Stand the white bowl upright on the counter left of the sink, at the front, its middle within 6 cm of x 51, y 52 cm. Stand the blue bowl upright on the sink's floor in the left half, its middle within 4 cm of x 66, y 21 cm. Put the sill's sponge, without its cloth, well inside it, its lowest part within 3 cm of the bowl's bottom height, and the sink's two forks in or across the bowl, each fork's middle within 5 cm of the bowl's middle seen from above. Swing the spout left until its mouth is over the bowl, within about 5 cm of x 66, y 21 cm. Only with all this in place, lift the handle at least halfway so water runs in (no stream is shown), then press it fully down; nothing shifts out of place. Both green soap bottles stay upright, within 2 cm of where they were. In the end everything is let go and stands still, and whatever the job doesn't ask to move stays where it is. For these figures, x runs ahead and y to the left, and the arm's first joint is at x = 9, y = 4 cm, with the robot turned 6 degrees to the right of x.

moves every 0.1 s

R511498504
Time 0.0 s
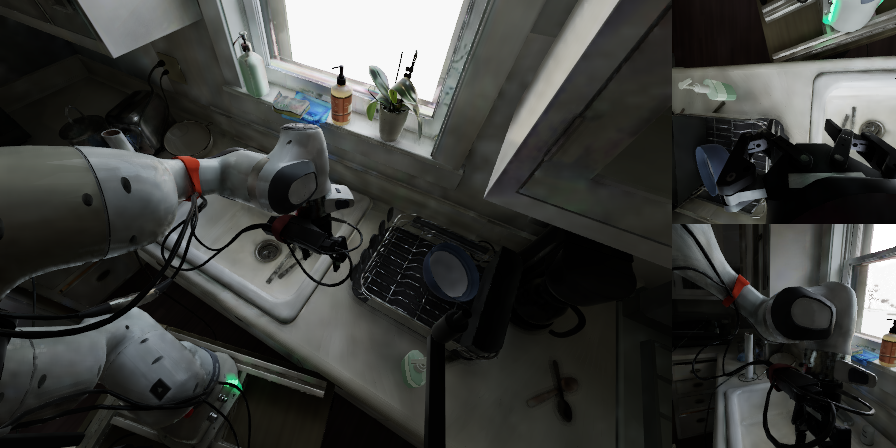C556 R490660324508595469415523547088e412552262

R521497509
R542494517500500500490
R559491523500500500490
R573490528499500501485
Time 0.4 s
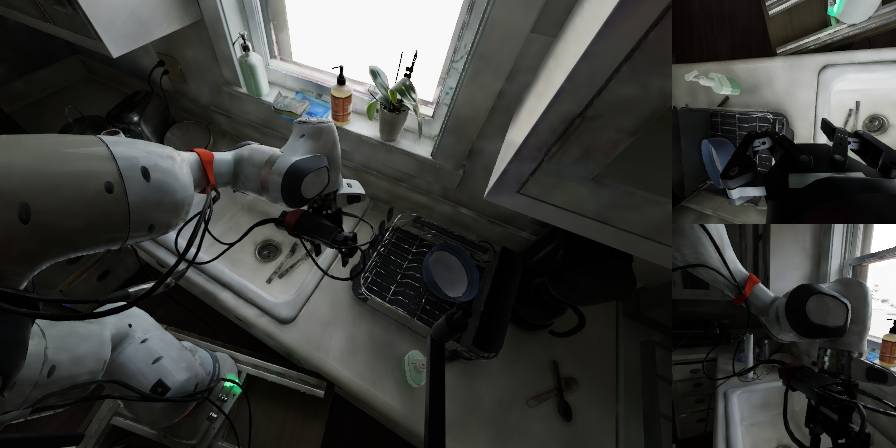C556 R496658327509595470415523548077e415552265

R580490531499500501494
R583491534498499501487
R582492535499500502493
R580492536499500503487
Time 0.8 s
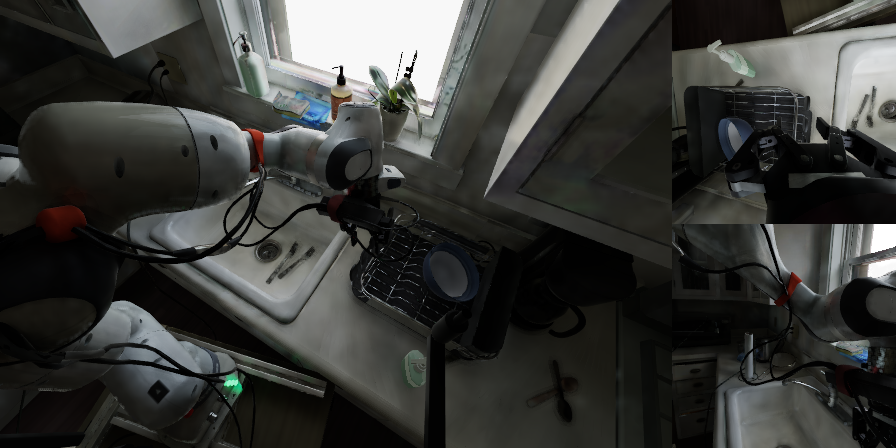C556 R521655336511595471416524548064e428555281

R579491535498500503494
R581493526502500502488
R583497518506499501494
R576503501512499499490
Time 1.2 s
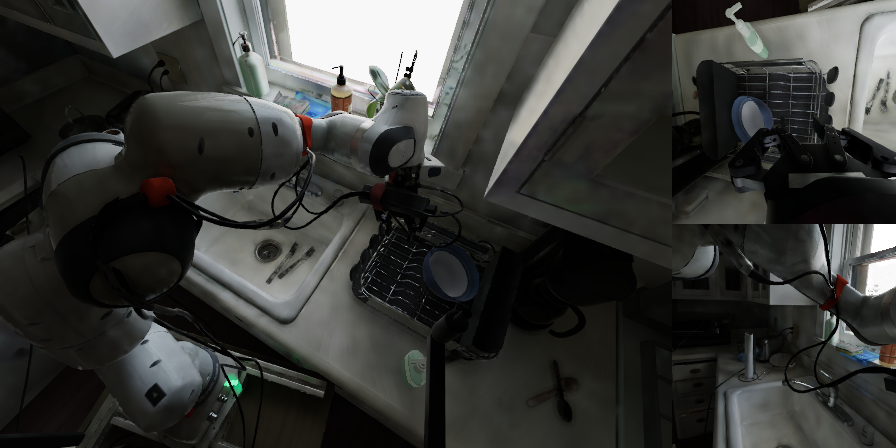C556 R543654342511596474416523548052e440561292

R571507489517498498494
R554507485516498497495
R540505486514498498500
R522501495509498499500
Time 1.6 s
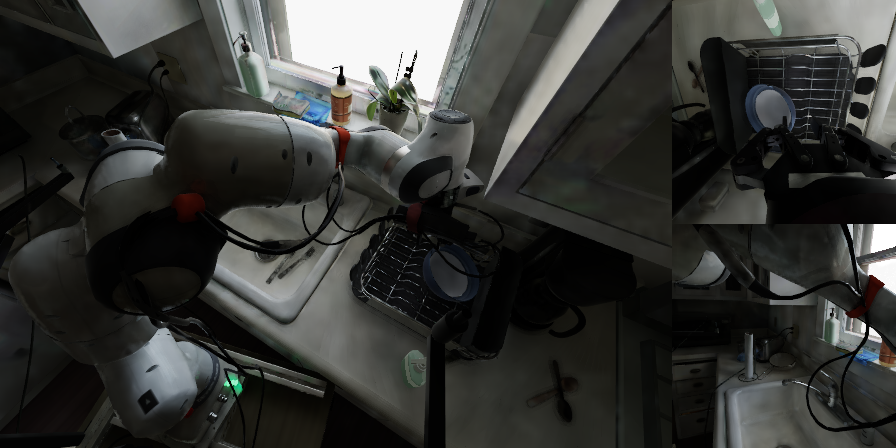C556 R559656336514598488416518551046e446563292

R509500502505498499500
R502500505503498500500
R500500506
R500501505
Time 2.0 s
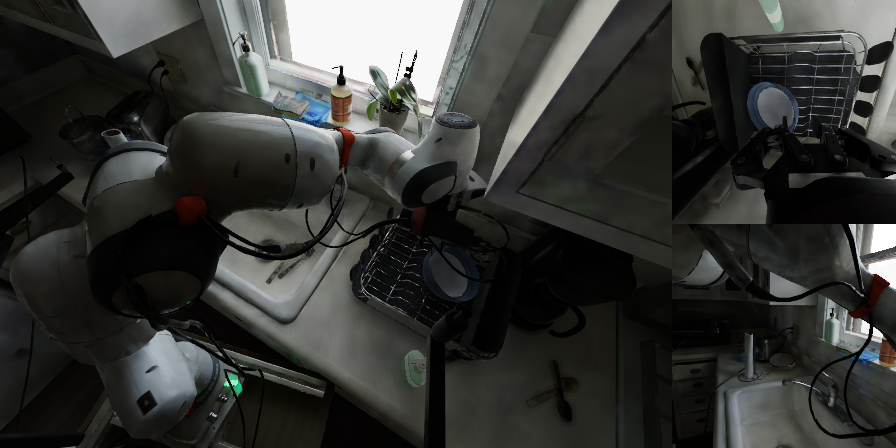C556 R561656336515598490416518551046e447563292

R500501504
R500501503
hold
hold
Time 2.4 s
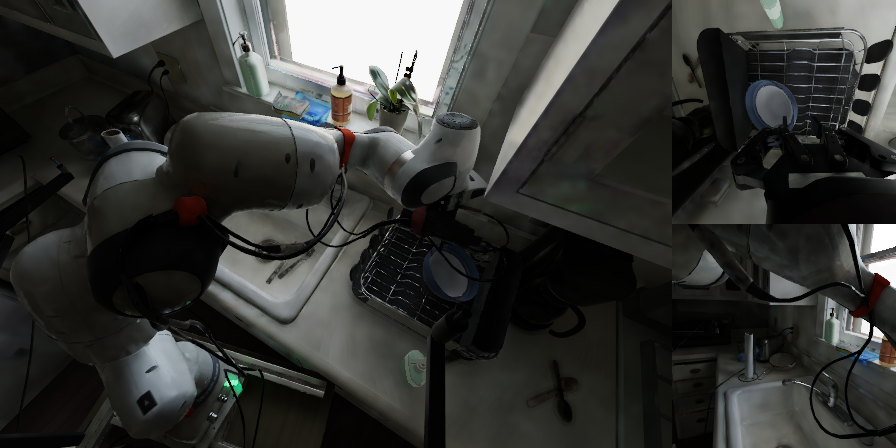C556 R561656337515599491415517550046e447563292

hold
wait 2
R504508502
R508517504
R512528505
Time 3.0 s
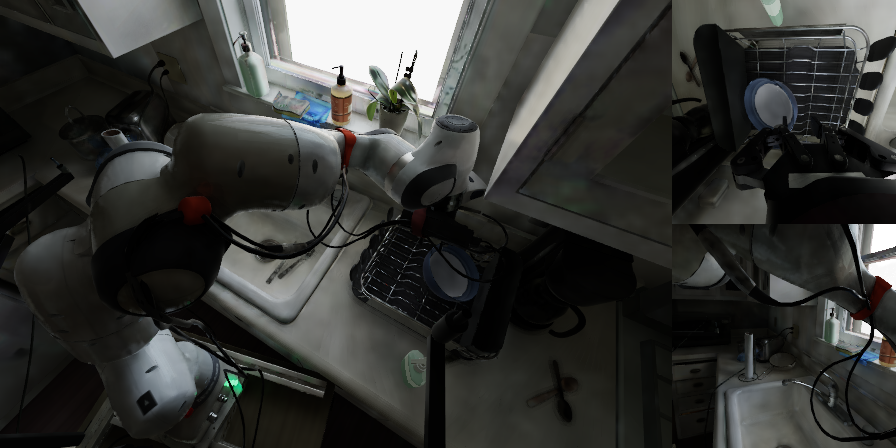C556 R561658338515599492415517550046e448564293

R515536505
R514535503
R512531501
R510524500
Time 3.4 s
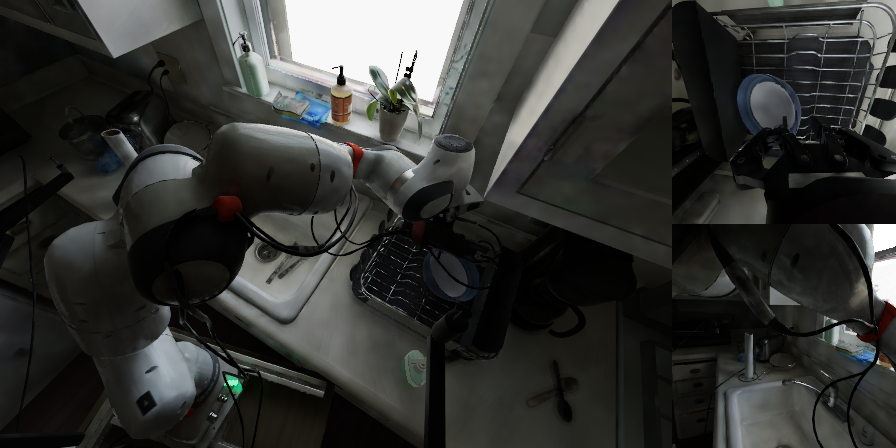C556 R564669339514599491415517550046e452568296

R508518500
R506510500
R504504501
R503500501
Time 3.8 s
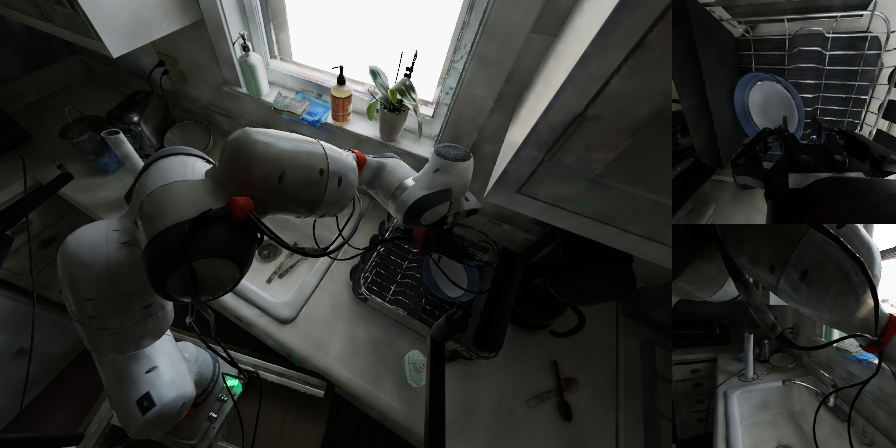C556 R565673338515599491415517550046e454569297

R502498502
R502498501500500500460
R502498501500500500460
R502499500500500500460
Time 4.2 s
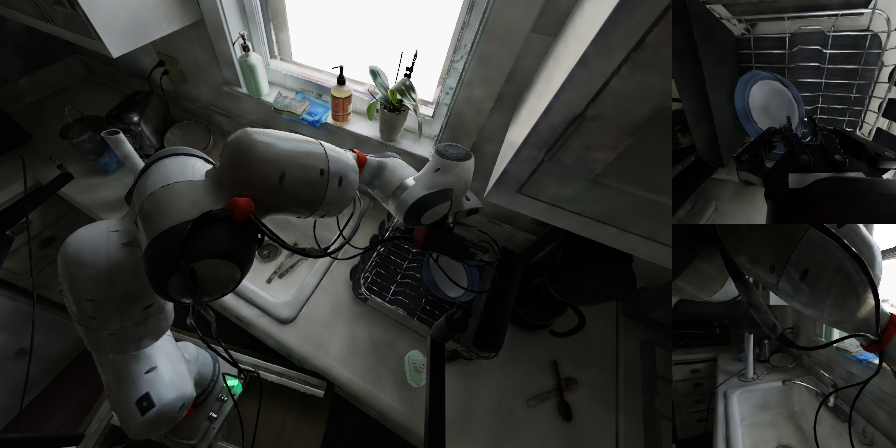C556 R566673339515599492415517550028e454569297

R501500500500500500467
R500500500500501500478
R500501500499501500488
R501500498499500500492
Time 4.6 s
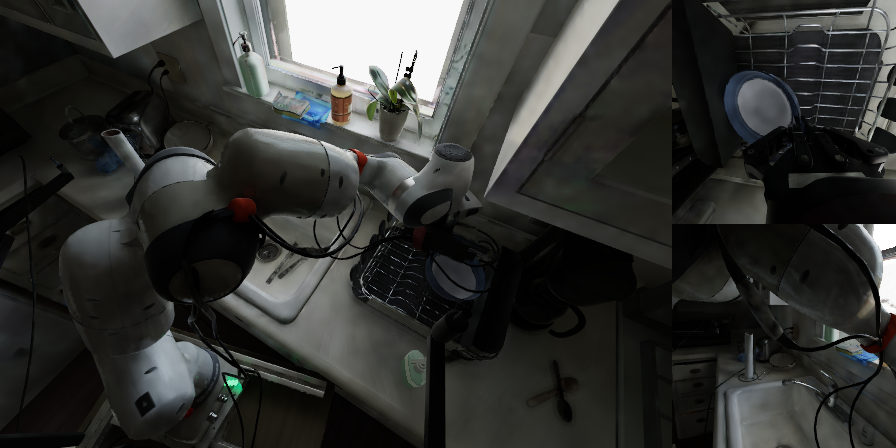C556 R565673339514599492415516550008e454570297

R502498498499501500492
R502497498499501499493
R502496498
R502497498
R502497498
R502497498
R502497498
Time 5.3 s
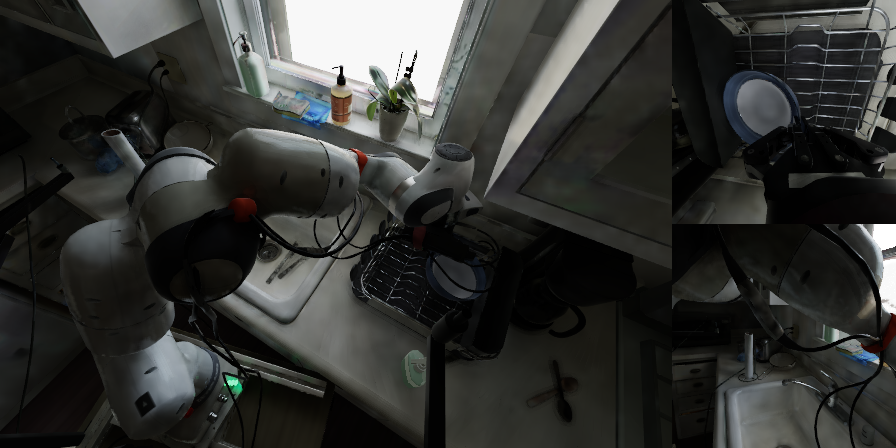C556 R566673339514599492415516550008e454570297

R501498498
R501499497
R501499497
R500500497
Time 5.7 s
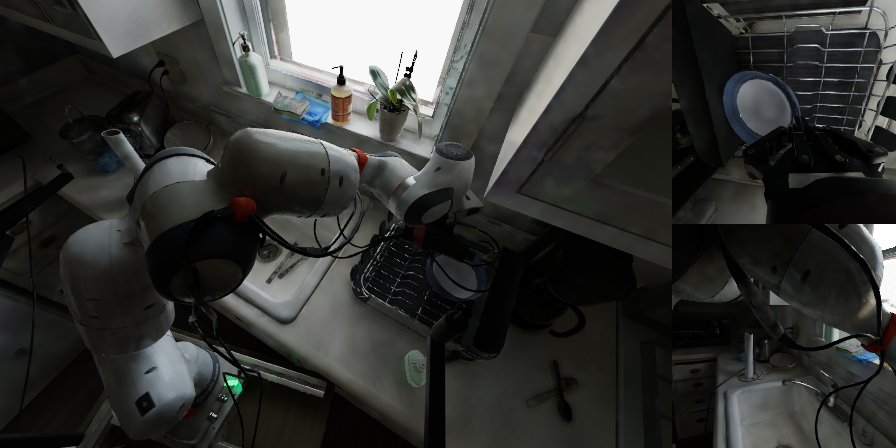C556 R566673339514599492416517551008e454570297

R500500497
R500500498
hold
R497487500
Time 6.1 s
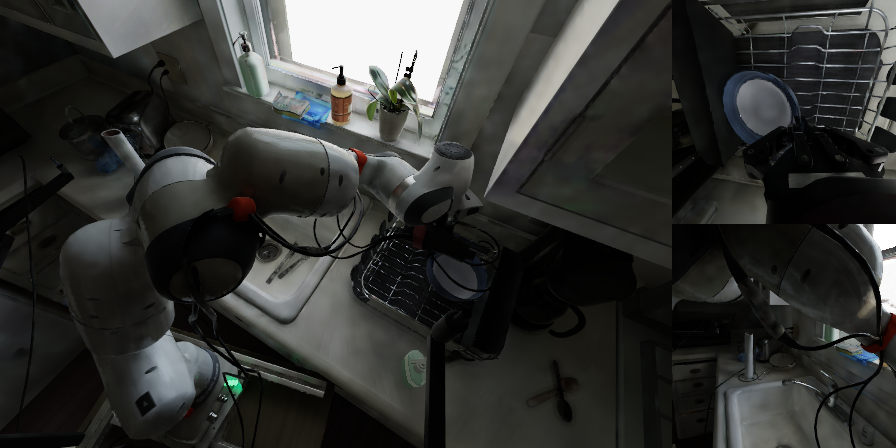C556 R566673339515598491416517551008e454570297

R495475501
R491455504
R487438506
R475431511501498501493
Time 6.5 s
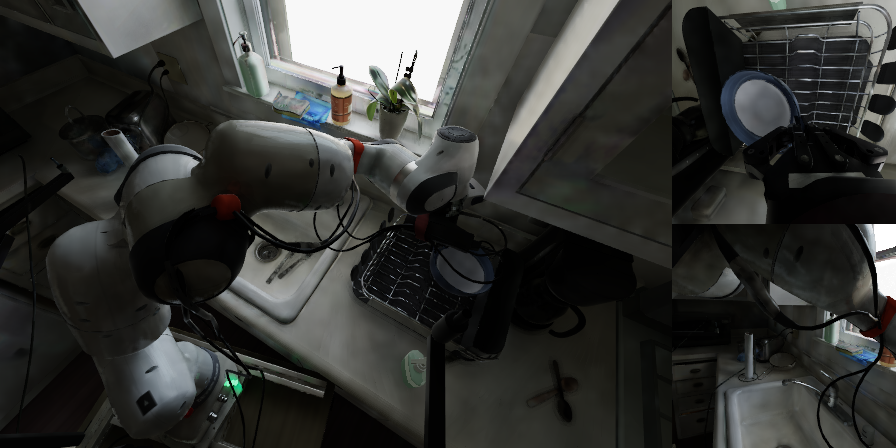C556 R565662339516598490416519551006e451567295

R464431515502497501493
R443448522502494502500
R426465527502491503500
R411485529501489503500
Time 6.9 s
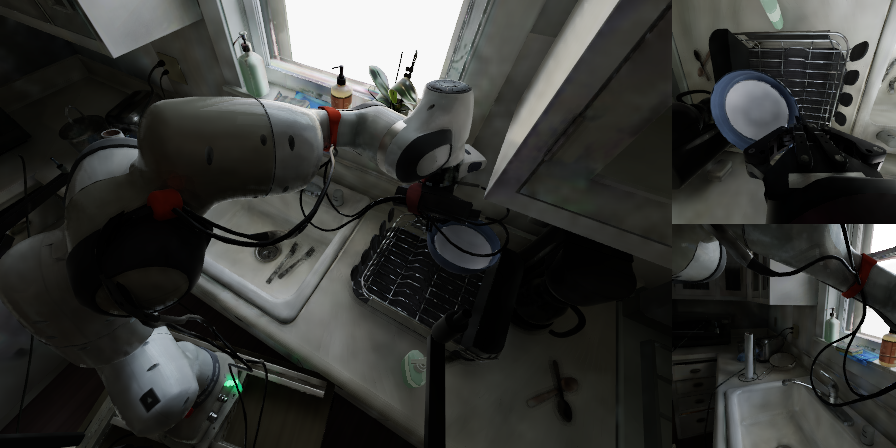C556 R558645343517598491414520548005e443562291

R401497528501487503496
R396503526501487503496
R395504524502486502496
R396503523502486502496
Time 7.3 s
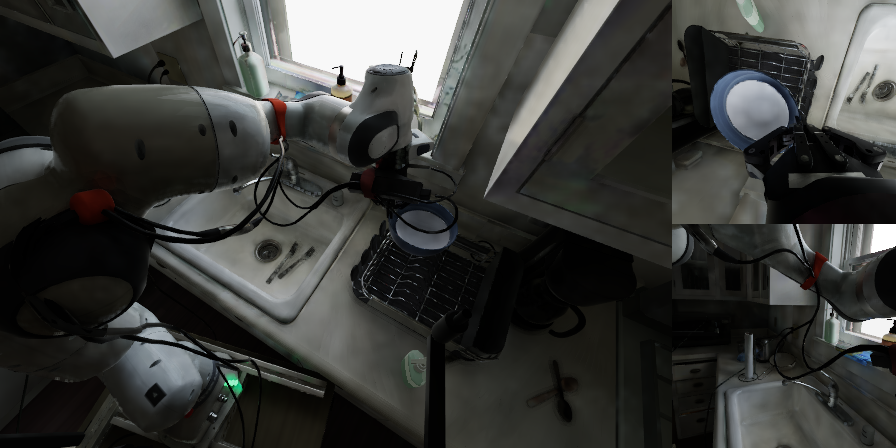C556 R534643352516598491409519537005e431556284

R398502522503486501496
R400501522503486501496
R402501521503486500496
R403502521503486500496
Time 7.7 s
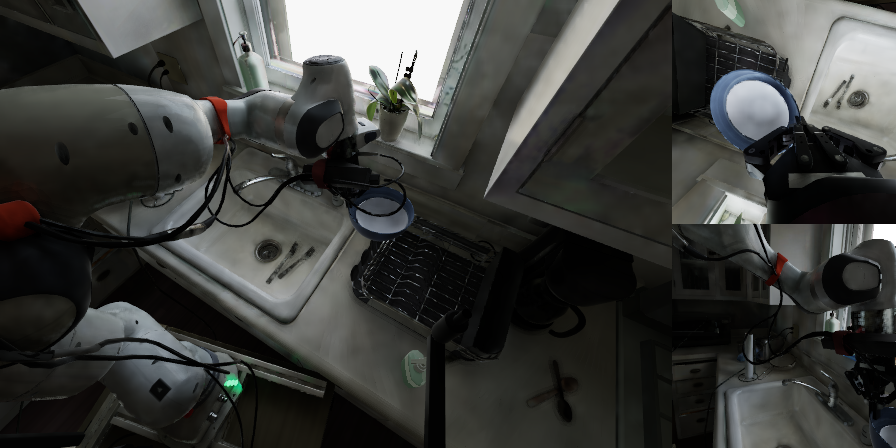C556 R505642362516598494405517524005e420553275

R404502521503486500496
R404502520502486500496
R405502520502486500496
R405502520502486501496
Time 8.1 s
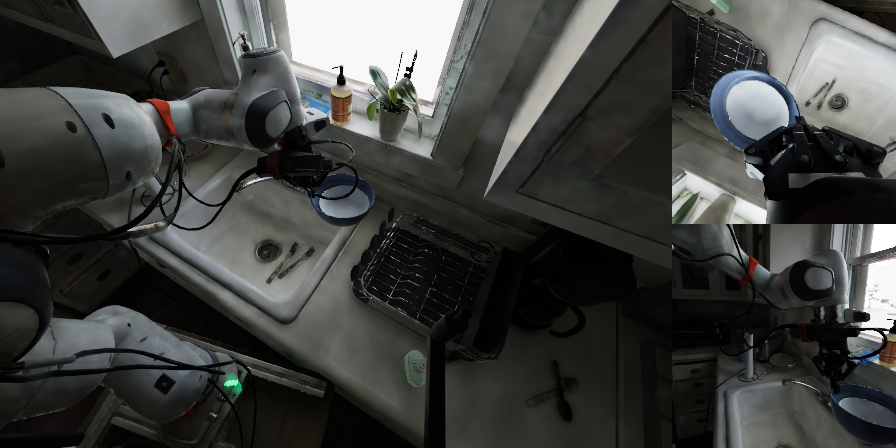C556 R480641370519598496402519511005e413552269

R405502519502486502496
R405502518502487502496
R404502518501487503496
R403503518501487504496
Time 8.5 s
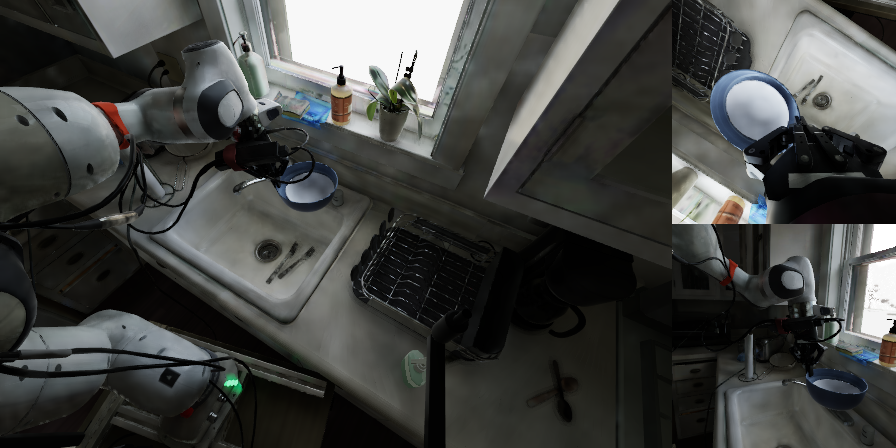C556 R456640378521598500402521498005e409552266

R403505518500488504496
R404506517500488504496
R405507518499488504496
R406508520499488505496
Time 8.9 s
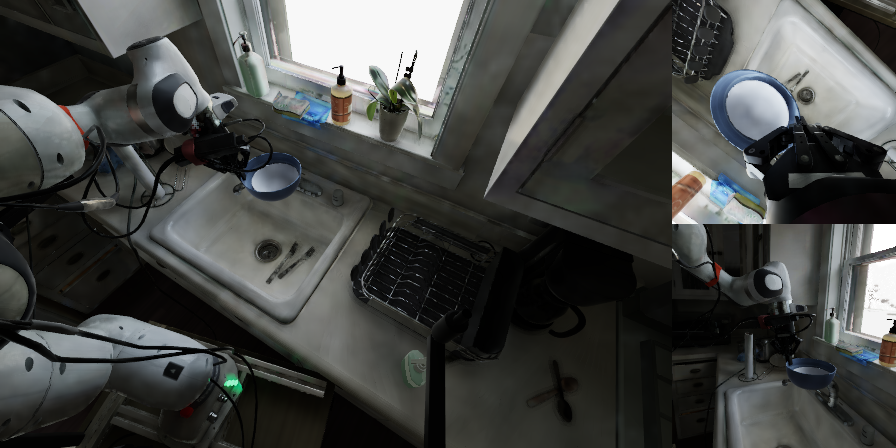C556 R431641385521598504403522486005e407552266

R406509523498488505496
R406511526498488505496
R406513528498488505496
R406514529497489505496
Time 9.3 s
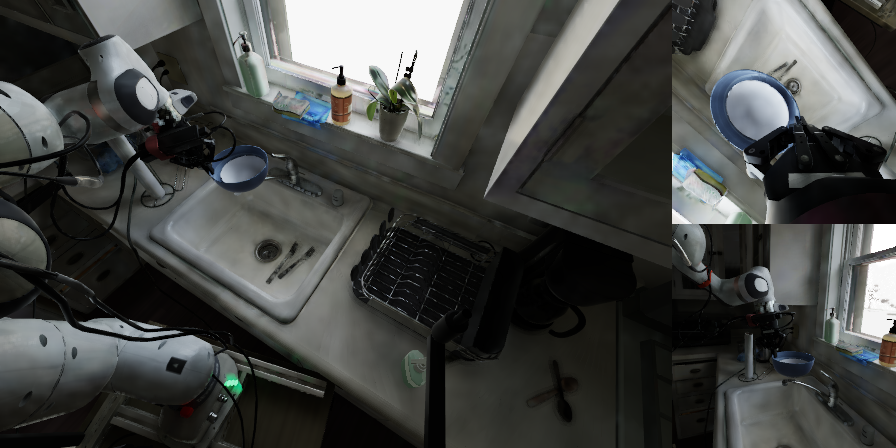C556 R409642391521598507405522476005e406552270

R406515530497489505496
R412515529497489504496
R418514528497489503496
R433512522497491502496
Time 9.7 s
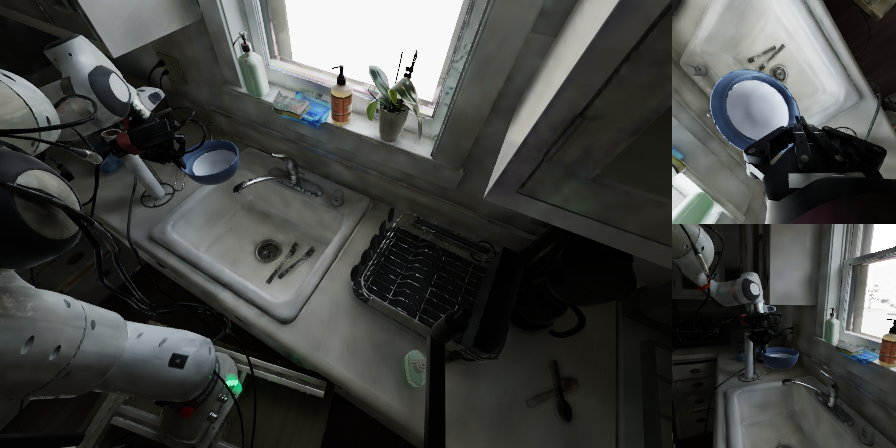C556 R383645400518598509409520465005e406554282

R446510517497493502496
R465507509496495502496
R478505503496497502496
R485503499497498502496
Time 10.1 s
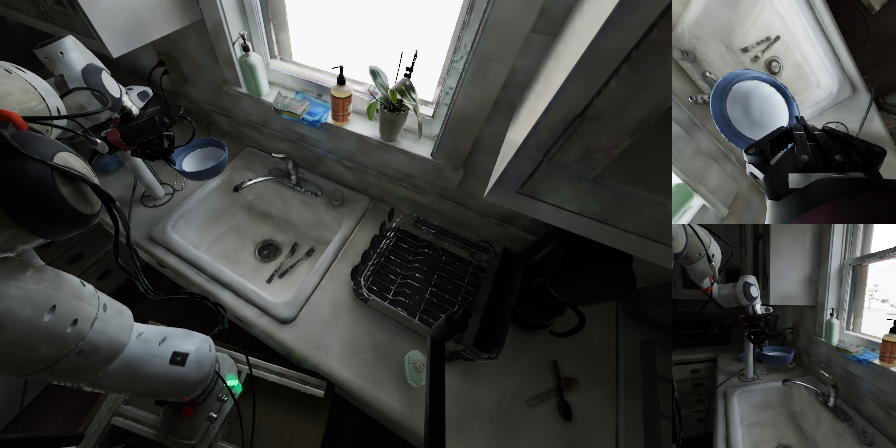C556 R375646404517598509410519461005e406555290

R488502497497499501496
R489502495497499501496
R489502494497499501496
R489503495
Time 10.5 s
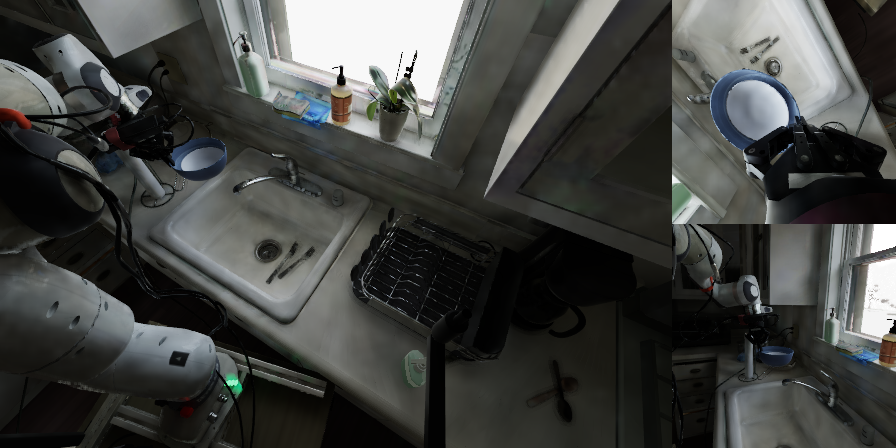C556 R374646404517598508410519460005e406556291

R491503496
R495502498
R498501499
hold
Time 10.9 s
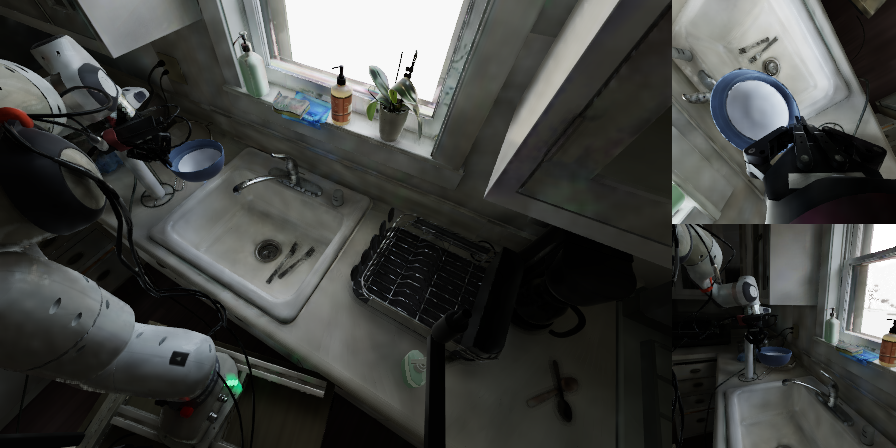C556 R372647404517598507410518459005e406556291

hold
hold
hold
hold
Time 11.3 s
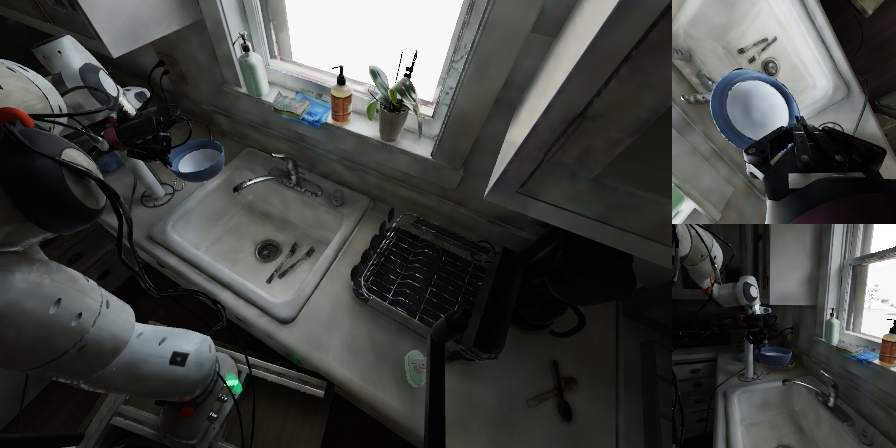C556 R372647404516599507410517460005e406556291

hold
hold
hold
R501513498501495501496
R503527497502491502496
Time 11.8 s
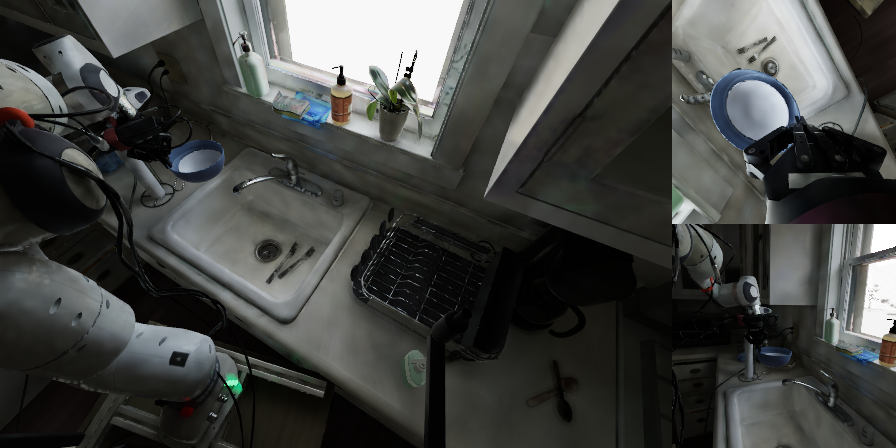C556 R372648404515599507410516459005e406556292

R505553496503484503496
R509574494503479504496
R511588493503479504496
R513594493503481504496
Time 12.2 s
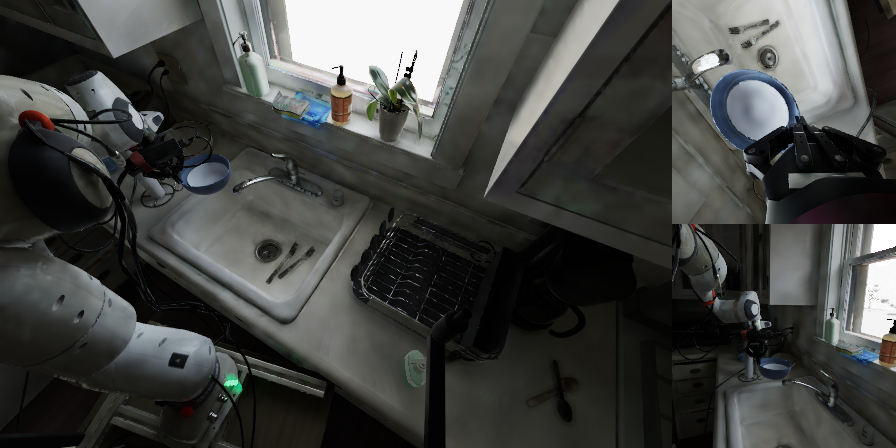C556 R373664403510599510417514446005e406556293

R513594497503488502496
R513593500503493500496
R510593505502500498496
R507593508501507498496
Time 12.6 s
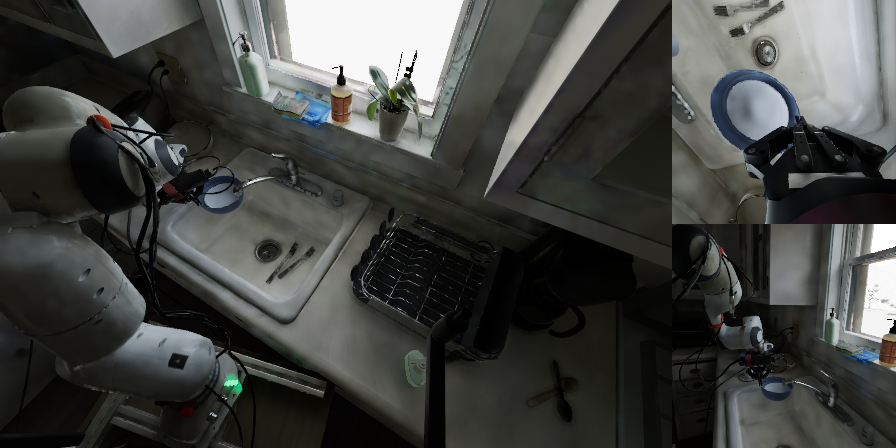C556 R378694402508599511420513442005e409562307

R503594511500512497496
R501594514499514497496
R499590517500514497496
R499587518500513497496
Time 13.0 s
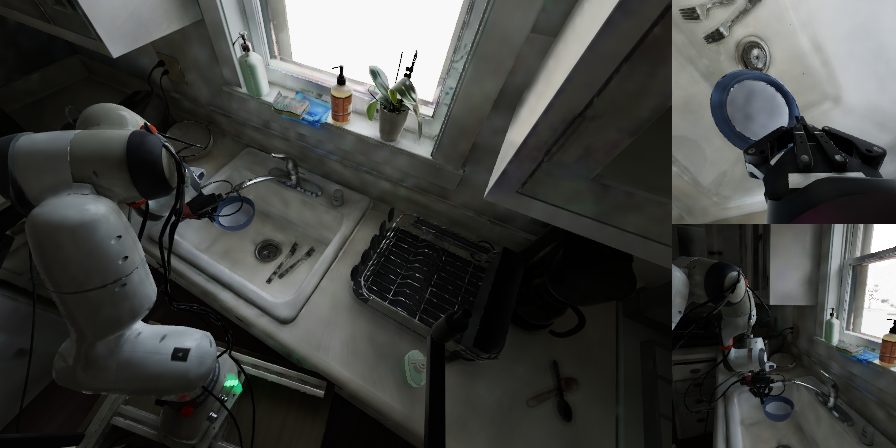C556 R380717403511599507413513452005e409573322

R498572515501508497496
R497558513502504498496
R496541510503501498496
R497530508503499498496
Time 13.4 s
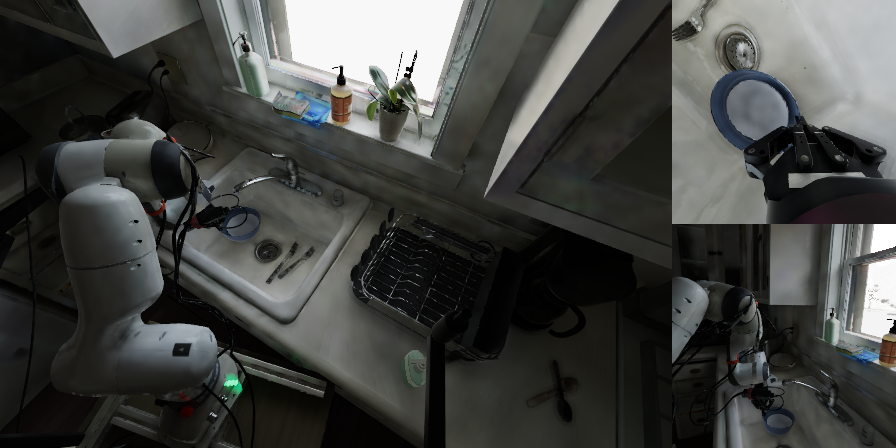C556 R380736406512599504409513460005e406586334

R497518506503499498496
R497510504503498498496
R498507502502498499496
R498507500502497499496
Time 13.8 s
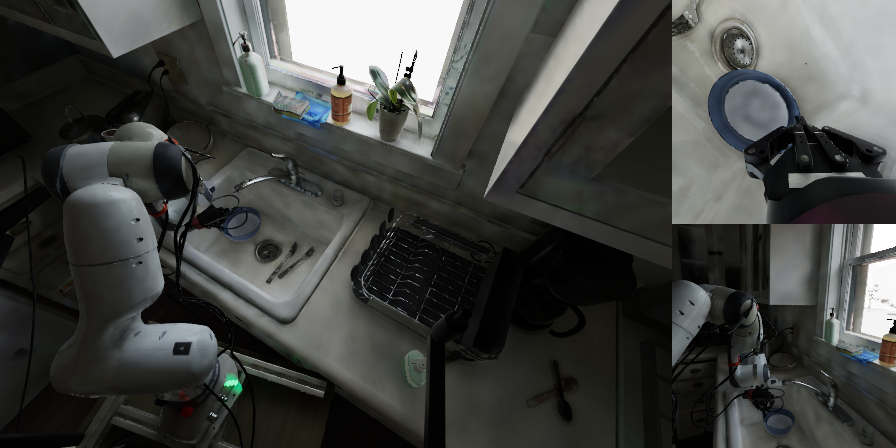C556 R380739407513599504409514461005e405588335

R499507500502497499516
R499507499502497499516
R498507499502498499516
R498505498501499499505
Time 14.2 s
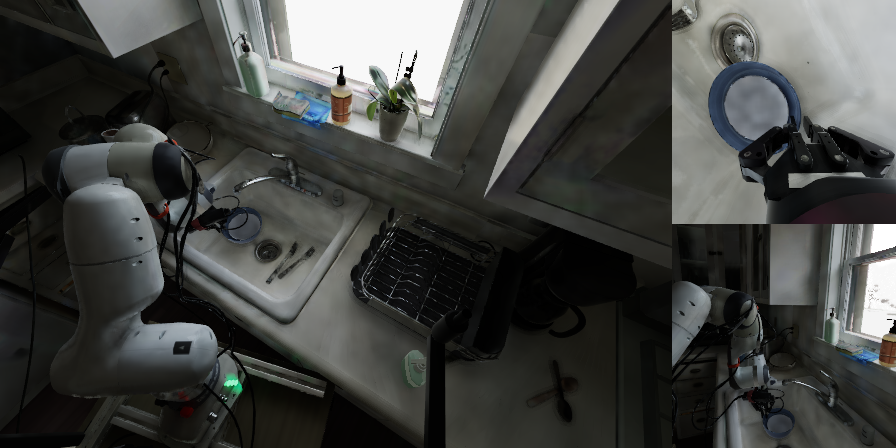C556 R380740407514599506410515460021e405589336

R499502499
R500499500
R501498501
R501498501
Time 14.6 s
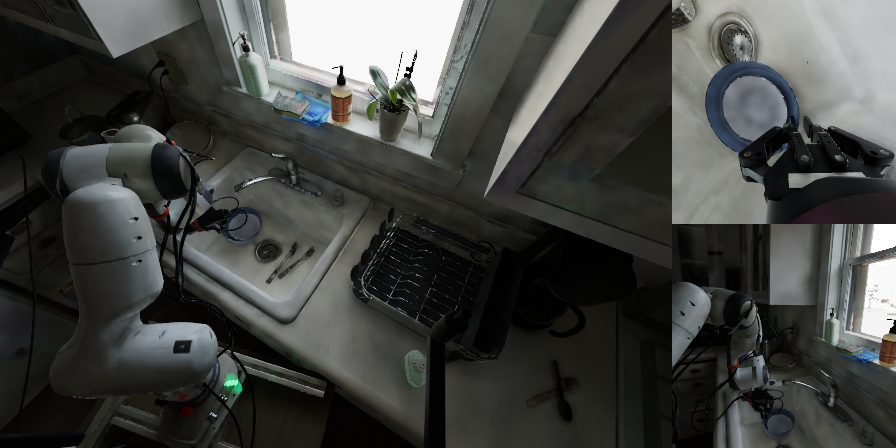C556 R380741407514599506410515459021e404589336

R501498500
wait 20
R499492498
R498483498
R499475498
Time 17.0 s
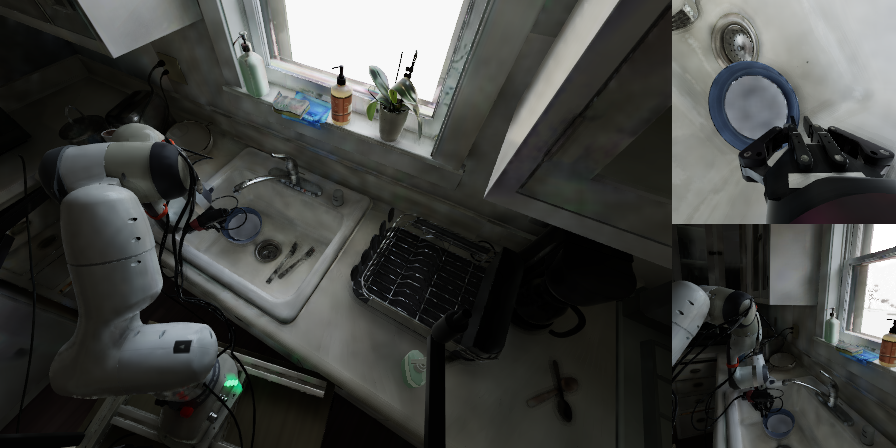C556 R379739407514599507410516459021e404588335

R500469497
R507476498499500502500
R513485498498500503500
R512494497497500503500
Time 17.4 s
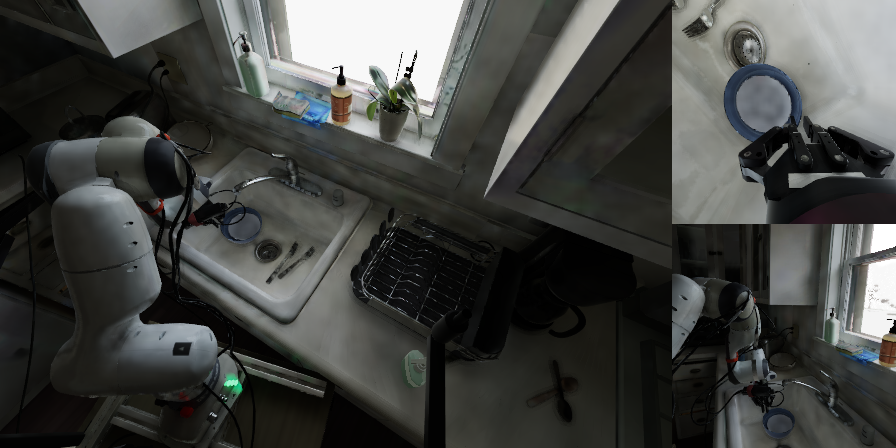C556 R381732408515599508410517460021e406584332

R507500497497500503500
R500501497497500502500
R496501498498500502500
R494501498
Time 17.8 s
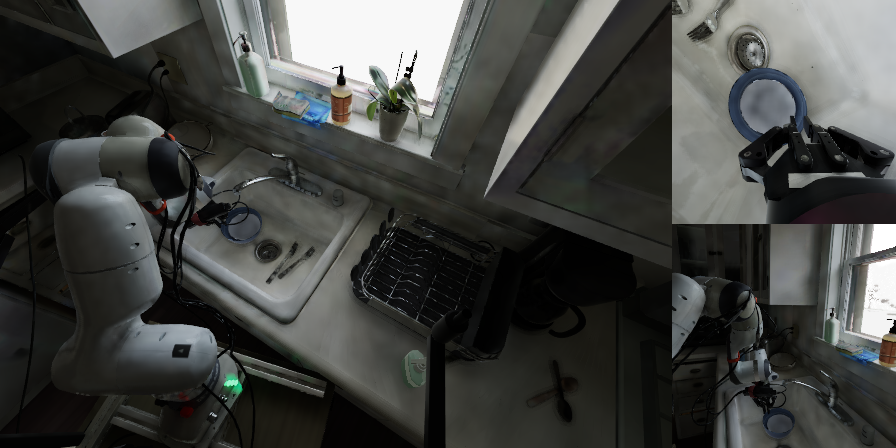C556 R383732407514599507410516460021e408583332

R496501499
R497501499
hold
hold
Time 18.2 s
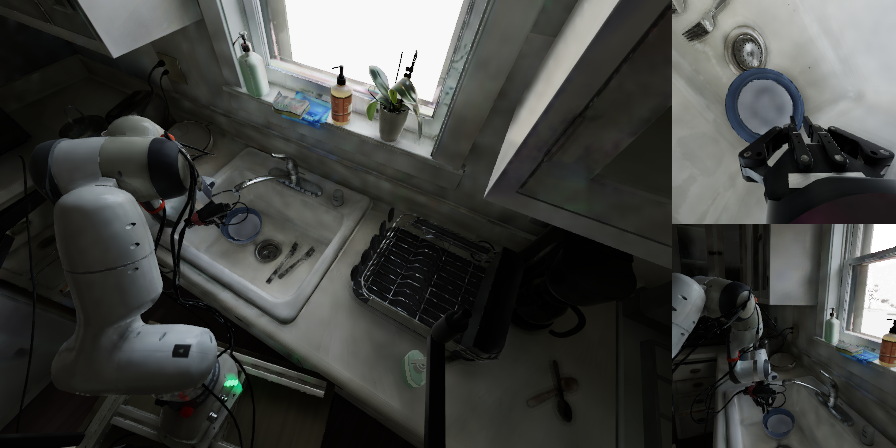C556 R382732407513599506409514460021e408583332

hold
hold
R507510502
R514520502
R516527502
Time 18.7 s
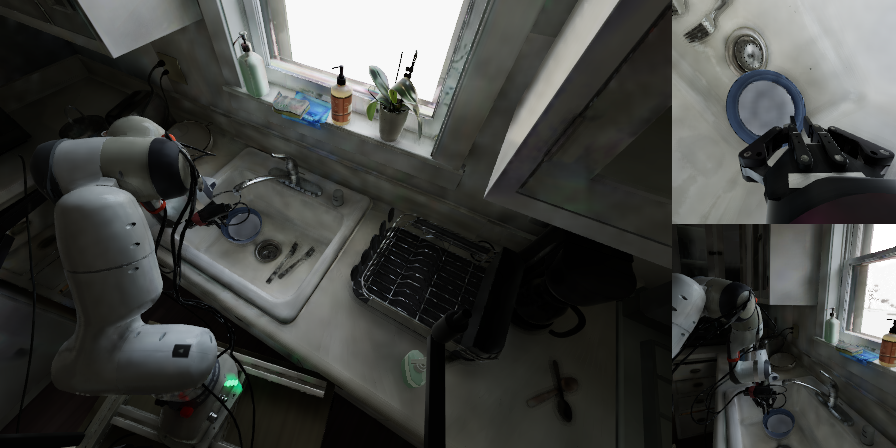C556 R383732407513599505409514460021e408583332

R515533504
R509533506
R504531509
R502529511503498501500
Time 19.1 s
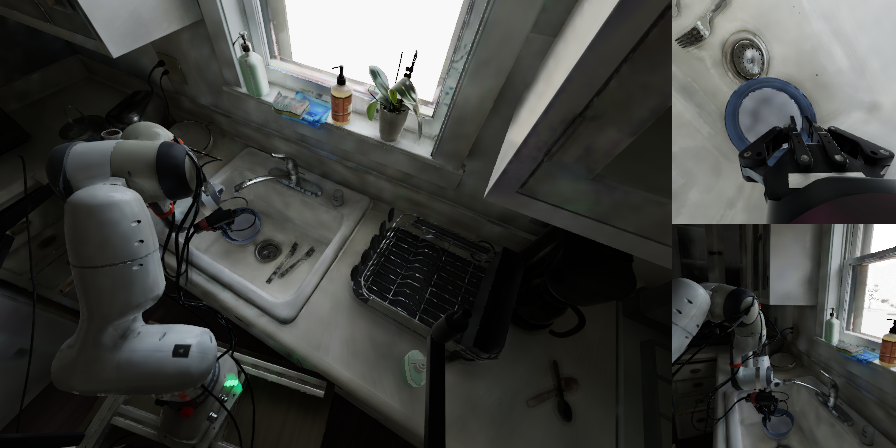C556 R388740405513599503409513461021e408587335

R501528512503498500500
R500522513503498500500
R500516513503498500500
R499511513503498500500
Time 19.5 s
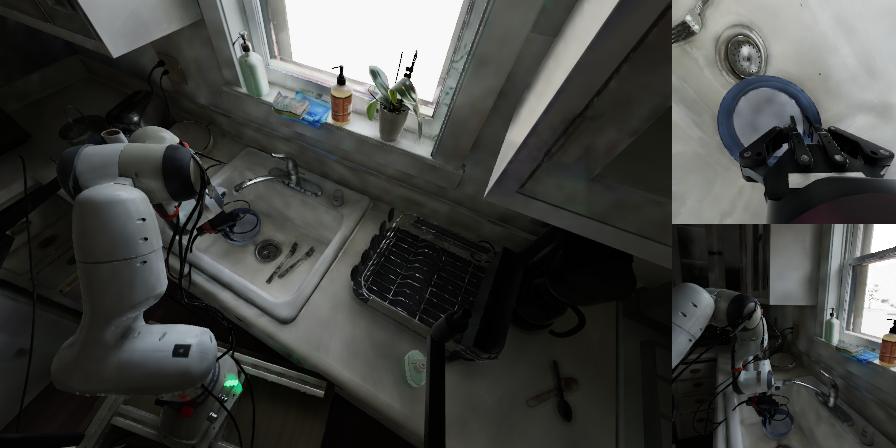C556 R388744405512599502409512461021e408590337

R499509511503498499500
R499508510503498499480
R499508510503498499480
R500508509503499500482
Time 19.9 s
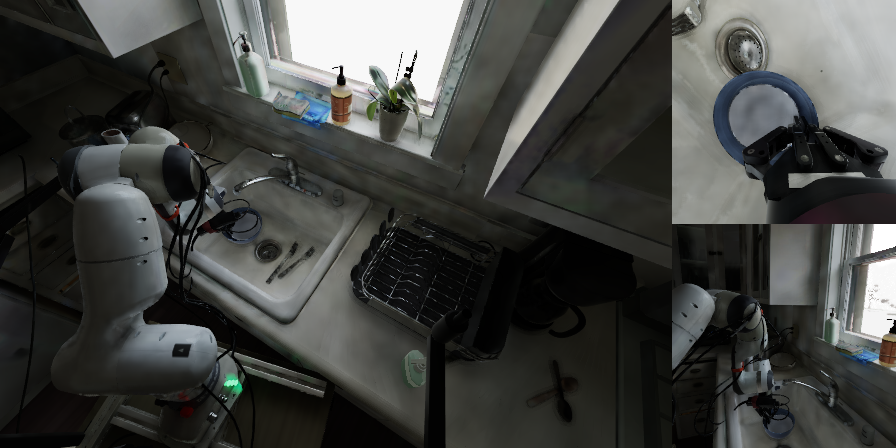C556 R387744407512599504410513459006e408591337

R501507506502500500493
R501507503
R501507501
R500506499
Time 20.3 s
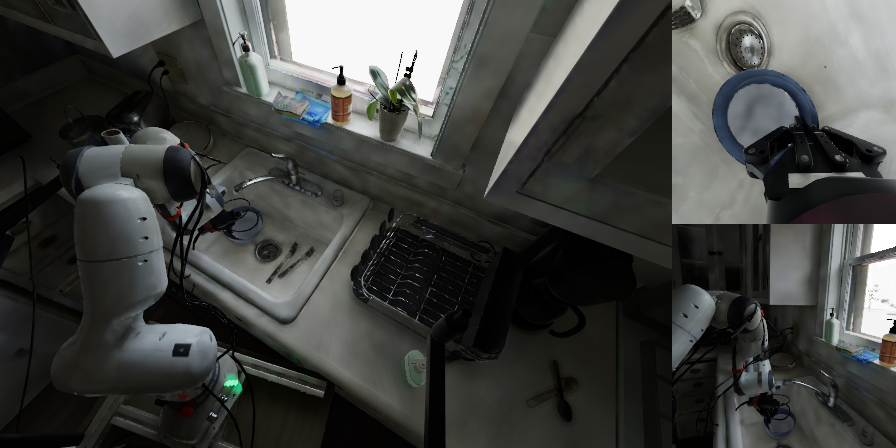C556 R388744408512599506410514459005e408592338

R500506499
R500506498
R500506498
R500506498
R500506498
R500506498
R500506498
R500506498
R500506498
R500506498
R500506498
R500506498
R499495497
R497483497
R495463496
R492443494
R490424488499499500496
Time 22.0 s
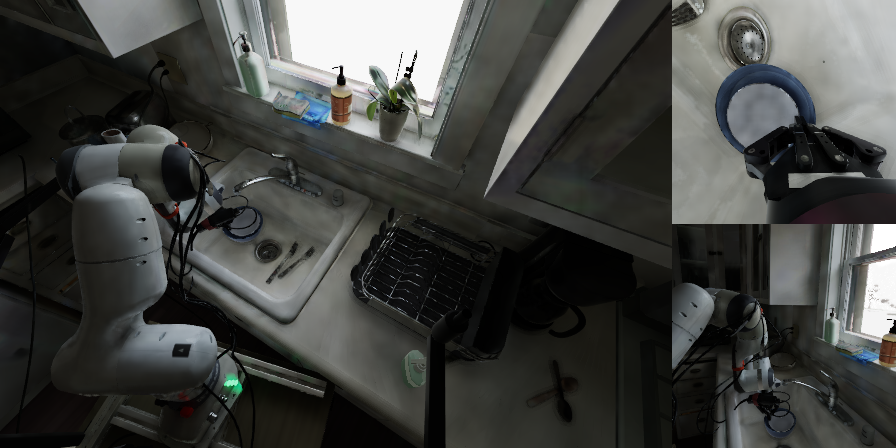C556 R386740411512599508410514459005e408589336

R490412480499498499496
R487410462500491498496
R484413446500484497496
R480421429501476495496
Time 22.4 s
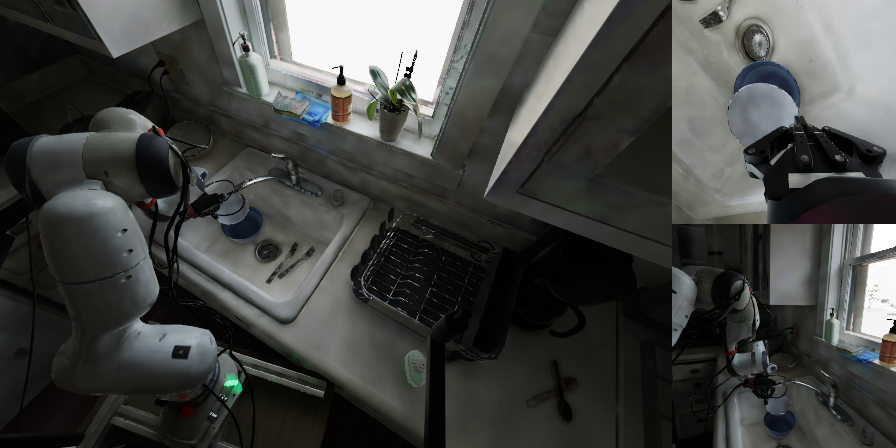C556 R378719408512599512414516451005e408575324

R479426419502472494496
R481431419504469493496
R484434423506467493496
R490441440506466493496
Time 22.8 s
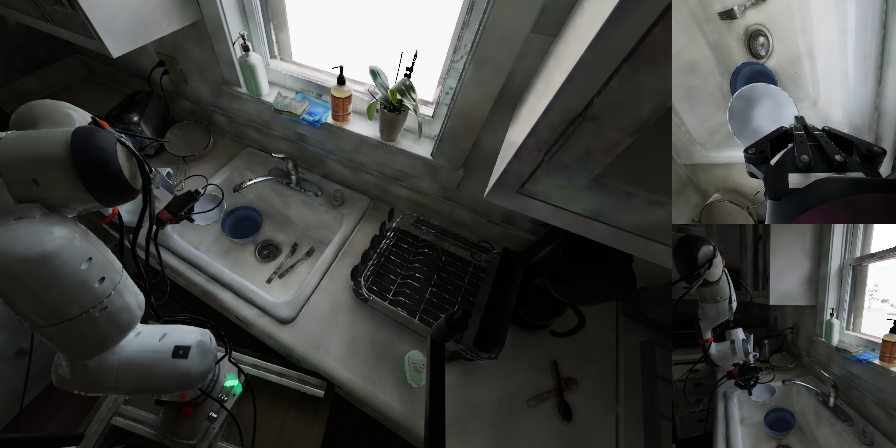C556 R367702391510597520434521428005e406562306

R494448455506466494496
R497456472505466495496
R497462483505466496496
R498468492504466497496
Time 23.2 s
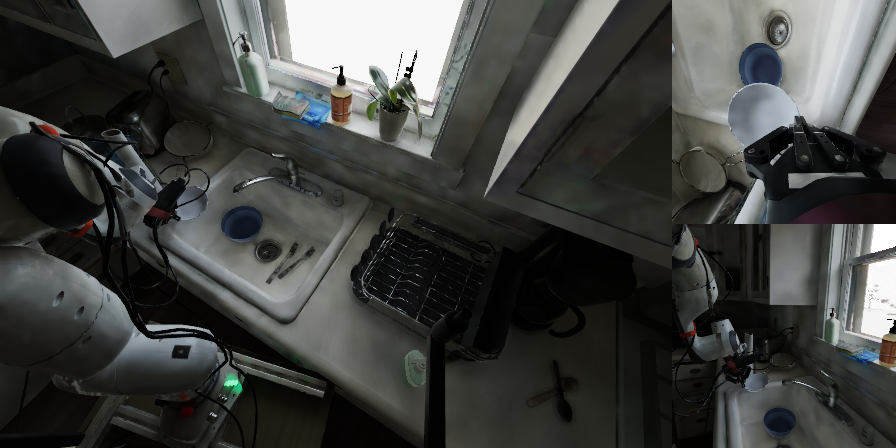C556 R363691386506596528459528413005e404556293

R497471497503466497496
R496474502503466497496
R496475505503466497496
R495477506504466498496
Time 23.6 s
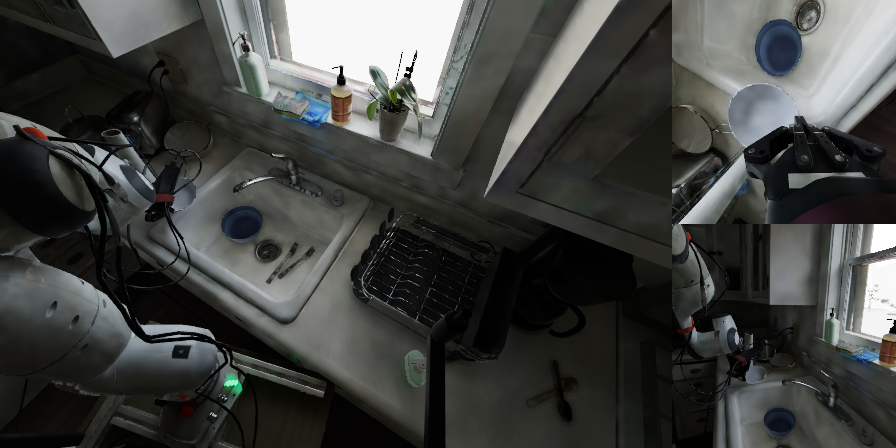C556 R359685390496595531495531405005e404555289

R494478506504466498496
R491481503504466498496
R488484500504465498496
R483491491504465498496
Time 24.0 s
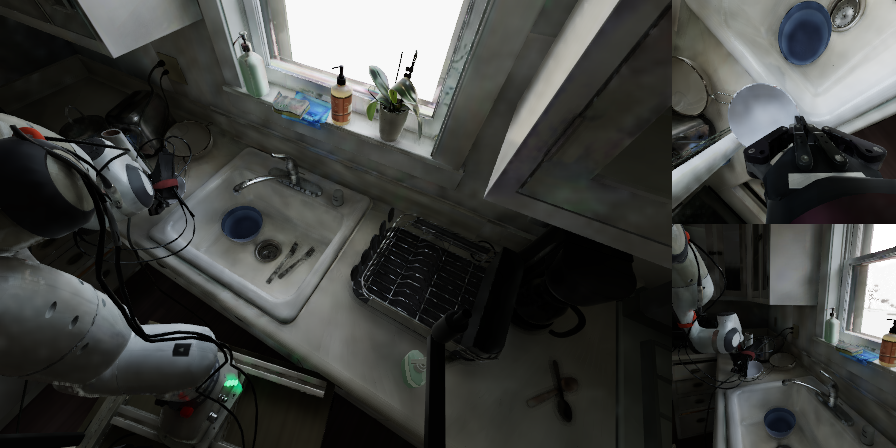C556 R355681393486594532527534410005e404555289

R480498484505465499496
R475511470505467500496
R473524457505469500496
R478527456505475500496
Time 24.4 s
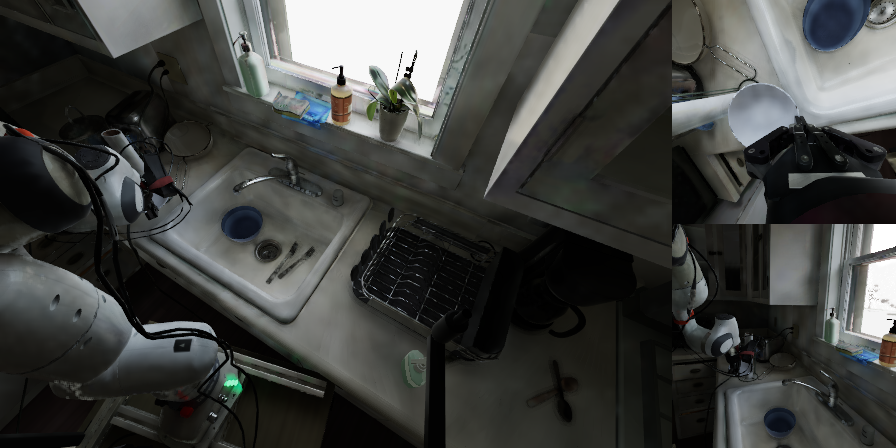C556 R346684387475592529554538425005e402556289

R484524460504481500496
R495514473503488499496
R503505484502493499496
R507500491502497499496
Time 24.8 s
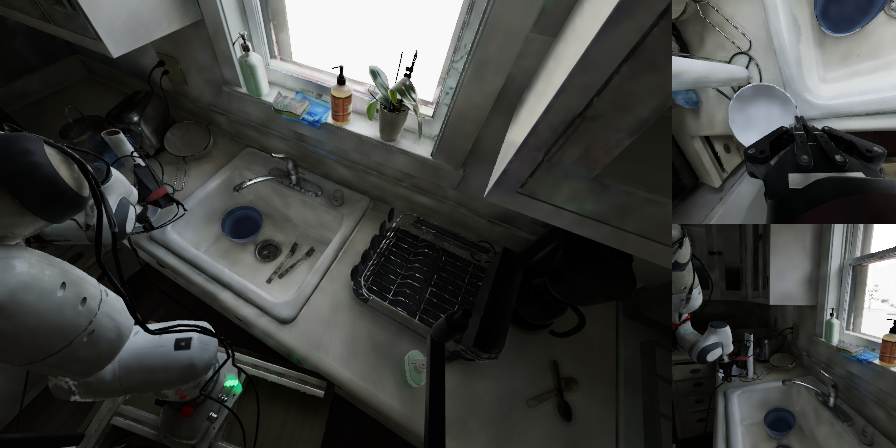C556 R341690381471592528563540433004e400556291

R508498493
R507497493
R507498492
R507498493
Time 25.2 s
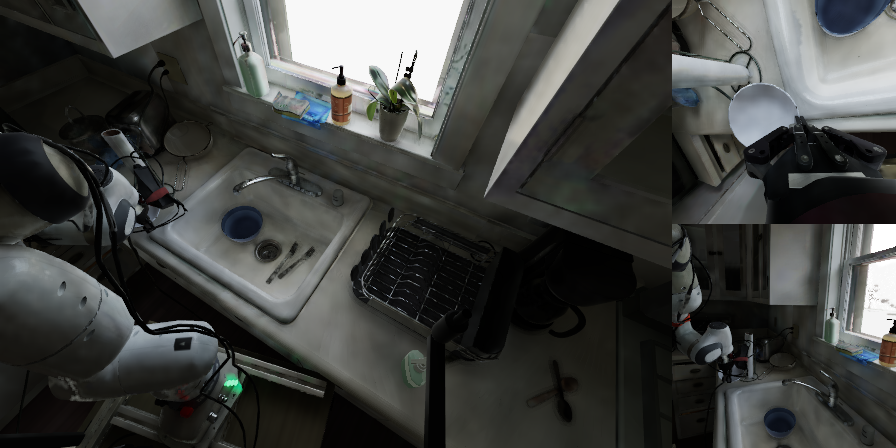C556 R341690380471591528563541434004e400556291

R507497495
R506495497
R504495499
R502496499
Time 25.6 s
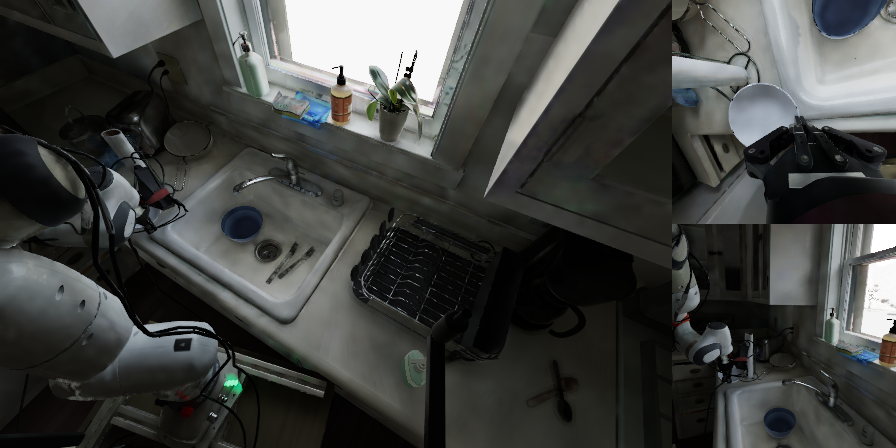C556 R343690379471591529564541435004e400556290

R500498499
hold
hold
hold
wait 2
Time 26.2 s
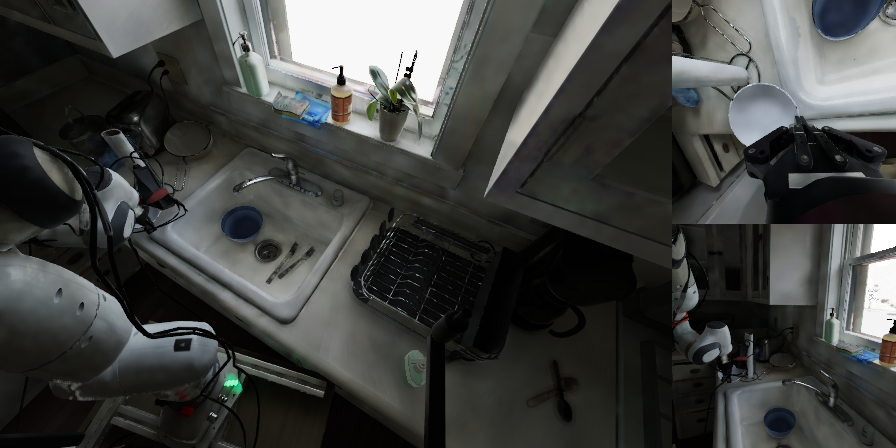C556 R343689379472591529564541435004e400556288

hold
hold
hold
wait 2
R493505505497500498497
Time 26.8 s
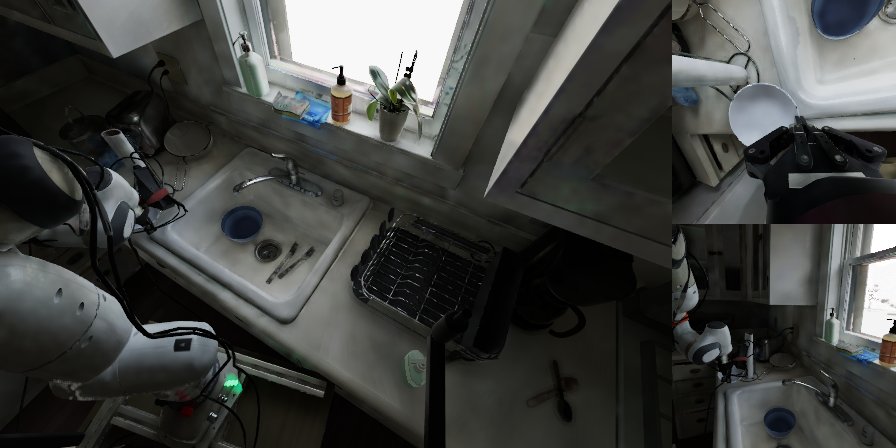C556 R343689378472592529564540435004e400556289

R492506505497500497497
R485513510495500495496
R479522512493500494496
R473530515492500492496
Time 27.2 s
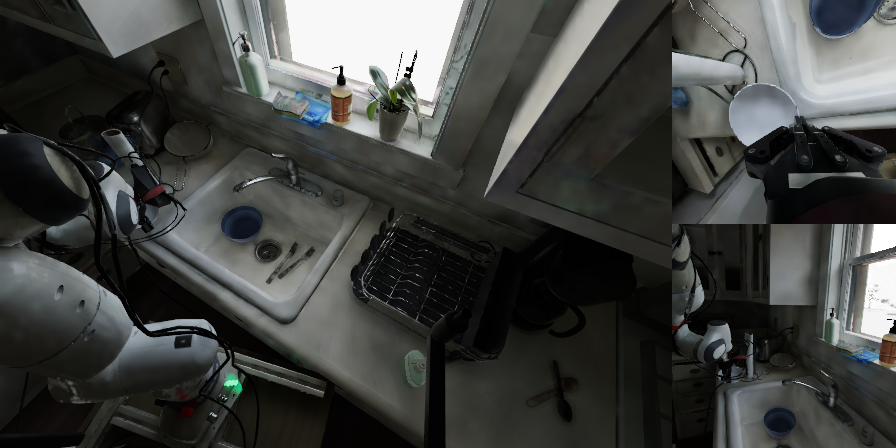C556 R341691380477594524566533432004e400557292

R476533514494500494496
R481534512496500496496
R488532509
R493529506
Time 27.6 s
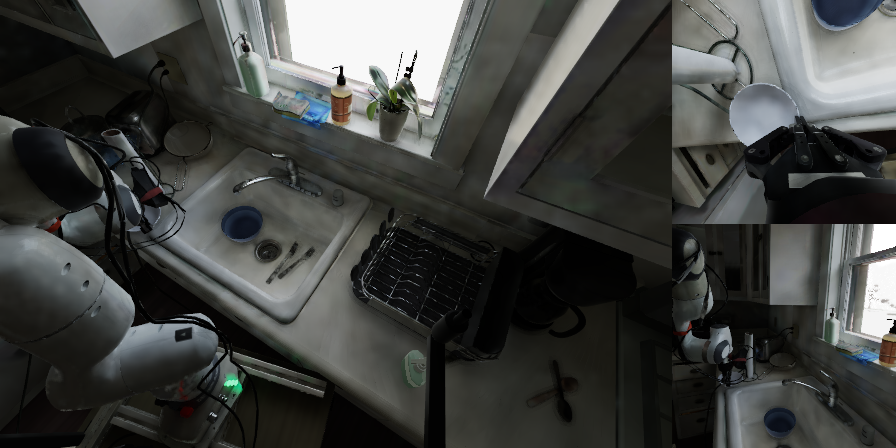C556 R337699382481596519566527430004e397560300

R494520506
R494513505
R495511503
R496510502
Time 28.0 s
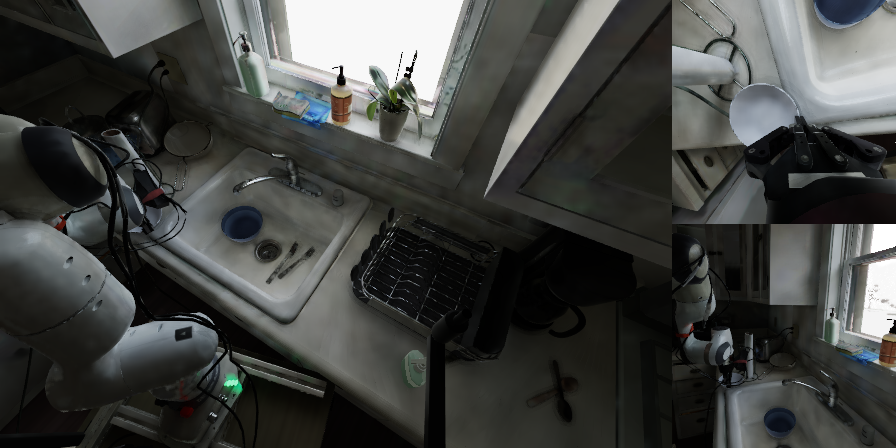C556 R336701383481596519566527430004e396562303

R497509502501498500523
R497509501501498500523
R497509501501499500521
R497506502501499500511
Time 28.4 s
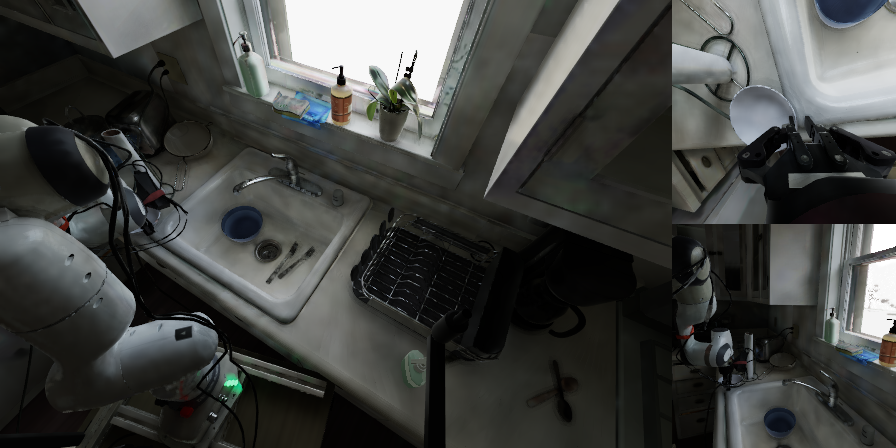C556 R336702383481596519567527431025e396562304

R497502502
R498501501
hold
hold
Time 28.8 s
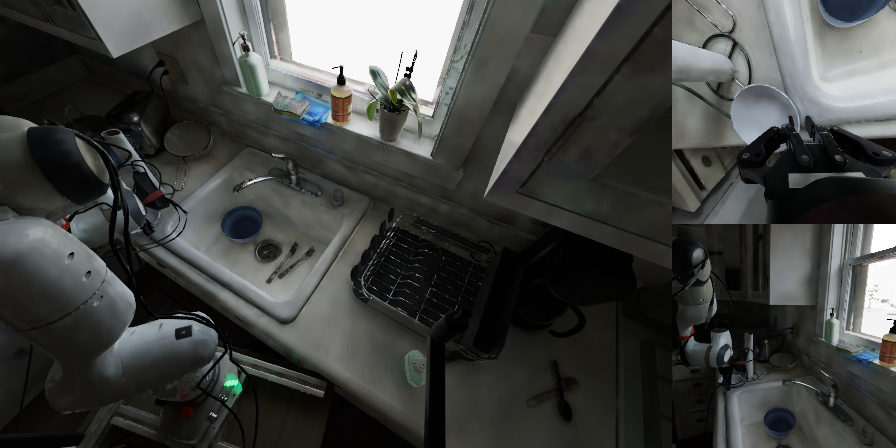C556 R335703383481596520567527431027e396563305

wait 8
R505489497
R509478494
R525470505499504500508
R541462516498507500508
R556462530497510499517
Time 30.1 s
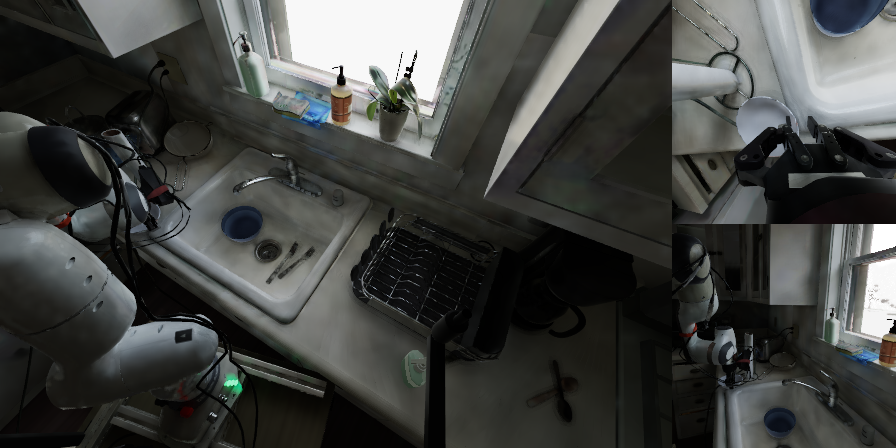C556 R342699387482596520563527428036e398562303

R562466539496512499510
R562467544496514501516
R559467546495515502507
R556461545495516504512
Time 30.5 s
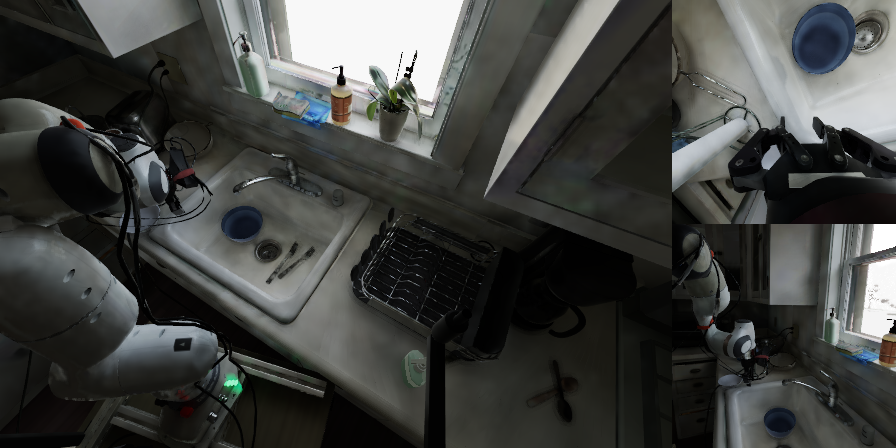C556 R362691402486597520551525417053e404560302

R553455544495516506506
R550449541496517508510
R548445539496517509500
R547443537496518510508
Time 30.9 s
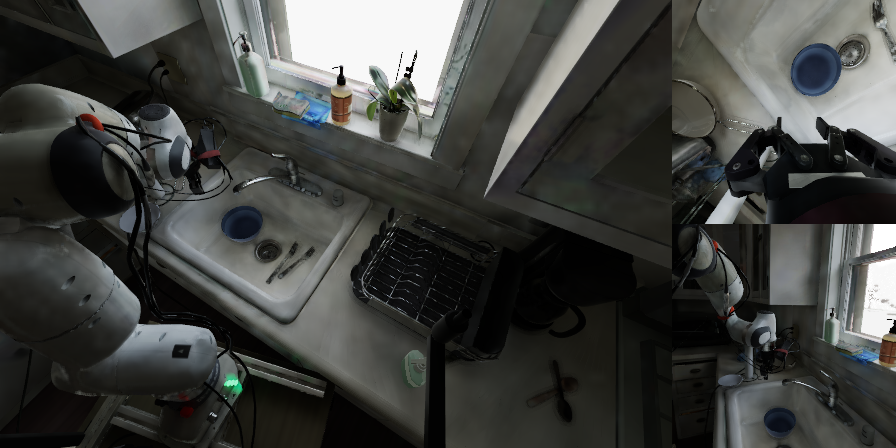C556 R381680416485597521532524408063e409560303

R546442536496518510500
R545442537496518511508
R544442537496519511500
R543443539496520512508
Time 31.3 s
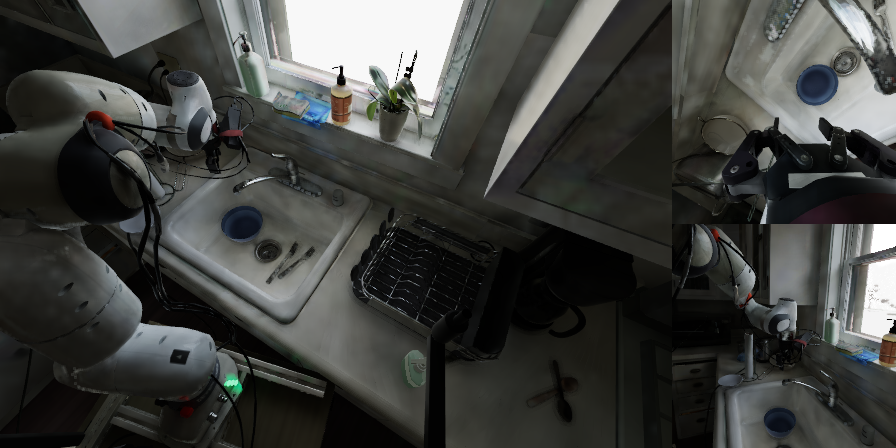C556 R399665428483596522511524404072e413560303

R542445541496520512505
R541447544496520512509
R540448546497519513500
R540449548497519513508
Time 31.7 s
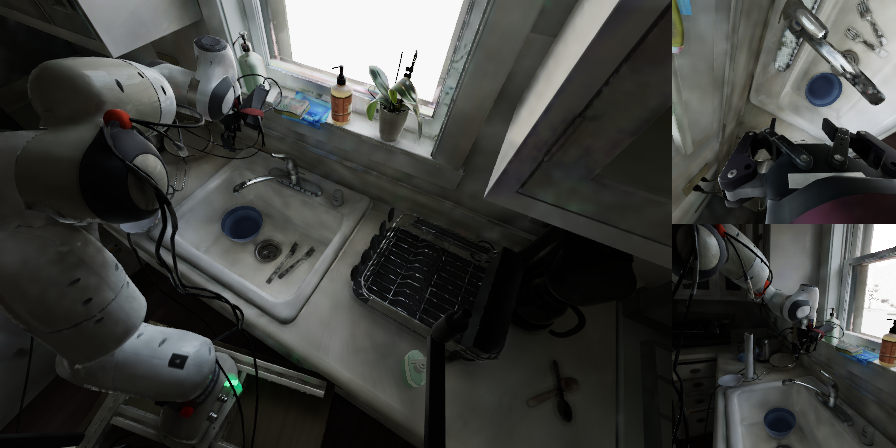C556 R414653438481595524491522403081e417562306

R540448549497519513500
R539448550497519513507
R538448551497519514500
R534452550497519515500
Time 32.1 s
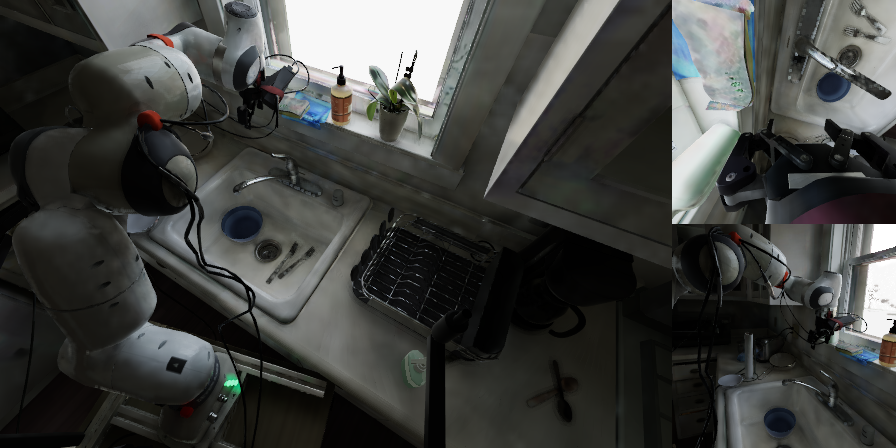C556 R433638451479594526465517408088e423569317

R532455550497519516500
R523463543498516514500
R515469537499512513500
R502478526500506510500
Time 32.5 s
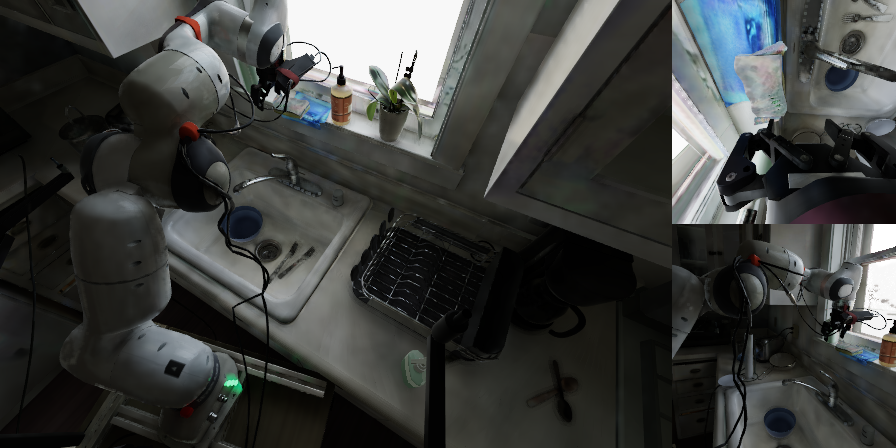C556 R443631460476593527448511415088e428579327

R493482517501502508500
R489484510501499507500
R487484505501498506500
R486484503501498506500
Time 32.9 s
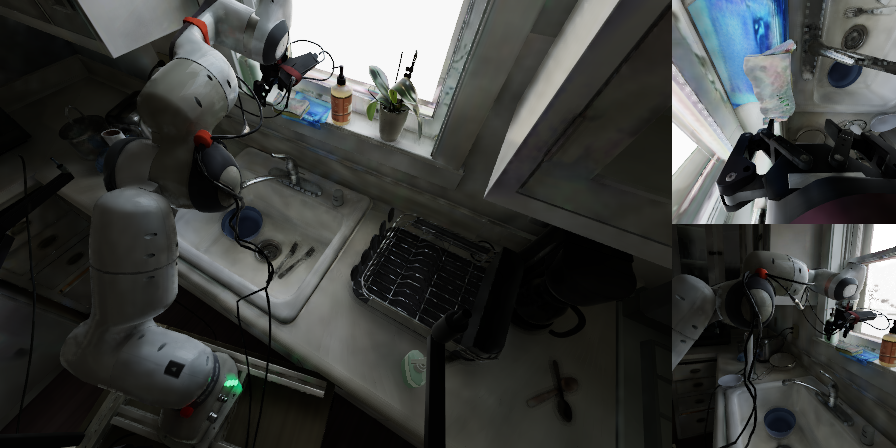C556 R445630464475593527445510417088e430586332

R486485502501497506500
R489487501501498505500
R493492500501498503500
R495496500
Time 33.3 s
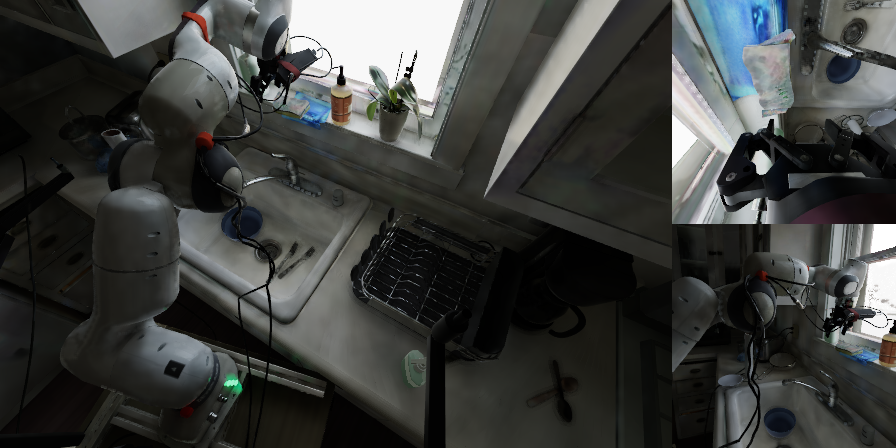C556 R443627465472592528445509417088e430587332

R496498499
R497498499
R498498499
hold
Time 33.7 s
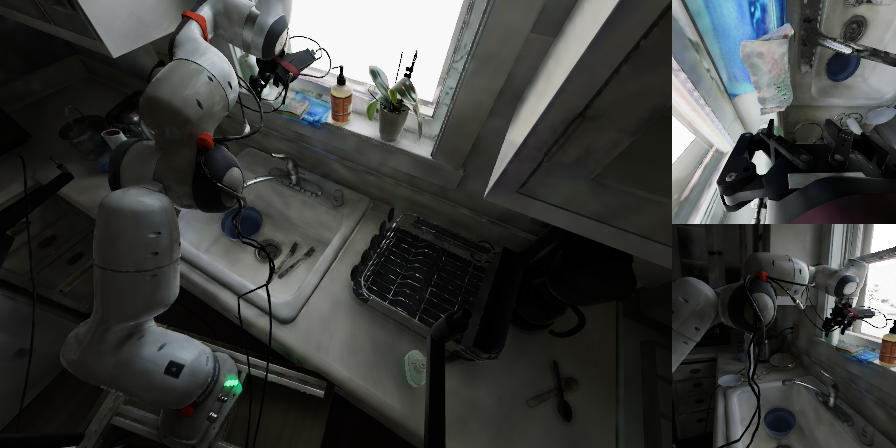C556 R442627465471591528446508416088e430587333

hold
hold
hold
hold
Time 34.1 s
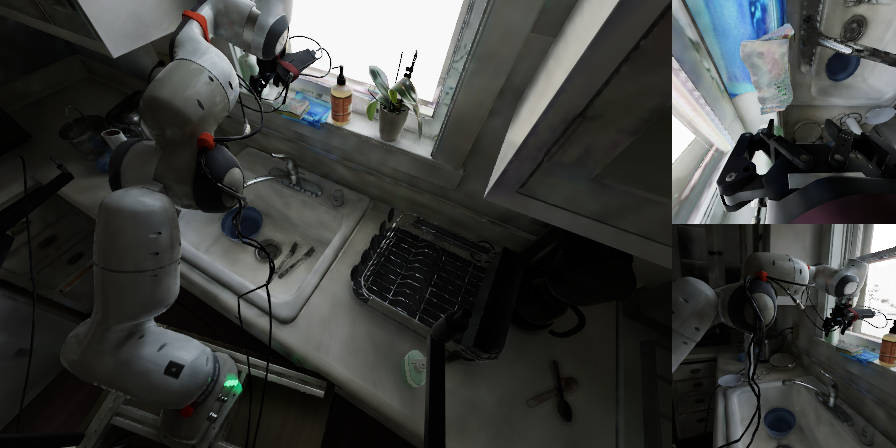C556 R442626465470591528446508416088e430587333

hold
R508505505501501500500
R517509511502503500500
R527515519503504500500
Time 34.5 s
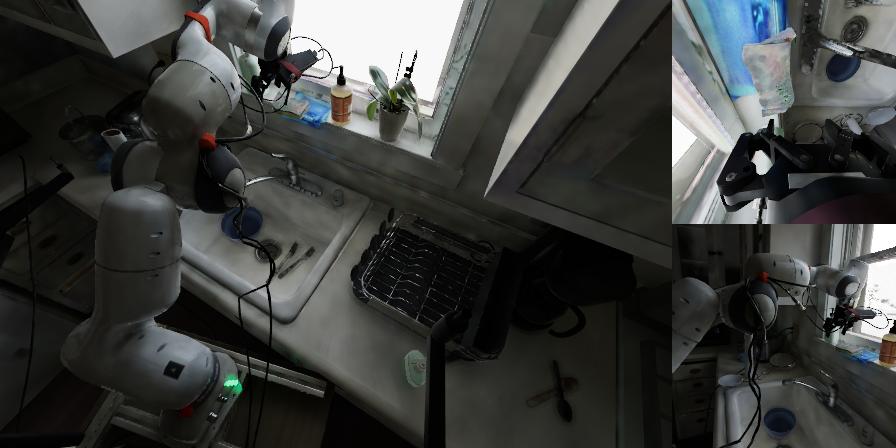C556 R444627465470591528445508417088e431589333

R533518526504505500500
R530522526504505500500
R524525523503504500500e513551523
R514524516502503500500e507527512
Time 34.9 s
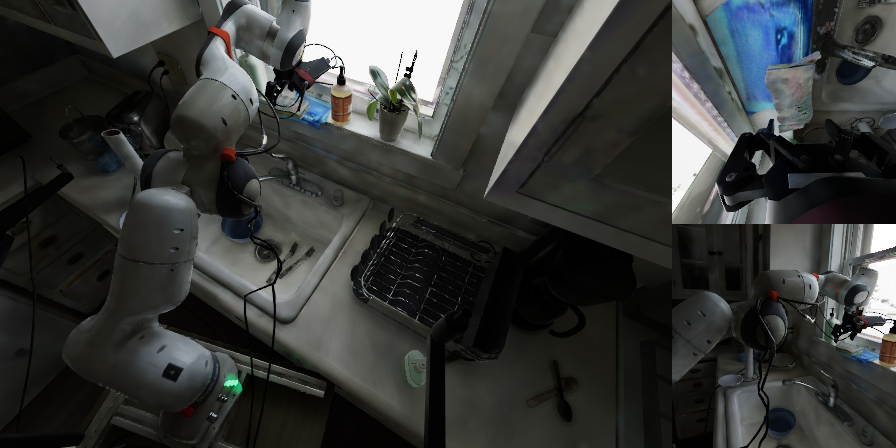C556 R453634470471590531442510419088e435598338

R508522510
R505518506
R506517504
R504513501
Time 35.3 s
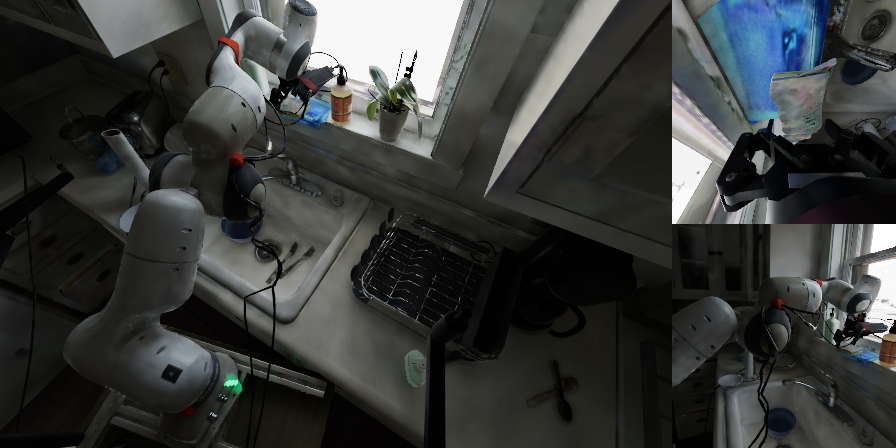C556 R454639472470590533441510420088e437601339

R503509500
R502504498
R501501498
R502500498
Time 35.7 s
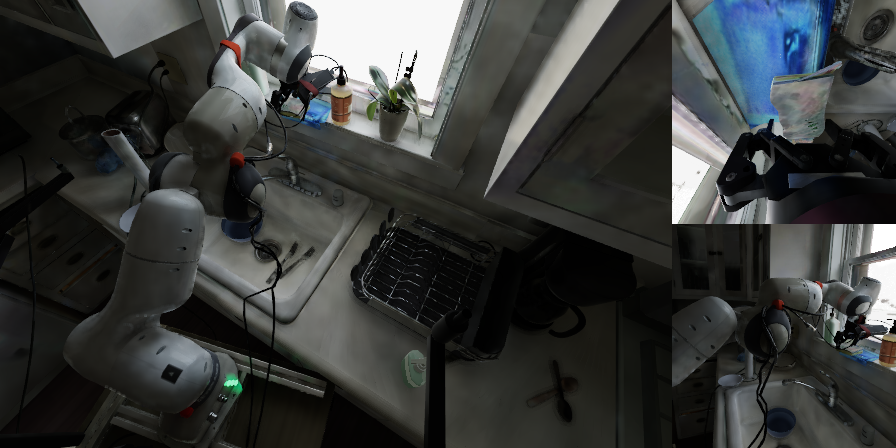C556 R455641473470589533441510420088e437601339

R502500498
R501502496
R500505495
R500508495
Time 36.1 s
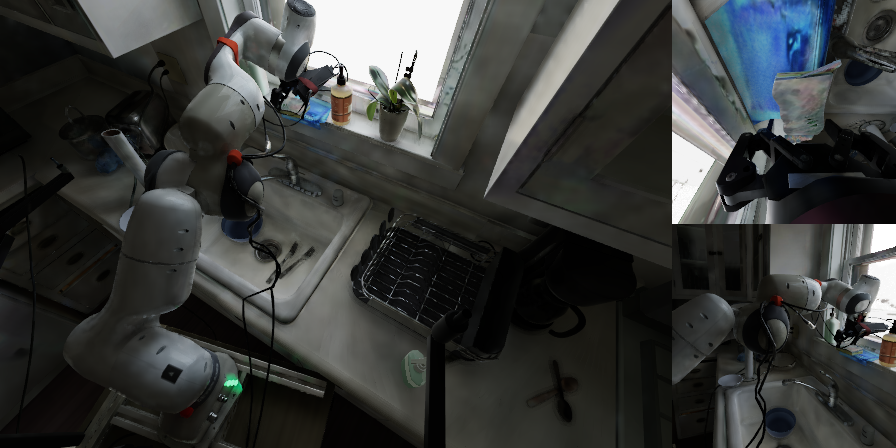C556 R455639473472590534441512420088e436599338

R499509496
R500507498
R500504500
hold
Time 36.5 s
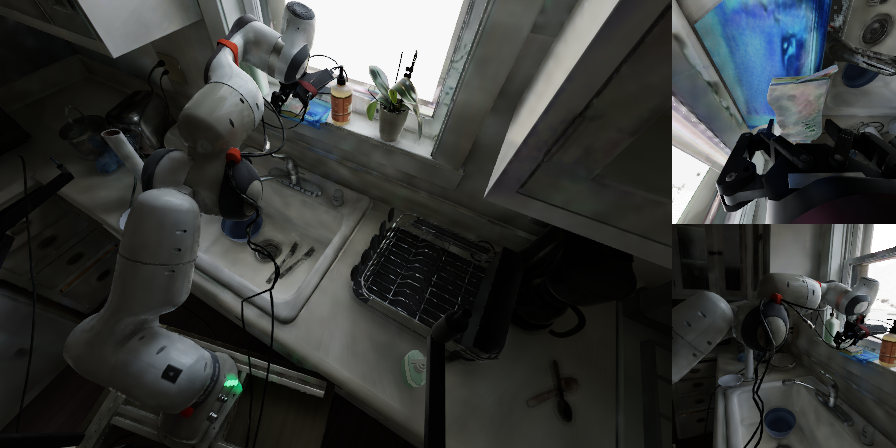C556 R455642472472590533441511420088e436598337

hold
hold
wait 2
R500499501500500500460
R500499501500500500460
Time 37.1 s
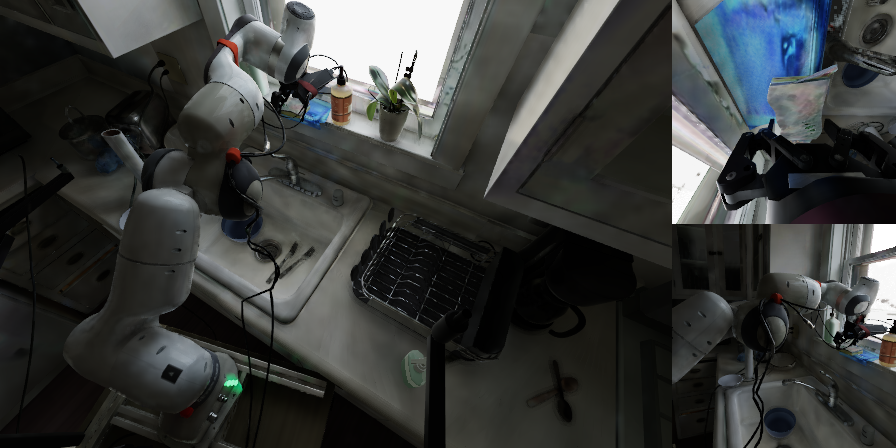C556 R455641472472590533441511420080e436598337

R500499501500500500460
R500500501500500500460
R500501501500500500460
R500502501500500500460
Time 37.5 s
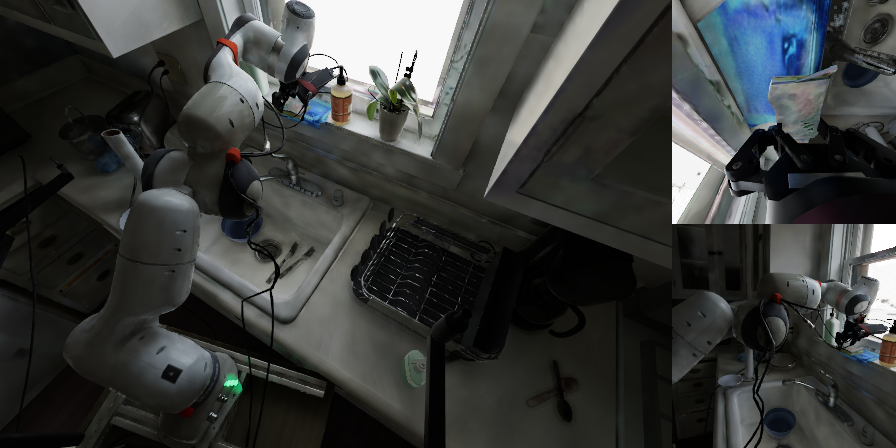C556 R455641472472590533441511420062e436598337

R500502501500500500460
R500502501500500500460
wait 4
R500491500
R499482500
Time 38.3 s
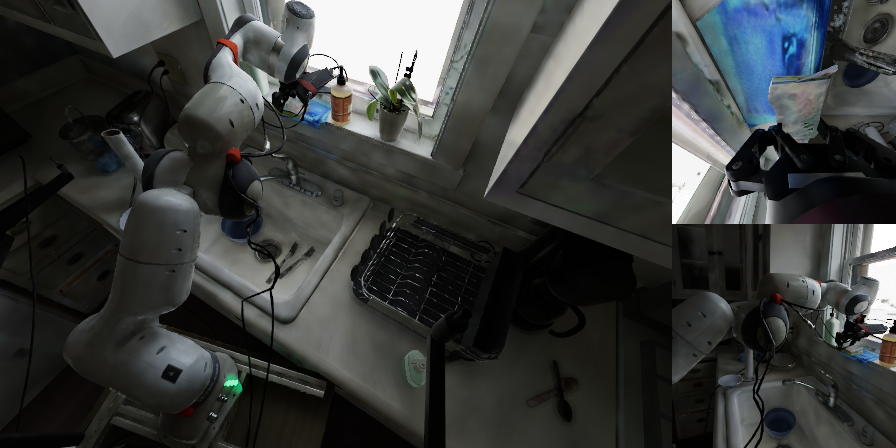C556 R455640472472590533441511420062e436598337

R491471495
R483465491e493482492
R480468489
R479472486
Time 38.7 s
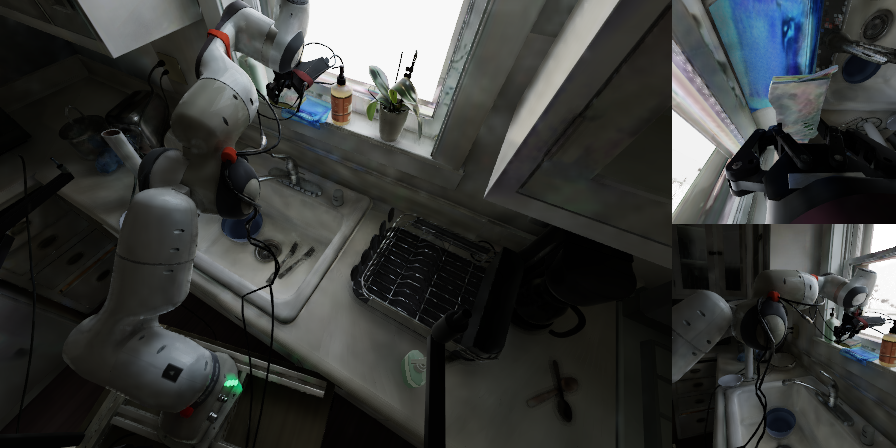C556 R451632473472589535442513420062e435597337

R486482485
R492491485497501501490
R497497486497501501490
R498500487497501501490
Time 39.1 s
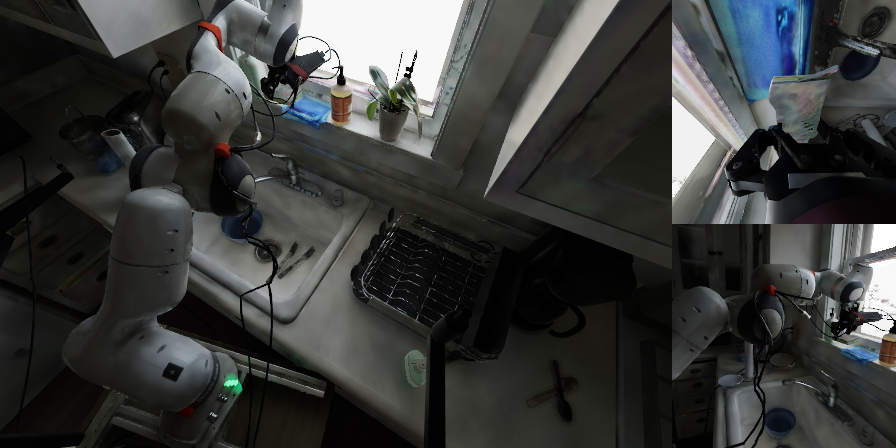C556 R449629472472590535442513419061e433594336

R499499488497501501490
R499498489497501501490
R499498490497501501490
R498502491497501501490
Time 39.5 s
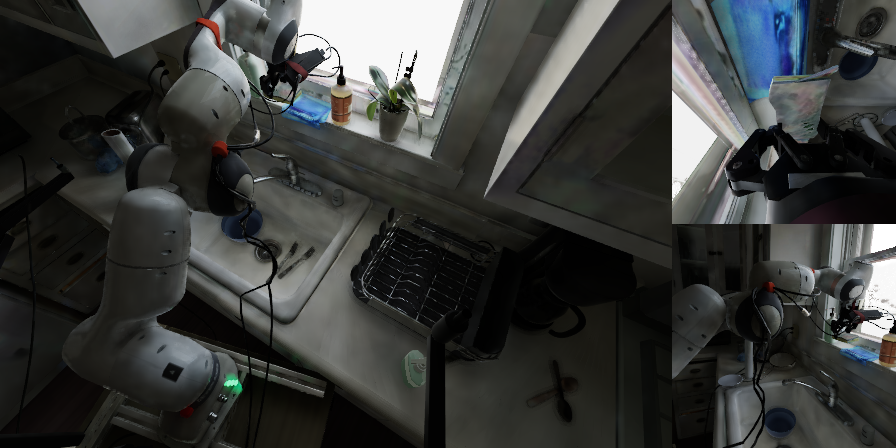C556 R449627471472590535442513420061e433592335

R498508493497501501490e499492495
R498510496
R498509499
R500505501
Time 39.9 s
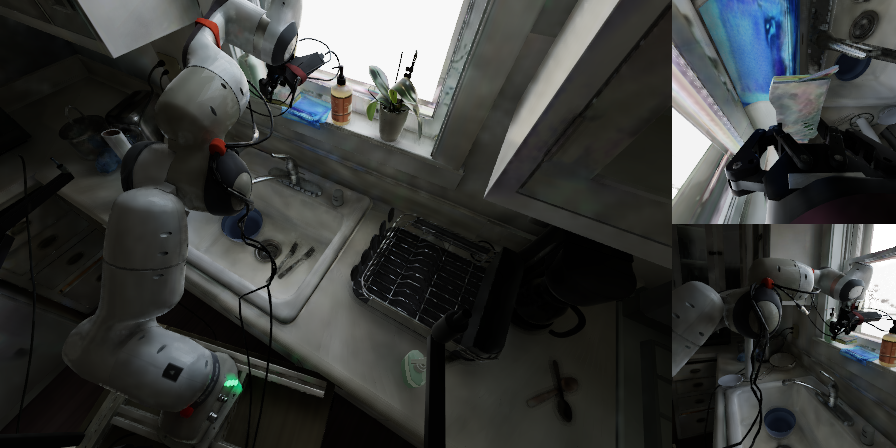C556 R448629468472590532441510420061e433590334

R500501502
R501498503
R501497504
R501497503
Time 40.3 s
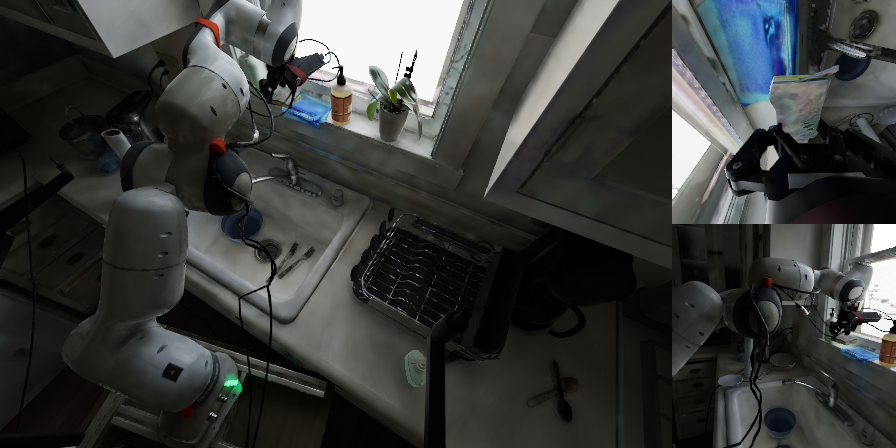C556 R448629468472590532441510420061e433590334

R501499503
R501499502
hold
hold
R490506495499504499490
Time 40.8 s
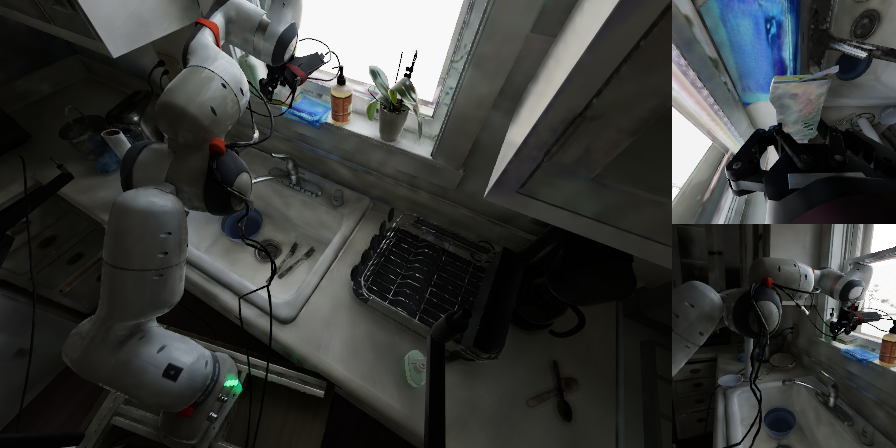C556 R448629469472590533441511420061e432589333

R479512488497509498490
R460524475493517496490
R444532461489523495490
R437539449487528493490
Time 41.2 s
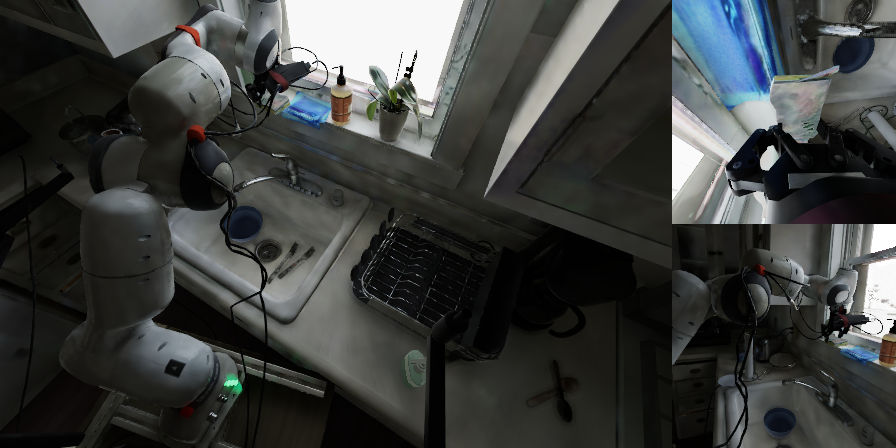C556 R437635467480592532429508430061e426581329

R438544441487531493490
R447550437488532493490
R456555437489533494490
R467561440490534494490
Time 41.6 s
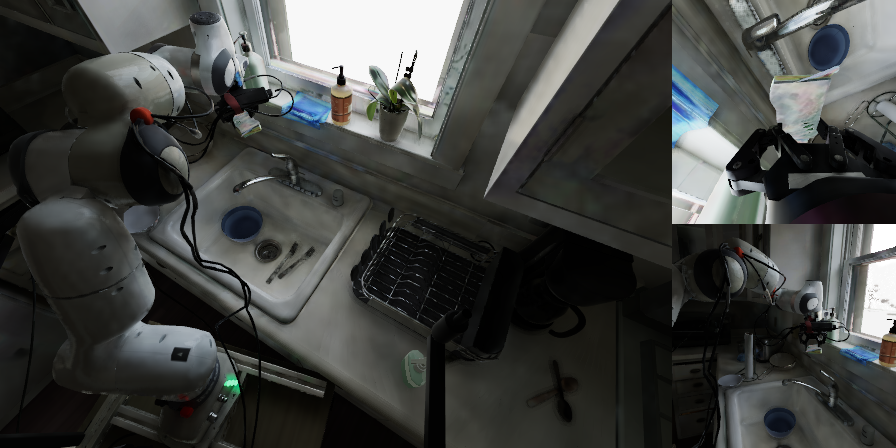C556 R417650454495597524411506455061e414571320

R473565444491535494490
R479569448492535494490
R481571452492535494490
R483571455493534494490
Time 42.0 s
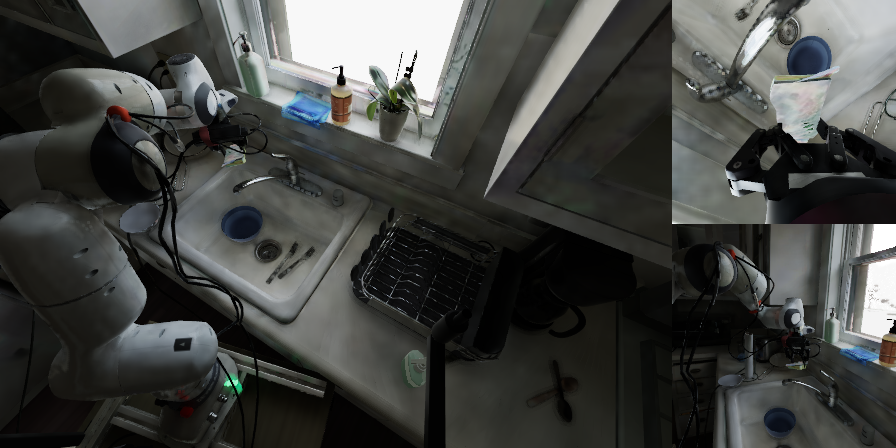C556 R407671439507599514401509486060e408569318

R483571459493534494490
R485574464493534494490
R486577468494533494490
R491581475495531493490
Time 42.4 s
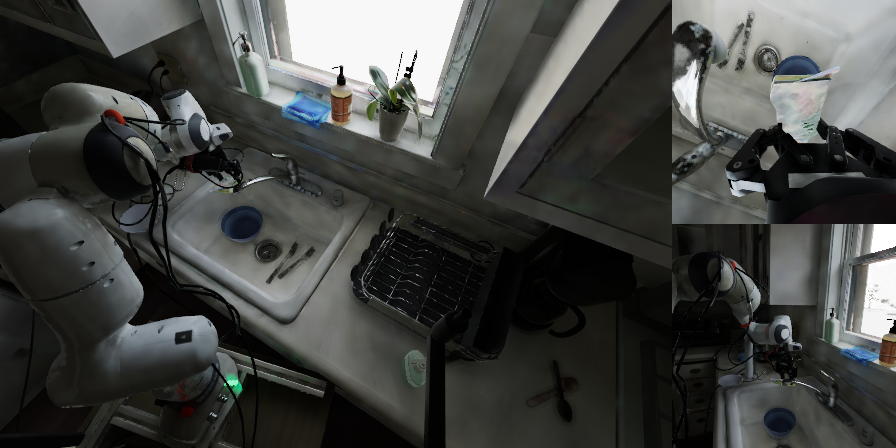C556 R400693426514599502403513518060e402573321

R495584480495528493490
R501586487496525493490
R505588492497523493490
R508585497498520494490e486552537
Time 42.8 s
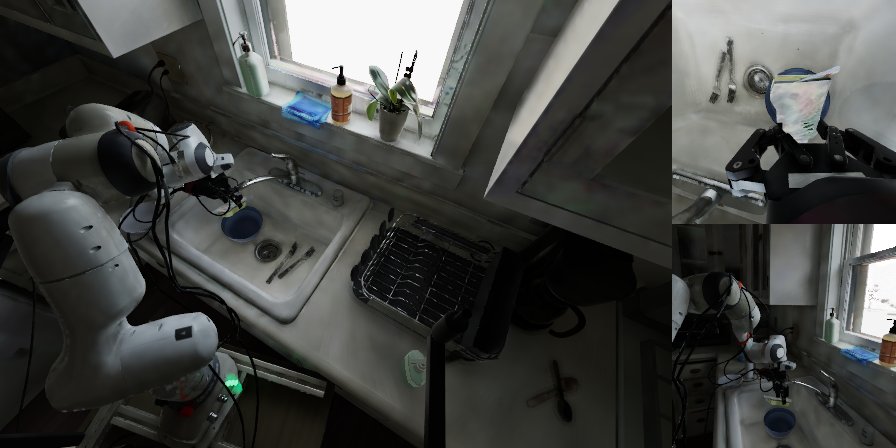C556 R399718418519598493411520540060e397582329

R508581502499518495490e489555536
R507567507500512496490
R506556510500508498490
R505543511500505499490
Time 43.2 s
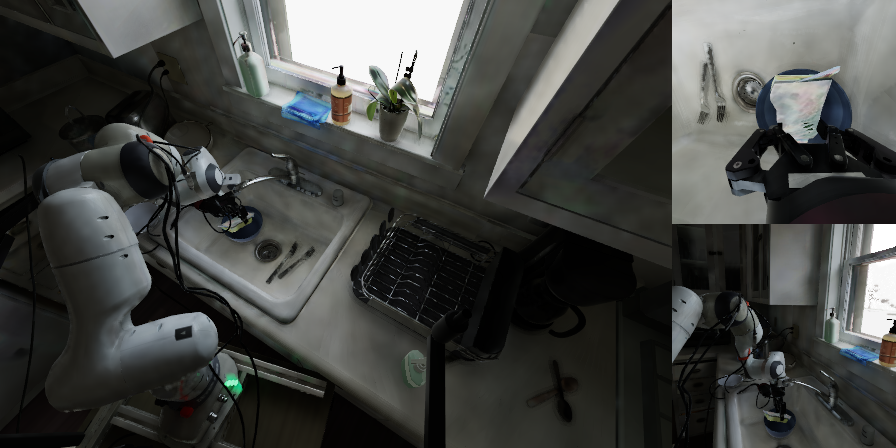C556 R400738415522597490416524549060e394593336

R505535512500503500490
R504523512
R503514511
R502508510
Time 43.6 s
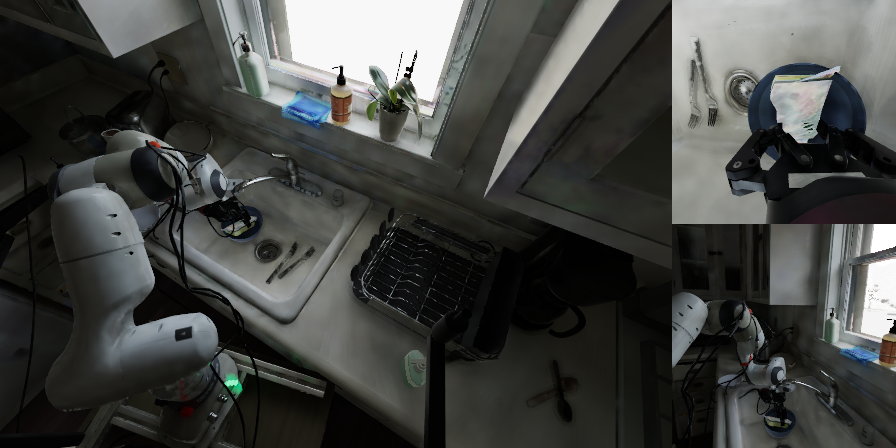C556 R401744416522597489417524550060e394598339

R501504509
R501504509500502500515
R502504508500502500515
R502505506500502500515
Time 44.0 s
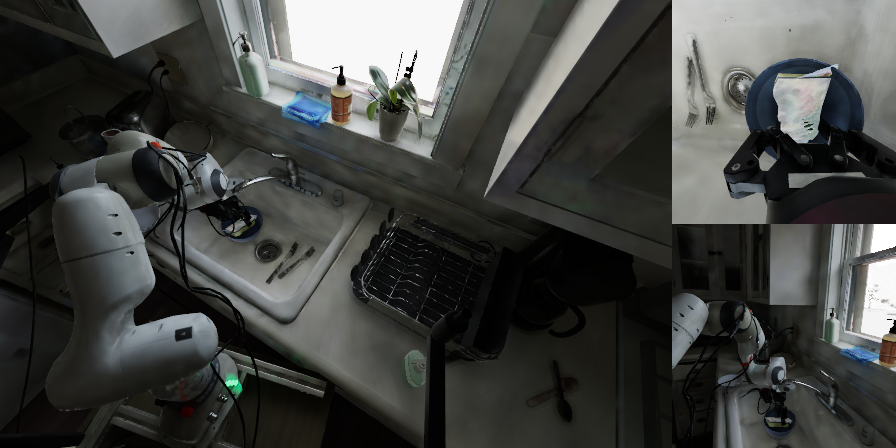C556 R401744418522597490417524550071e394599340

R502504503499502500509
R501503501
hold
hold
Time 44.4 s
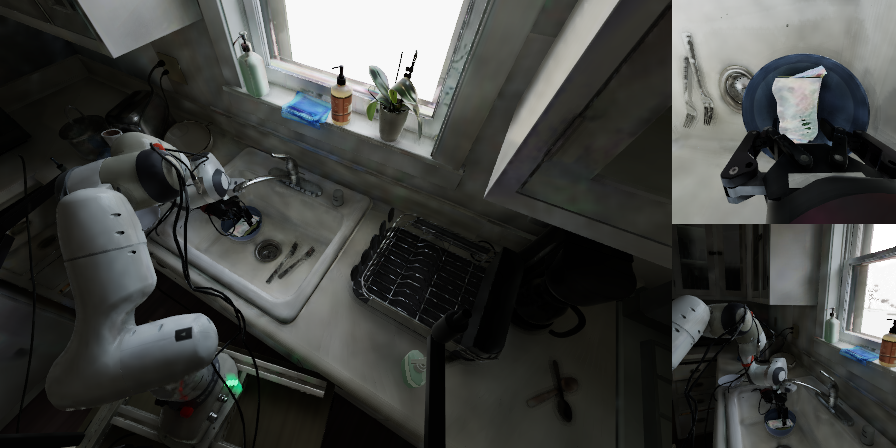C556 R401745419521597490418524552075e394601340

R500499498
R500499498
R500499498
R500499498
R500499498
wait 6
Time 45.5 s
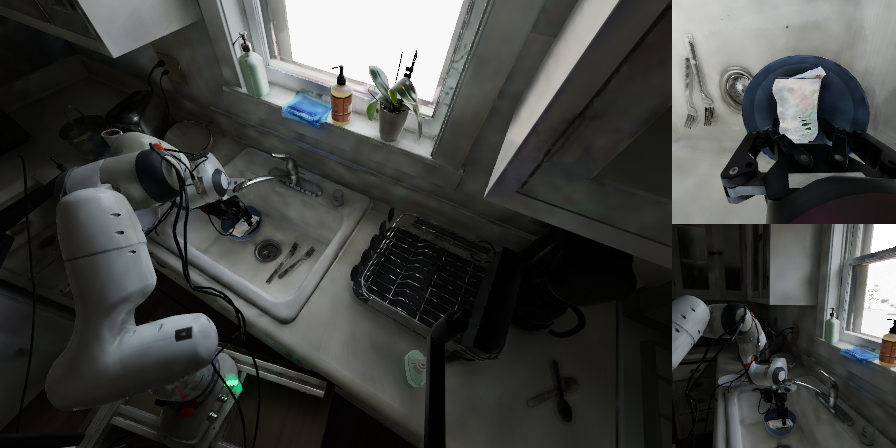C556 R401745419521597489418524551075e394601340

hold
R498487500
R495475501
R492458495503500499500
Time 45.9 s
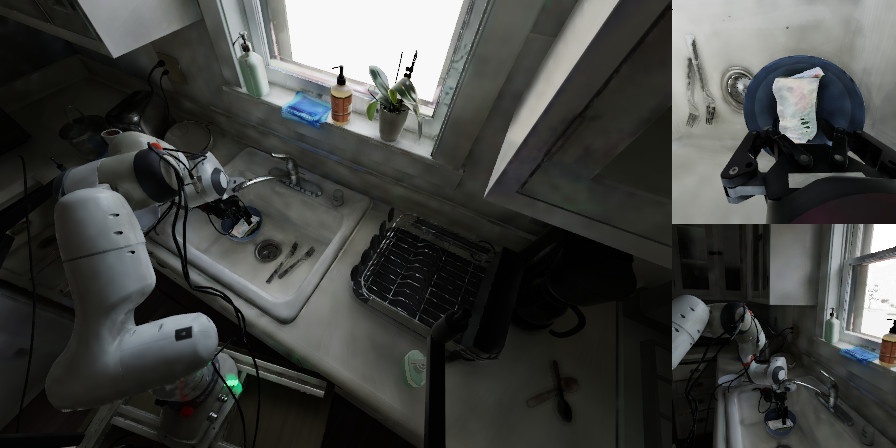C556 R401743419522597489418524551075e393599339

R489443489506500497500
R491442463513500492500
R494446440520501488500
R504458421523500487495
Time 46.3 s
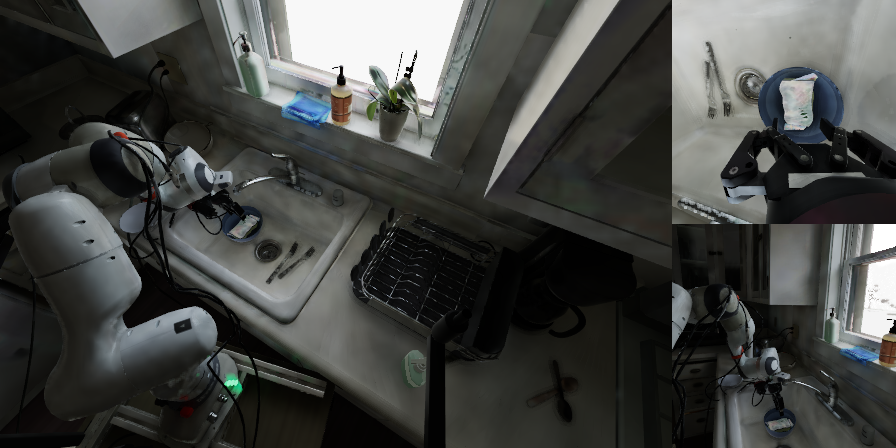C556 R399729414531595502420525554075e387587329

R511468408523500490495
R528483411517499499482
R543495420511499507487
R556508436504499515475
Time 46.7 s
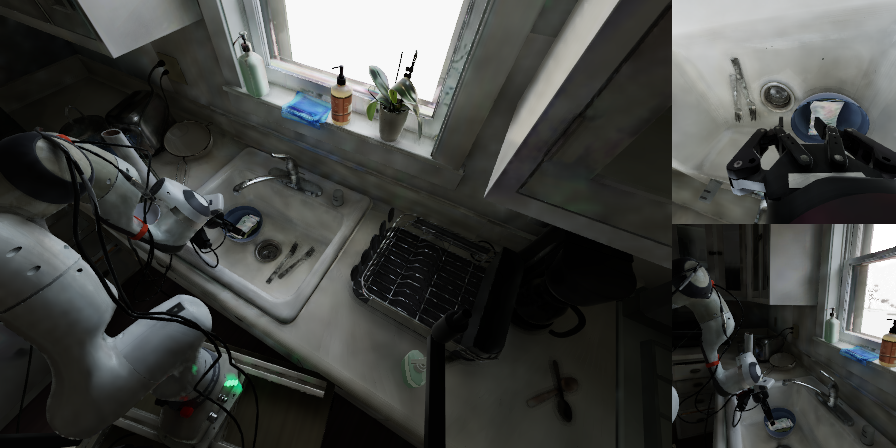C556 R405725394538591517421523557058e379576315

R564514450499498519485
R559515464496497519480
R544509479496496517490
R534505488496496516494
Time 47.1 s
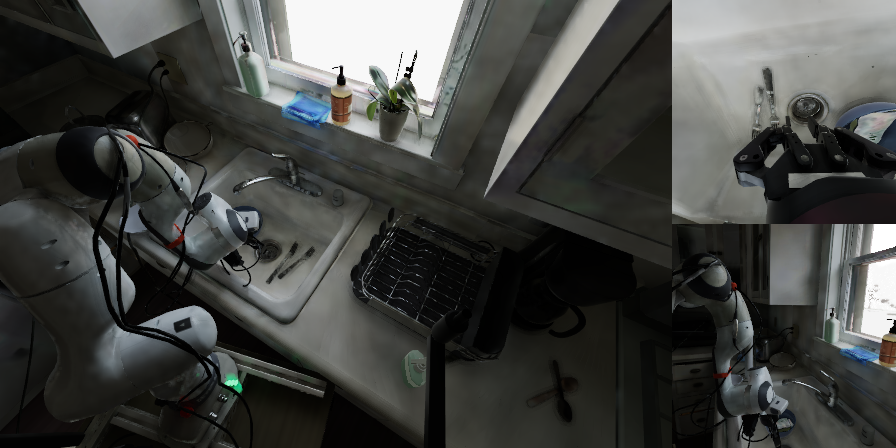C556 R429733378523596512419513558037e400574322

R523500494497495514500
R522501496496495513500
R521499499496495511500
R529501499494496511500
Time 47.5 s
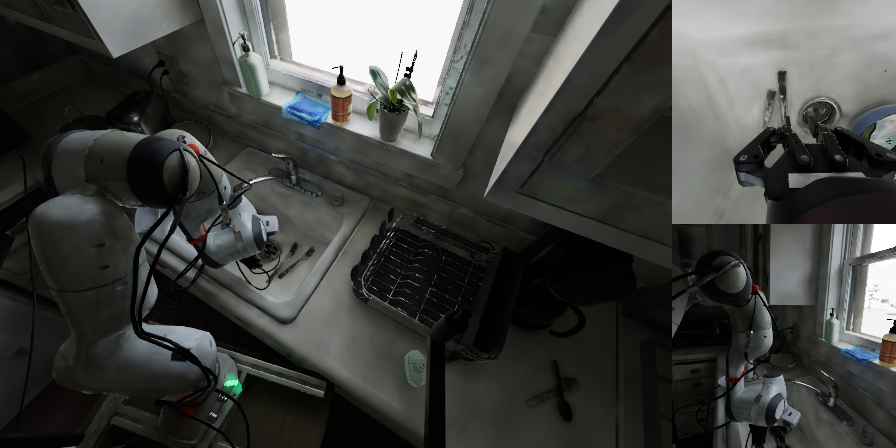C556 R436736374512599507417506556037e419574323

R525500502495496509500
R524500504496497509500
R521501505496497508500
R511502506498498506500
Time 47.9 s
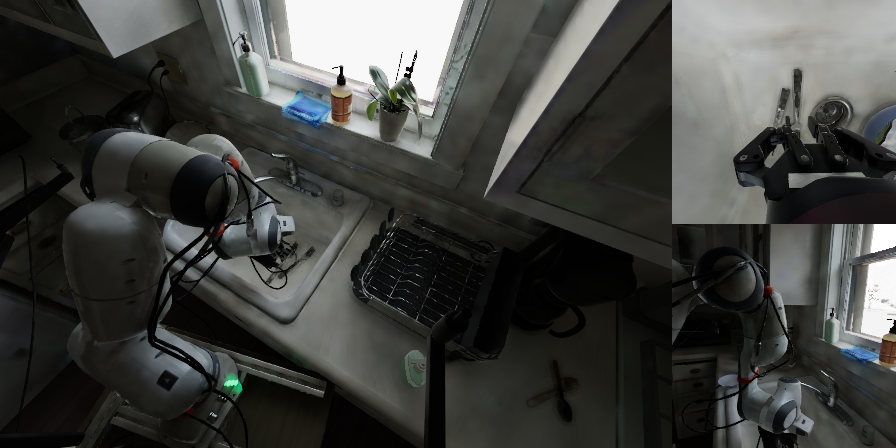C556 R445736372503600500415502553037e436574318

R505502509499498504500
R499502510
R496501510
R497500510
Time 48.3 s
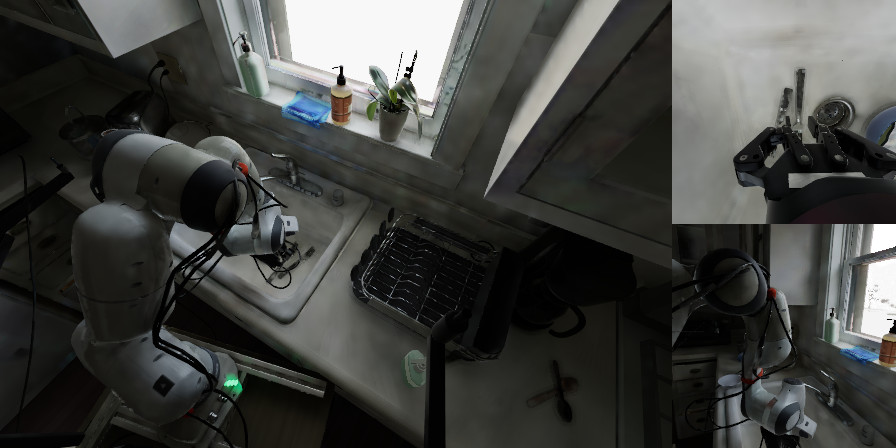C556 R446737372501600499415501552037e439575318

R498500510
R500500508
R501500505
R501501503
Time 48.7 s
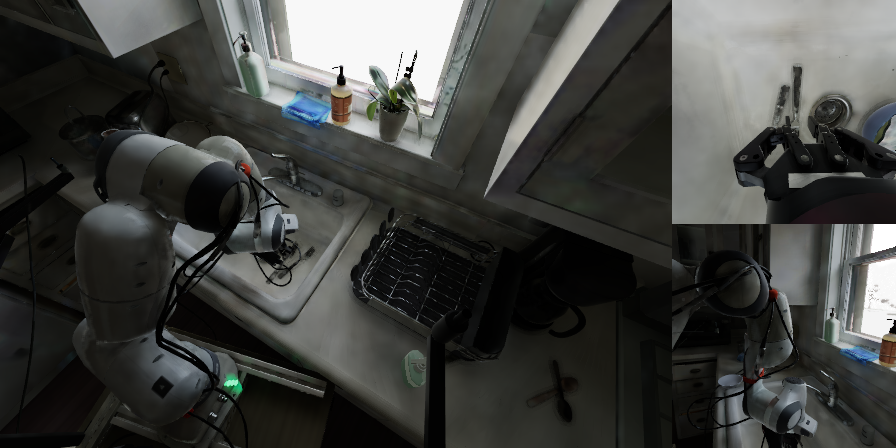C556 R446736374500600500415500552037e440575318

hold
hold
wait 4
R500512499
R499524500500499500500
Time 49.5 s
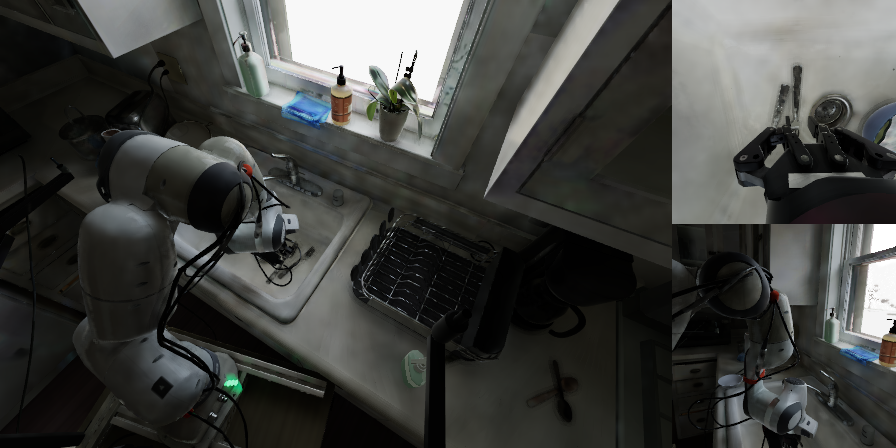C556 R446738374499600500415500552037e440577319

R499536501
R500545503501498500500
R500541505
R501535505502498499500
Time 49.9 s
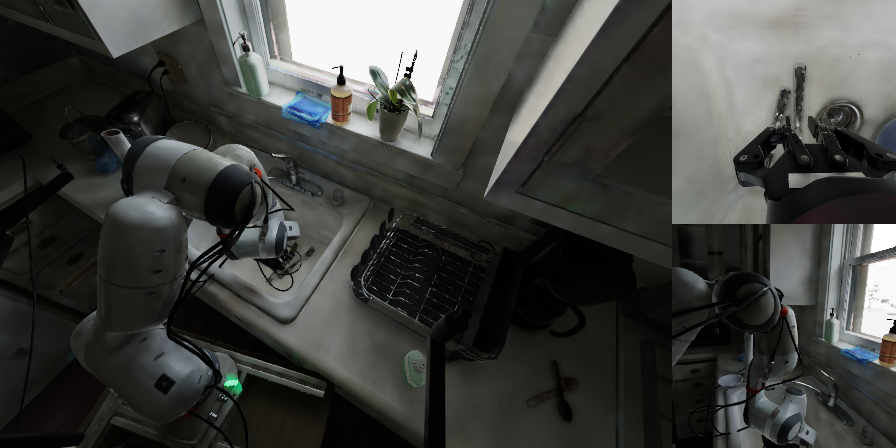C556 R445746373498600498414499552037e441583324

R502523506502498498500
R503514506502498498500
R503508505502499498500
R503506504502499498500
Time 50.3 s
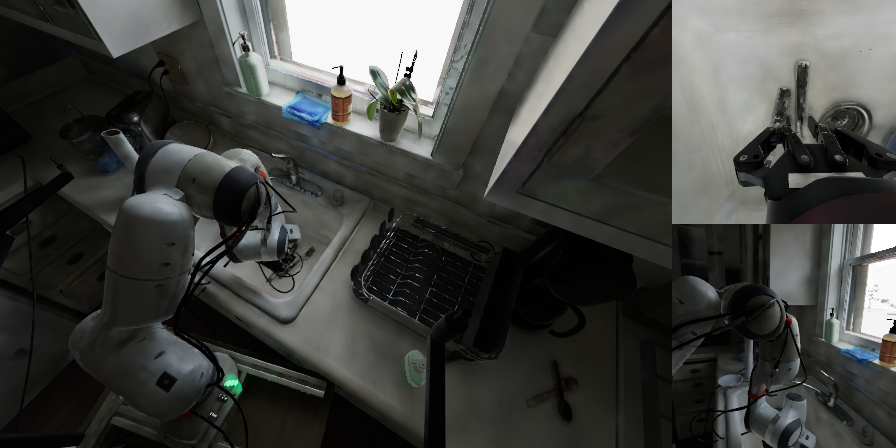C556 R445752374498600498414499551037e442587328

R503505503503499498490
R502504503503499498490
R501504502502499499483
R501503502502499499492
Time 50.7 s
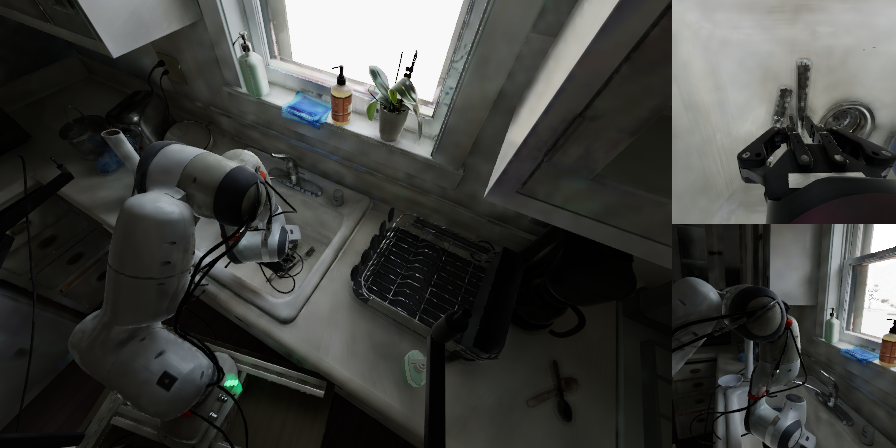C556 R445753374499600499414500551025e441588329

R501503503502499499484
R501503502502499499491
R501502502502500499492
R501502501
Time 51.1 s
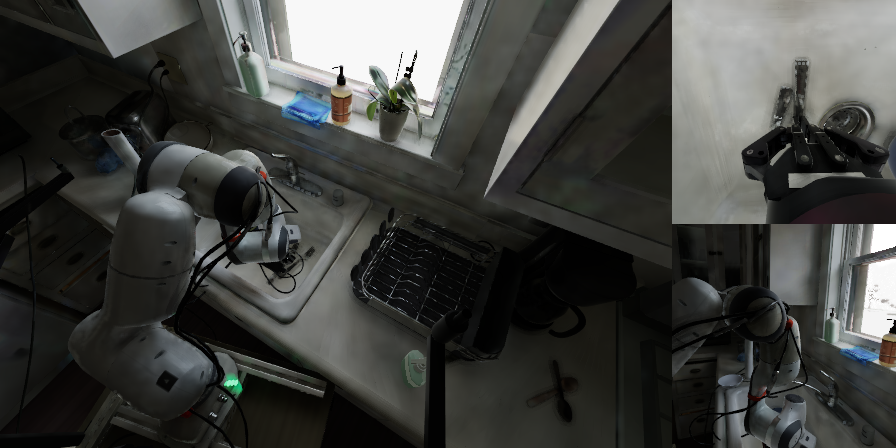C556 R445754374499600499413499550011e441589329

R501502501501501499490
R501502500501501499490
R500502500500500499490
R500502500
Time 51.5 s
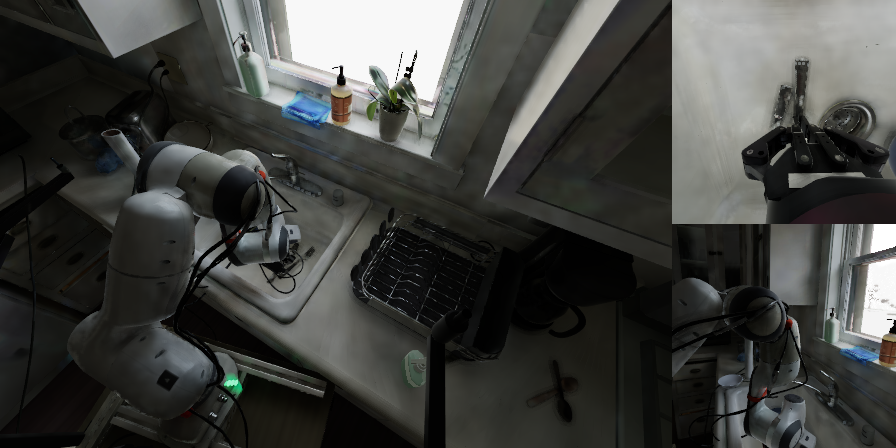C556 R445754374500600500414500550011e441589330

R500502500
R500502499
R500502499
R500502499
R500502499
R500502499
R500502499
R500502499
R500502499
R500502499
R500502499
R500502499
R500502499
R500489499
R500477499
R493457500501501499490
R487438500501501497490
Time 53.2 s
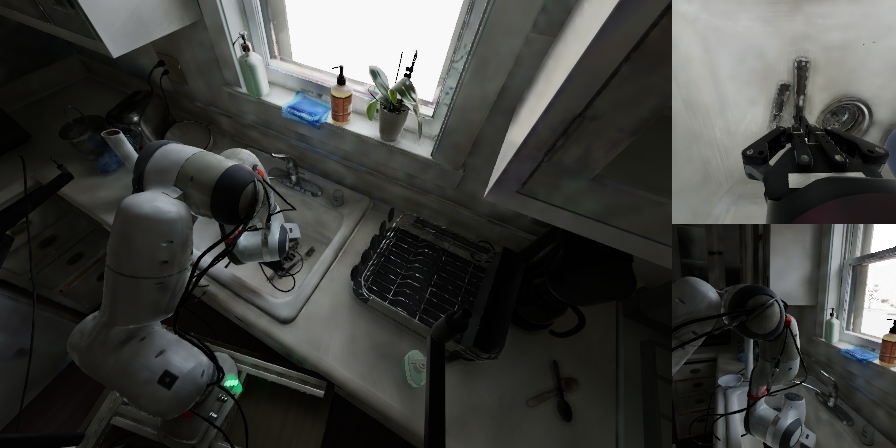C556 R445751376500600502414499550011e439586329

R467428497501503493490
R450424494501504488490
R435426495502504484490
R428429497503505482490
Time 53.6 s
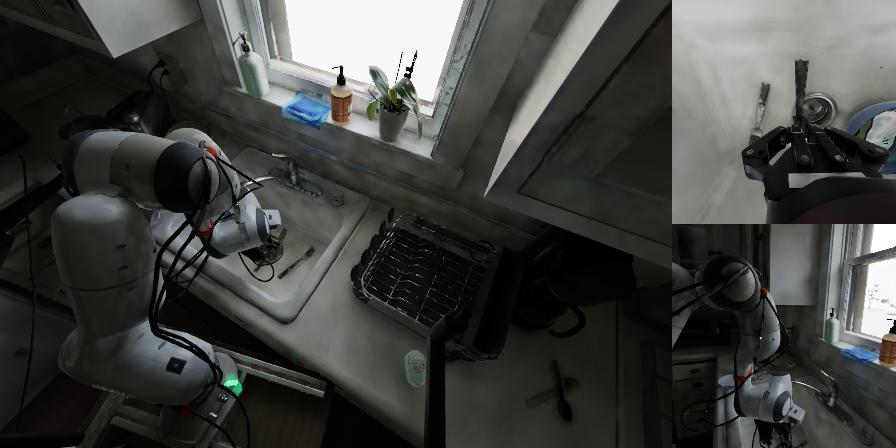C556 R435737380509600504415505552011e426575323

R430433505504505480490
R436437512505505479490
R445445525504504478490
R451452538503504478490
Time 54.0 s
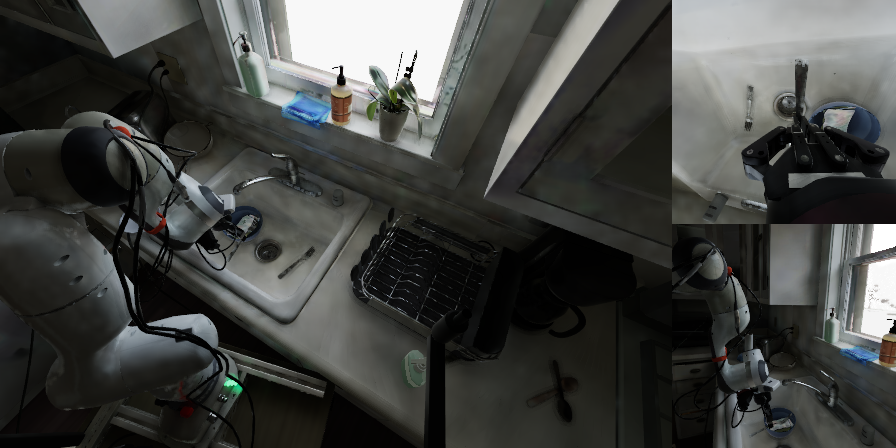C556 R412721384529595508419520555011e404566313

R467478553496503486490
R479501563488502493490
R496531564480503503490
R506552562474502510490
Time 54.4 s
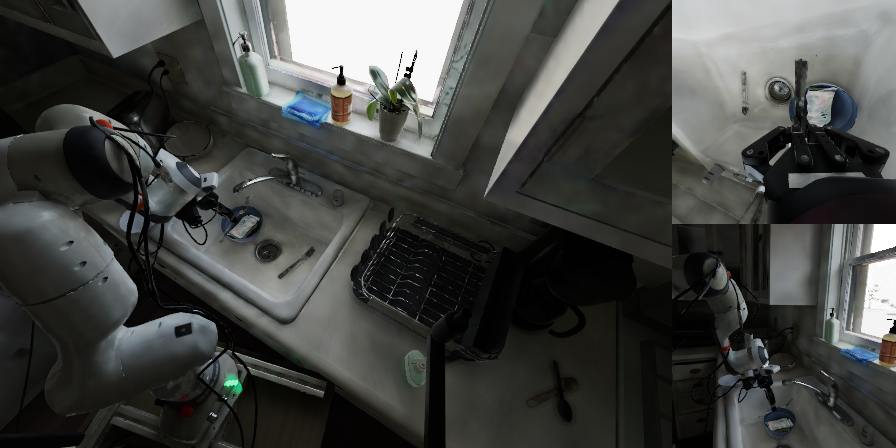C556 R403716402539592500423533555011e397573320

R508560548477501512490
R504559534482500511490
R496548518488500508490
R489536506492500506490
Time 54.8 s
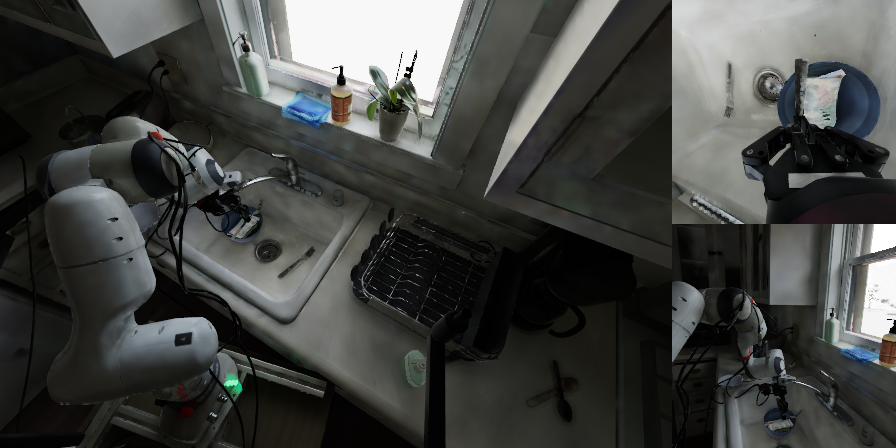C556 R408733413533593487422535551011e400590335

R485518501494500505490
R486505498495500504490
R488499498496500505490
R491501495496501504490
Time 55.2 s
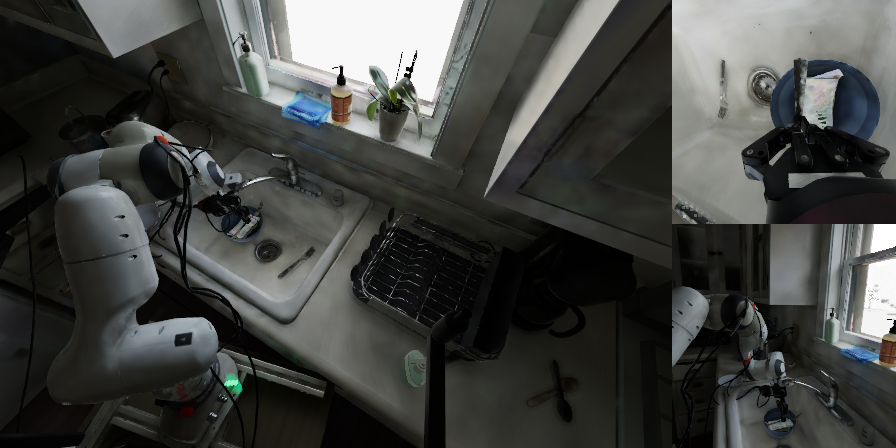C556 R407736414533593487421535550011e400593338

R492500494496501504514
R492500494496501504513
R493500495496500504513
R495499497498500503500
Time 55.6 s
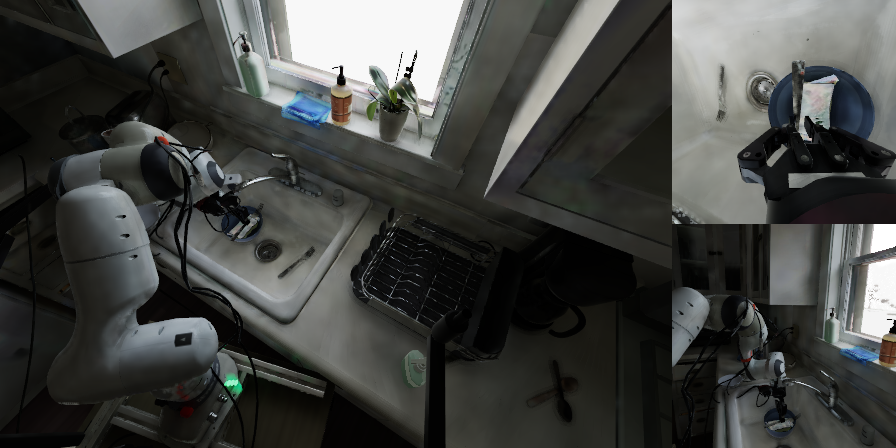C556 R405736413531594484421535550024e400594338

R499498499
R501498499
R501498499
R500498499
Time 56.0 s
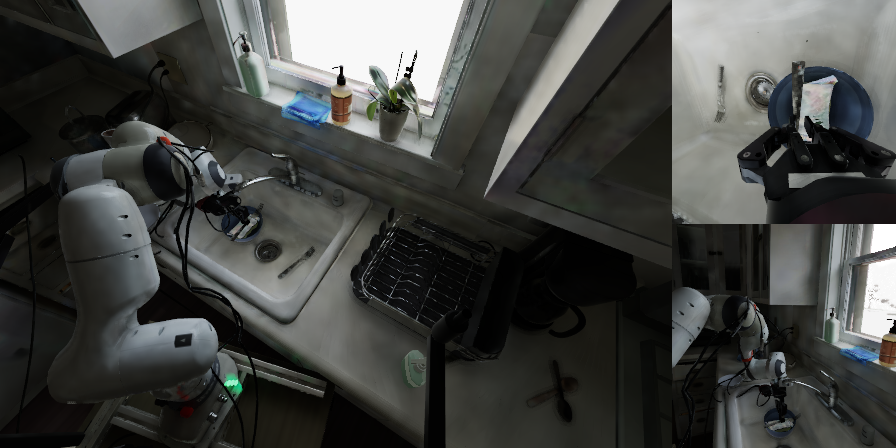C556 R405736413529594483420534550024e401594338

R500498499
R500498499
R500498499
R500498499
R500498499
R500498499
R500498499
R500498499
R500498499
R500498499
R500499498
R500499498
R500500497
R500500497
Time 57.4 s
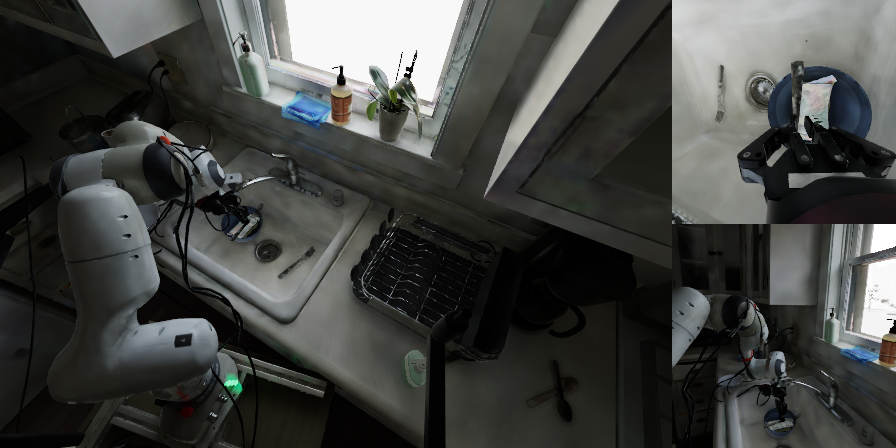C556 R405736413529594484420534550024e401594338

R500500498
hold
hold
R497488502
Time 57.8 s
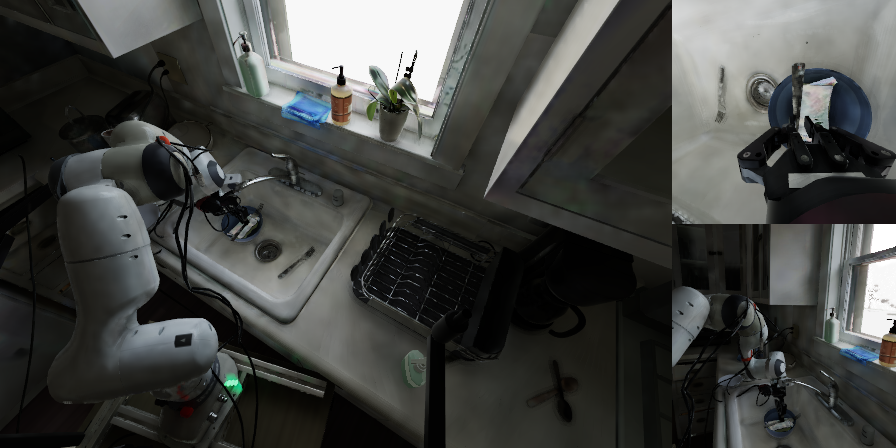C556 R405736413529594483420534549024e400593338

R494477504
R490468484507502496500
R488463464514503493500
R491464439521504490500
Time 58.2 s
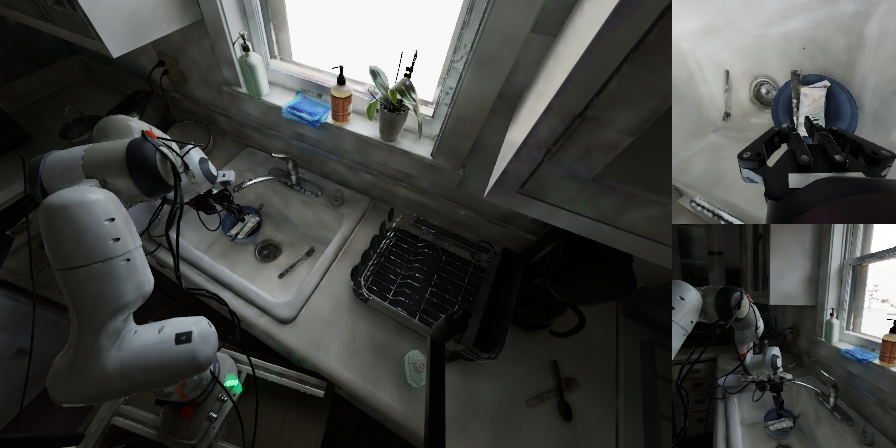C556 R402729412531594487422533552024e399588334

R495466422525504489500
R517475418523506496500
R536482421519507503500
R560493440511508512508
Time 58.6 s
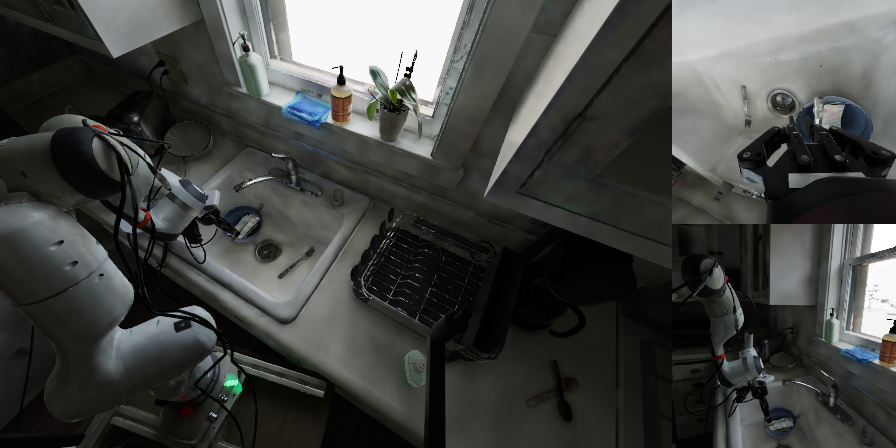C556 R404723391541591506428528563024e394572318

R574500458506508517508
R580506474502507520511
R582511484500505520500
R580517489499504519500
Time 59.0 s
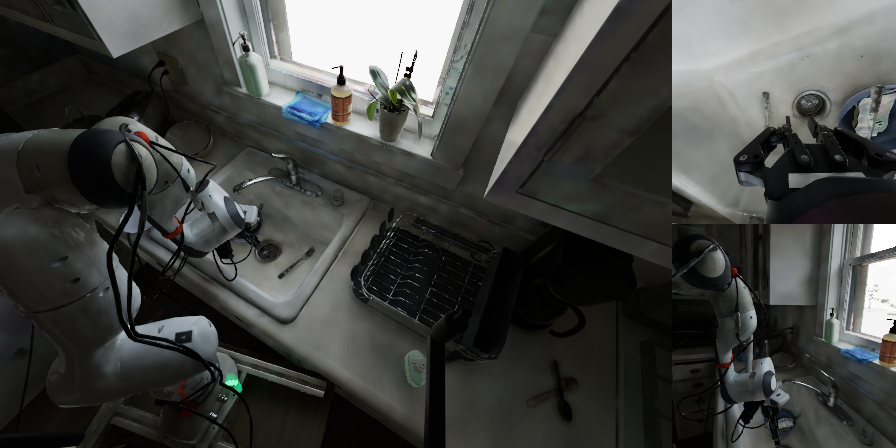C556 R427725377525597504431515571036e408567315

R576521493499502518500
R569526496499501517500
R565531499499501516500
R551530505500500513500
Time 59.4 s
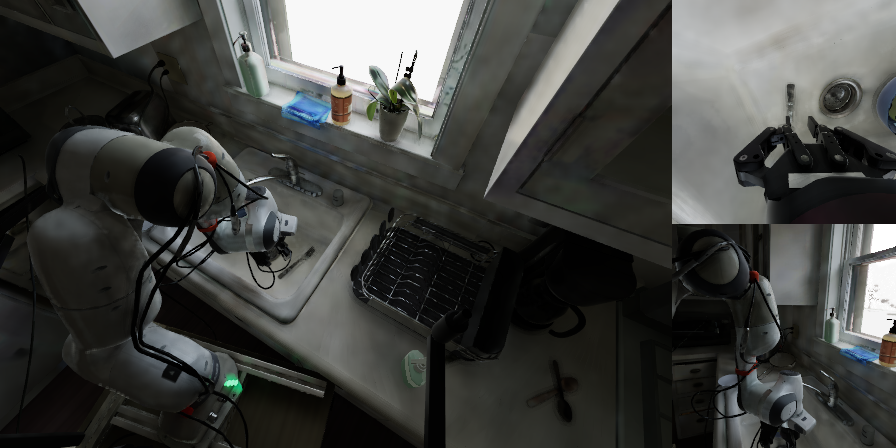C556 R450729370509600500433506574036e429569314

R540527510500500510500
R522521514500499507500
R509514516501499504500
R502510517
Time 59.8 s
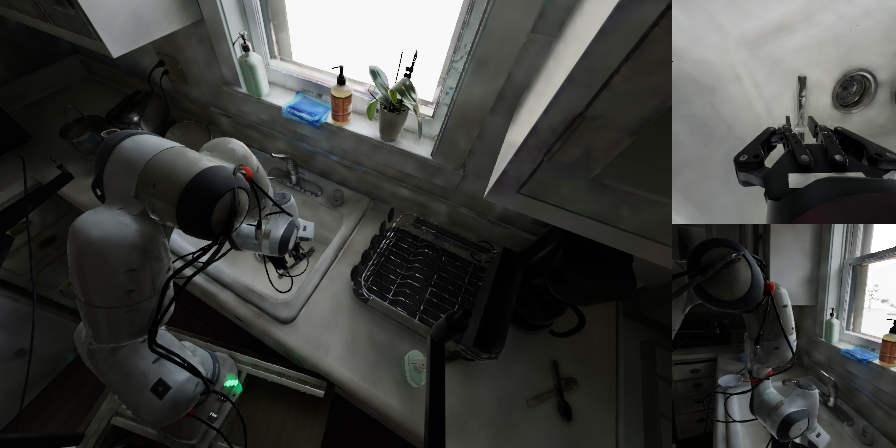C556 R460734369501600499433501574036e441573315

R500507515
R502506514
R504506513
R505506511
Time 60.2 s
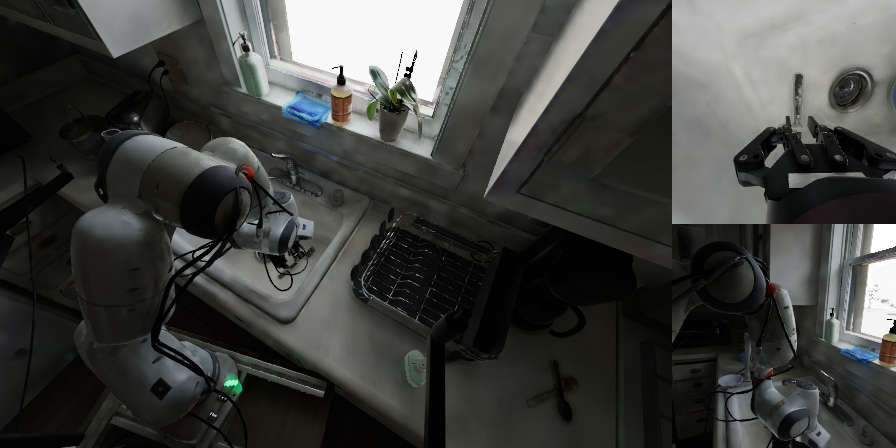C556 R459735371501600500433500574036e442574315

R504505507
R503504503
hold
hold
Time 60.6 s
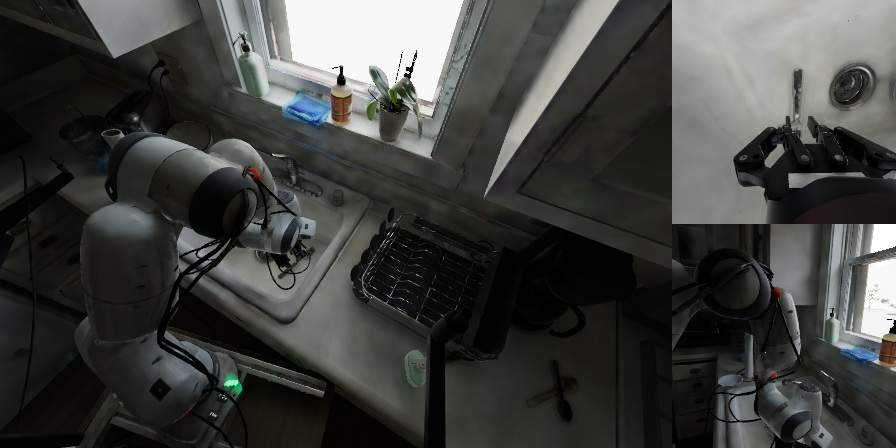C556 R460736373500600501432499574036e443576317

R499498499
R499497499
R499497499
R500497499
R500497498
R500497498
R500497499
R500497498
R500497499
R500498498
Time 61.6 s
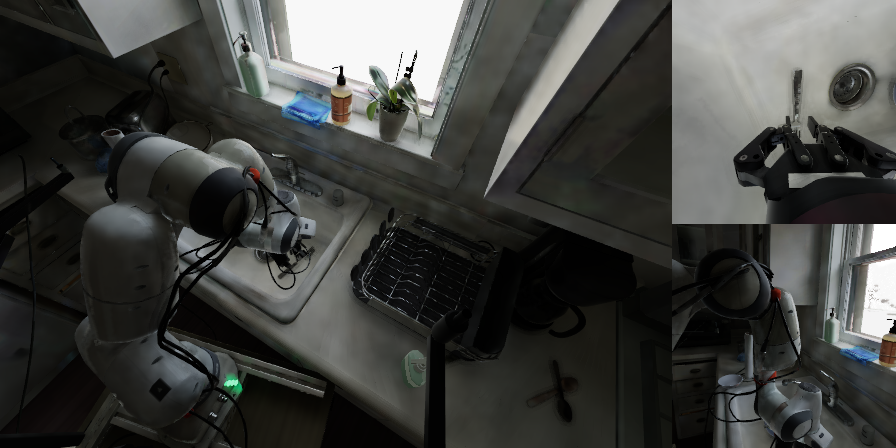C556 R460736373500600501432499574036e443576317

R500498498
R499499498
R499500498
R499500498
hold
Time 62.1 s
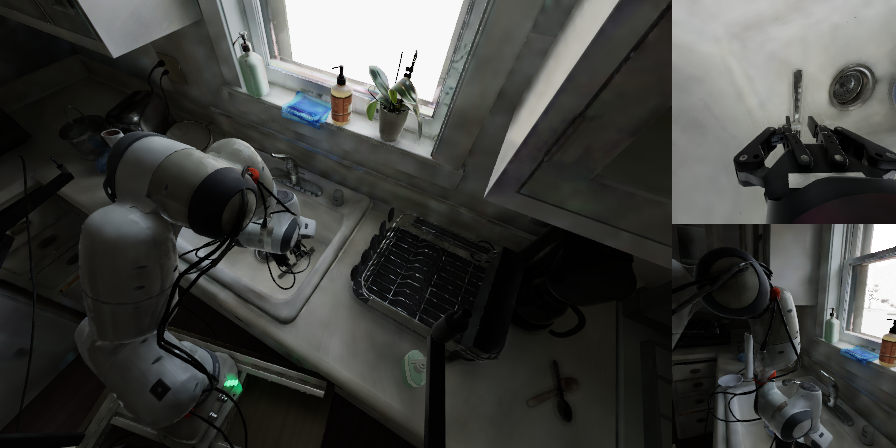C556 R460736373500600500432500574036e443575316

hold
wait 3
R500513502
R500525503
R500538504
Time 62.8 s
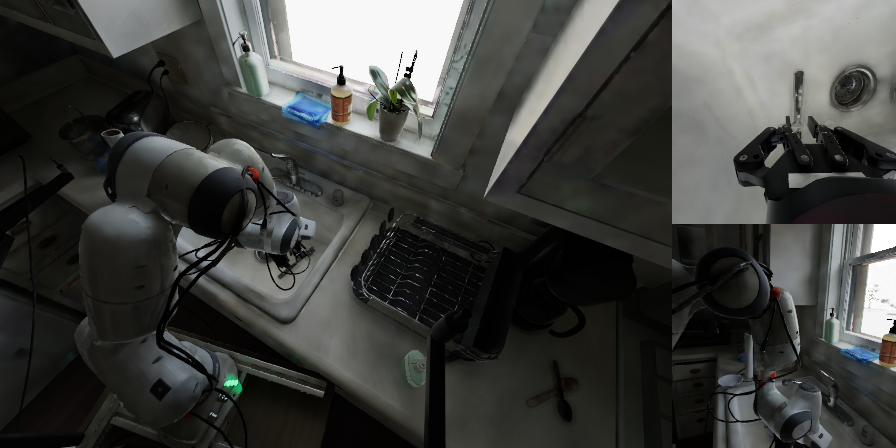C556 R460737372500600500432500574036e443576317

R500549506
R500548508
R502543510
R503533511
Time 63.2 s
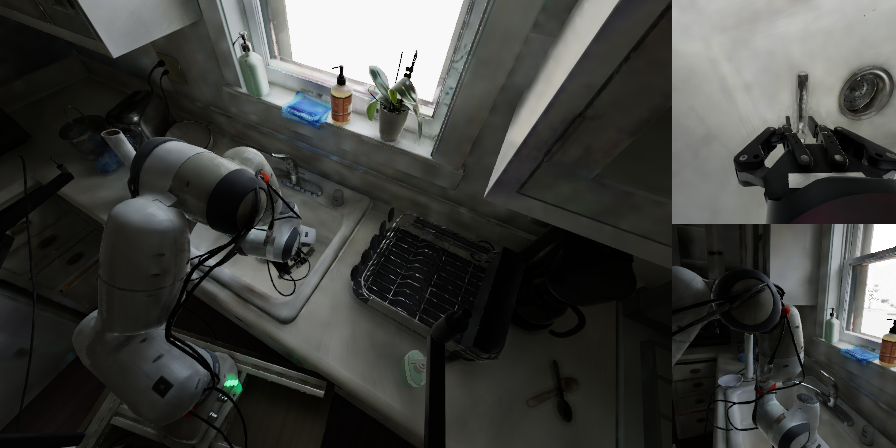C556 R459747371499600499432500574036e445583323

R503525511
R503519511
R503517510
R502515509501500499490
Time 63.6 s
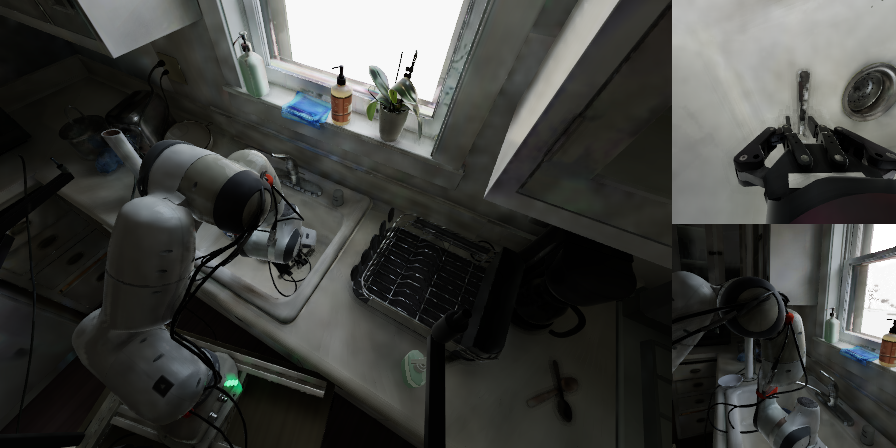C556 R459749372499600500432500574035e445585325

R502515508501500499490
R502514508501500499484
R502514508501500499492
R502514508501500499484
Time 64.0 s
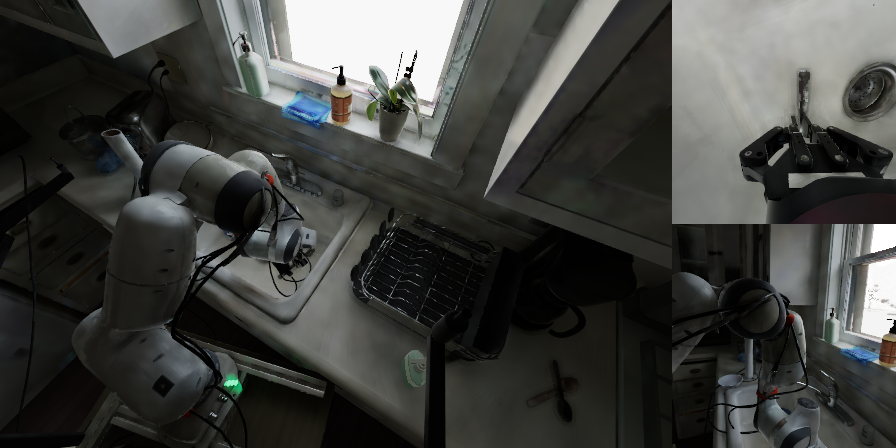C556 R459750372499600499432500574017e445586325

R502514508501500499491
R501513507501500499492
R501513507
R501512507501500499492
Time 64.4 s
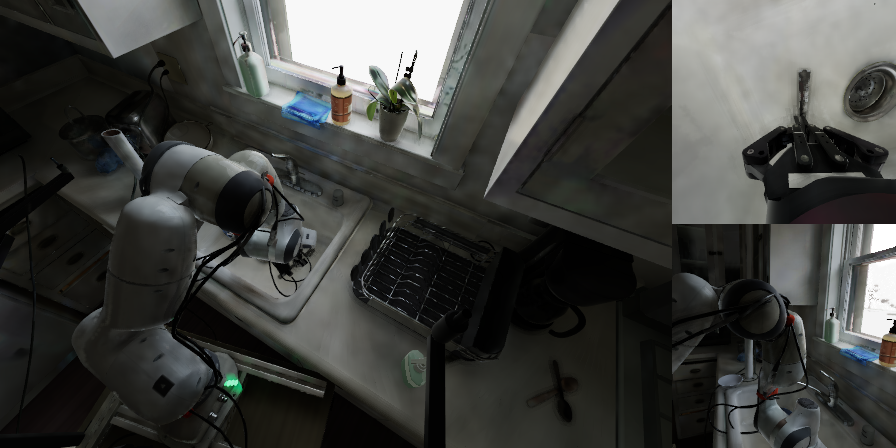C556 R459750372499600499432500574009e445586326

R502512507501500499492
R501511506501500499492
R501511503
R501511501
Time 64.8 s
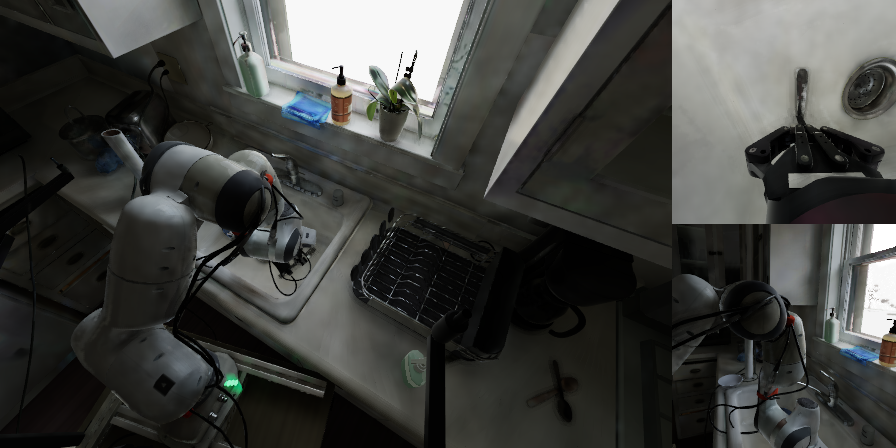C556 R460751373500600501433500574000e445587326

R501511501
R501511501
R501511501
R501511501
R501511500
R501511500
R501511500
R501511500
R501511500
R501511500
R501511500
R501511500
R501511500
R501506500
R501501500
R501497500500500500524
R501494500500500500524
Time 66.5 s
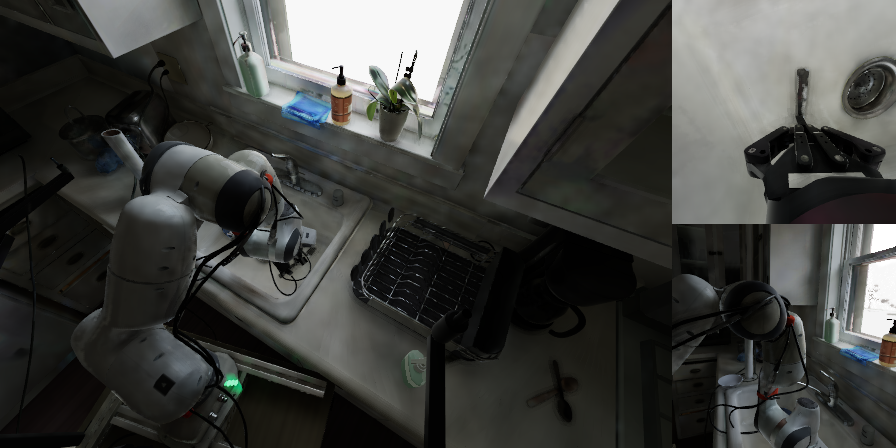C556 R460751374500600501433500574008e445587326

R501494500499500500522
R500494500499500500512
R500495499
R500495499
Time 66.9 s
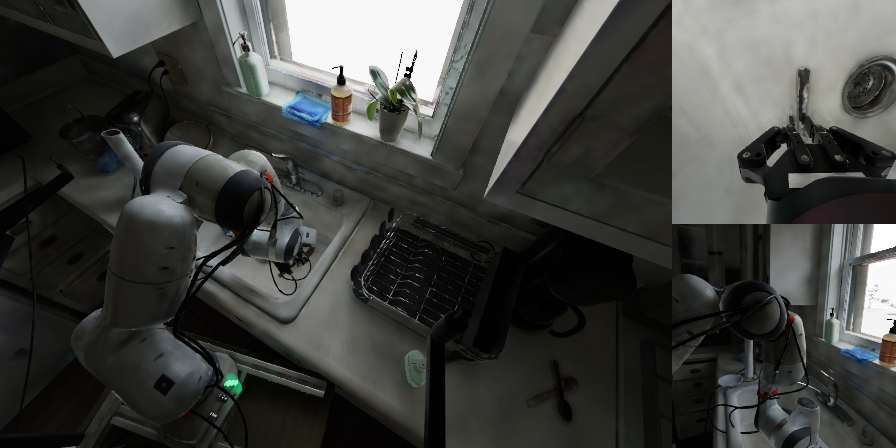C556 R460750374500600501433500574025e445587326

R500495499
R500495499
R500495499
R500495499
R499496499
R499498499
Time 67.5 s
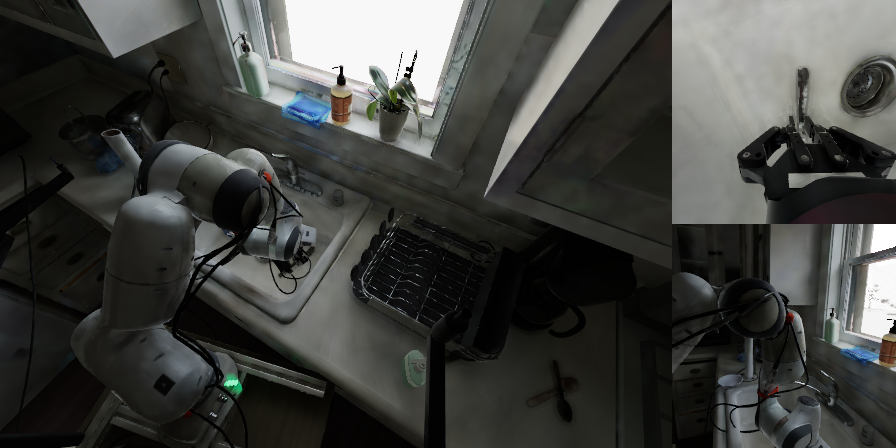C556 R460749374501600500433500574025e444586326

hold
R499501498
R500501498
R500501498
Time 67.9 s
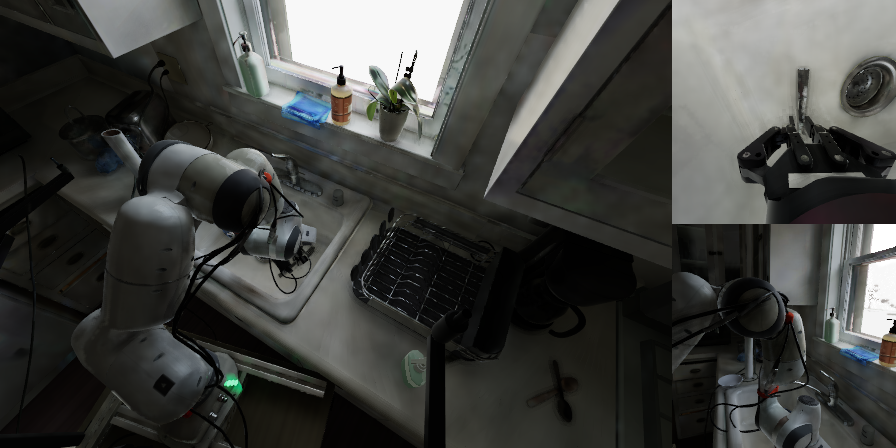C556 R460749374500600500433500574025e445586325

R499501498
R499501499
R498501499
hold
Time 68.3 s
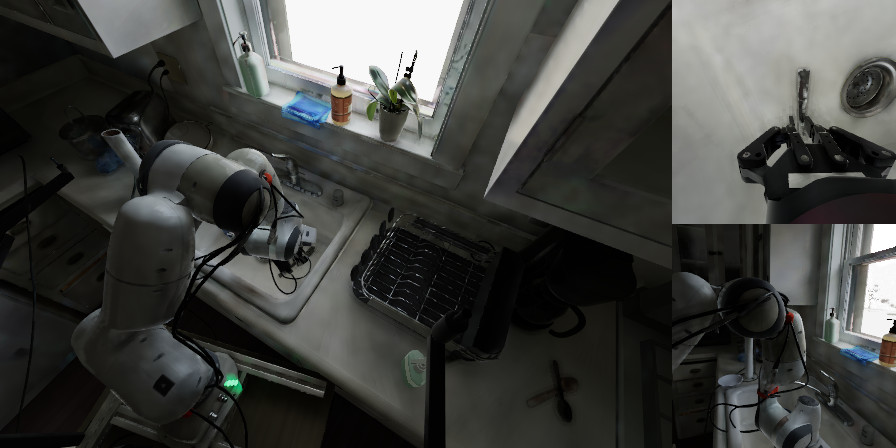C556 R460749374500600500433500574025e445586325

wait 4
R501501504
R501502506
R501503507
R501505507
R502508508
R502511507
R502513507
R502513507
R502513507
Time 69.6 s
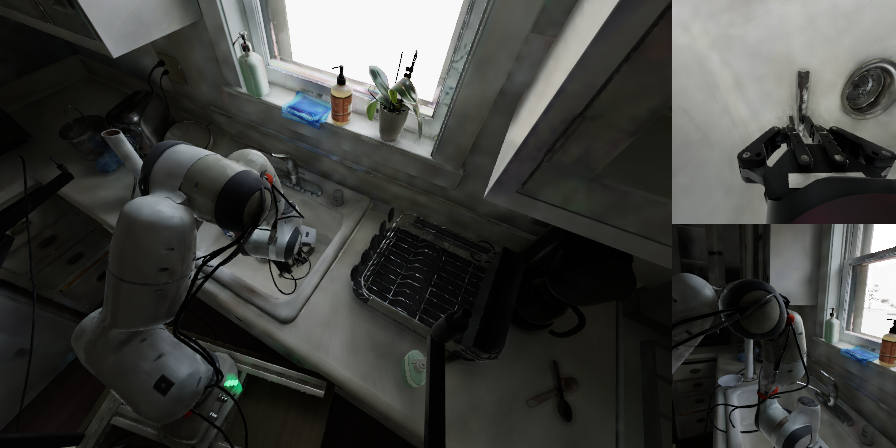C556 R459750373500600499433500574025e445586326

R502512508
R503512508
R503511508
R503511508
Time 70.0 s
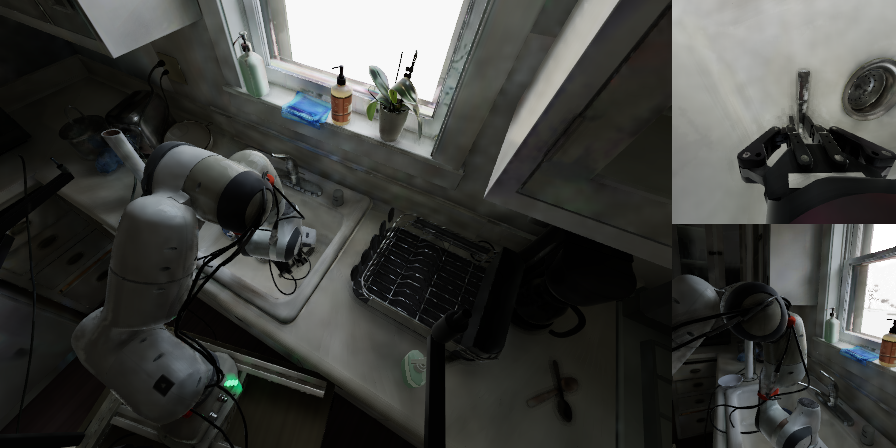C556 R459751373499600499433500574025e445587326

R503511508
R503511507
R503512507
R503512507
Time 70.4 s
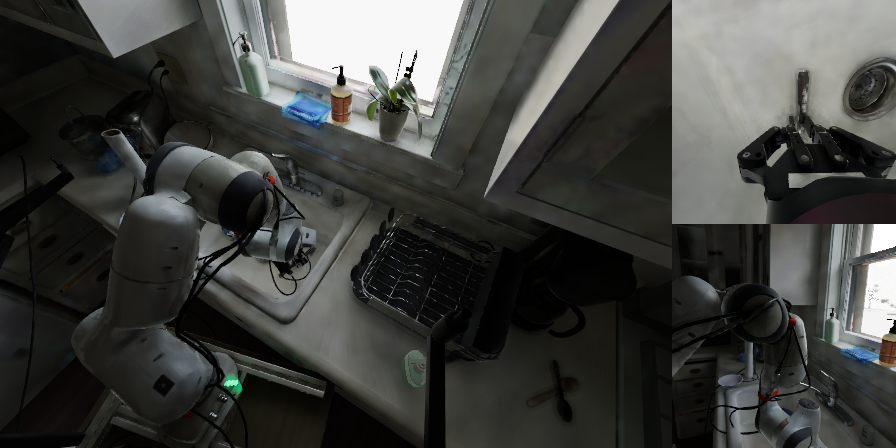C556 R459752374499600499433500574025e446588327

R503511507
R503510507
R504509507
R504508507
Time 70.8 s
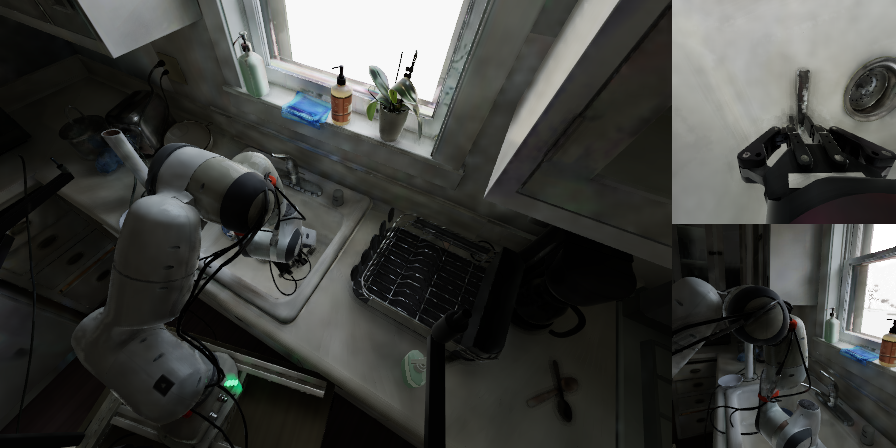C556 R459753374499600499433500574025e446589327

R503508506
R502506504
R500500500
R500500500
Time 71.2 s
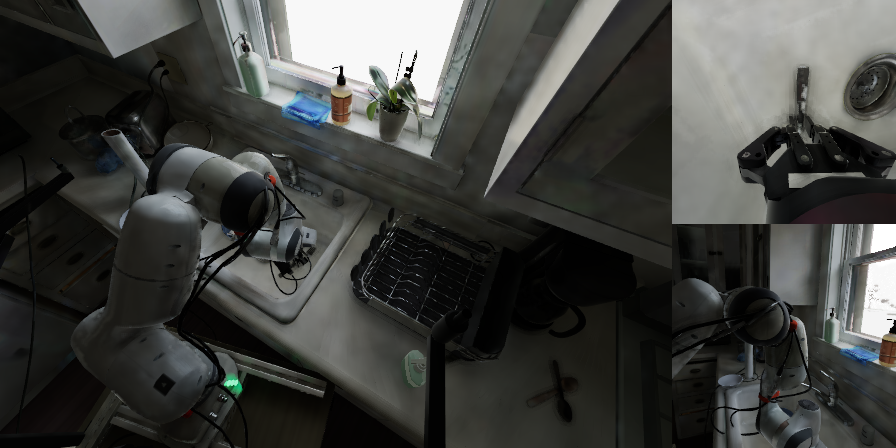C556 R460753375500600500432500574025e446589328

hold
R500499499
R500498499
R500497499
R499496499
R499495498
R499494498
R499493498
R499493497
R499492498
R499491498
R499491498500500500495
R499491498500500500495
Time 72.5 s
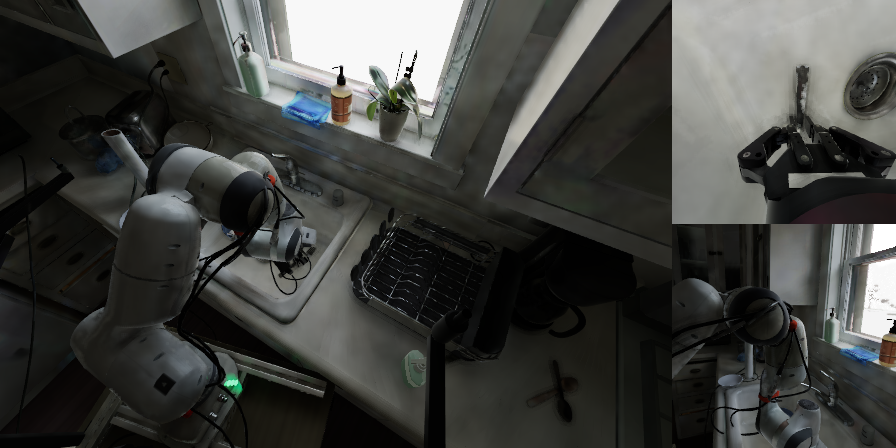C556 R460753375500600500433500574022e445589328

R499491498
R498491498
R498491498
R498492497
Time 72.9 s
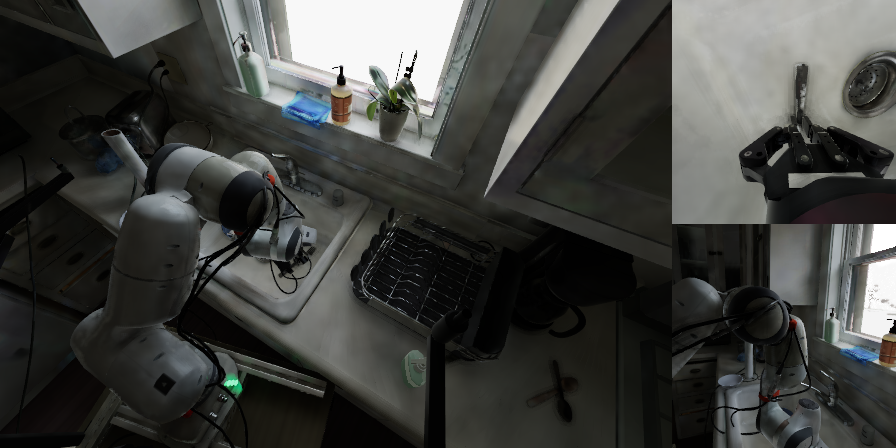C556 R460752376501600501433500574019e445589328

R497494495
R497496494
R497498495
R498500497
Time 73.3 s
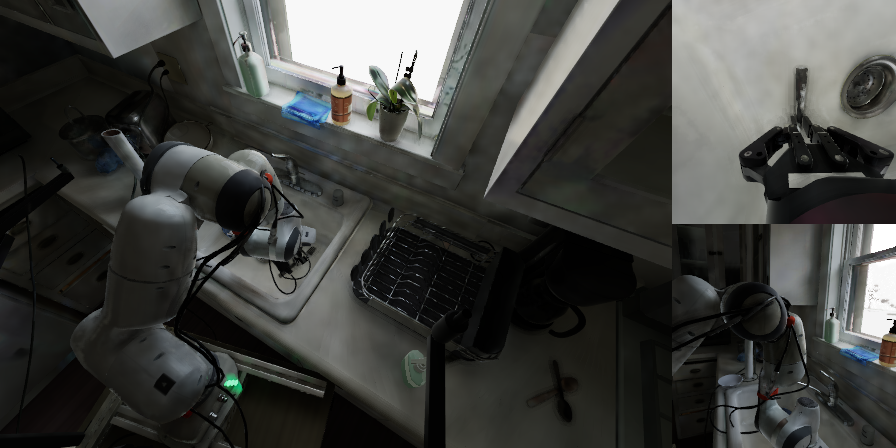C556 R459751375501600500432500574019e445587327

R499501499499500501494
R500501500499500501494
R501501501500500501495
R502501501
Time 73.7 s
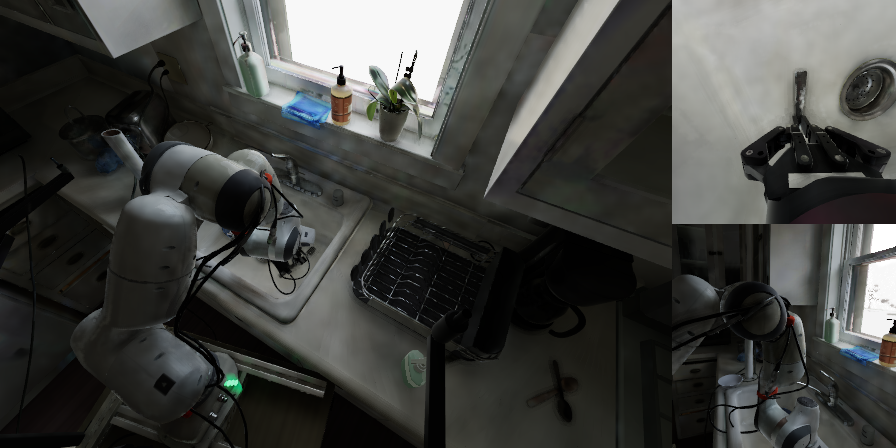C556 R458751374500600500432500574013e445587327

R503501501
R502501501
R501501502
R501501502
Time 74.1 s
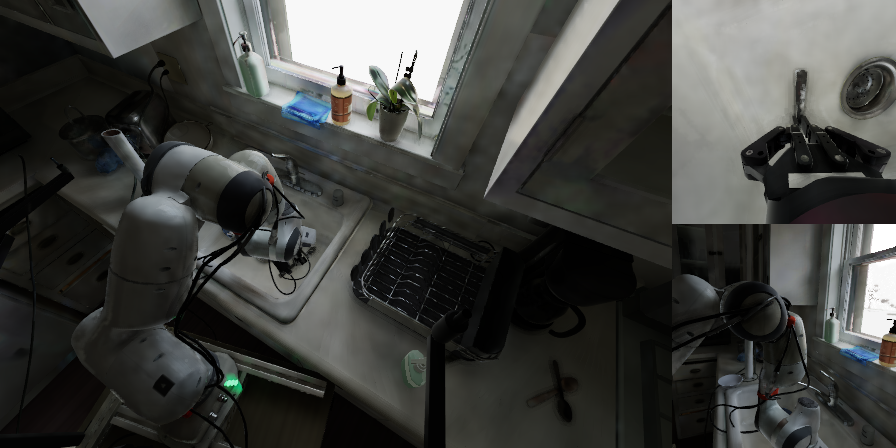C556 R459751374500600500433500574013e445587326

R501501502
R501501502
R501501501500499500494
R501502501500500500494
R500502500499500500495
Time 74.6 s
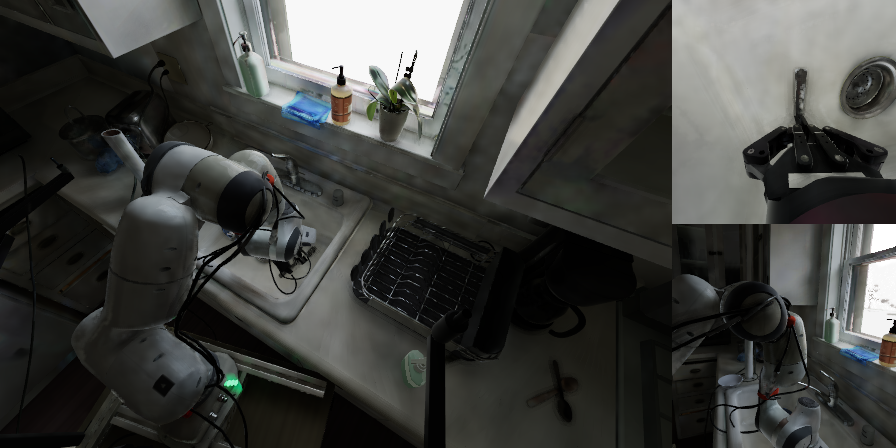C556 R459751374500600500432500574007e445587326

hold
hold
hold
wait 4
R500502500500500500493
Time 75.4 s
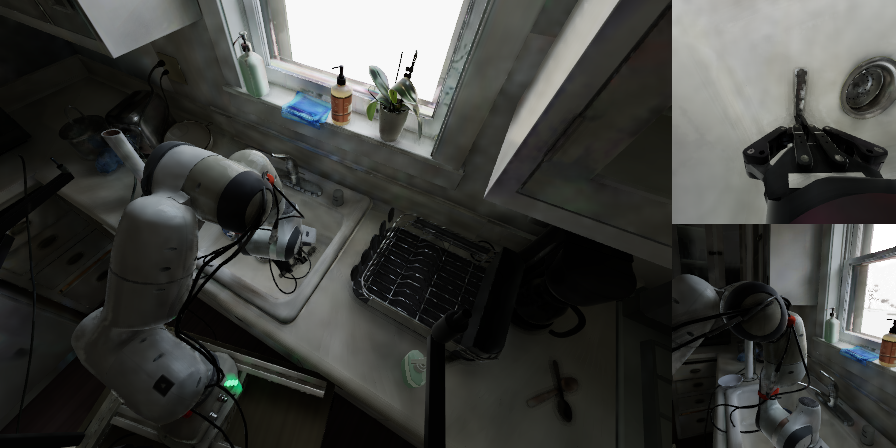C556 R459751374500600500432500574007e445587326

R500502500500500500493
R500502500500500500494
R500502499
R500502499
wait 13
R499495499
R499488499
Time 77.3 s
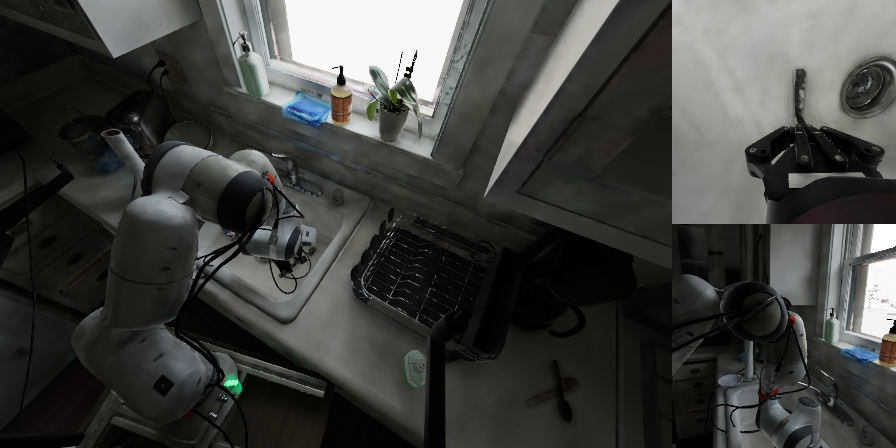C556 R459751375500600500432500574000e445587326

R495487495500500500517
R492486491500500500517
R489485488500500500528
R486484486500500499518
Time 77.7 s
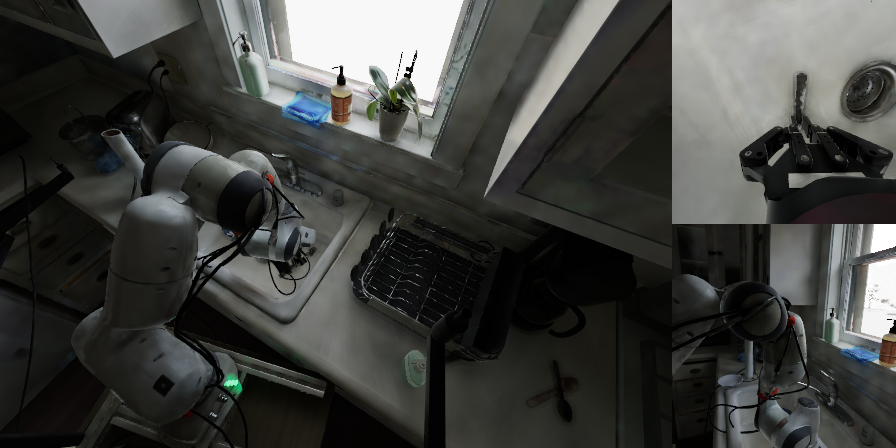C556 R458751373499600498432500573020e445587326

R489482490501500499513
R493481494502501499508
R497481497503502499500
R499482498503502499500
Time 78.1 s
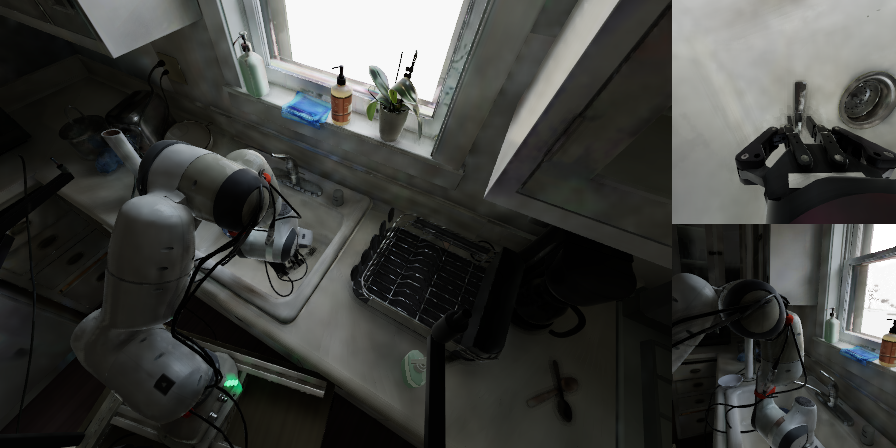C556 R456751371499600498431501573031e444586326

R499483499503502499500
R499484499502502499500
R500485499502502499500
R500488499
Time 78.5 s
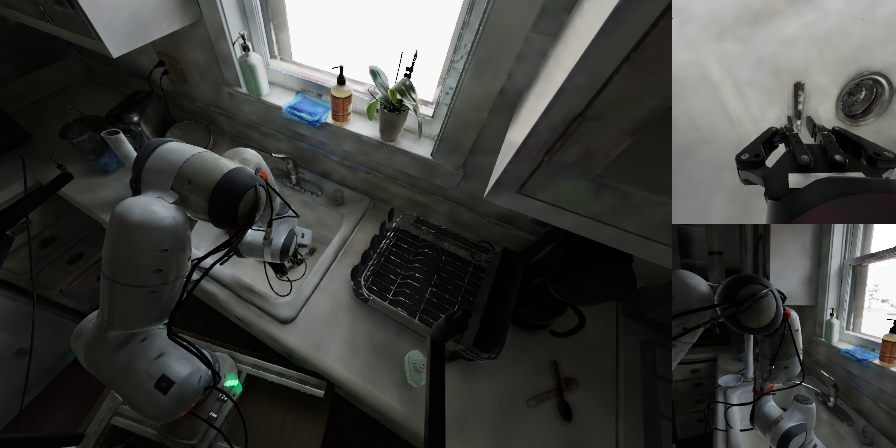C556 R456748371499600499432500573031e443584325

R500493499
R500498499
hold
R500504501
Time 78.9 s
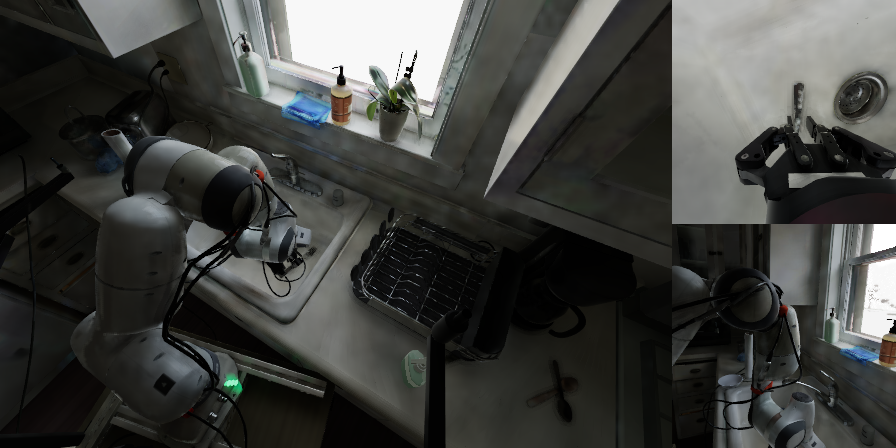C556 R455746370500600500433500574031e443582323

R500504502
R500504502
R500504502
R500504502
R500504502
R500504502
R500503502
R501503502
R501502503
R501501502
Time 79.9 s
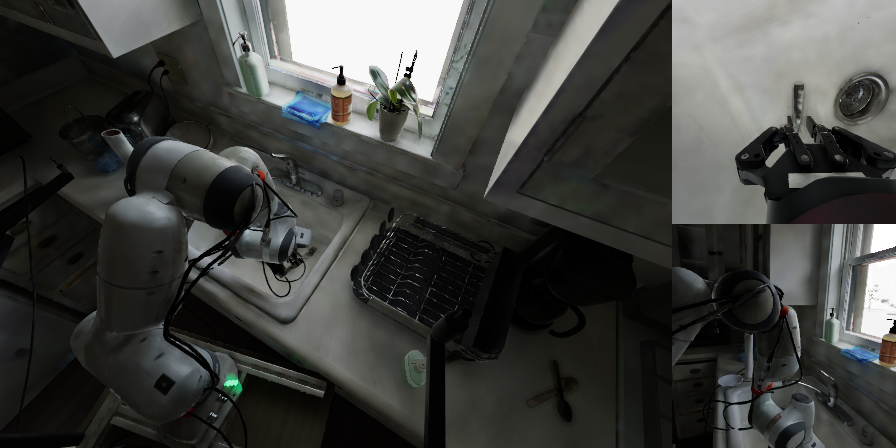C556 R455747370500600500432500574031e443583324

hold
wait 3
R501506501
R503512502500501500500
R503515502
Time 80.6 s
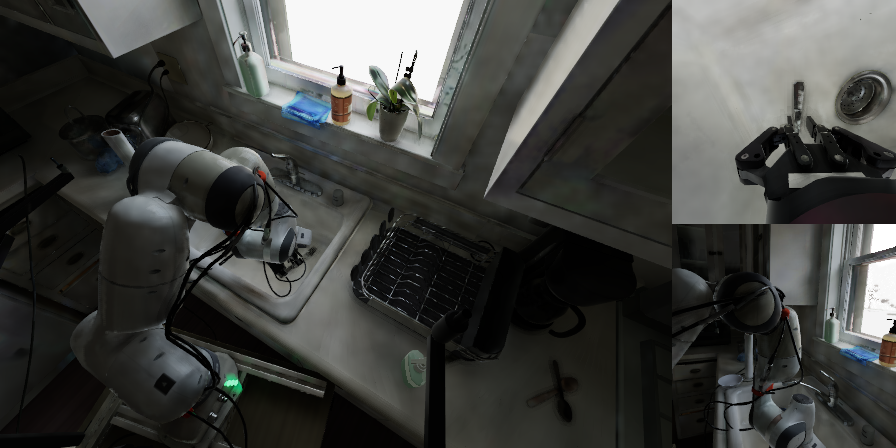C556 R456748371500600500433500574031e443584325

R502516502
R501513502
R500510502
R500507502
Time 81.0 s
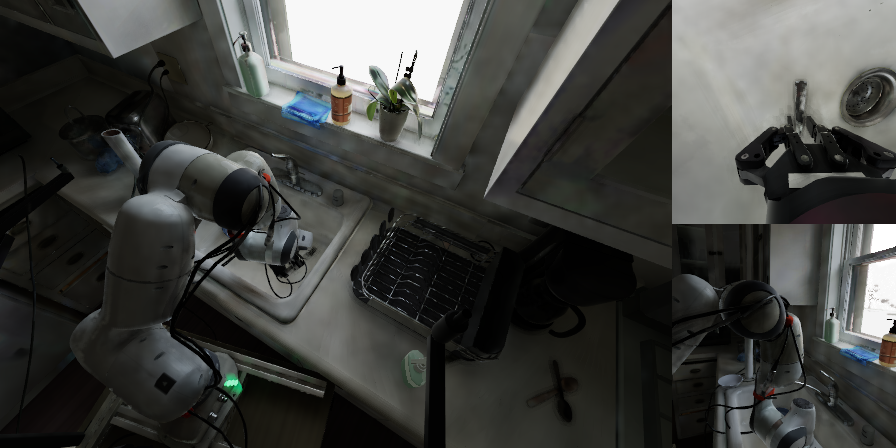C556 R456752371500600500433500574031e444587327

R500506502
R500505501500501500493
R500505501500501500493
R500503501500501500488
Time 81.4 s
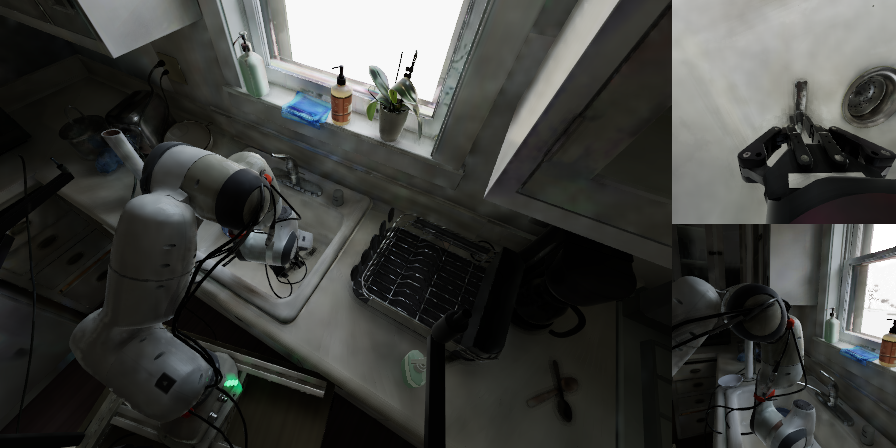C556 R456753371500600500433500575023e444588328

R500503501501500500494
R500502501501500500487
R500502500500500500492
R499502500500500500494
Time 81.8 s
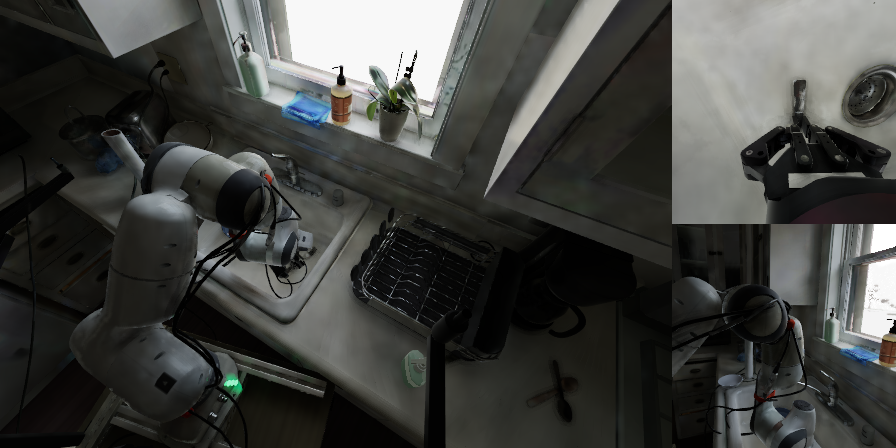C556 R456753372500600500434500575014e444588328

R499502499
R499502499500500500487
R499502499500500500487
R499502499500500500487
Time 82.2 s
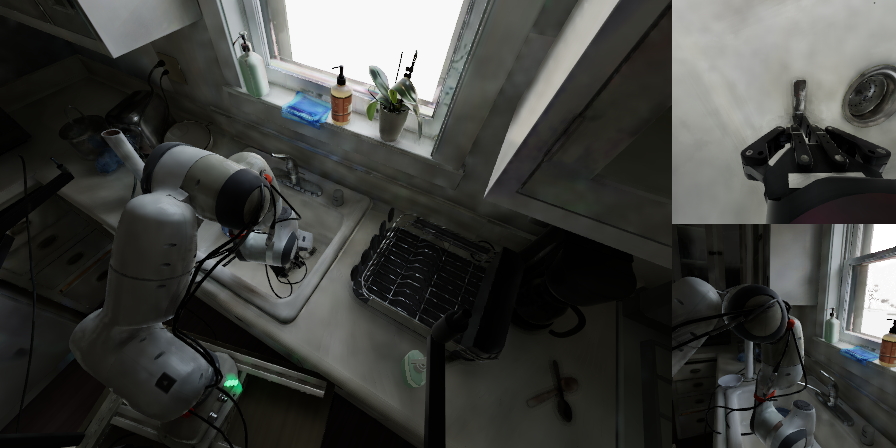C556 R456753372500600500434500575014e444588328

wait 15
R499491499
R499479499
R495464500
R490449501
R487445498
R486447494
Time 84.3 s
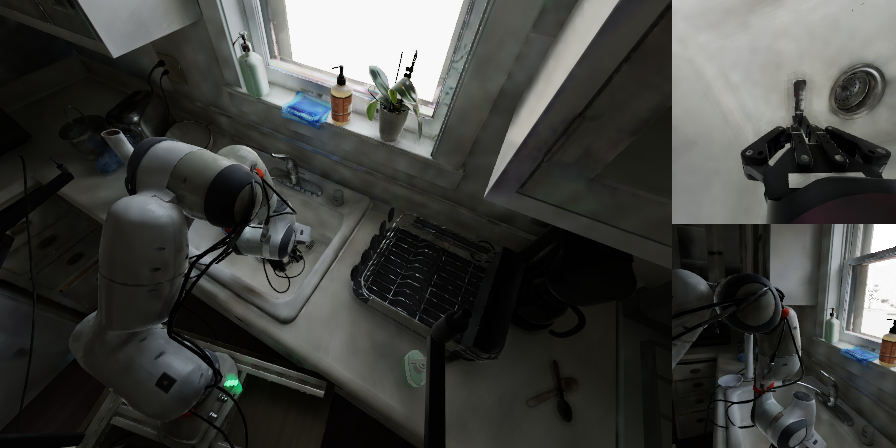C556 R455745375500600502433499575014e441583325

R490460490
R494472487
R496482487
R497487488
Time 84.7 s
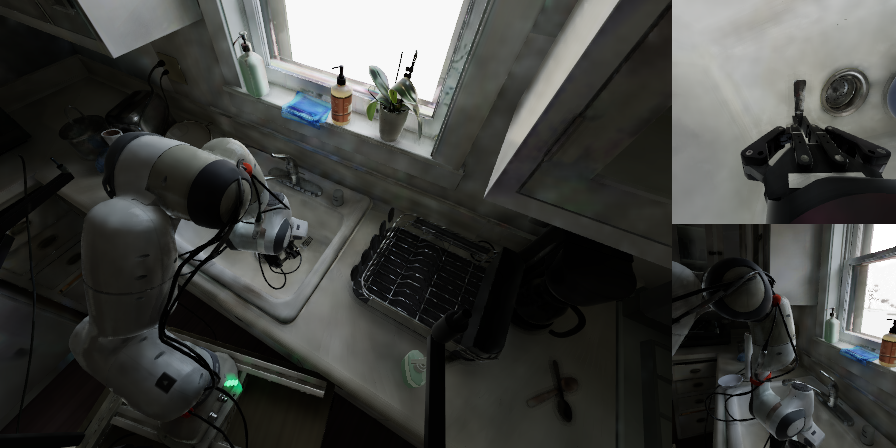C556 R453739375501600502433499575014e439578321

R498489489
R498488490
R499489492
R500490495
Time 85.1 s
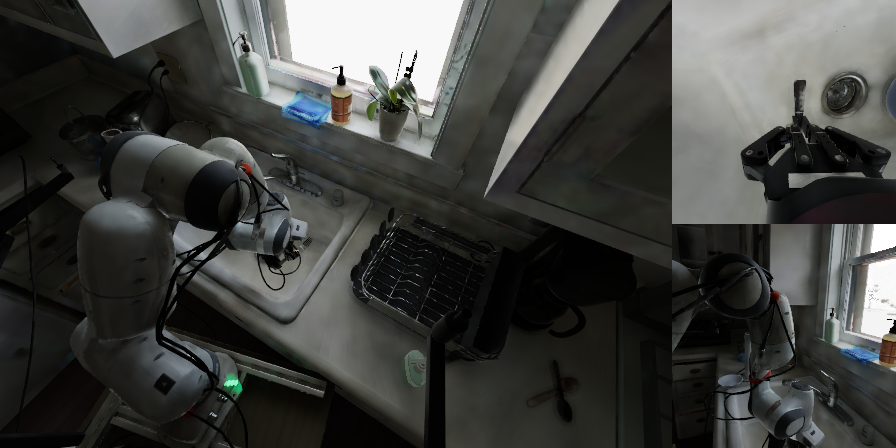C556 R453738373500600500434500575014e439576319

R500494497
R499498499
hold
R500503501
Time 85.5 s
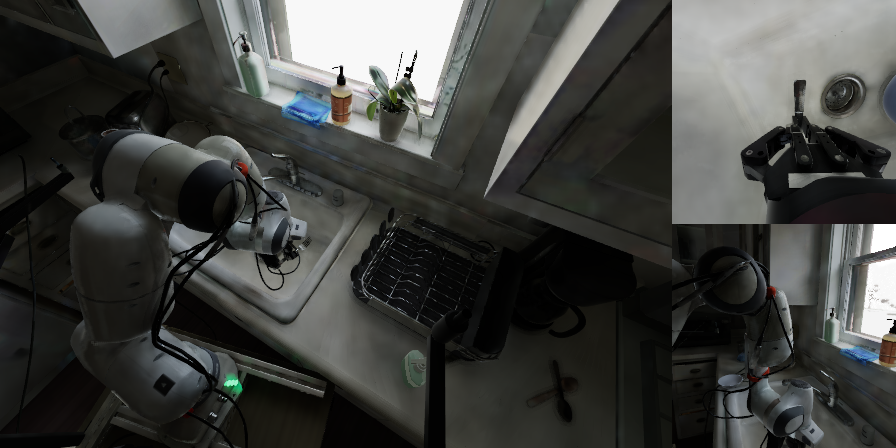C556 R453736372500600500434500575014e439574318

R501503501
R501503502
R501503502
R501503502
R501503502
R501503502
R501503502
R501503502
R501502502
R501502502
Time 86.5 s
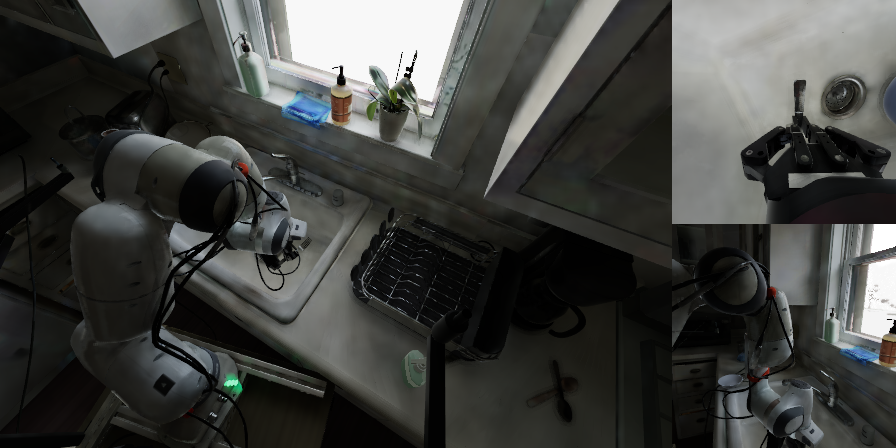C556 R452736372500600500434500575013e439575318

R501501502
R501501502
hold
hold
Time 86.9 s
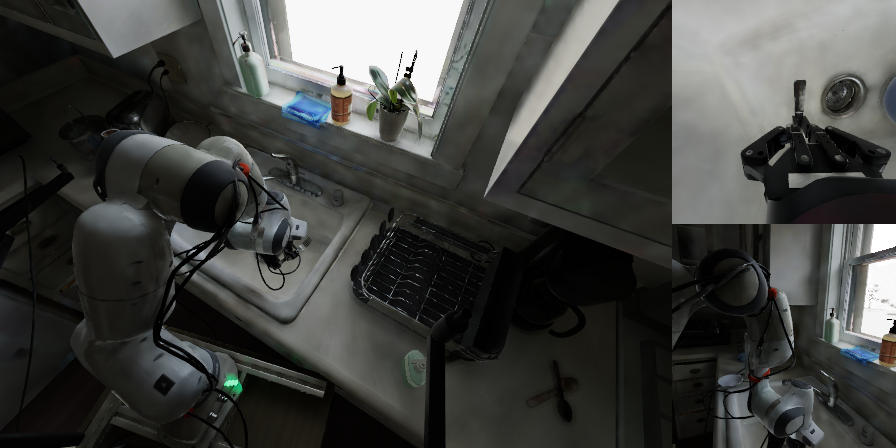C556 R453737372500600500434500575013e439575318

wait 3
R488494502501499499490
R476489503501498497490
R454479505502498494490
R436469504502498491490
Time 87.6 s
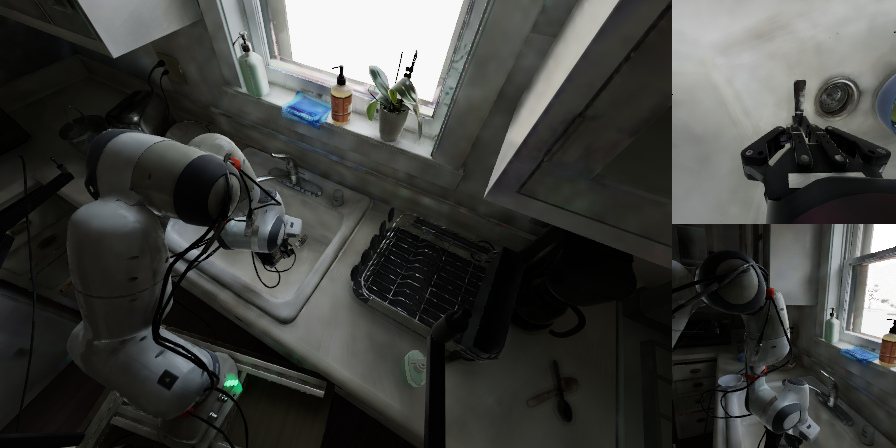C556 R447736375502600501432501573013e433574319

R423459506503497488490
R419453507504496487490
R421452513504496486490
R427455516504496485490
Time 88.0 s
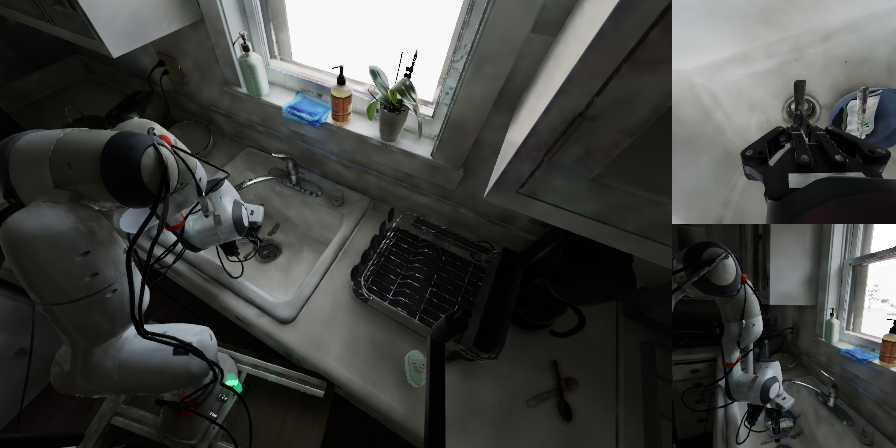C556 R421726381514599505428507569013e412569317

R435458524504496483490
R440462533504495482490
R448477546500493486490
R455491556496492490490
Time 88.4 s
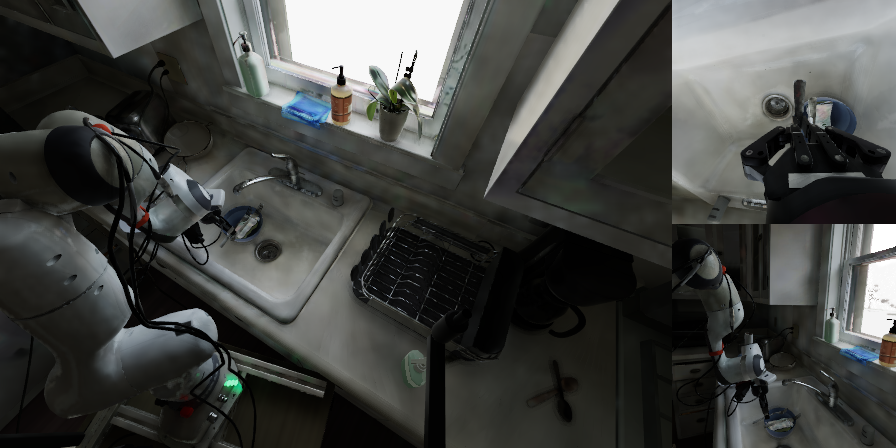C556 R400716391527596509424515563013e399567313

R471516563489492499490
R483539566482491506490
R494553554483493508490
R500558541486495507490
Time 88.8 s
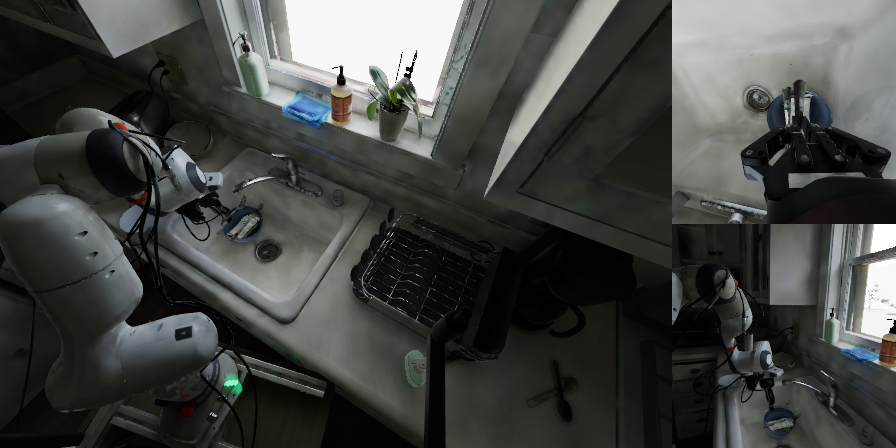C556 R394723407522597500418519554013e397577325

R501551524491498504490
R497541511494499502490
R495523505497500501490
R495510503
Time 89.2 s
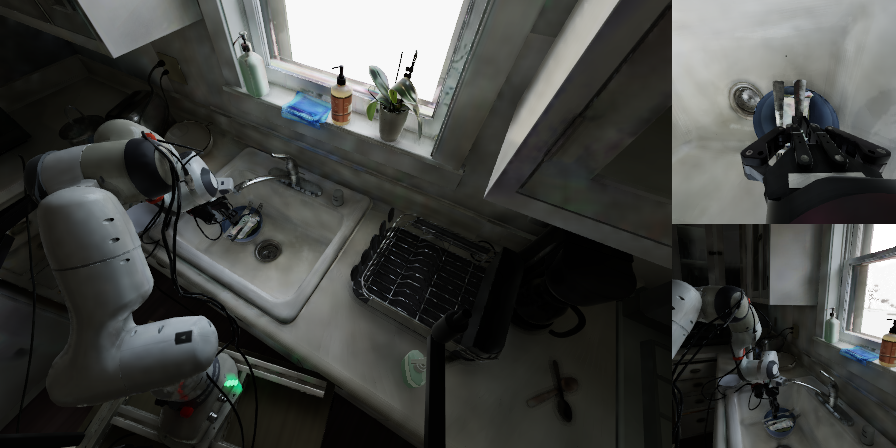C556 R394735411520598495417520552013e398588334

R497501502
R499499501
R500500500498501501514
R500500499498501501513
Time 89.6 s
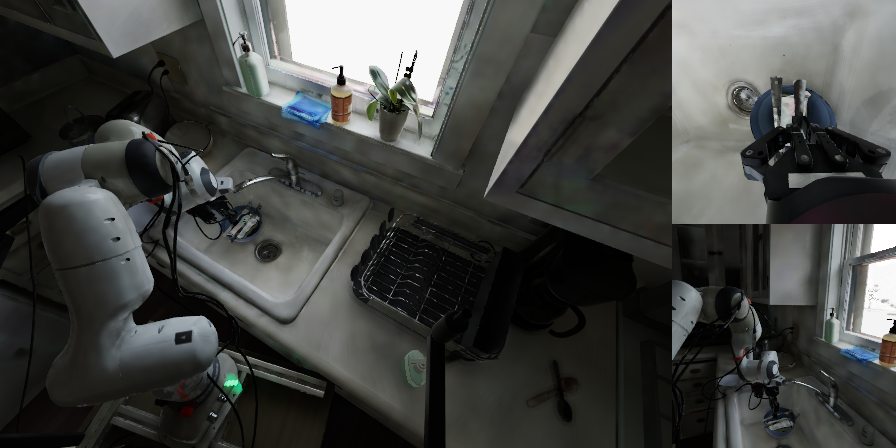C556 R394735412520598495417519552017e398588334

R500500499498501501513
R500500499499500500505
hold
hold
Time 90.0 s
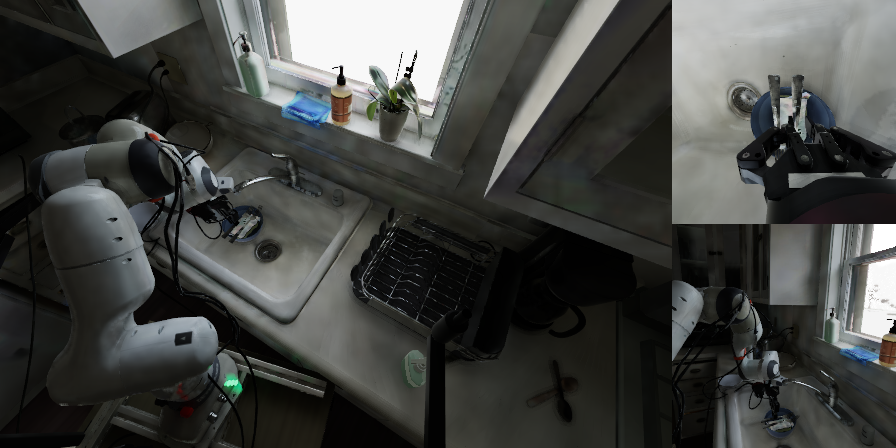C556 R394735412519598494417520552027e399588334

hold
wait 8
R499488501
R497477501
R498454500502500500500
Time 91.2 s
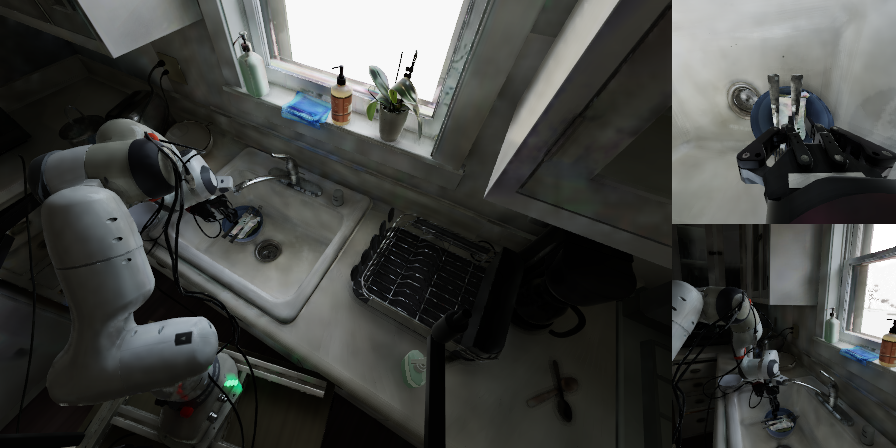C556 R393733413520598494417520552027e399587333

R498434497504500501500
R502416493506500502500
R505407485507499502500
R508404480508499502500
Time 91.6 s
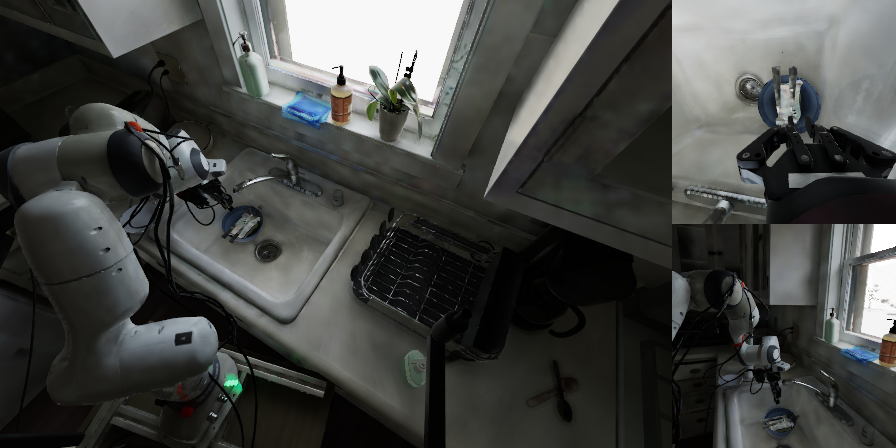C556 R393716416519598500416516552027e400579327

R511405477508499502500
R515407477508500502509
R517409479508500502509
R519411481509500502515
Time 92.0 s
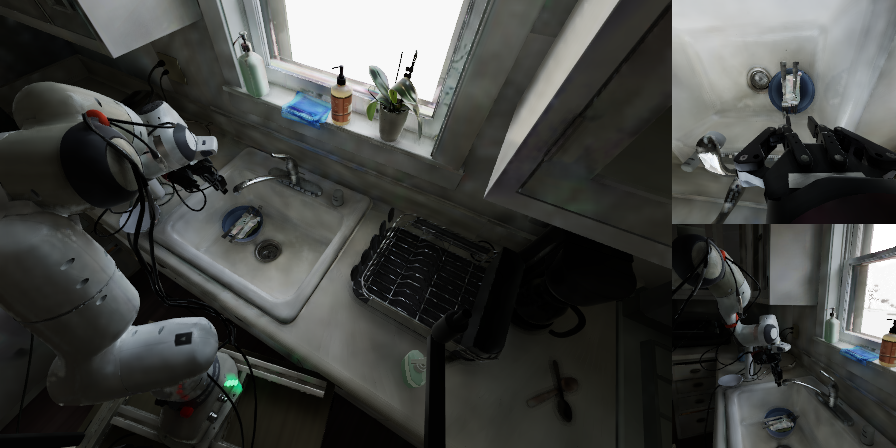C556 R396685416518598509416510553036e405564308

R518412483509499502507
R529421479509499503512
R539430475509499503505
R552458468508500503505
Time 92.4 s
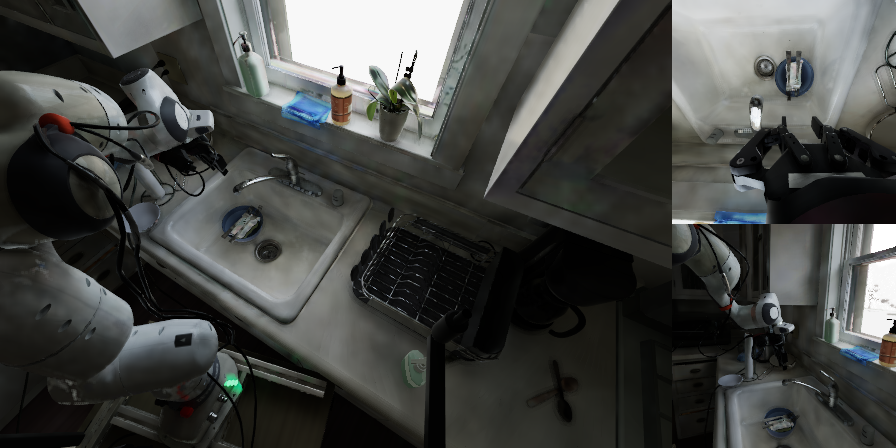C556 R405662414517597519415505553049e410556293

R560482462507500504500
R550499464506500504500
R537507470506499504500
R517506479505499503500
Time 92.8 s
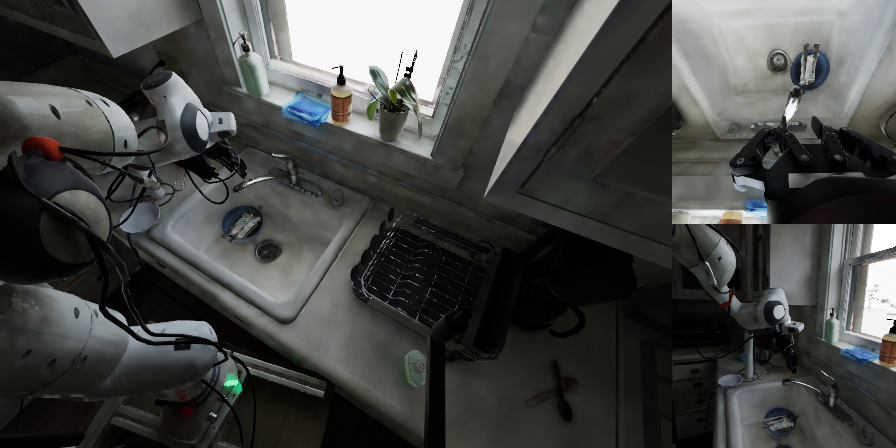C556 R422659407516596522416502554049e414553283

R504503486504499503500
R497500490503499503500
R496498493503499502500
R496498494503500502500
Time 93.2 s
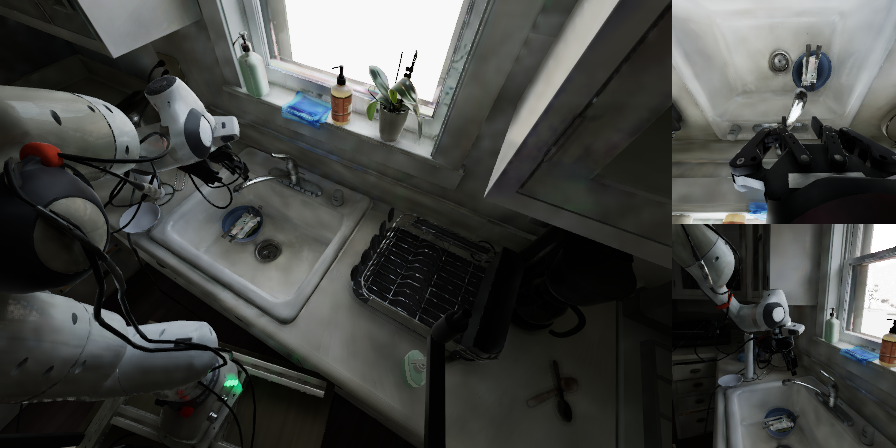C556 R423660405516596523415501553049e414553281

R496498494503500502500
R497499494502500502500
R498499495
R499499497
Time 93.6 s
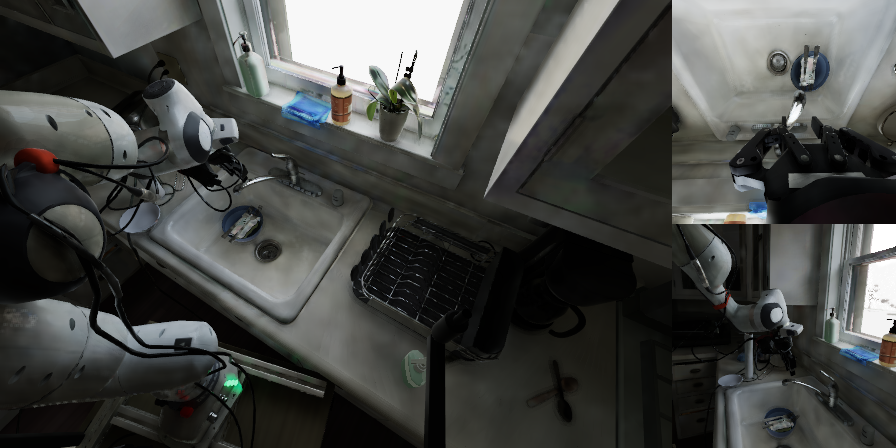C556 R422660404514596525415499553049e414553279

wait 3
R500501502
R499501502
R499501502
R499501502
R499501502
R499501502
R500501502
R500501502
R500501502
R500501502
R500501502
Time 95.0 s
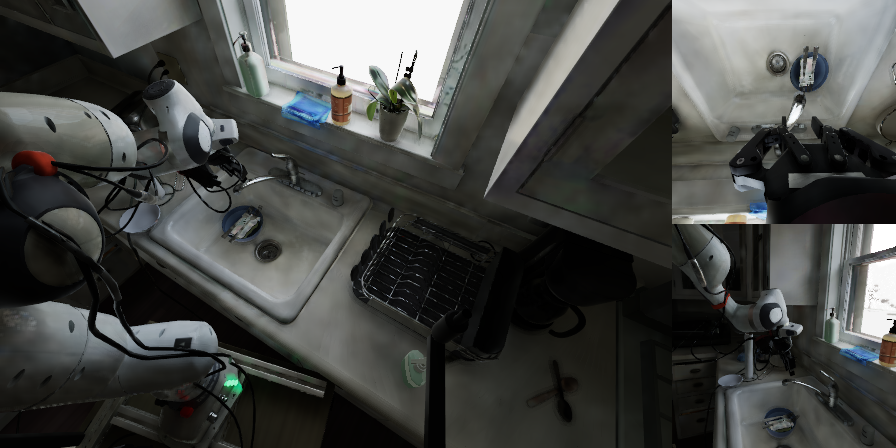C556 R421660403514596525415498553049e415553278

R501500502
R501499502
R501499502
hold
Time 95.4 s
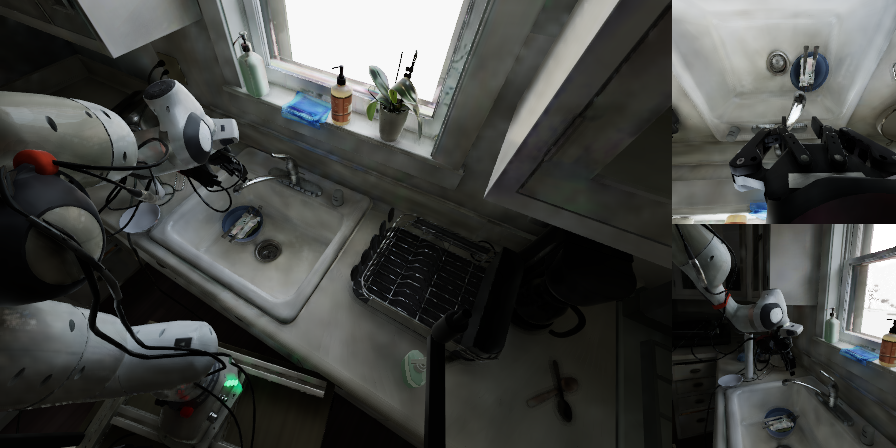C556 R422660404514596525415498553049e415553279

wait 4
R502511502
R504522505
R505535509
R506545512
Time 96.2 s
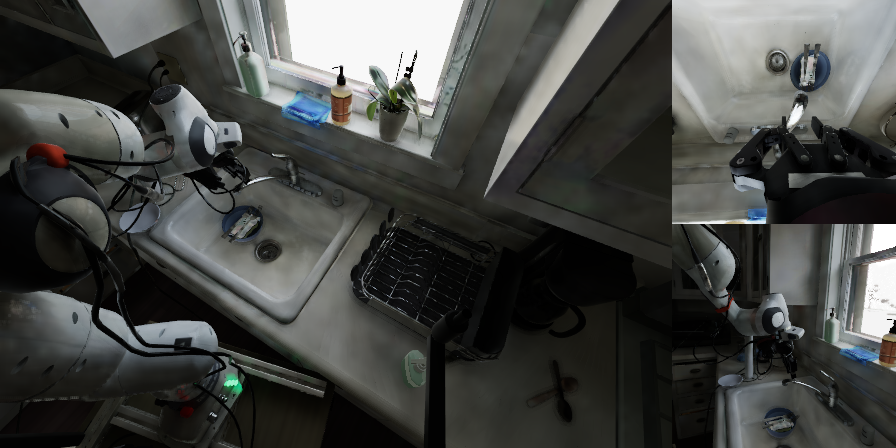C556 R422663405514596525415498553049e414553281

R499537515500505500500
R493525518500509500500
R488510521501513500500
R484501523501515499500
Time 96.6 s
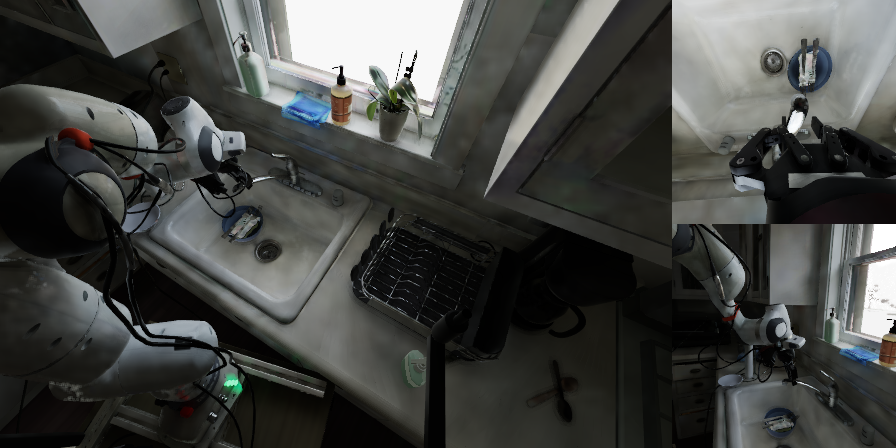C556 R421673410514596524420497559049e413556291

R485498522501516499500
R487499521500516498500
R490499520499515497500
R491500520499515497500
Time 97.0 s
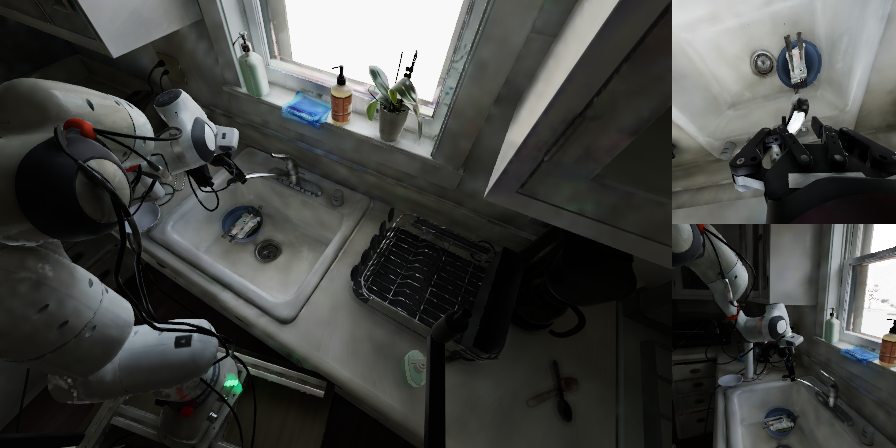C556 R416673416516596522429496570049e411557297

R492500521499515497500
R492500521499515497500
R494500519499514497500
R494500518499513496500
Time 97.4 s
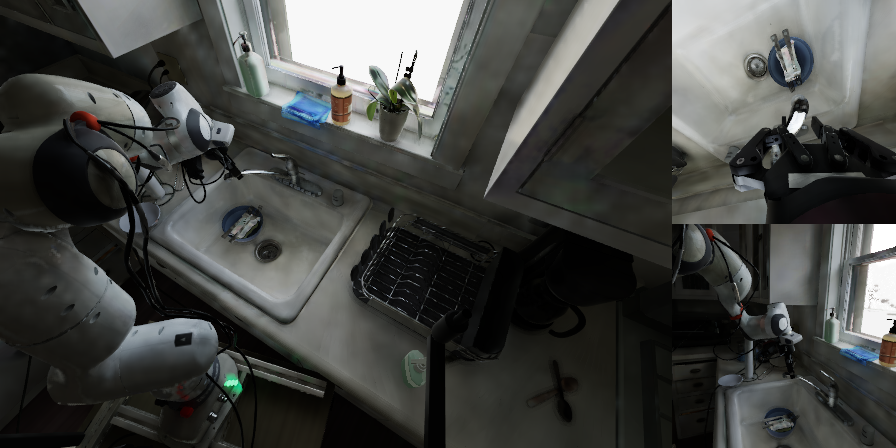C556 R413673422519596519439496579049e409560302

R498500512499509496500
R500499507500506496500
R503499503500503497500
R504499500500502497500
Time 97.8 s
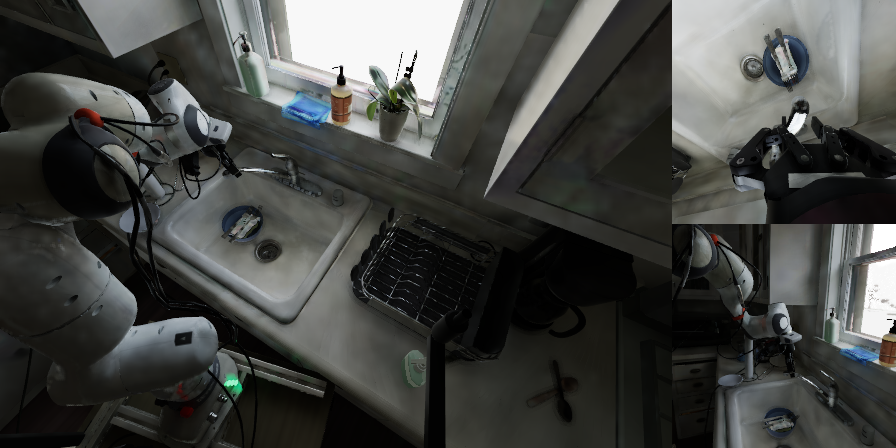C556 R411673424520596518443496582049e408561305

R505488498499502497500
R506478496499502497500
R512462495500500497494
R519448492501499497494
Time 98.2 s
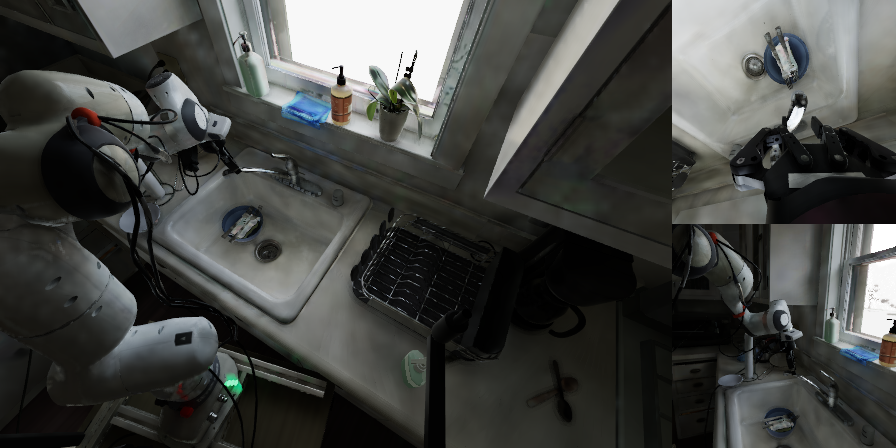C556 R412668425522596518444497583045e408561304

R539461492501494496474
R558479492502491495479
R566499493501489494467
R564513494502489494477
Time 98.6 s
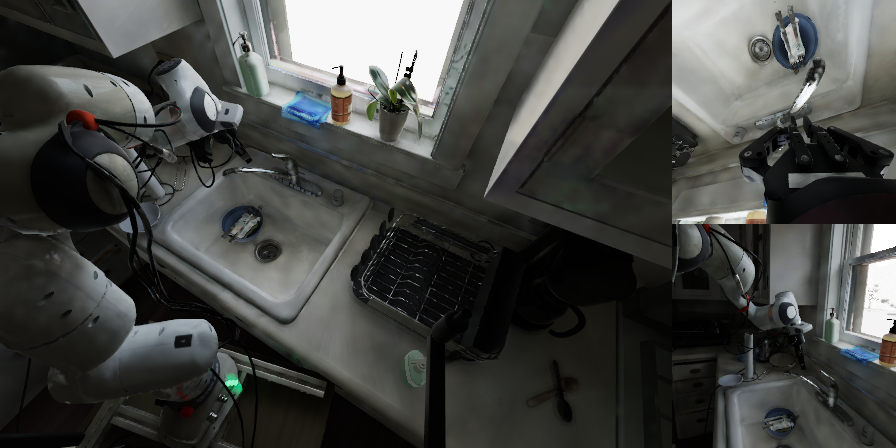C556 R427661426524595521439498579014e411559301

R548515494502490495481
R533513495502491496491
R518508496501494497494
R508504496501495498500
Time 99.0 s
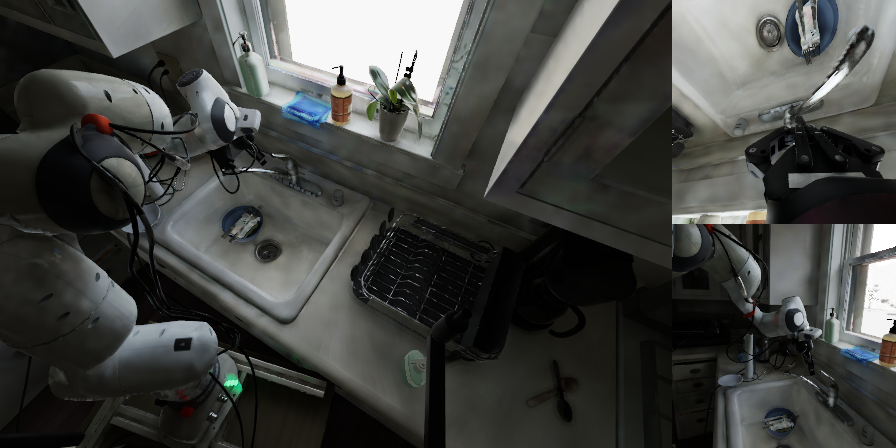C556 R437665425526594523434500575000e413559301

R503502496501497499500
R502501496501497499500
R502501496
R503501496
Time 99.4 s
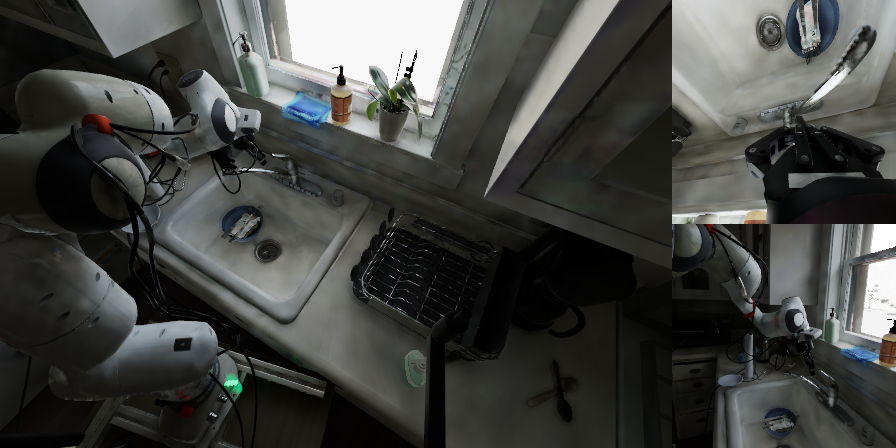C556 R437665425526594524433500574000e413559301

R503501495
R502500495
R501498496
R499497497
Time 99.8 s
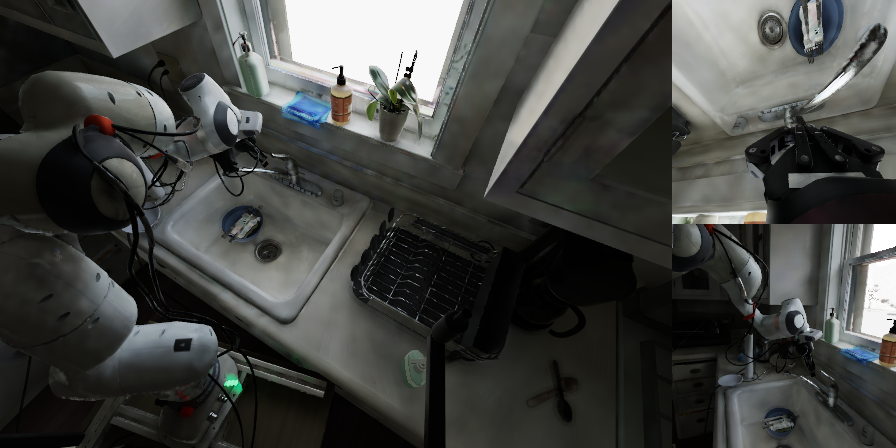C556 R439666425526593524432500573000e414559301

R498496497
R498497498
R499498498
hold
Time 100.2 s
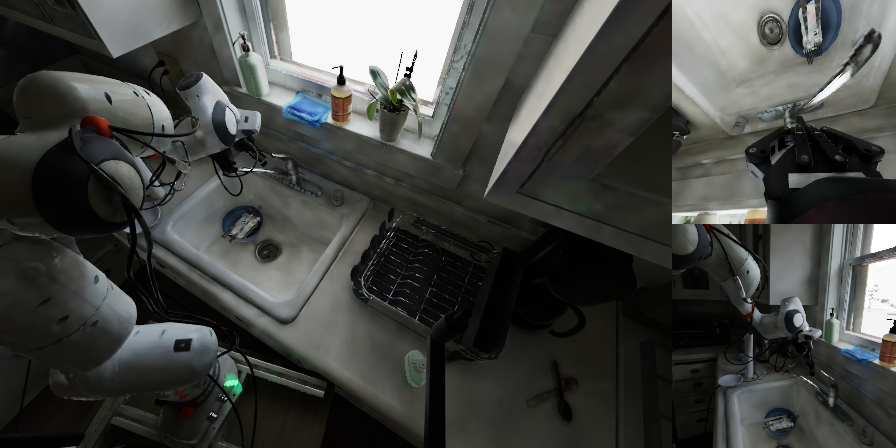C556 R438665424526593525432499573000e414559300

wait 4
R506503506
R511505511
R516502516
R517500521
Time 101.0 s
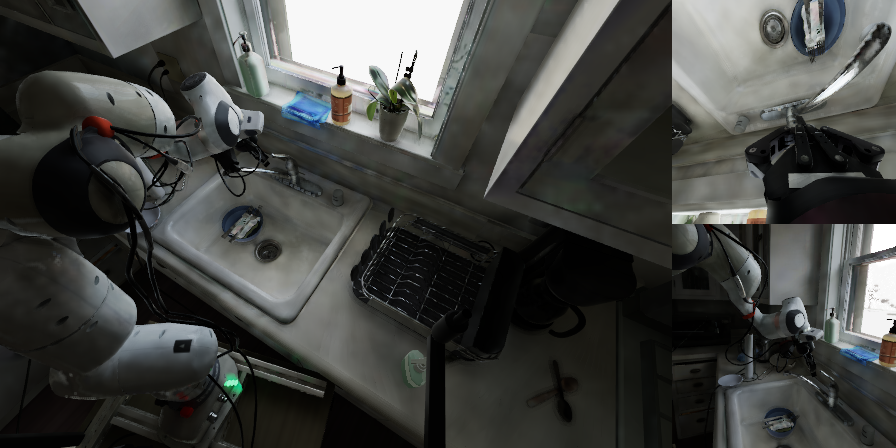C556 R441665424526593525432500573000e414559300

R517497525
R515496527
R514496526
R515495528
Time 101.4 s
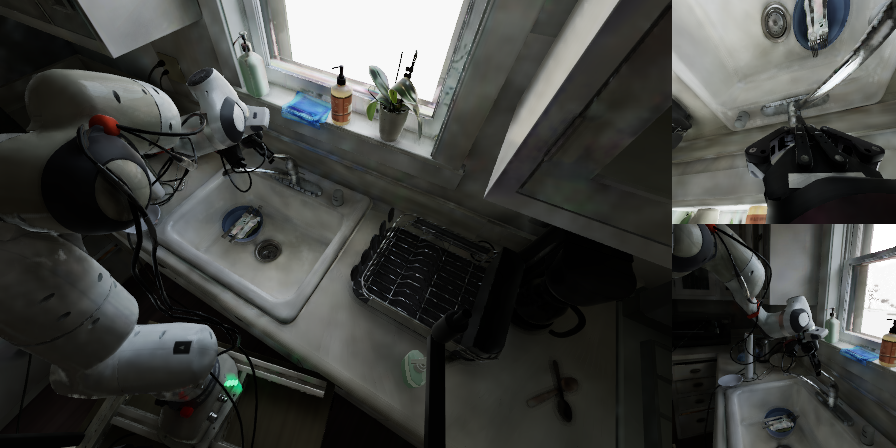C556 R444664426526593524431501573000e415559302

R518492532
R522490535
R521490535
R520491534503501500500
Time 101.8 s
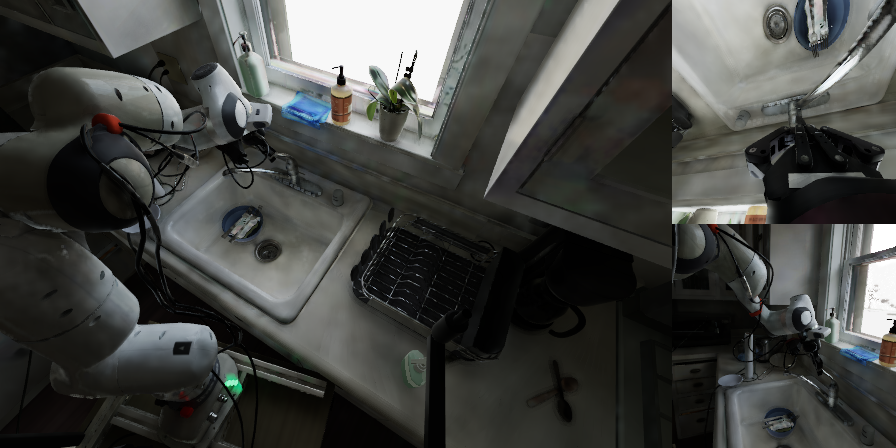C556 R446662428526594522431501573000e415560303

R517493532503501500500
R510499525
R503504518
R500505515
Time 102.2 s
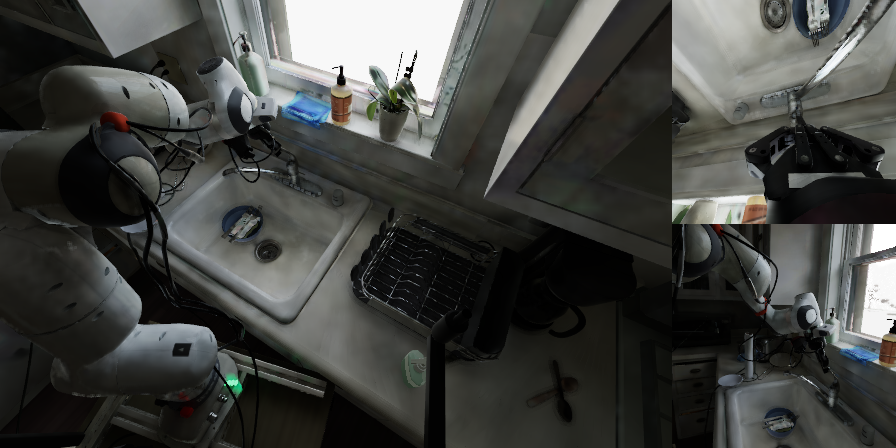C556 R450660432526593524432501573000e416562306

R500504512
R500502509
R501500505
R500498501
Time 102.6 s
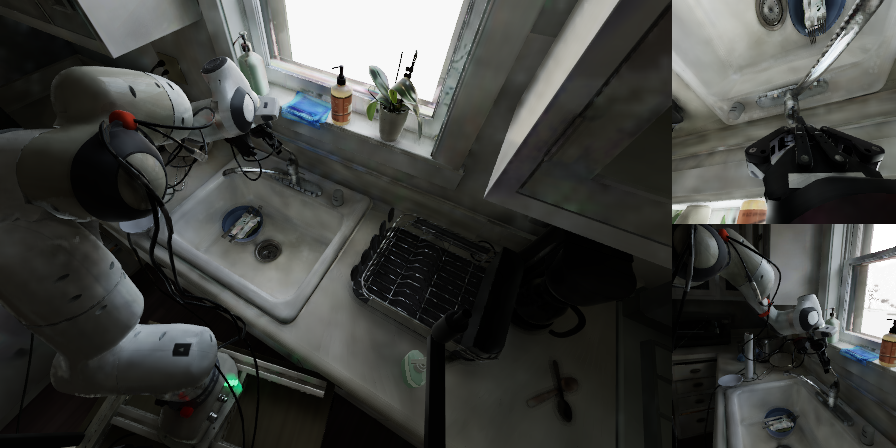C556 R450662435525594524432500573000e416563309

R500498498
R499498497
R498498497
R498499497
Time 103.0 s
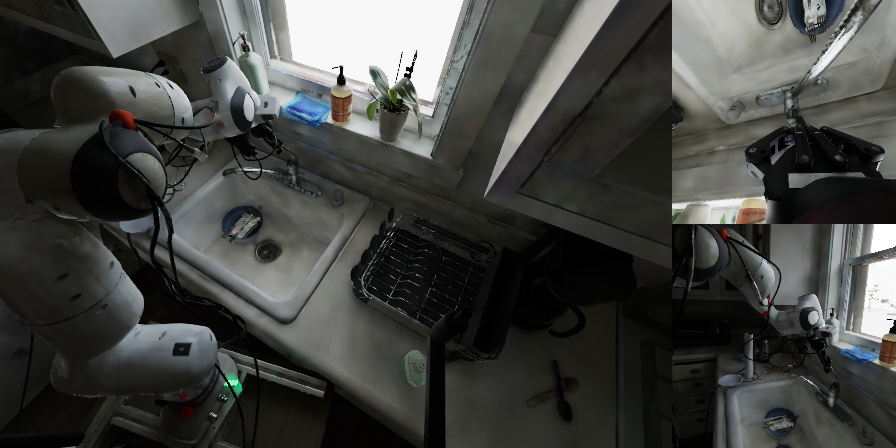C556 R450661436526594524432500573000e416563309

R498499496
R499499496
R499499496
R499499496
R499499496
R499499496
R499500497
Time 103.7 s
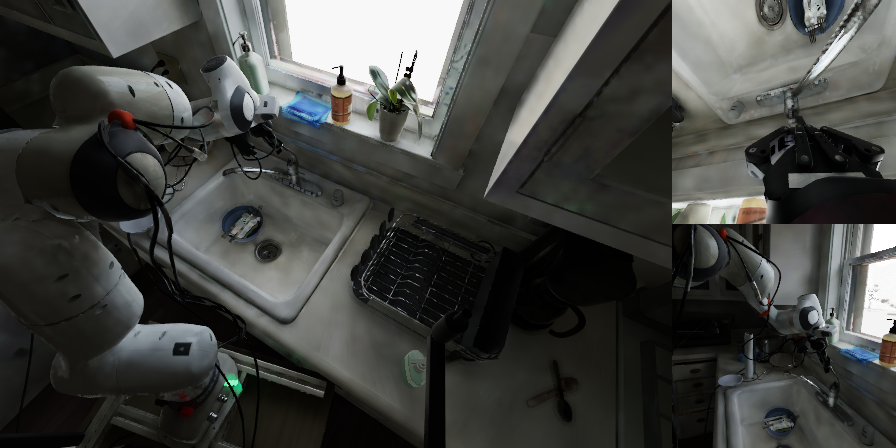C556 R450661436526594524432500573000e415563309

R499500497
R499501498
R499501498
R499501498
hold
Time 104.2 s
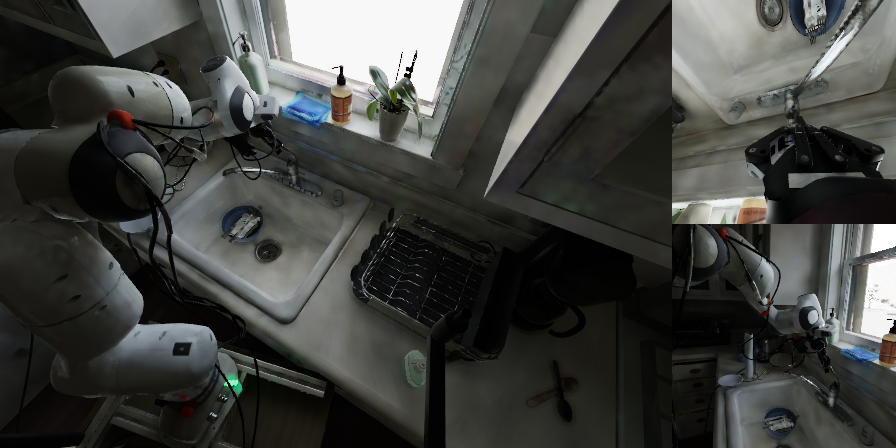C556 R450661435526594524432500573000e415563309

hold
hold
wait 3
R498489499
R496478497
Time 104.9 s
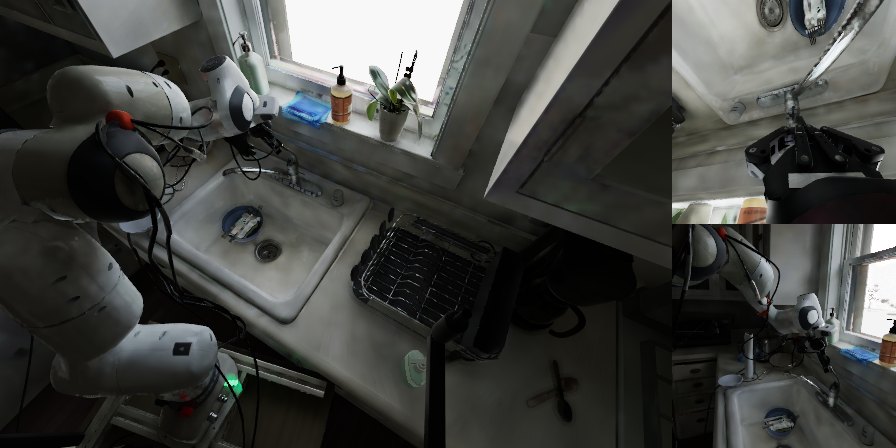C556 R449660435525594524432500573000e415562308

R495466496
R496457496
R509466507
R522477520
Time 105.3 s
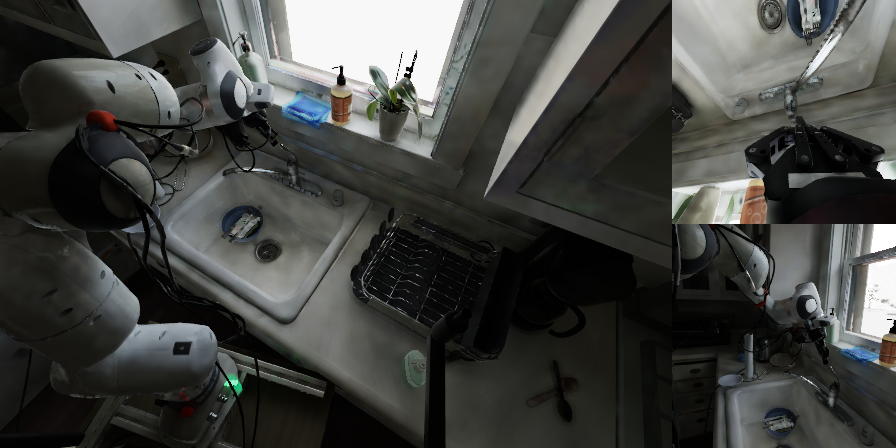C556 R449649434525593525432499573000e415560304

R531492530
R538503537
R530517533
R520528527
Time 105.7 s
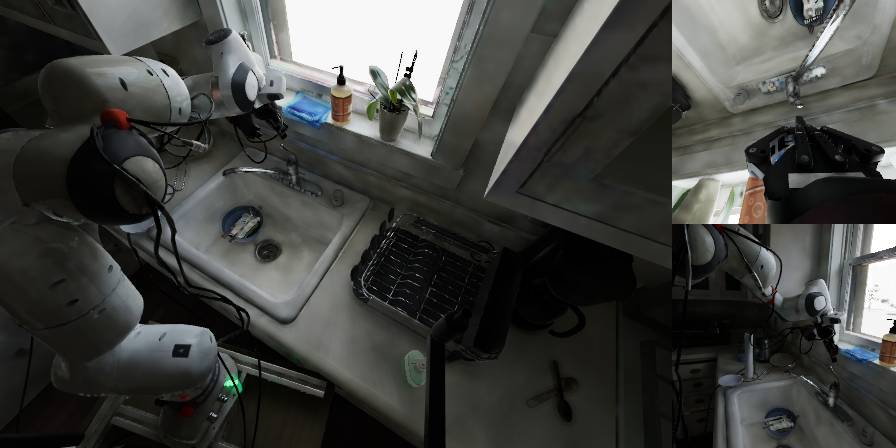C556 R457649438525594525432499574000e417563308

R506530517
R498526510
R492518504
R487512497
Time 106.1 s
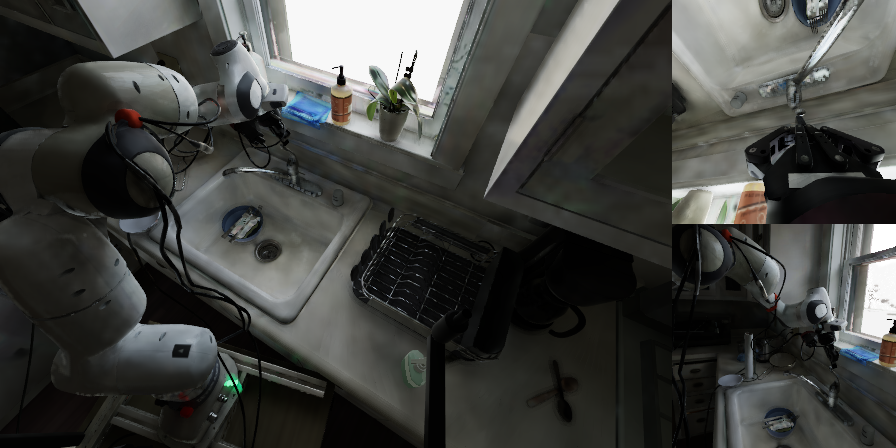C556 R456655439525594523432500573000e417565311

R485510492
R484509487
R484509484
R486509483
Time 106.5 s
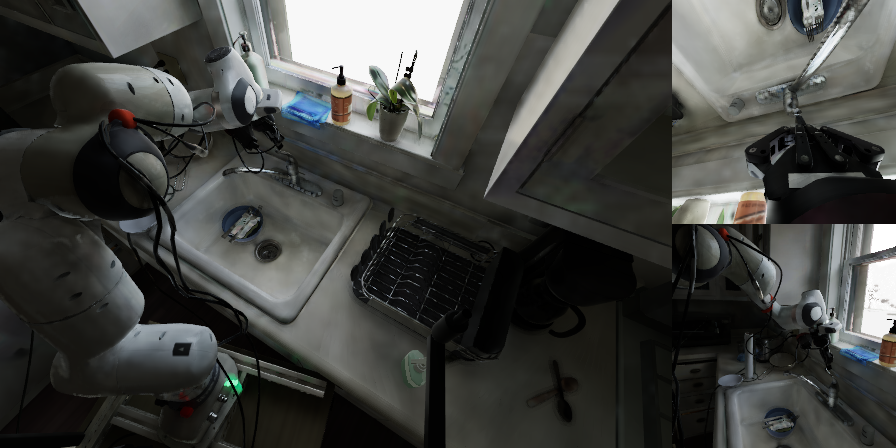C556 R451658437524594523431499573000e416564309

R487510483
R488510484501501497500
R493507488501501497500
R497505492
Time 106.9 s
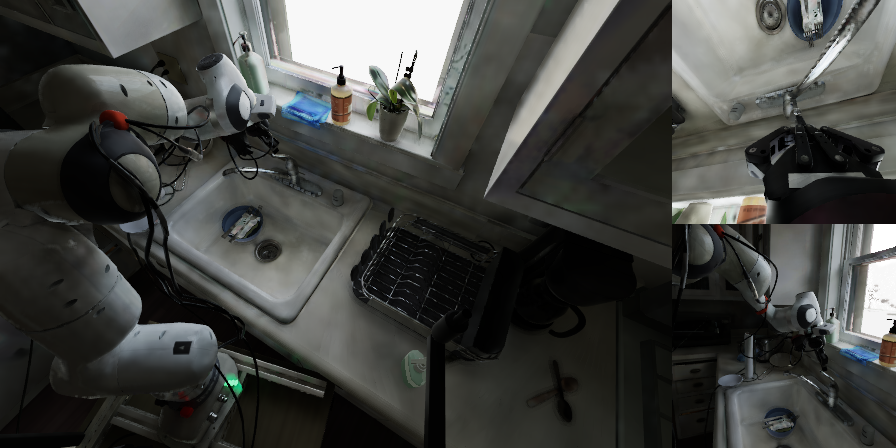C556 R448659434525594524432499573000e415562307

R498505493
R498506494
R499507495
R499507495
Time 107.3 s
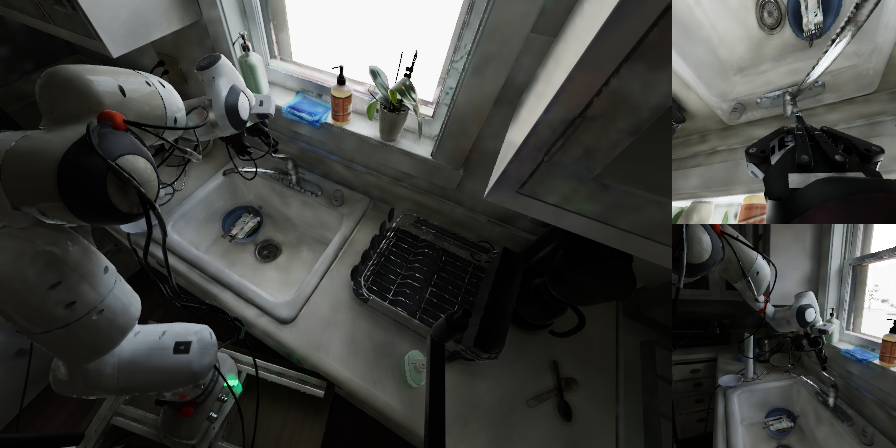C556 R447659433525594525432499573000e415562306

R499507495
R499507495
R501498496
R503489497
R492480485499500499540
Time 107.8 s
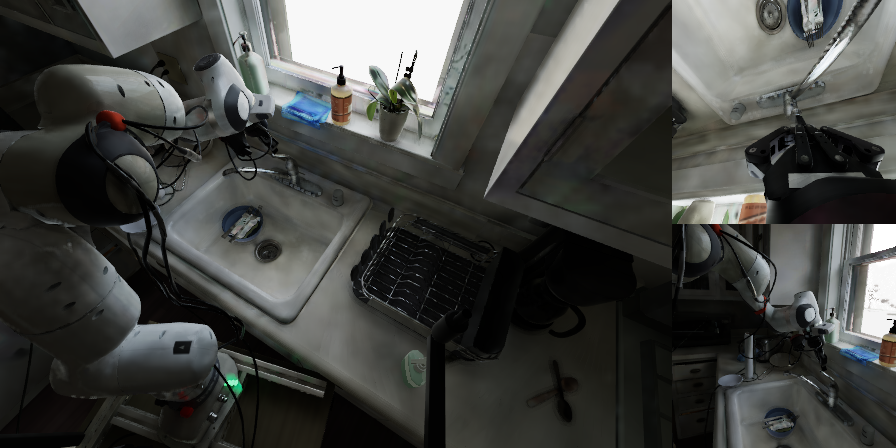C556 R447659433525594525432499573000e415561306

R480471475500500499540
R471469467500500499540
R468470463500501499540
R474476467500501499540
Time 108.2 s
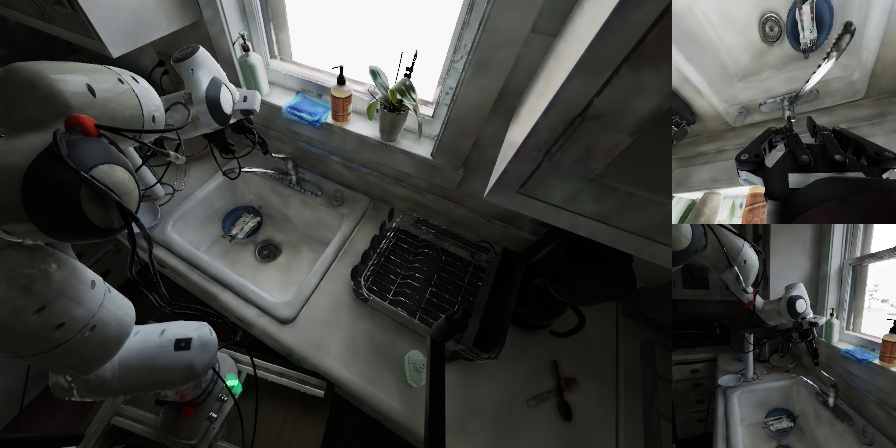C556 R438651426524594524431499573037e414557296

R482482473500501499540
R492489483500501498540
R500493491500501498537
R504496497500501498527
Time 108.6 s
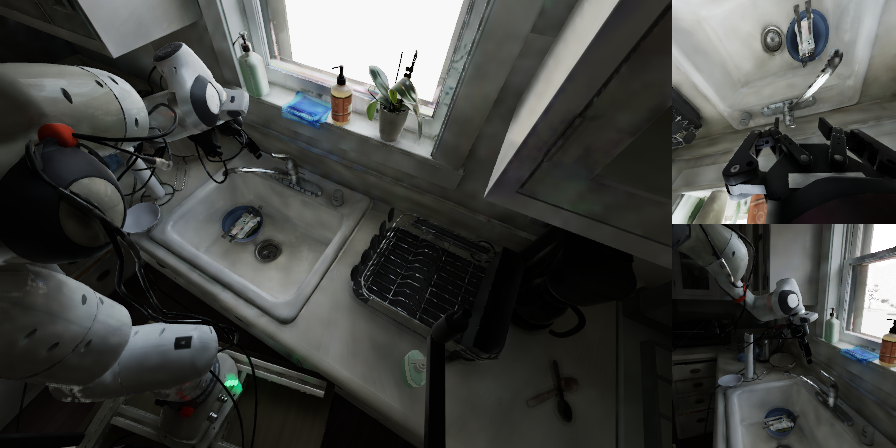C556 R434648420524594524431499573075e414555290

R505496501500501498518
R505496502500501498508
R505495503
R505495503
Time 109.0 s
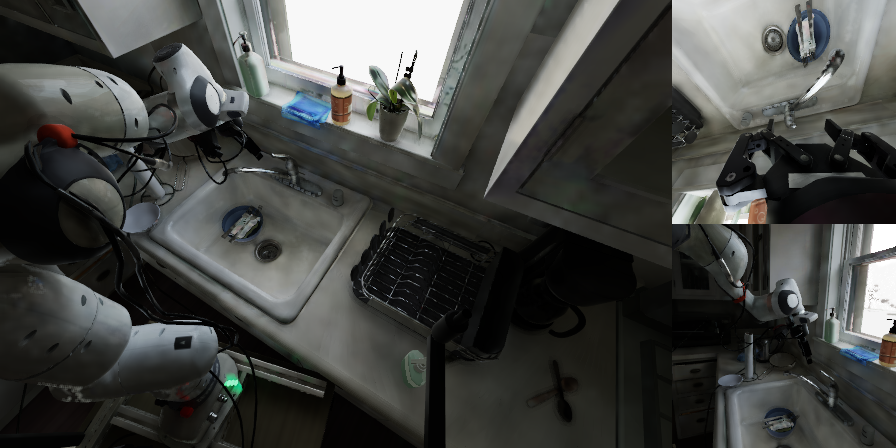C556 R434648419525594524432499573088e414555289

R504496503
R503496503
R502497503
R502499503
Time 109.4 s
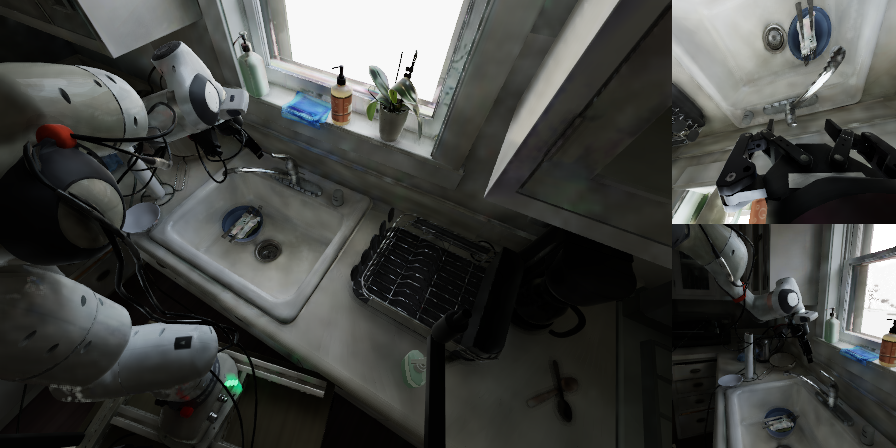C556 R435647419526594524432500573088e414555289

R501500502
R500501502
R499502502
R499502502
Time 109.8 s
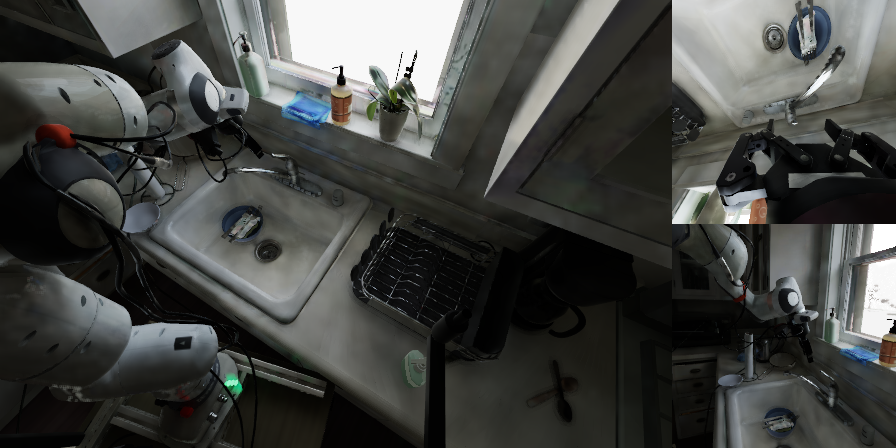C556 R435647420526594524432500573088e414555289

R500502502
R501502502
R501502502
R500502502
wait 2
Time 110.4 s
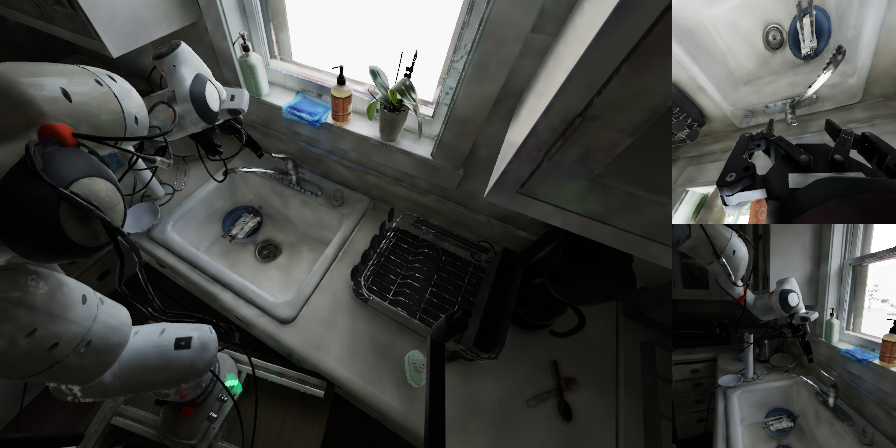C556 R435647420526594524432500573088e414555290

hold
hold
hold
hold
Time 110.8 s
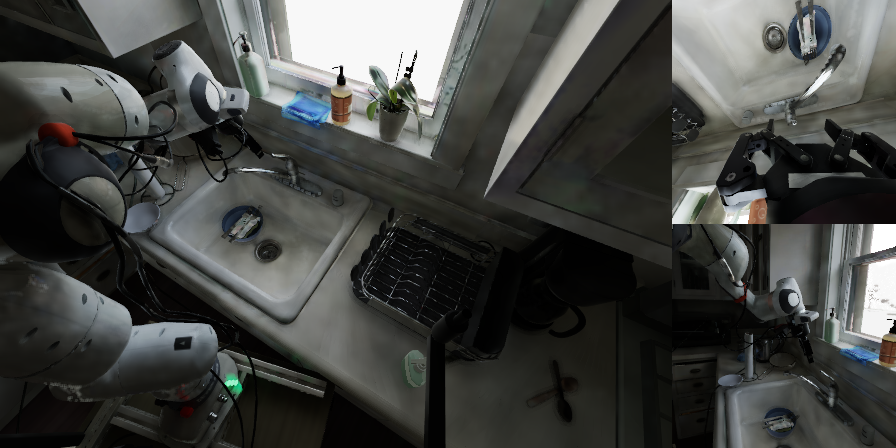C556 R435647420526594524432500573088e414555290

hold
hold
hold
hold
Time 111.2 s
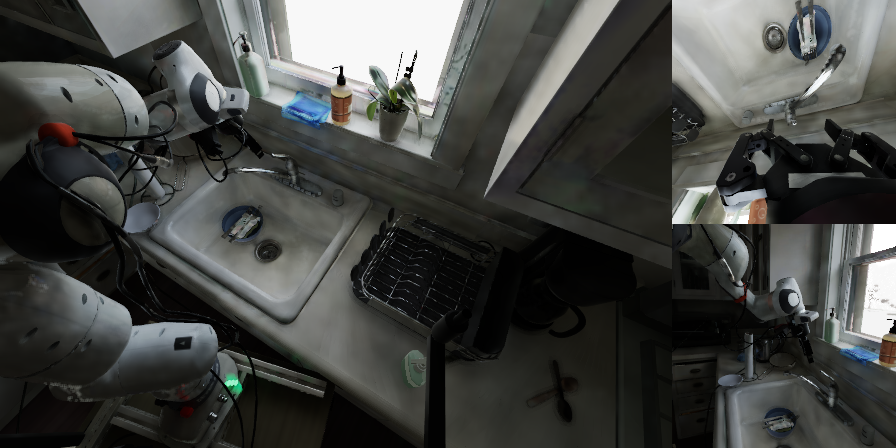C556 R435647420526594524432500573088e414555290

hold
hold
hold
hold
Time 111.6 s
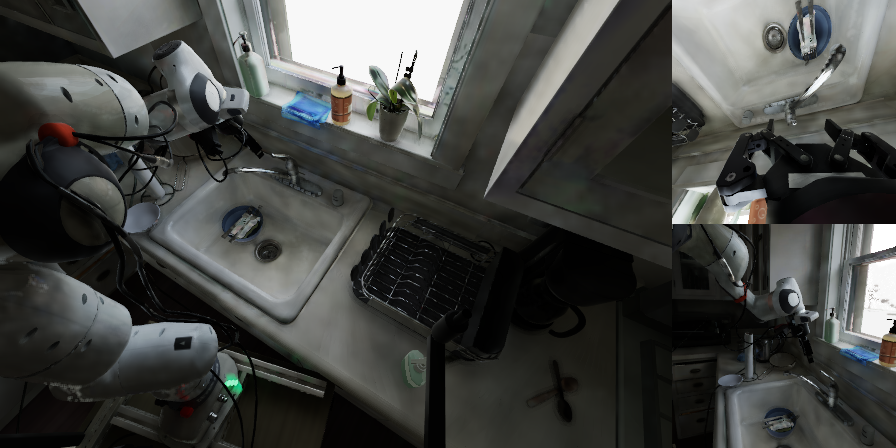C556 R435647420526594524432500573088e414555290

done
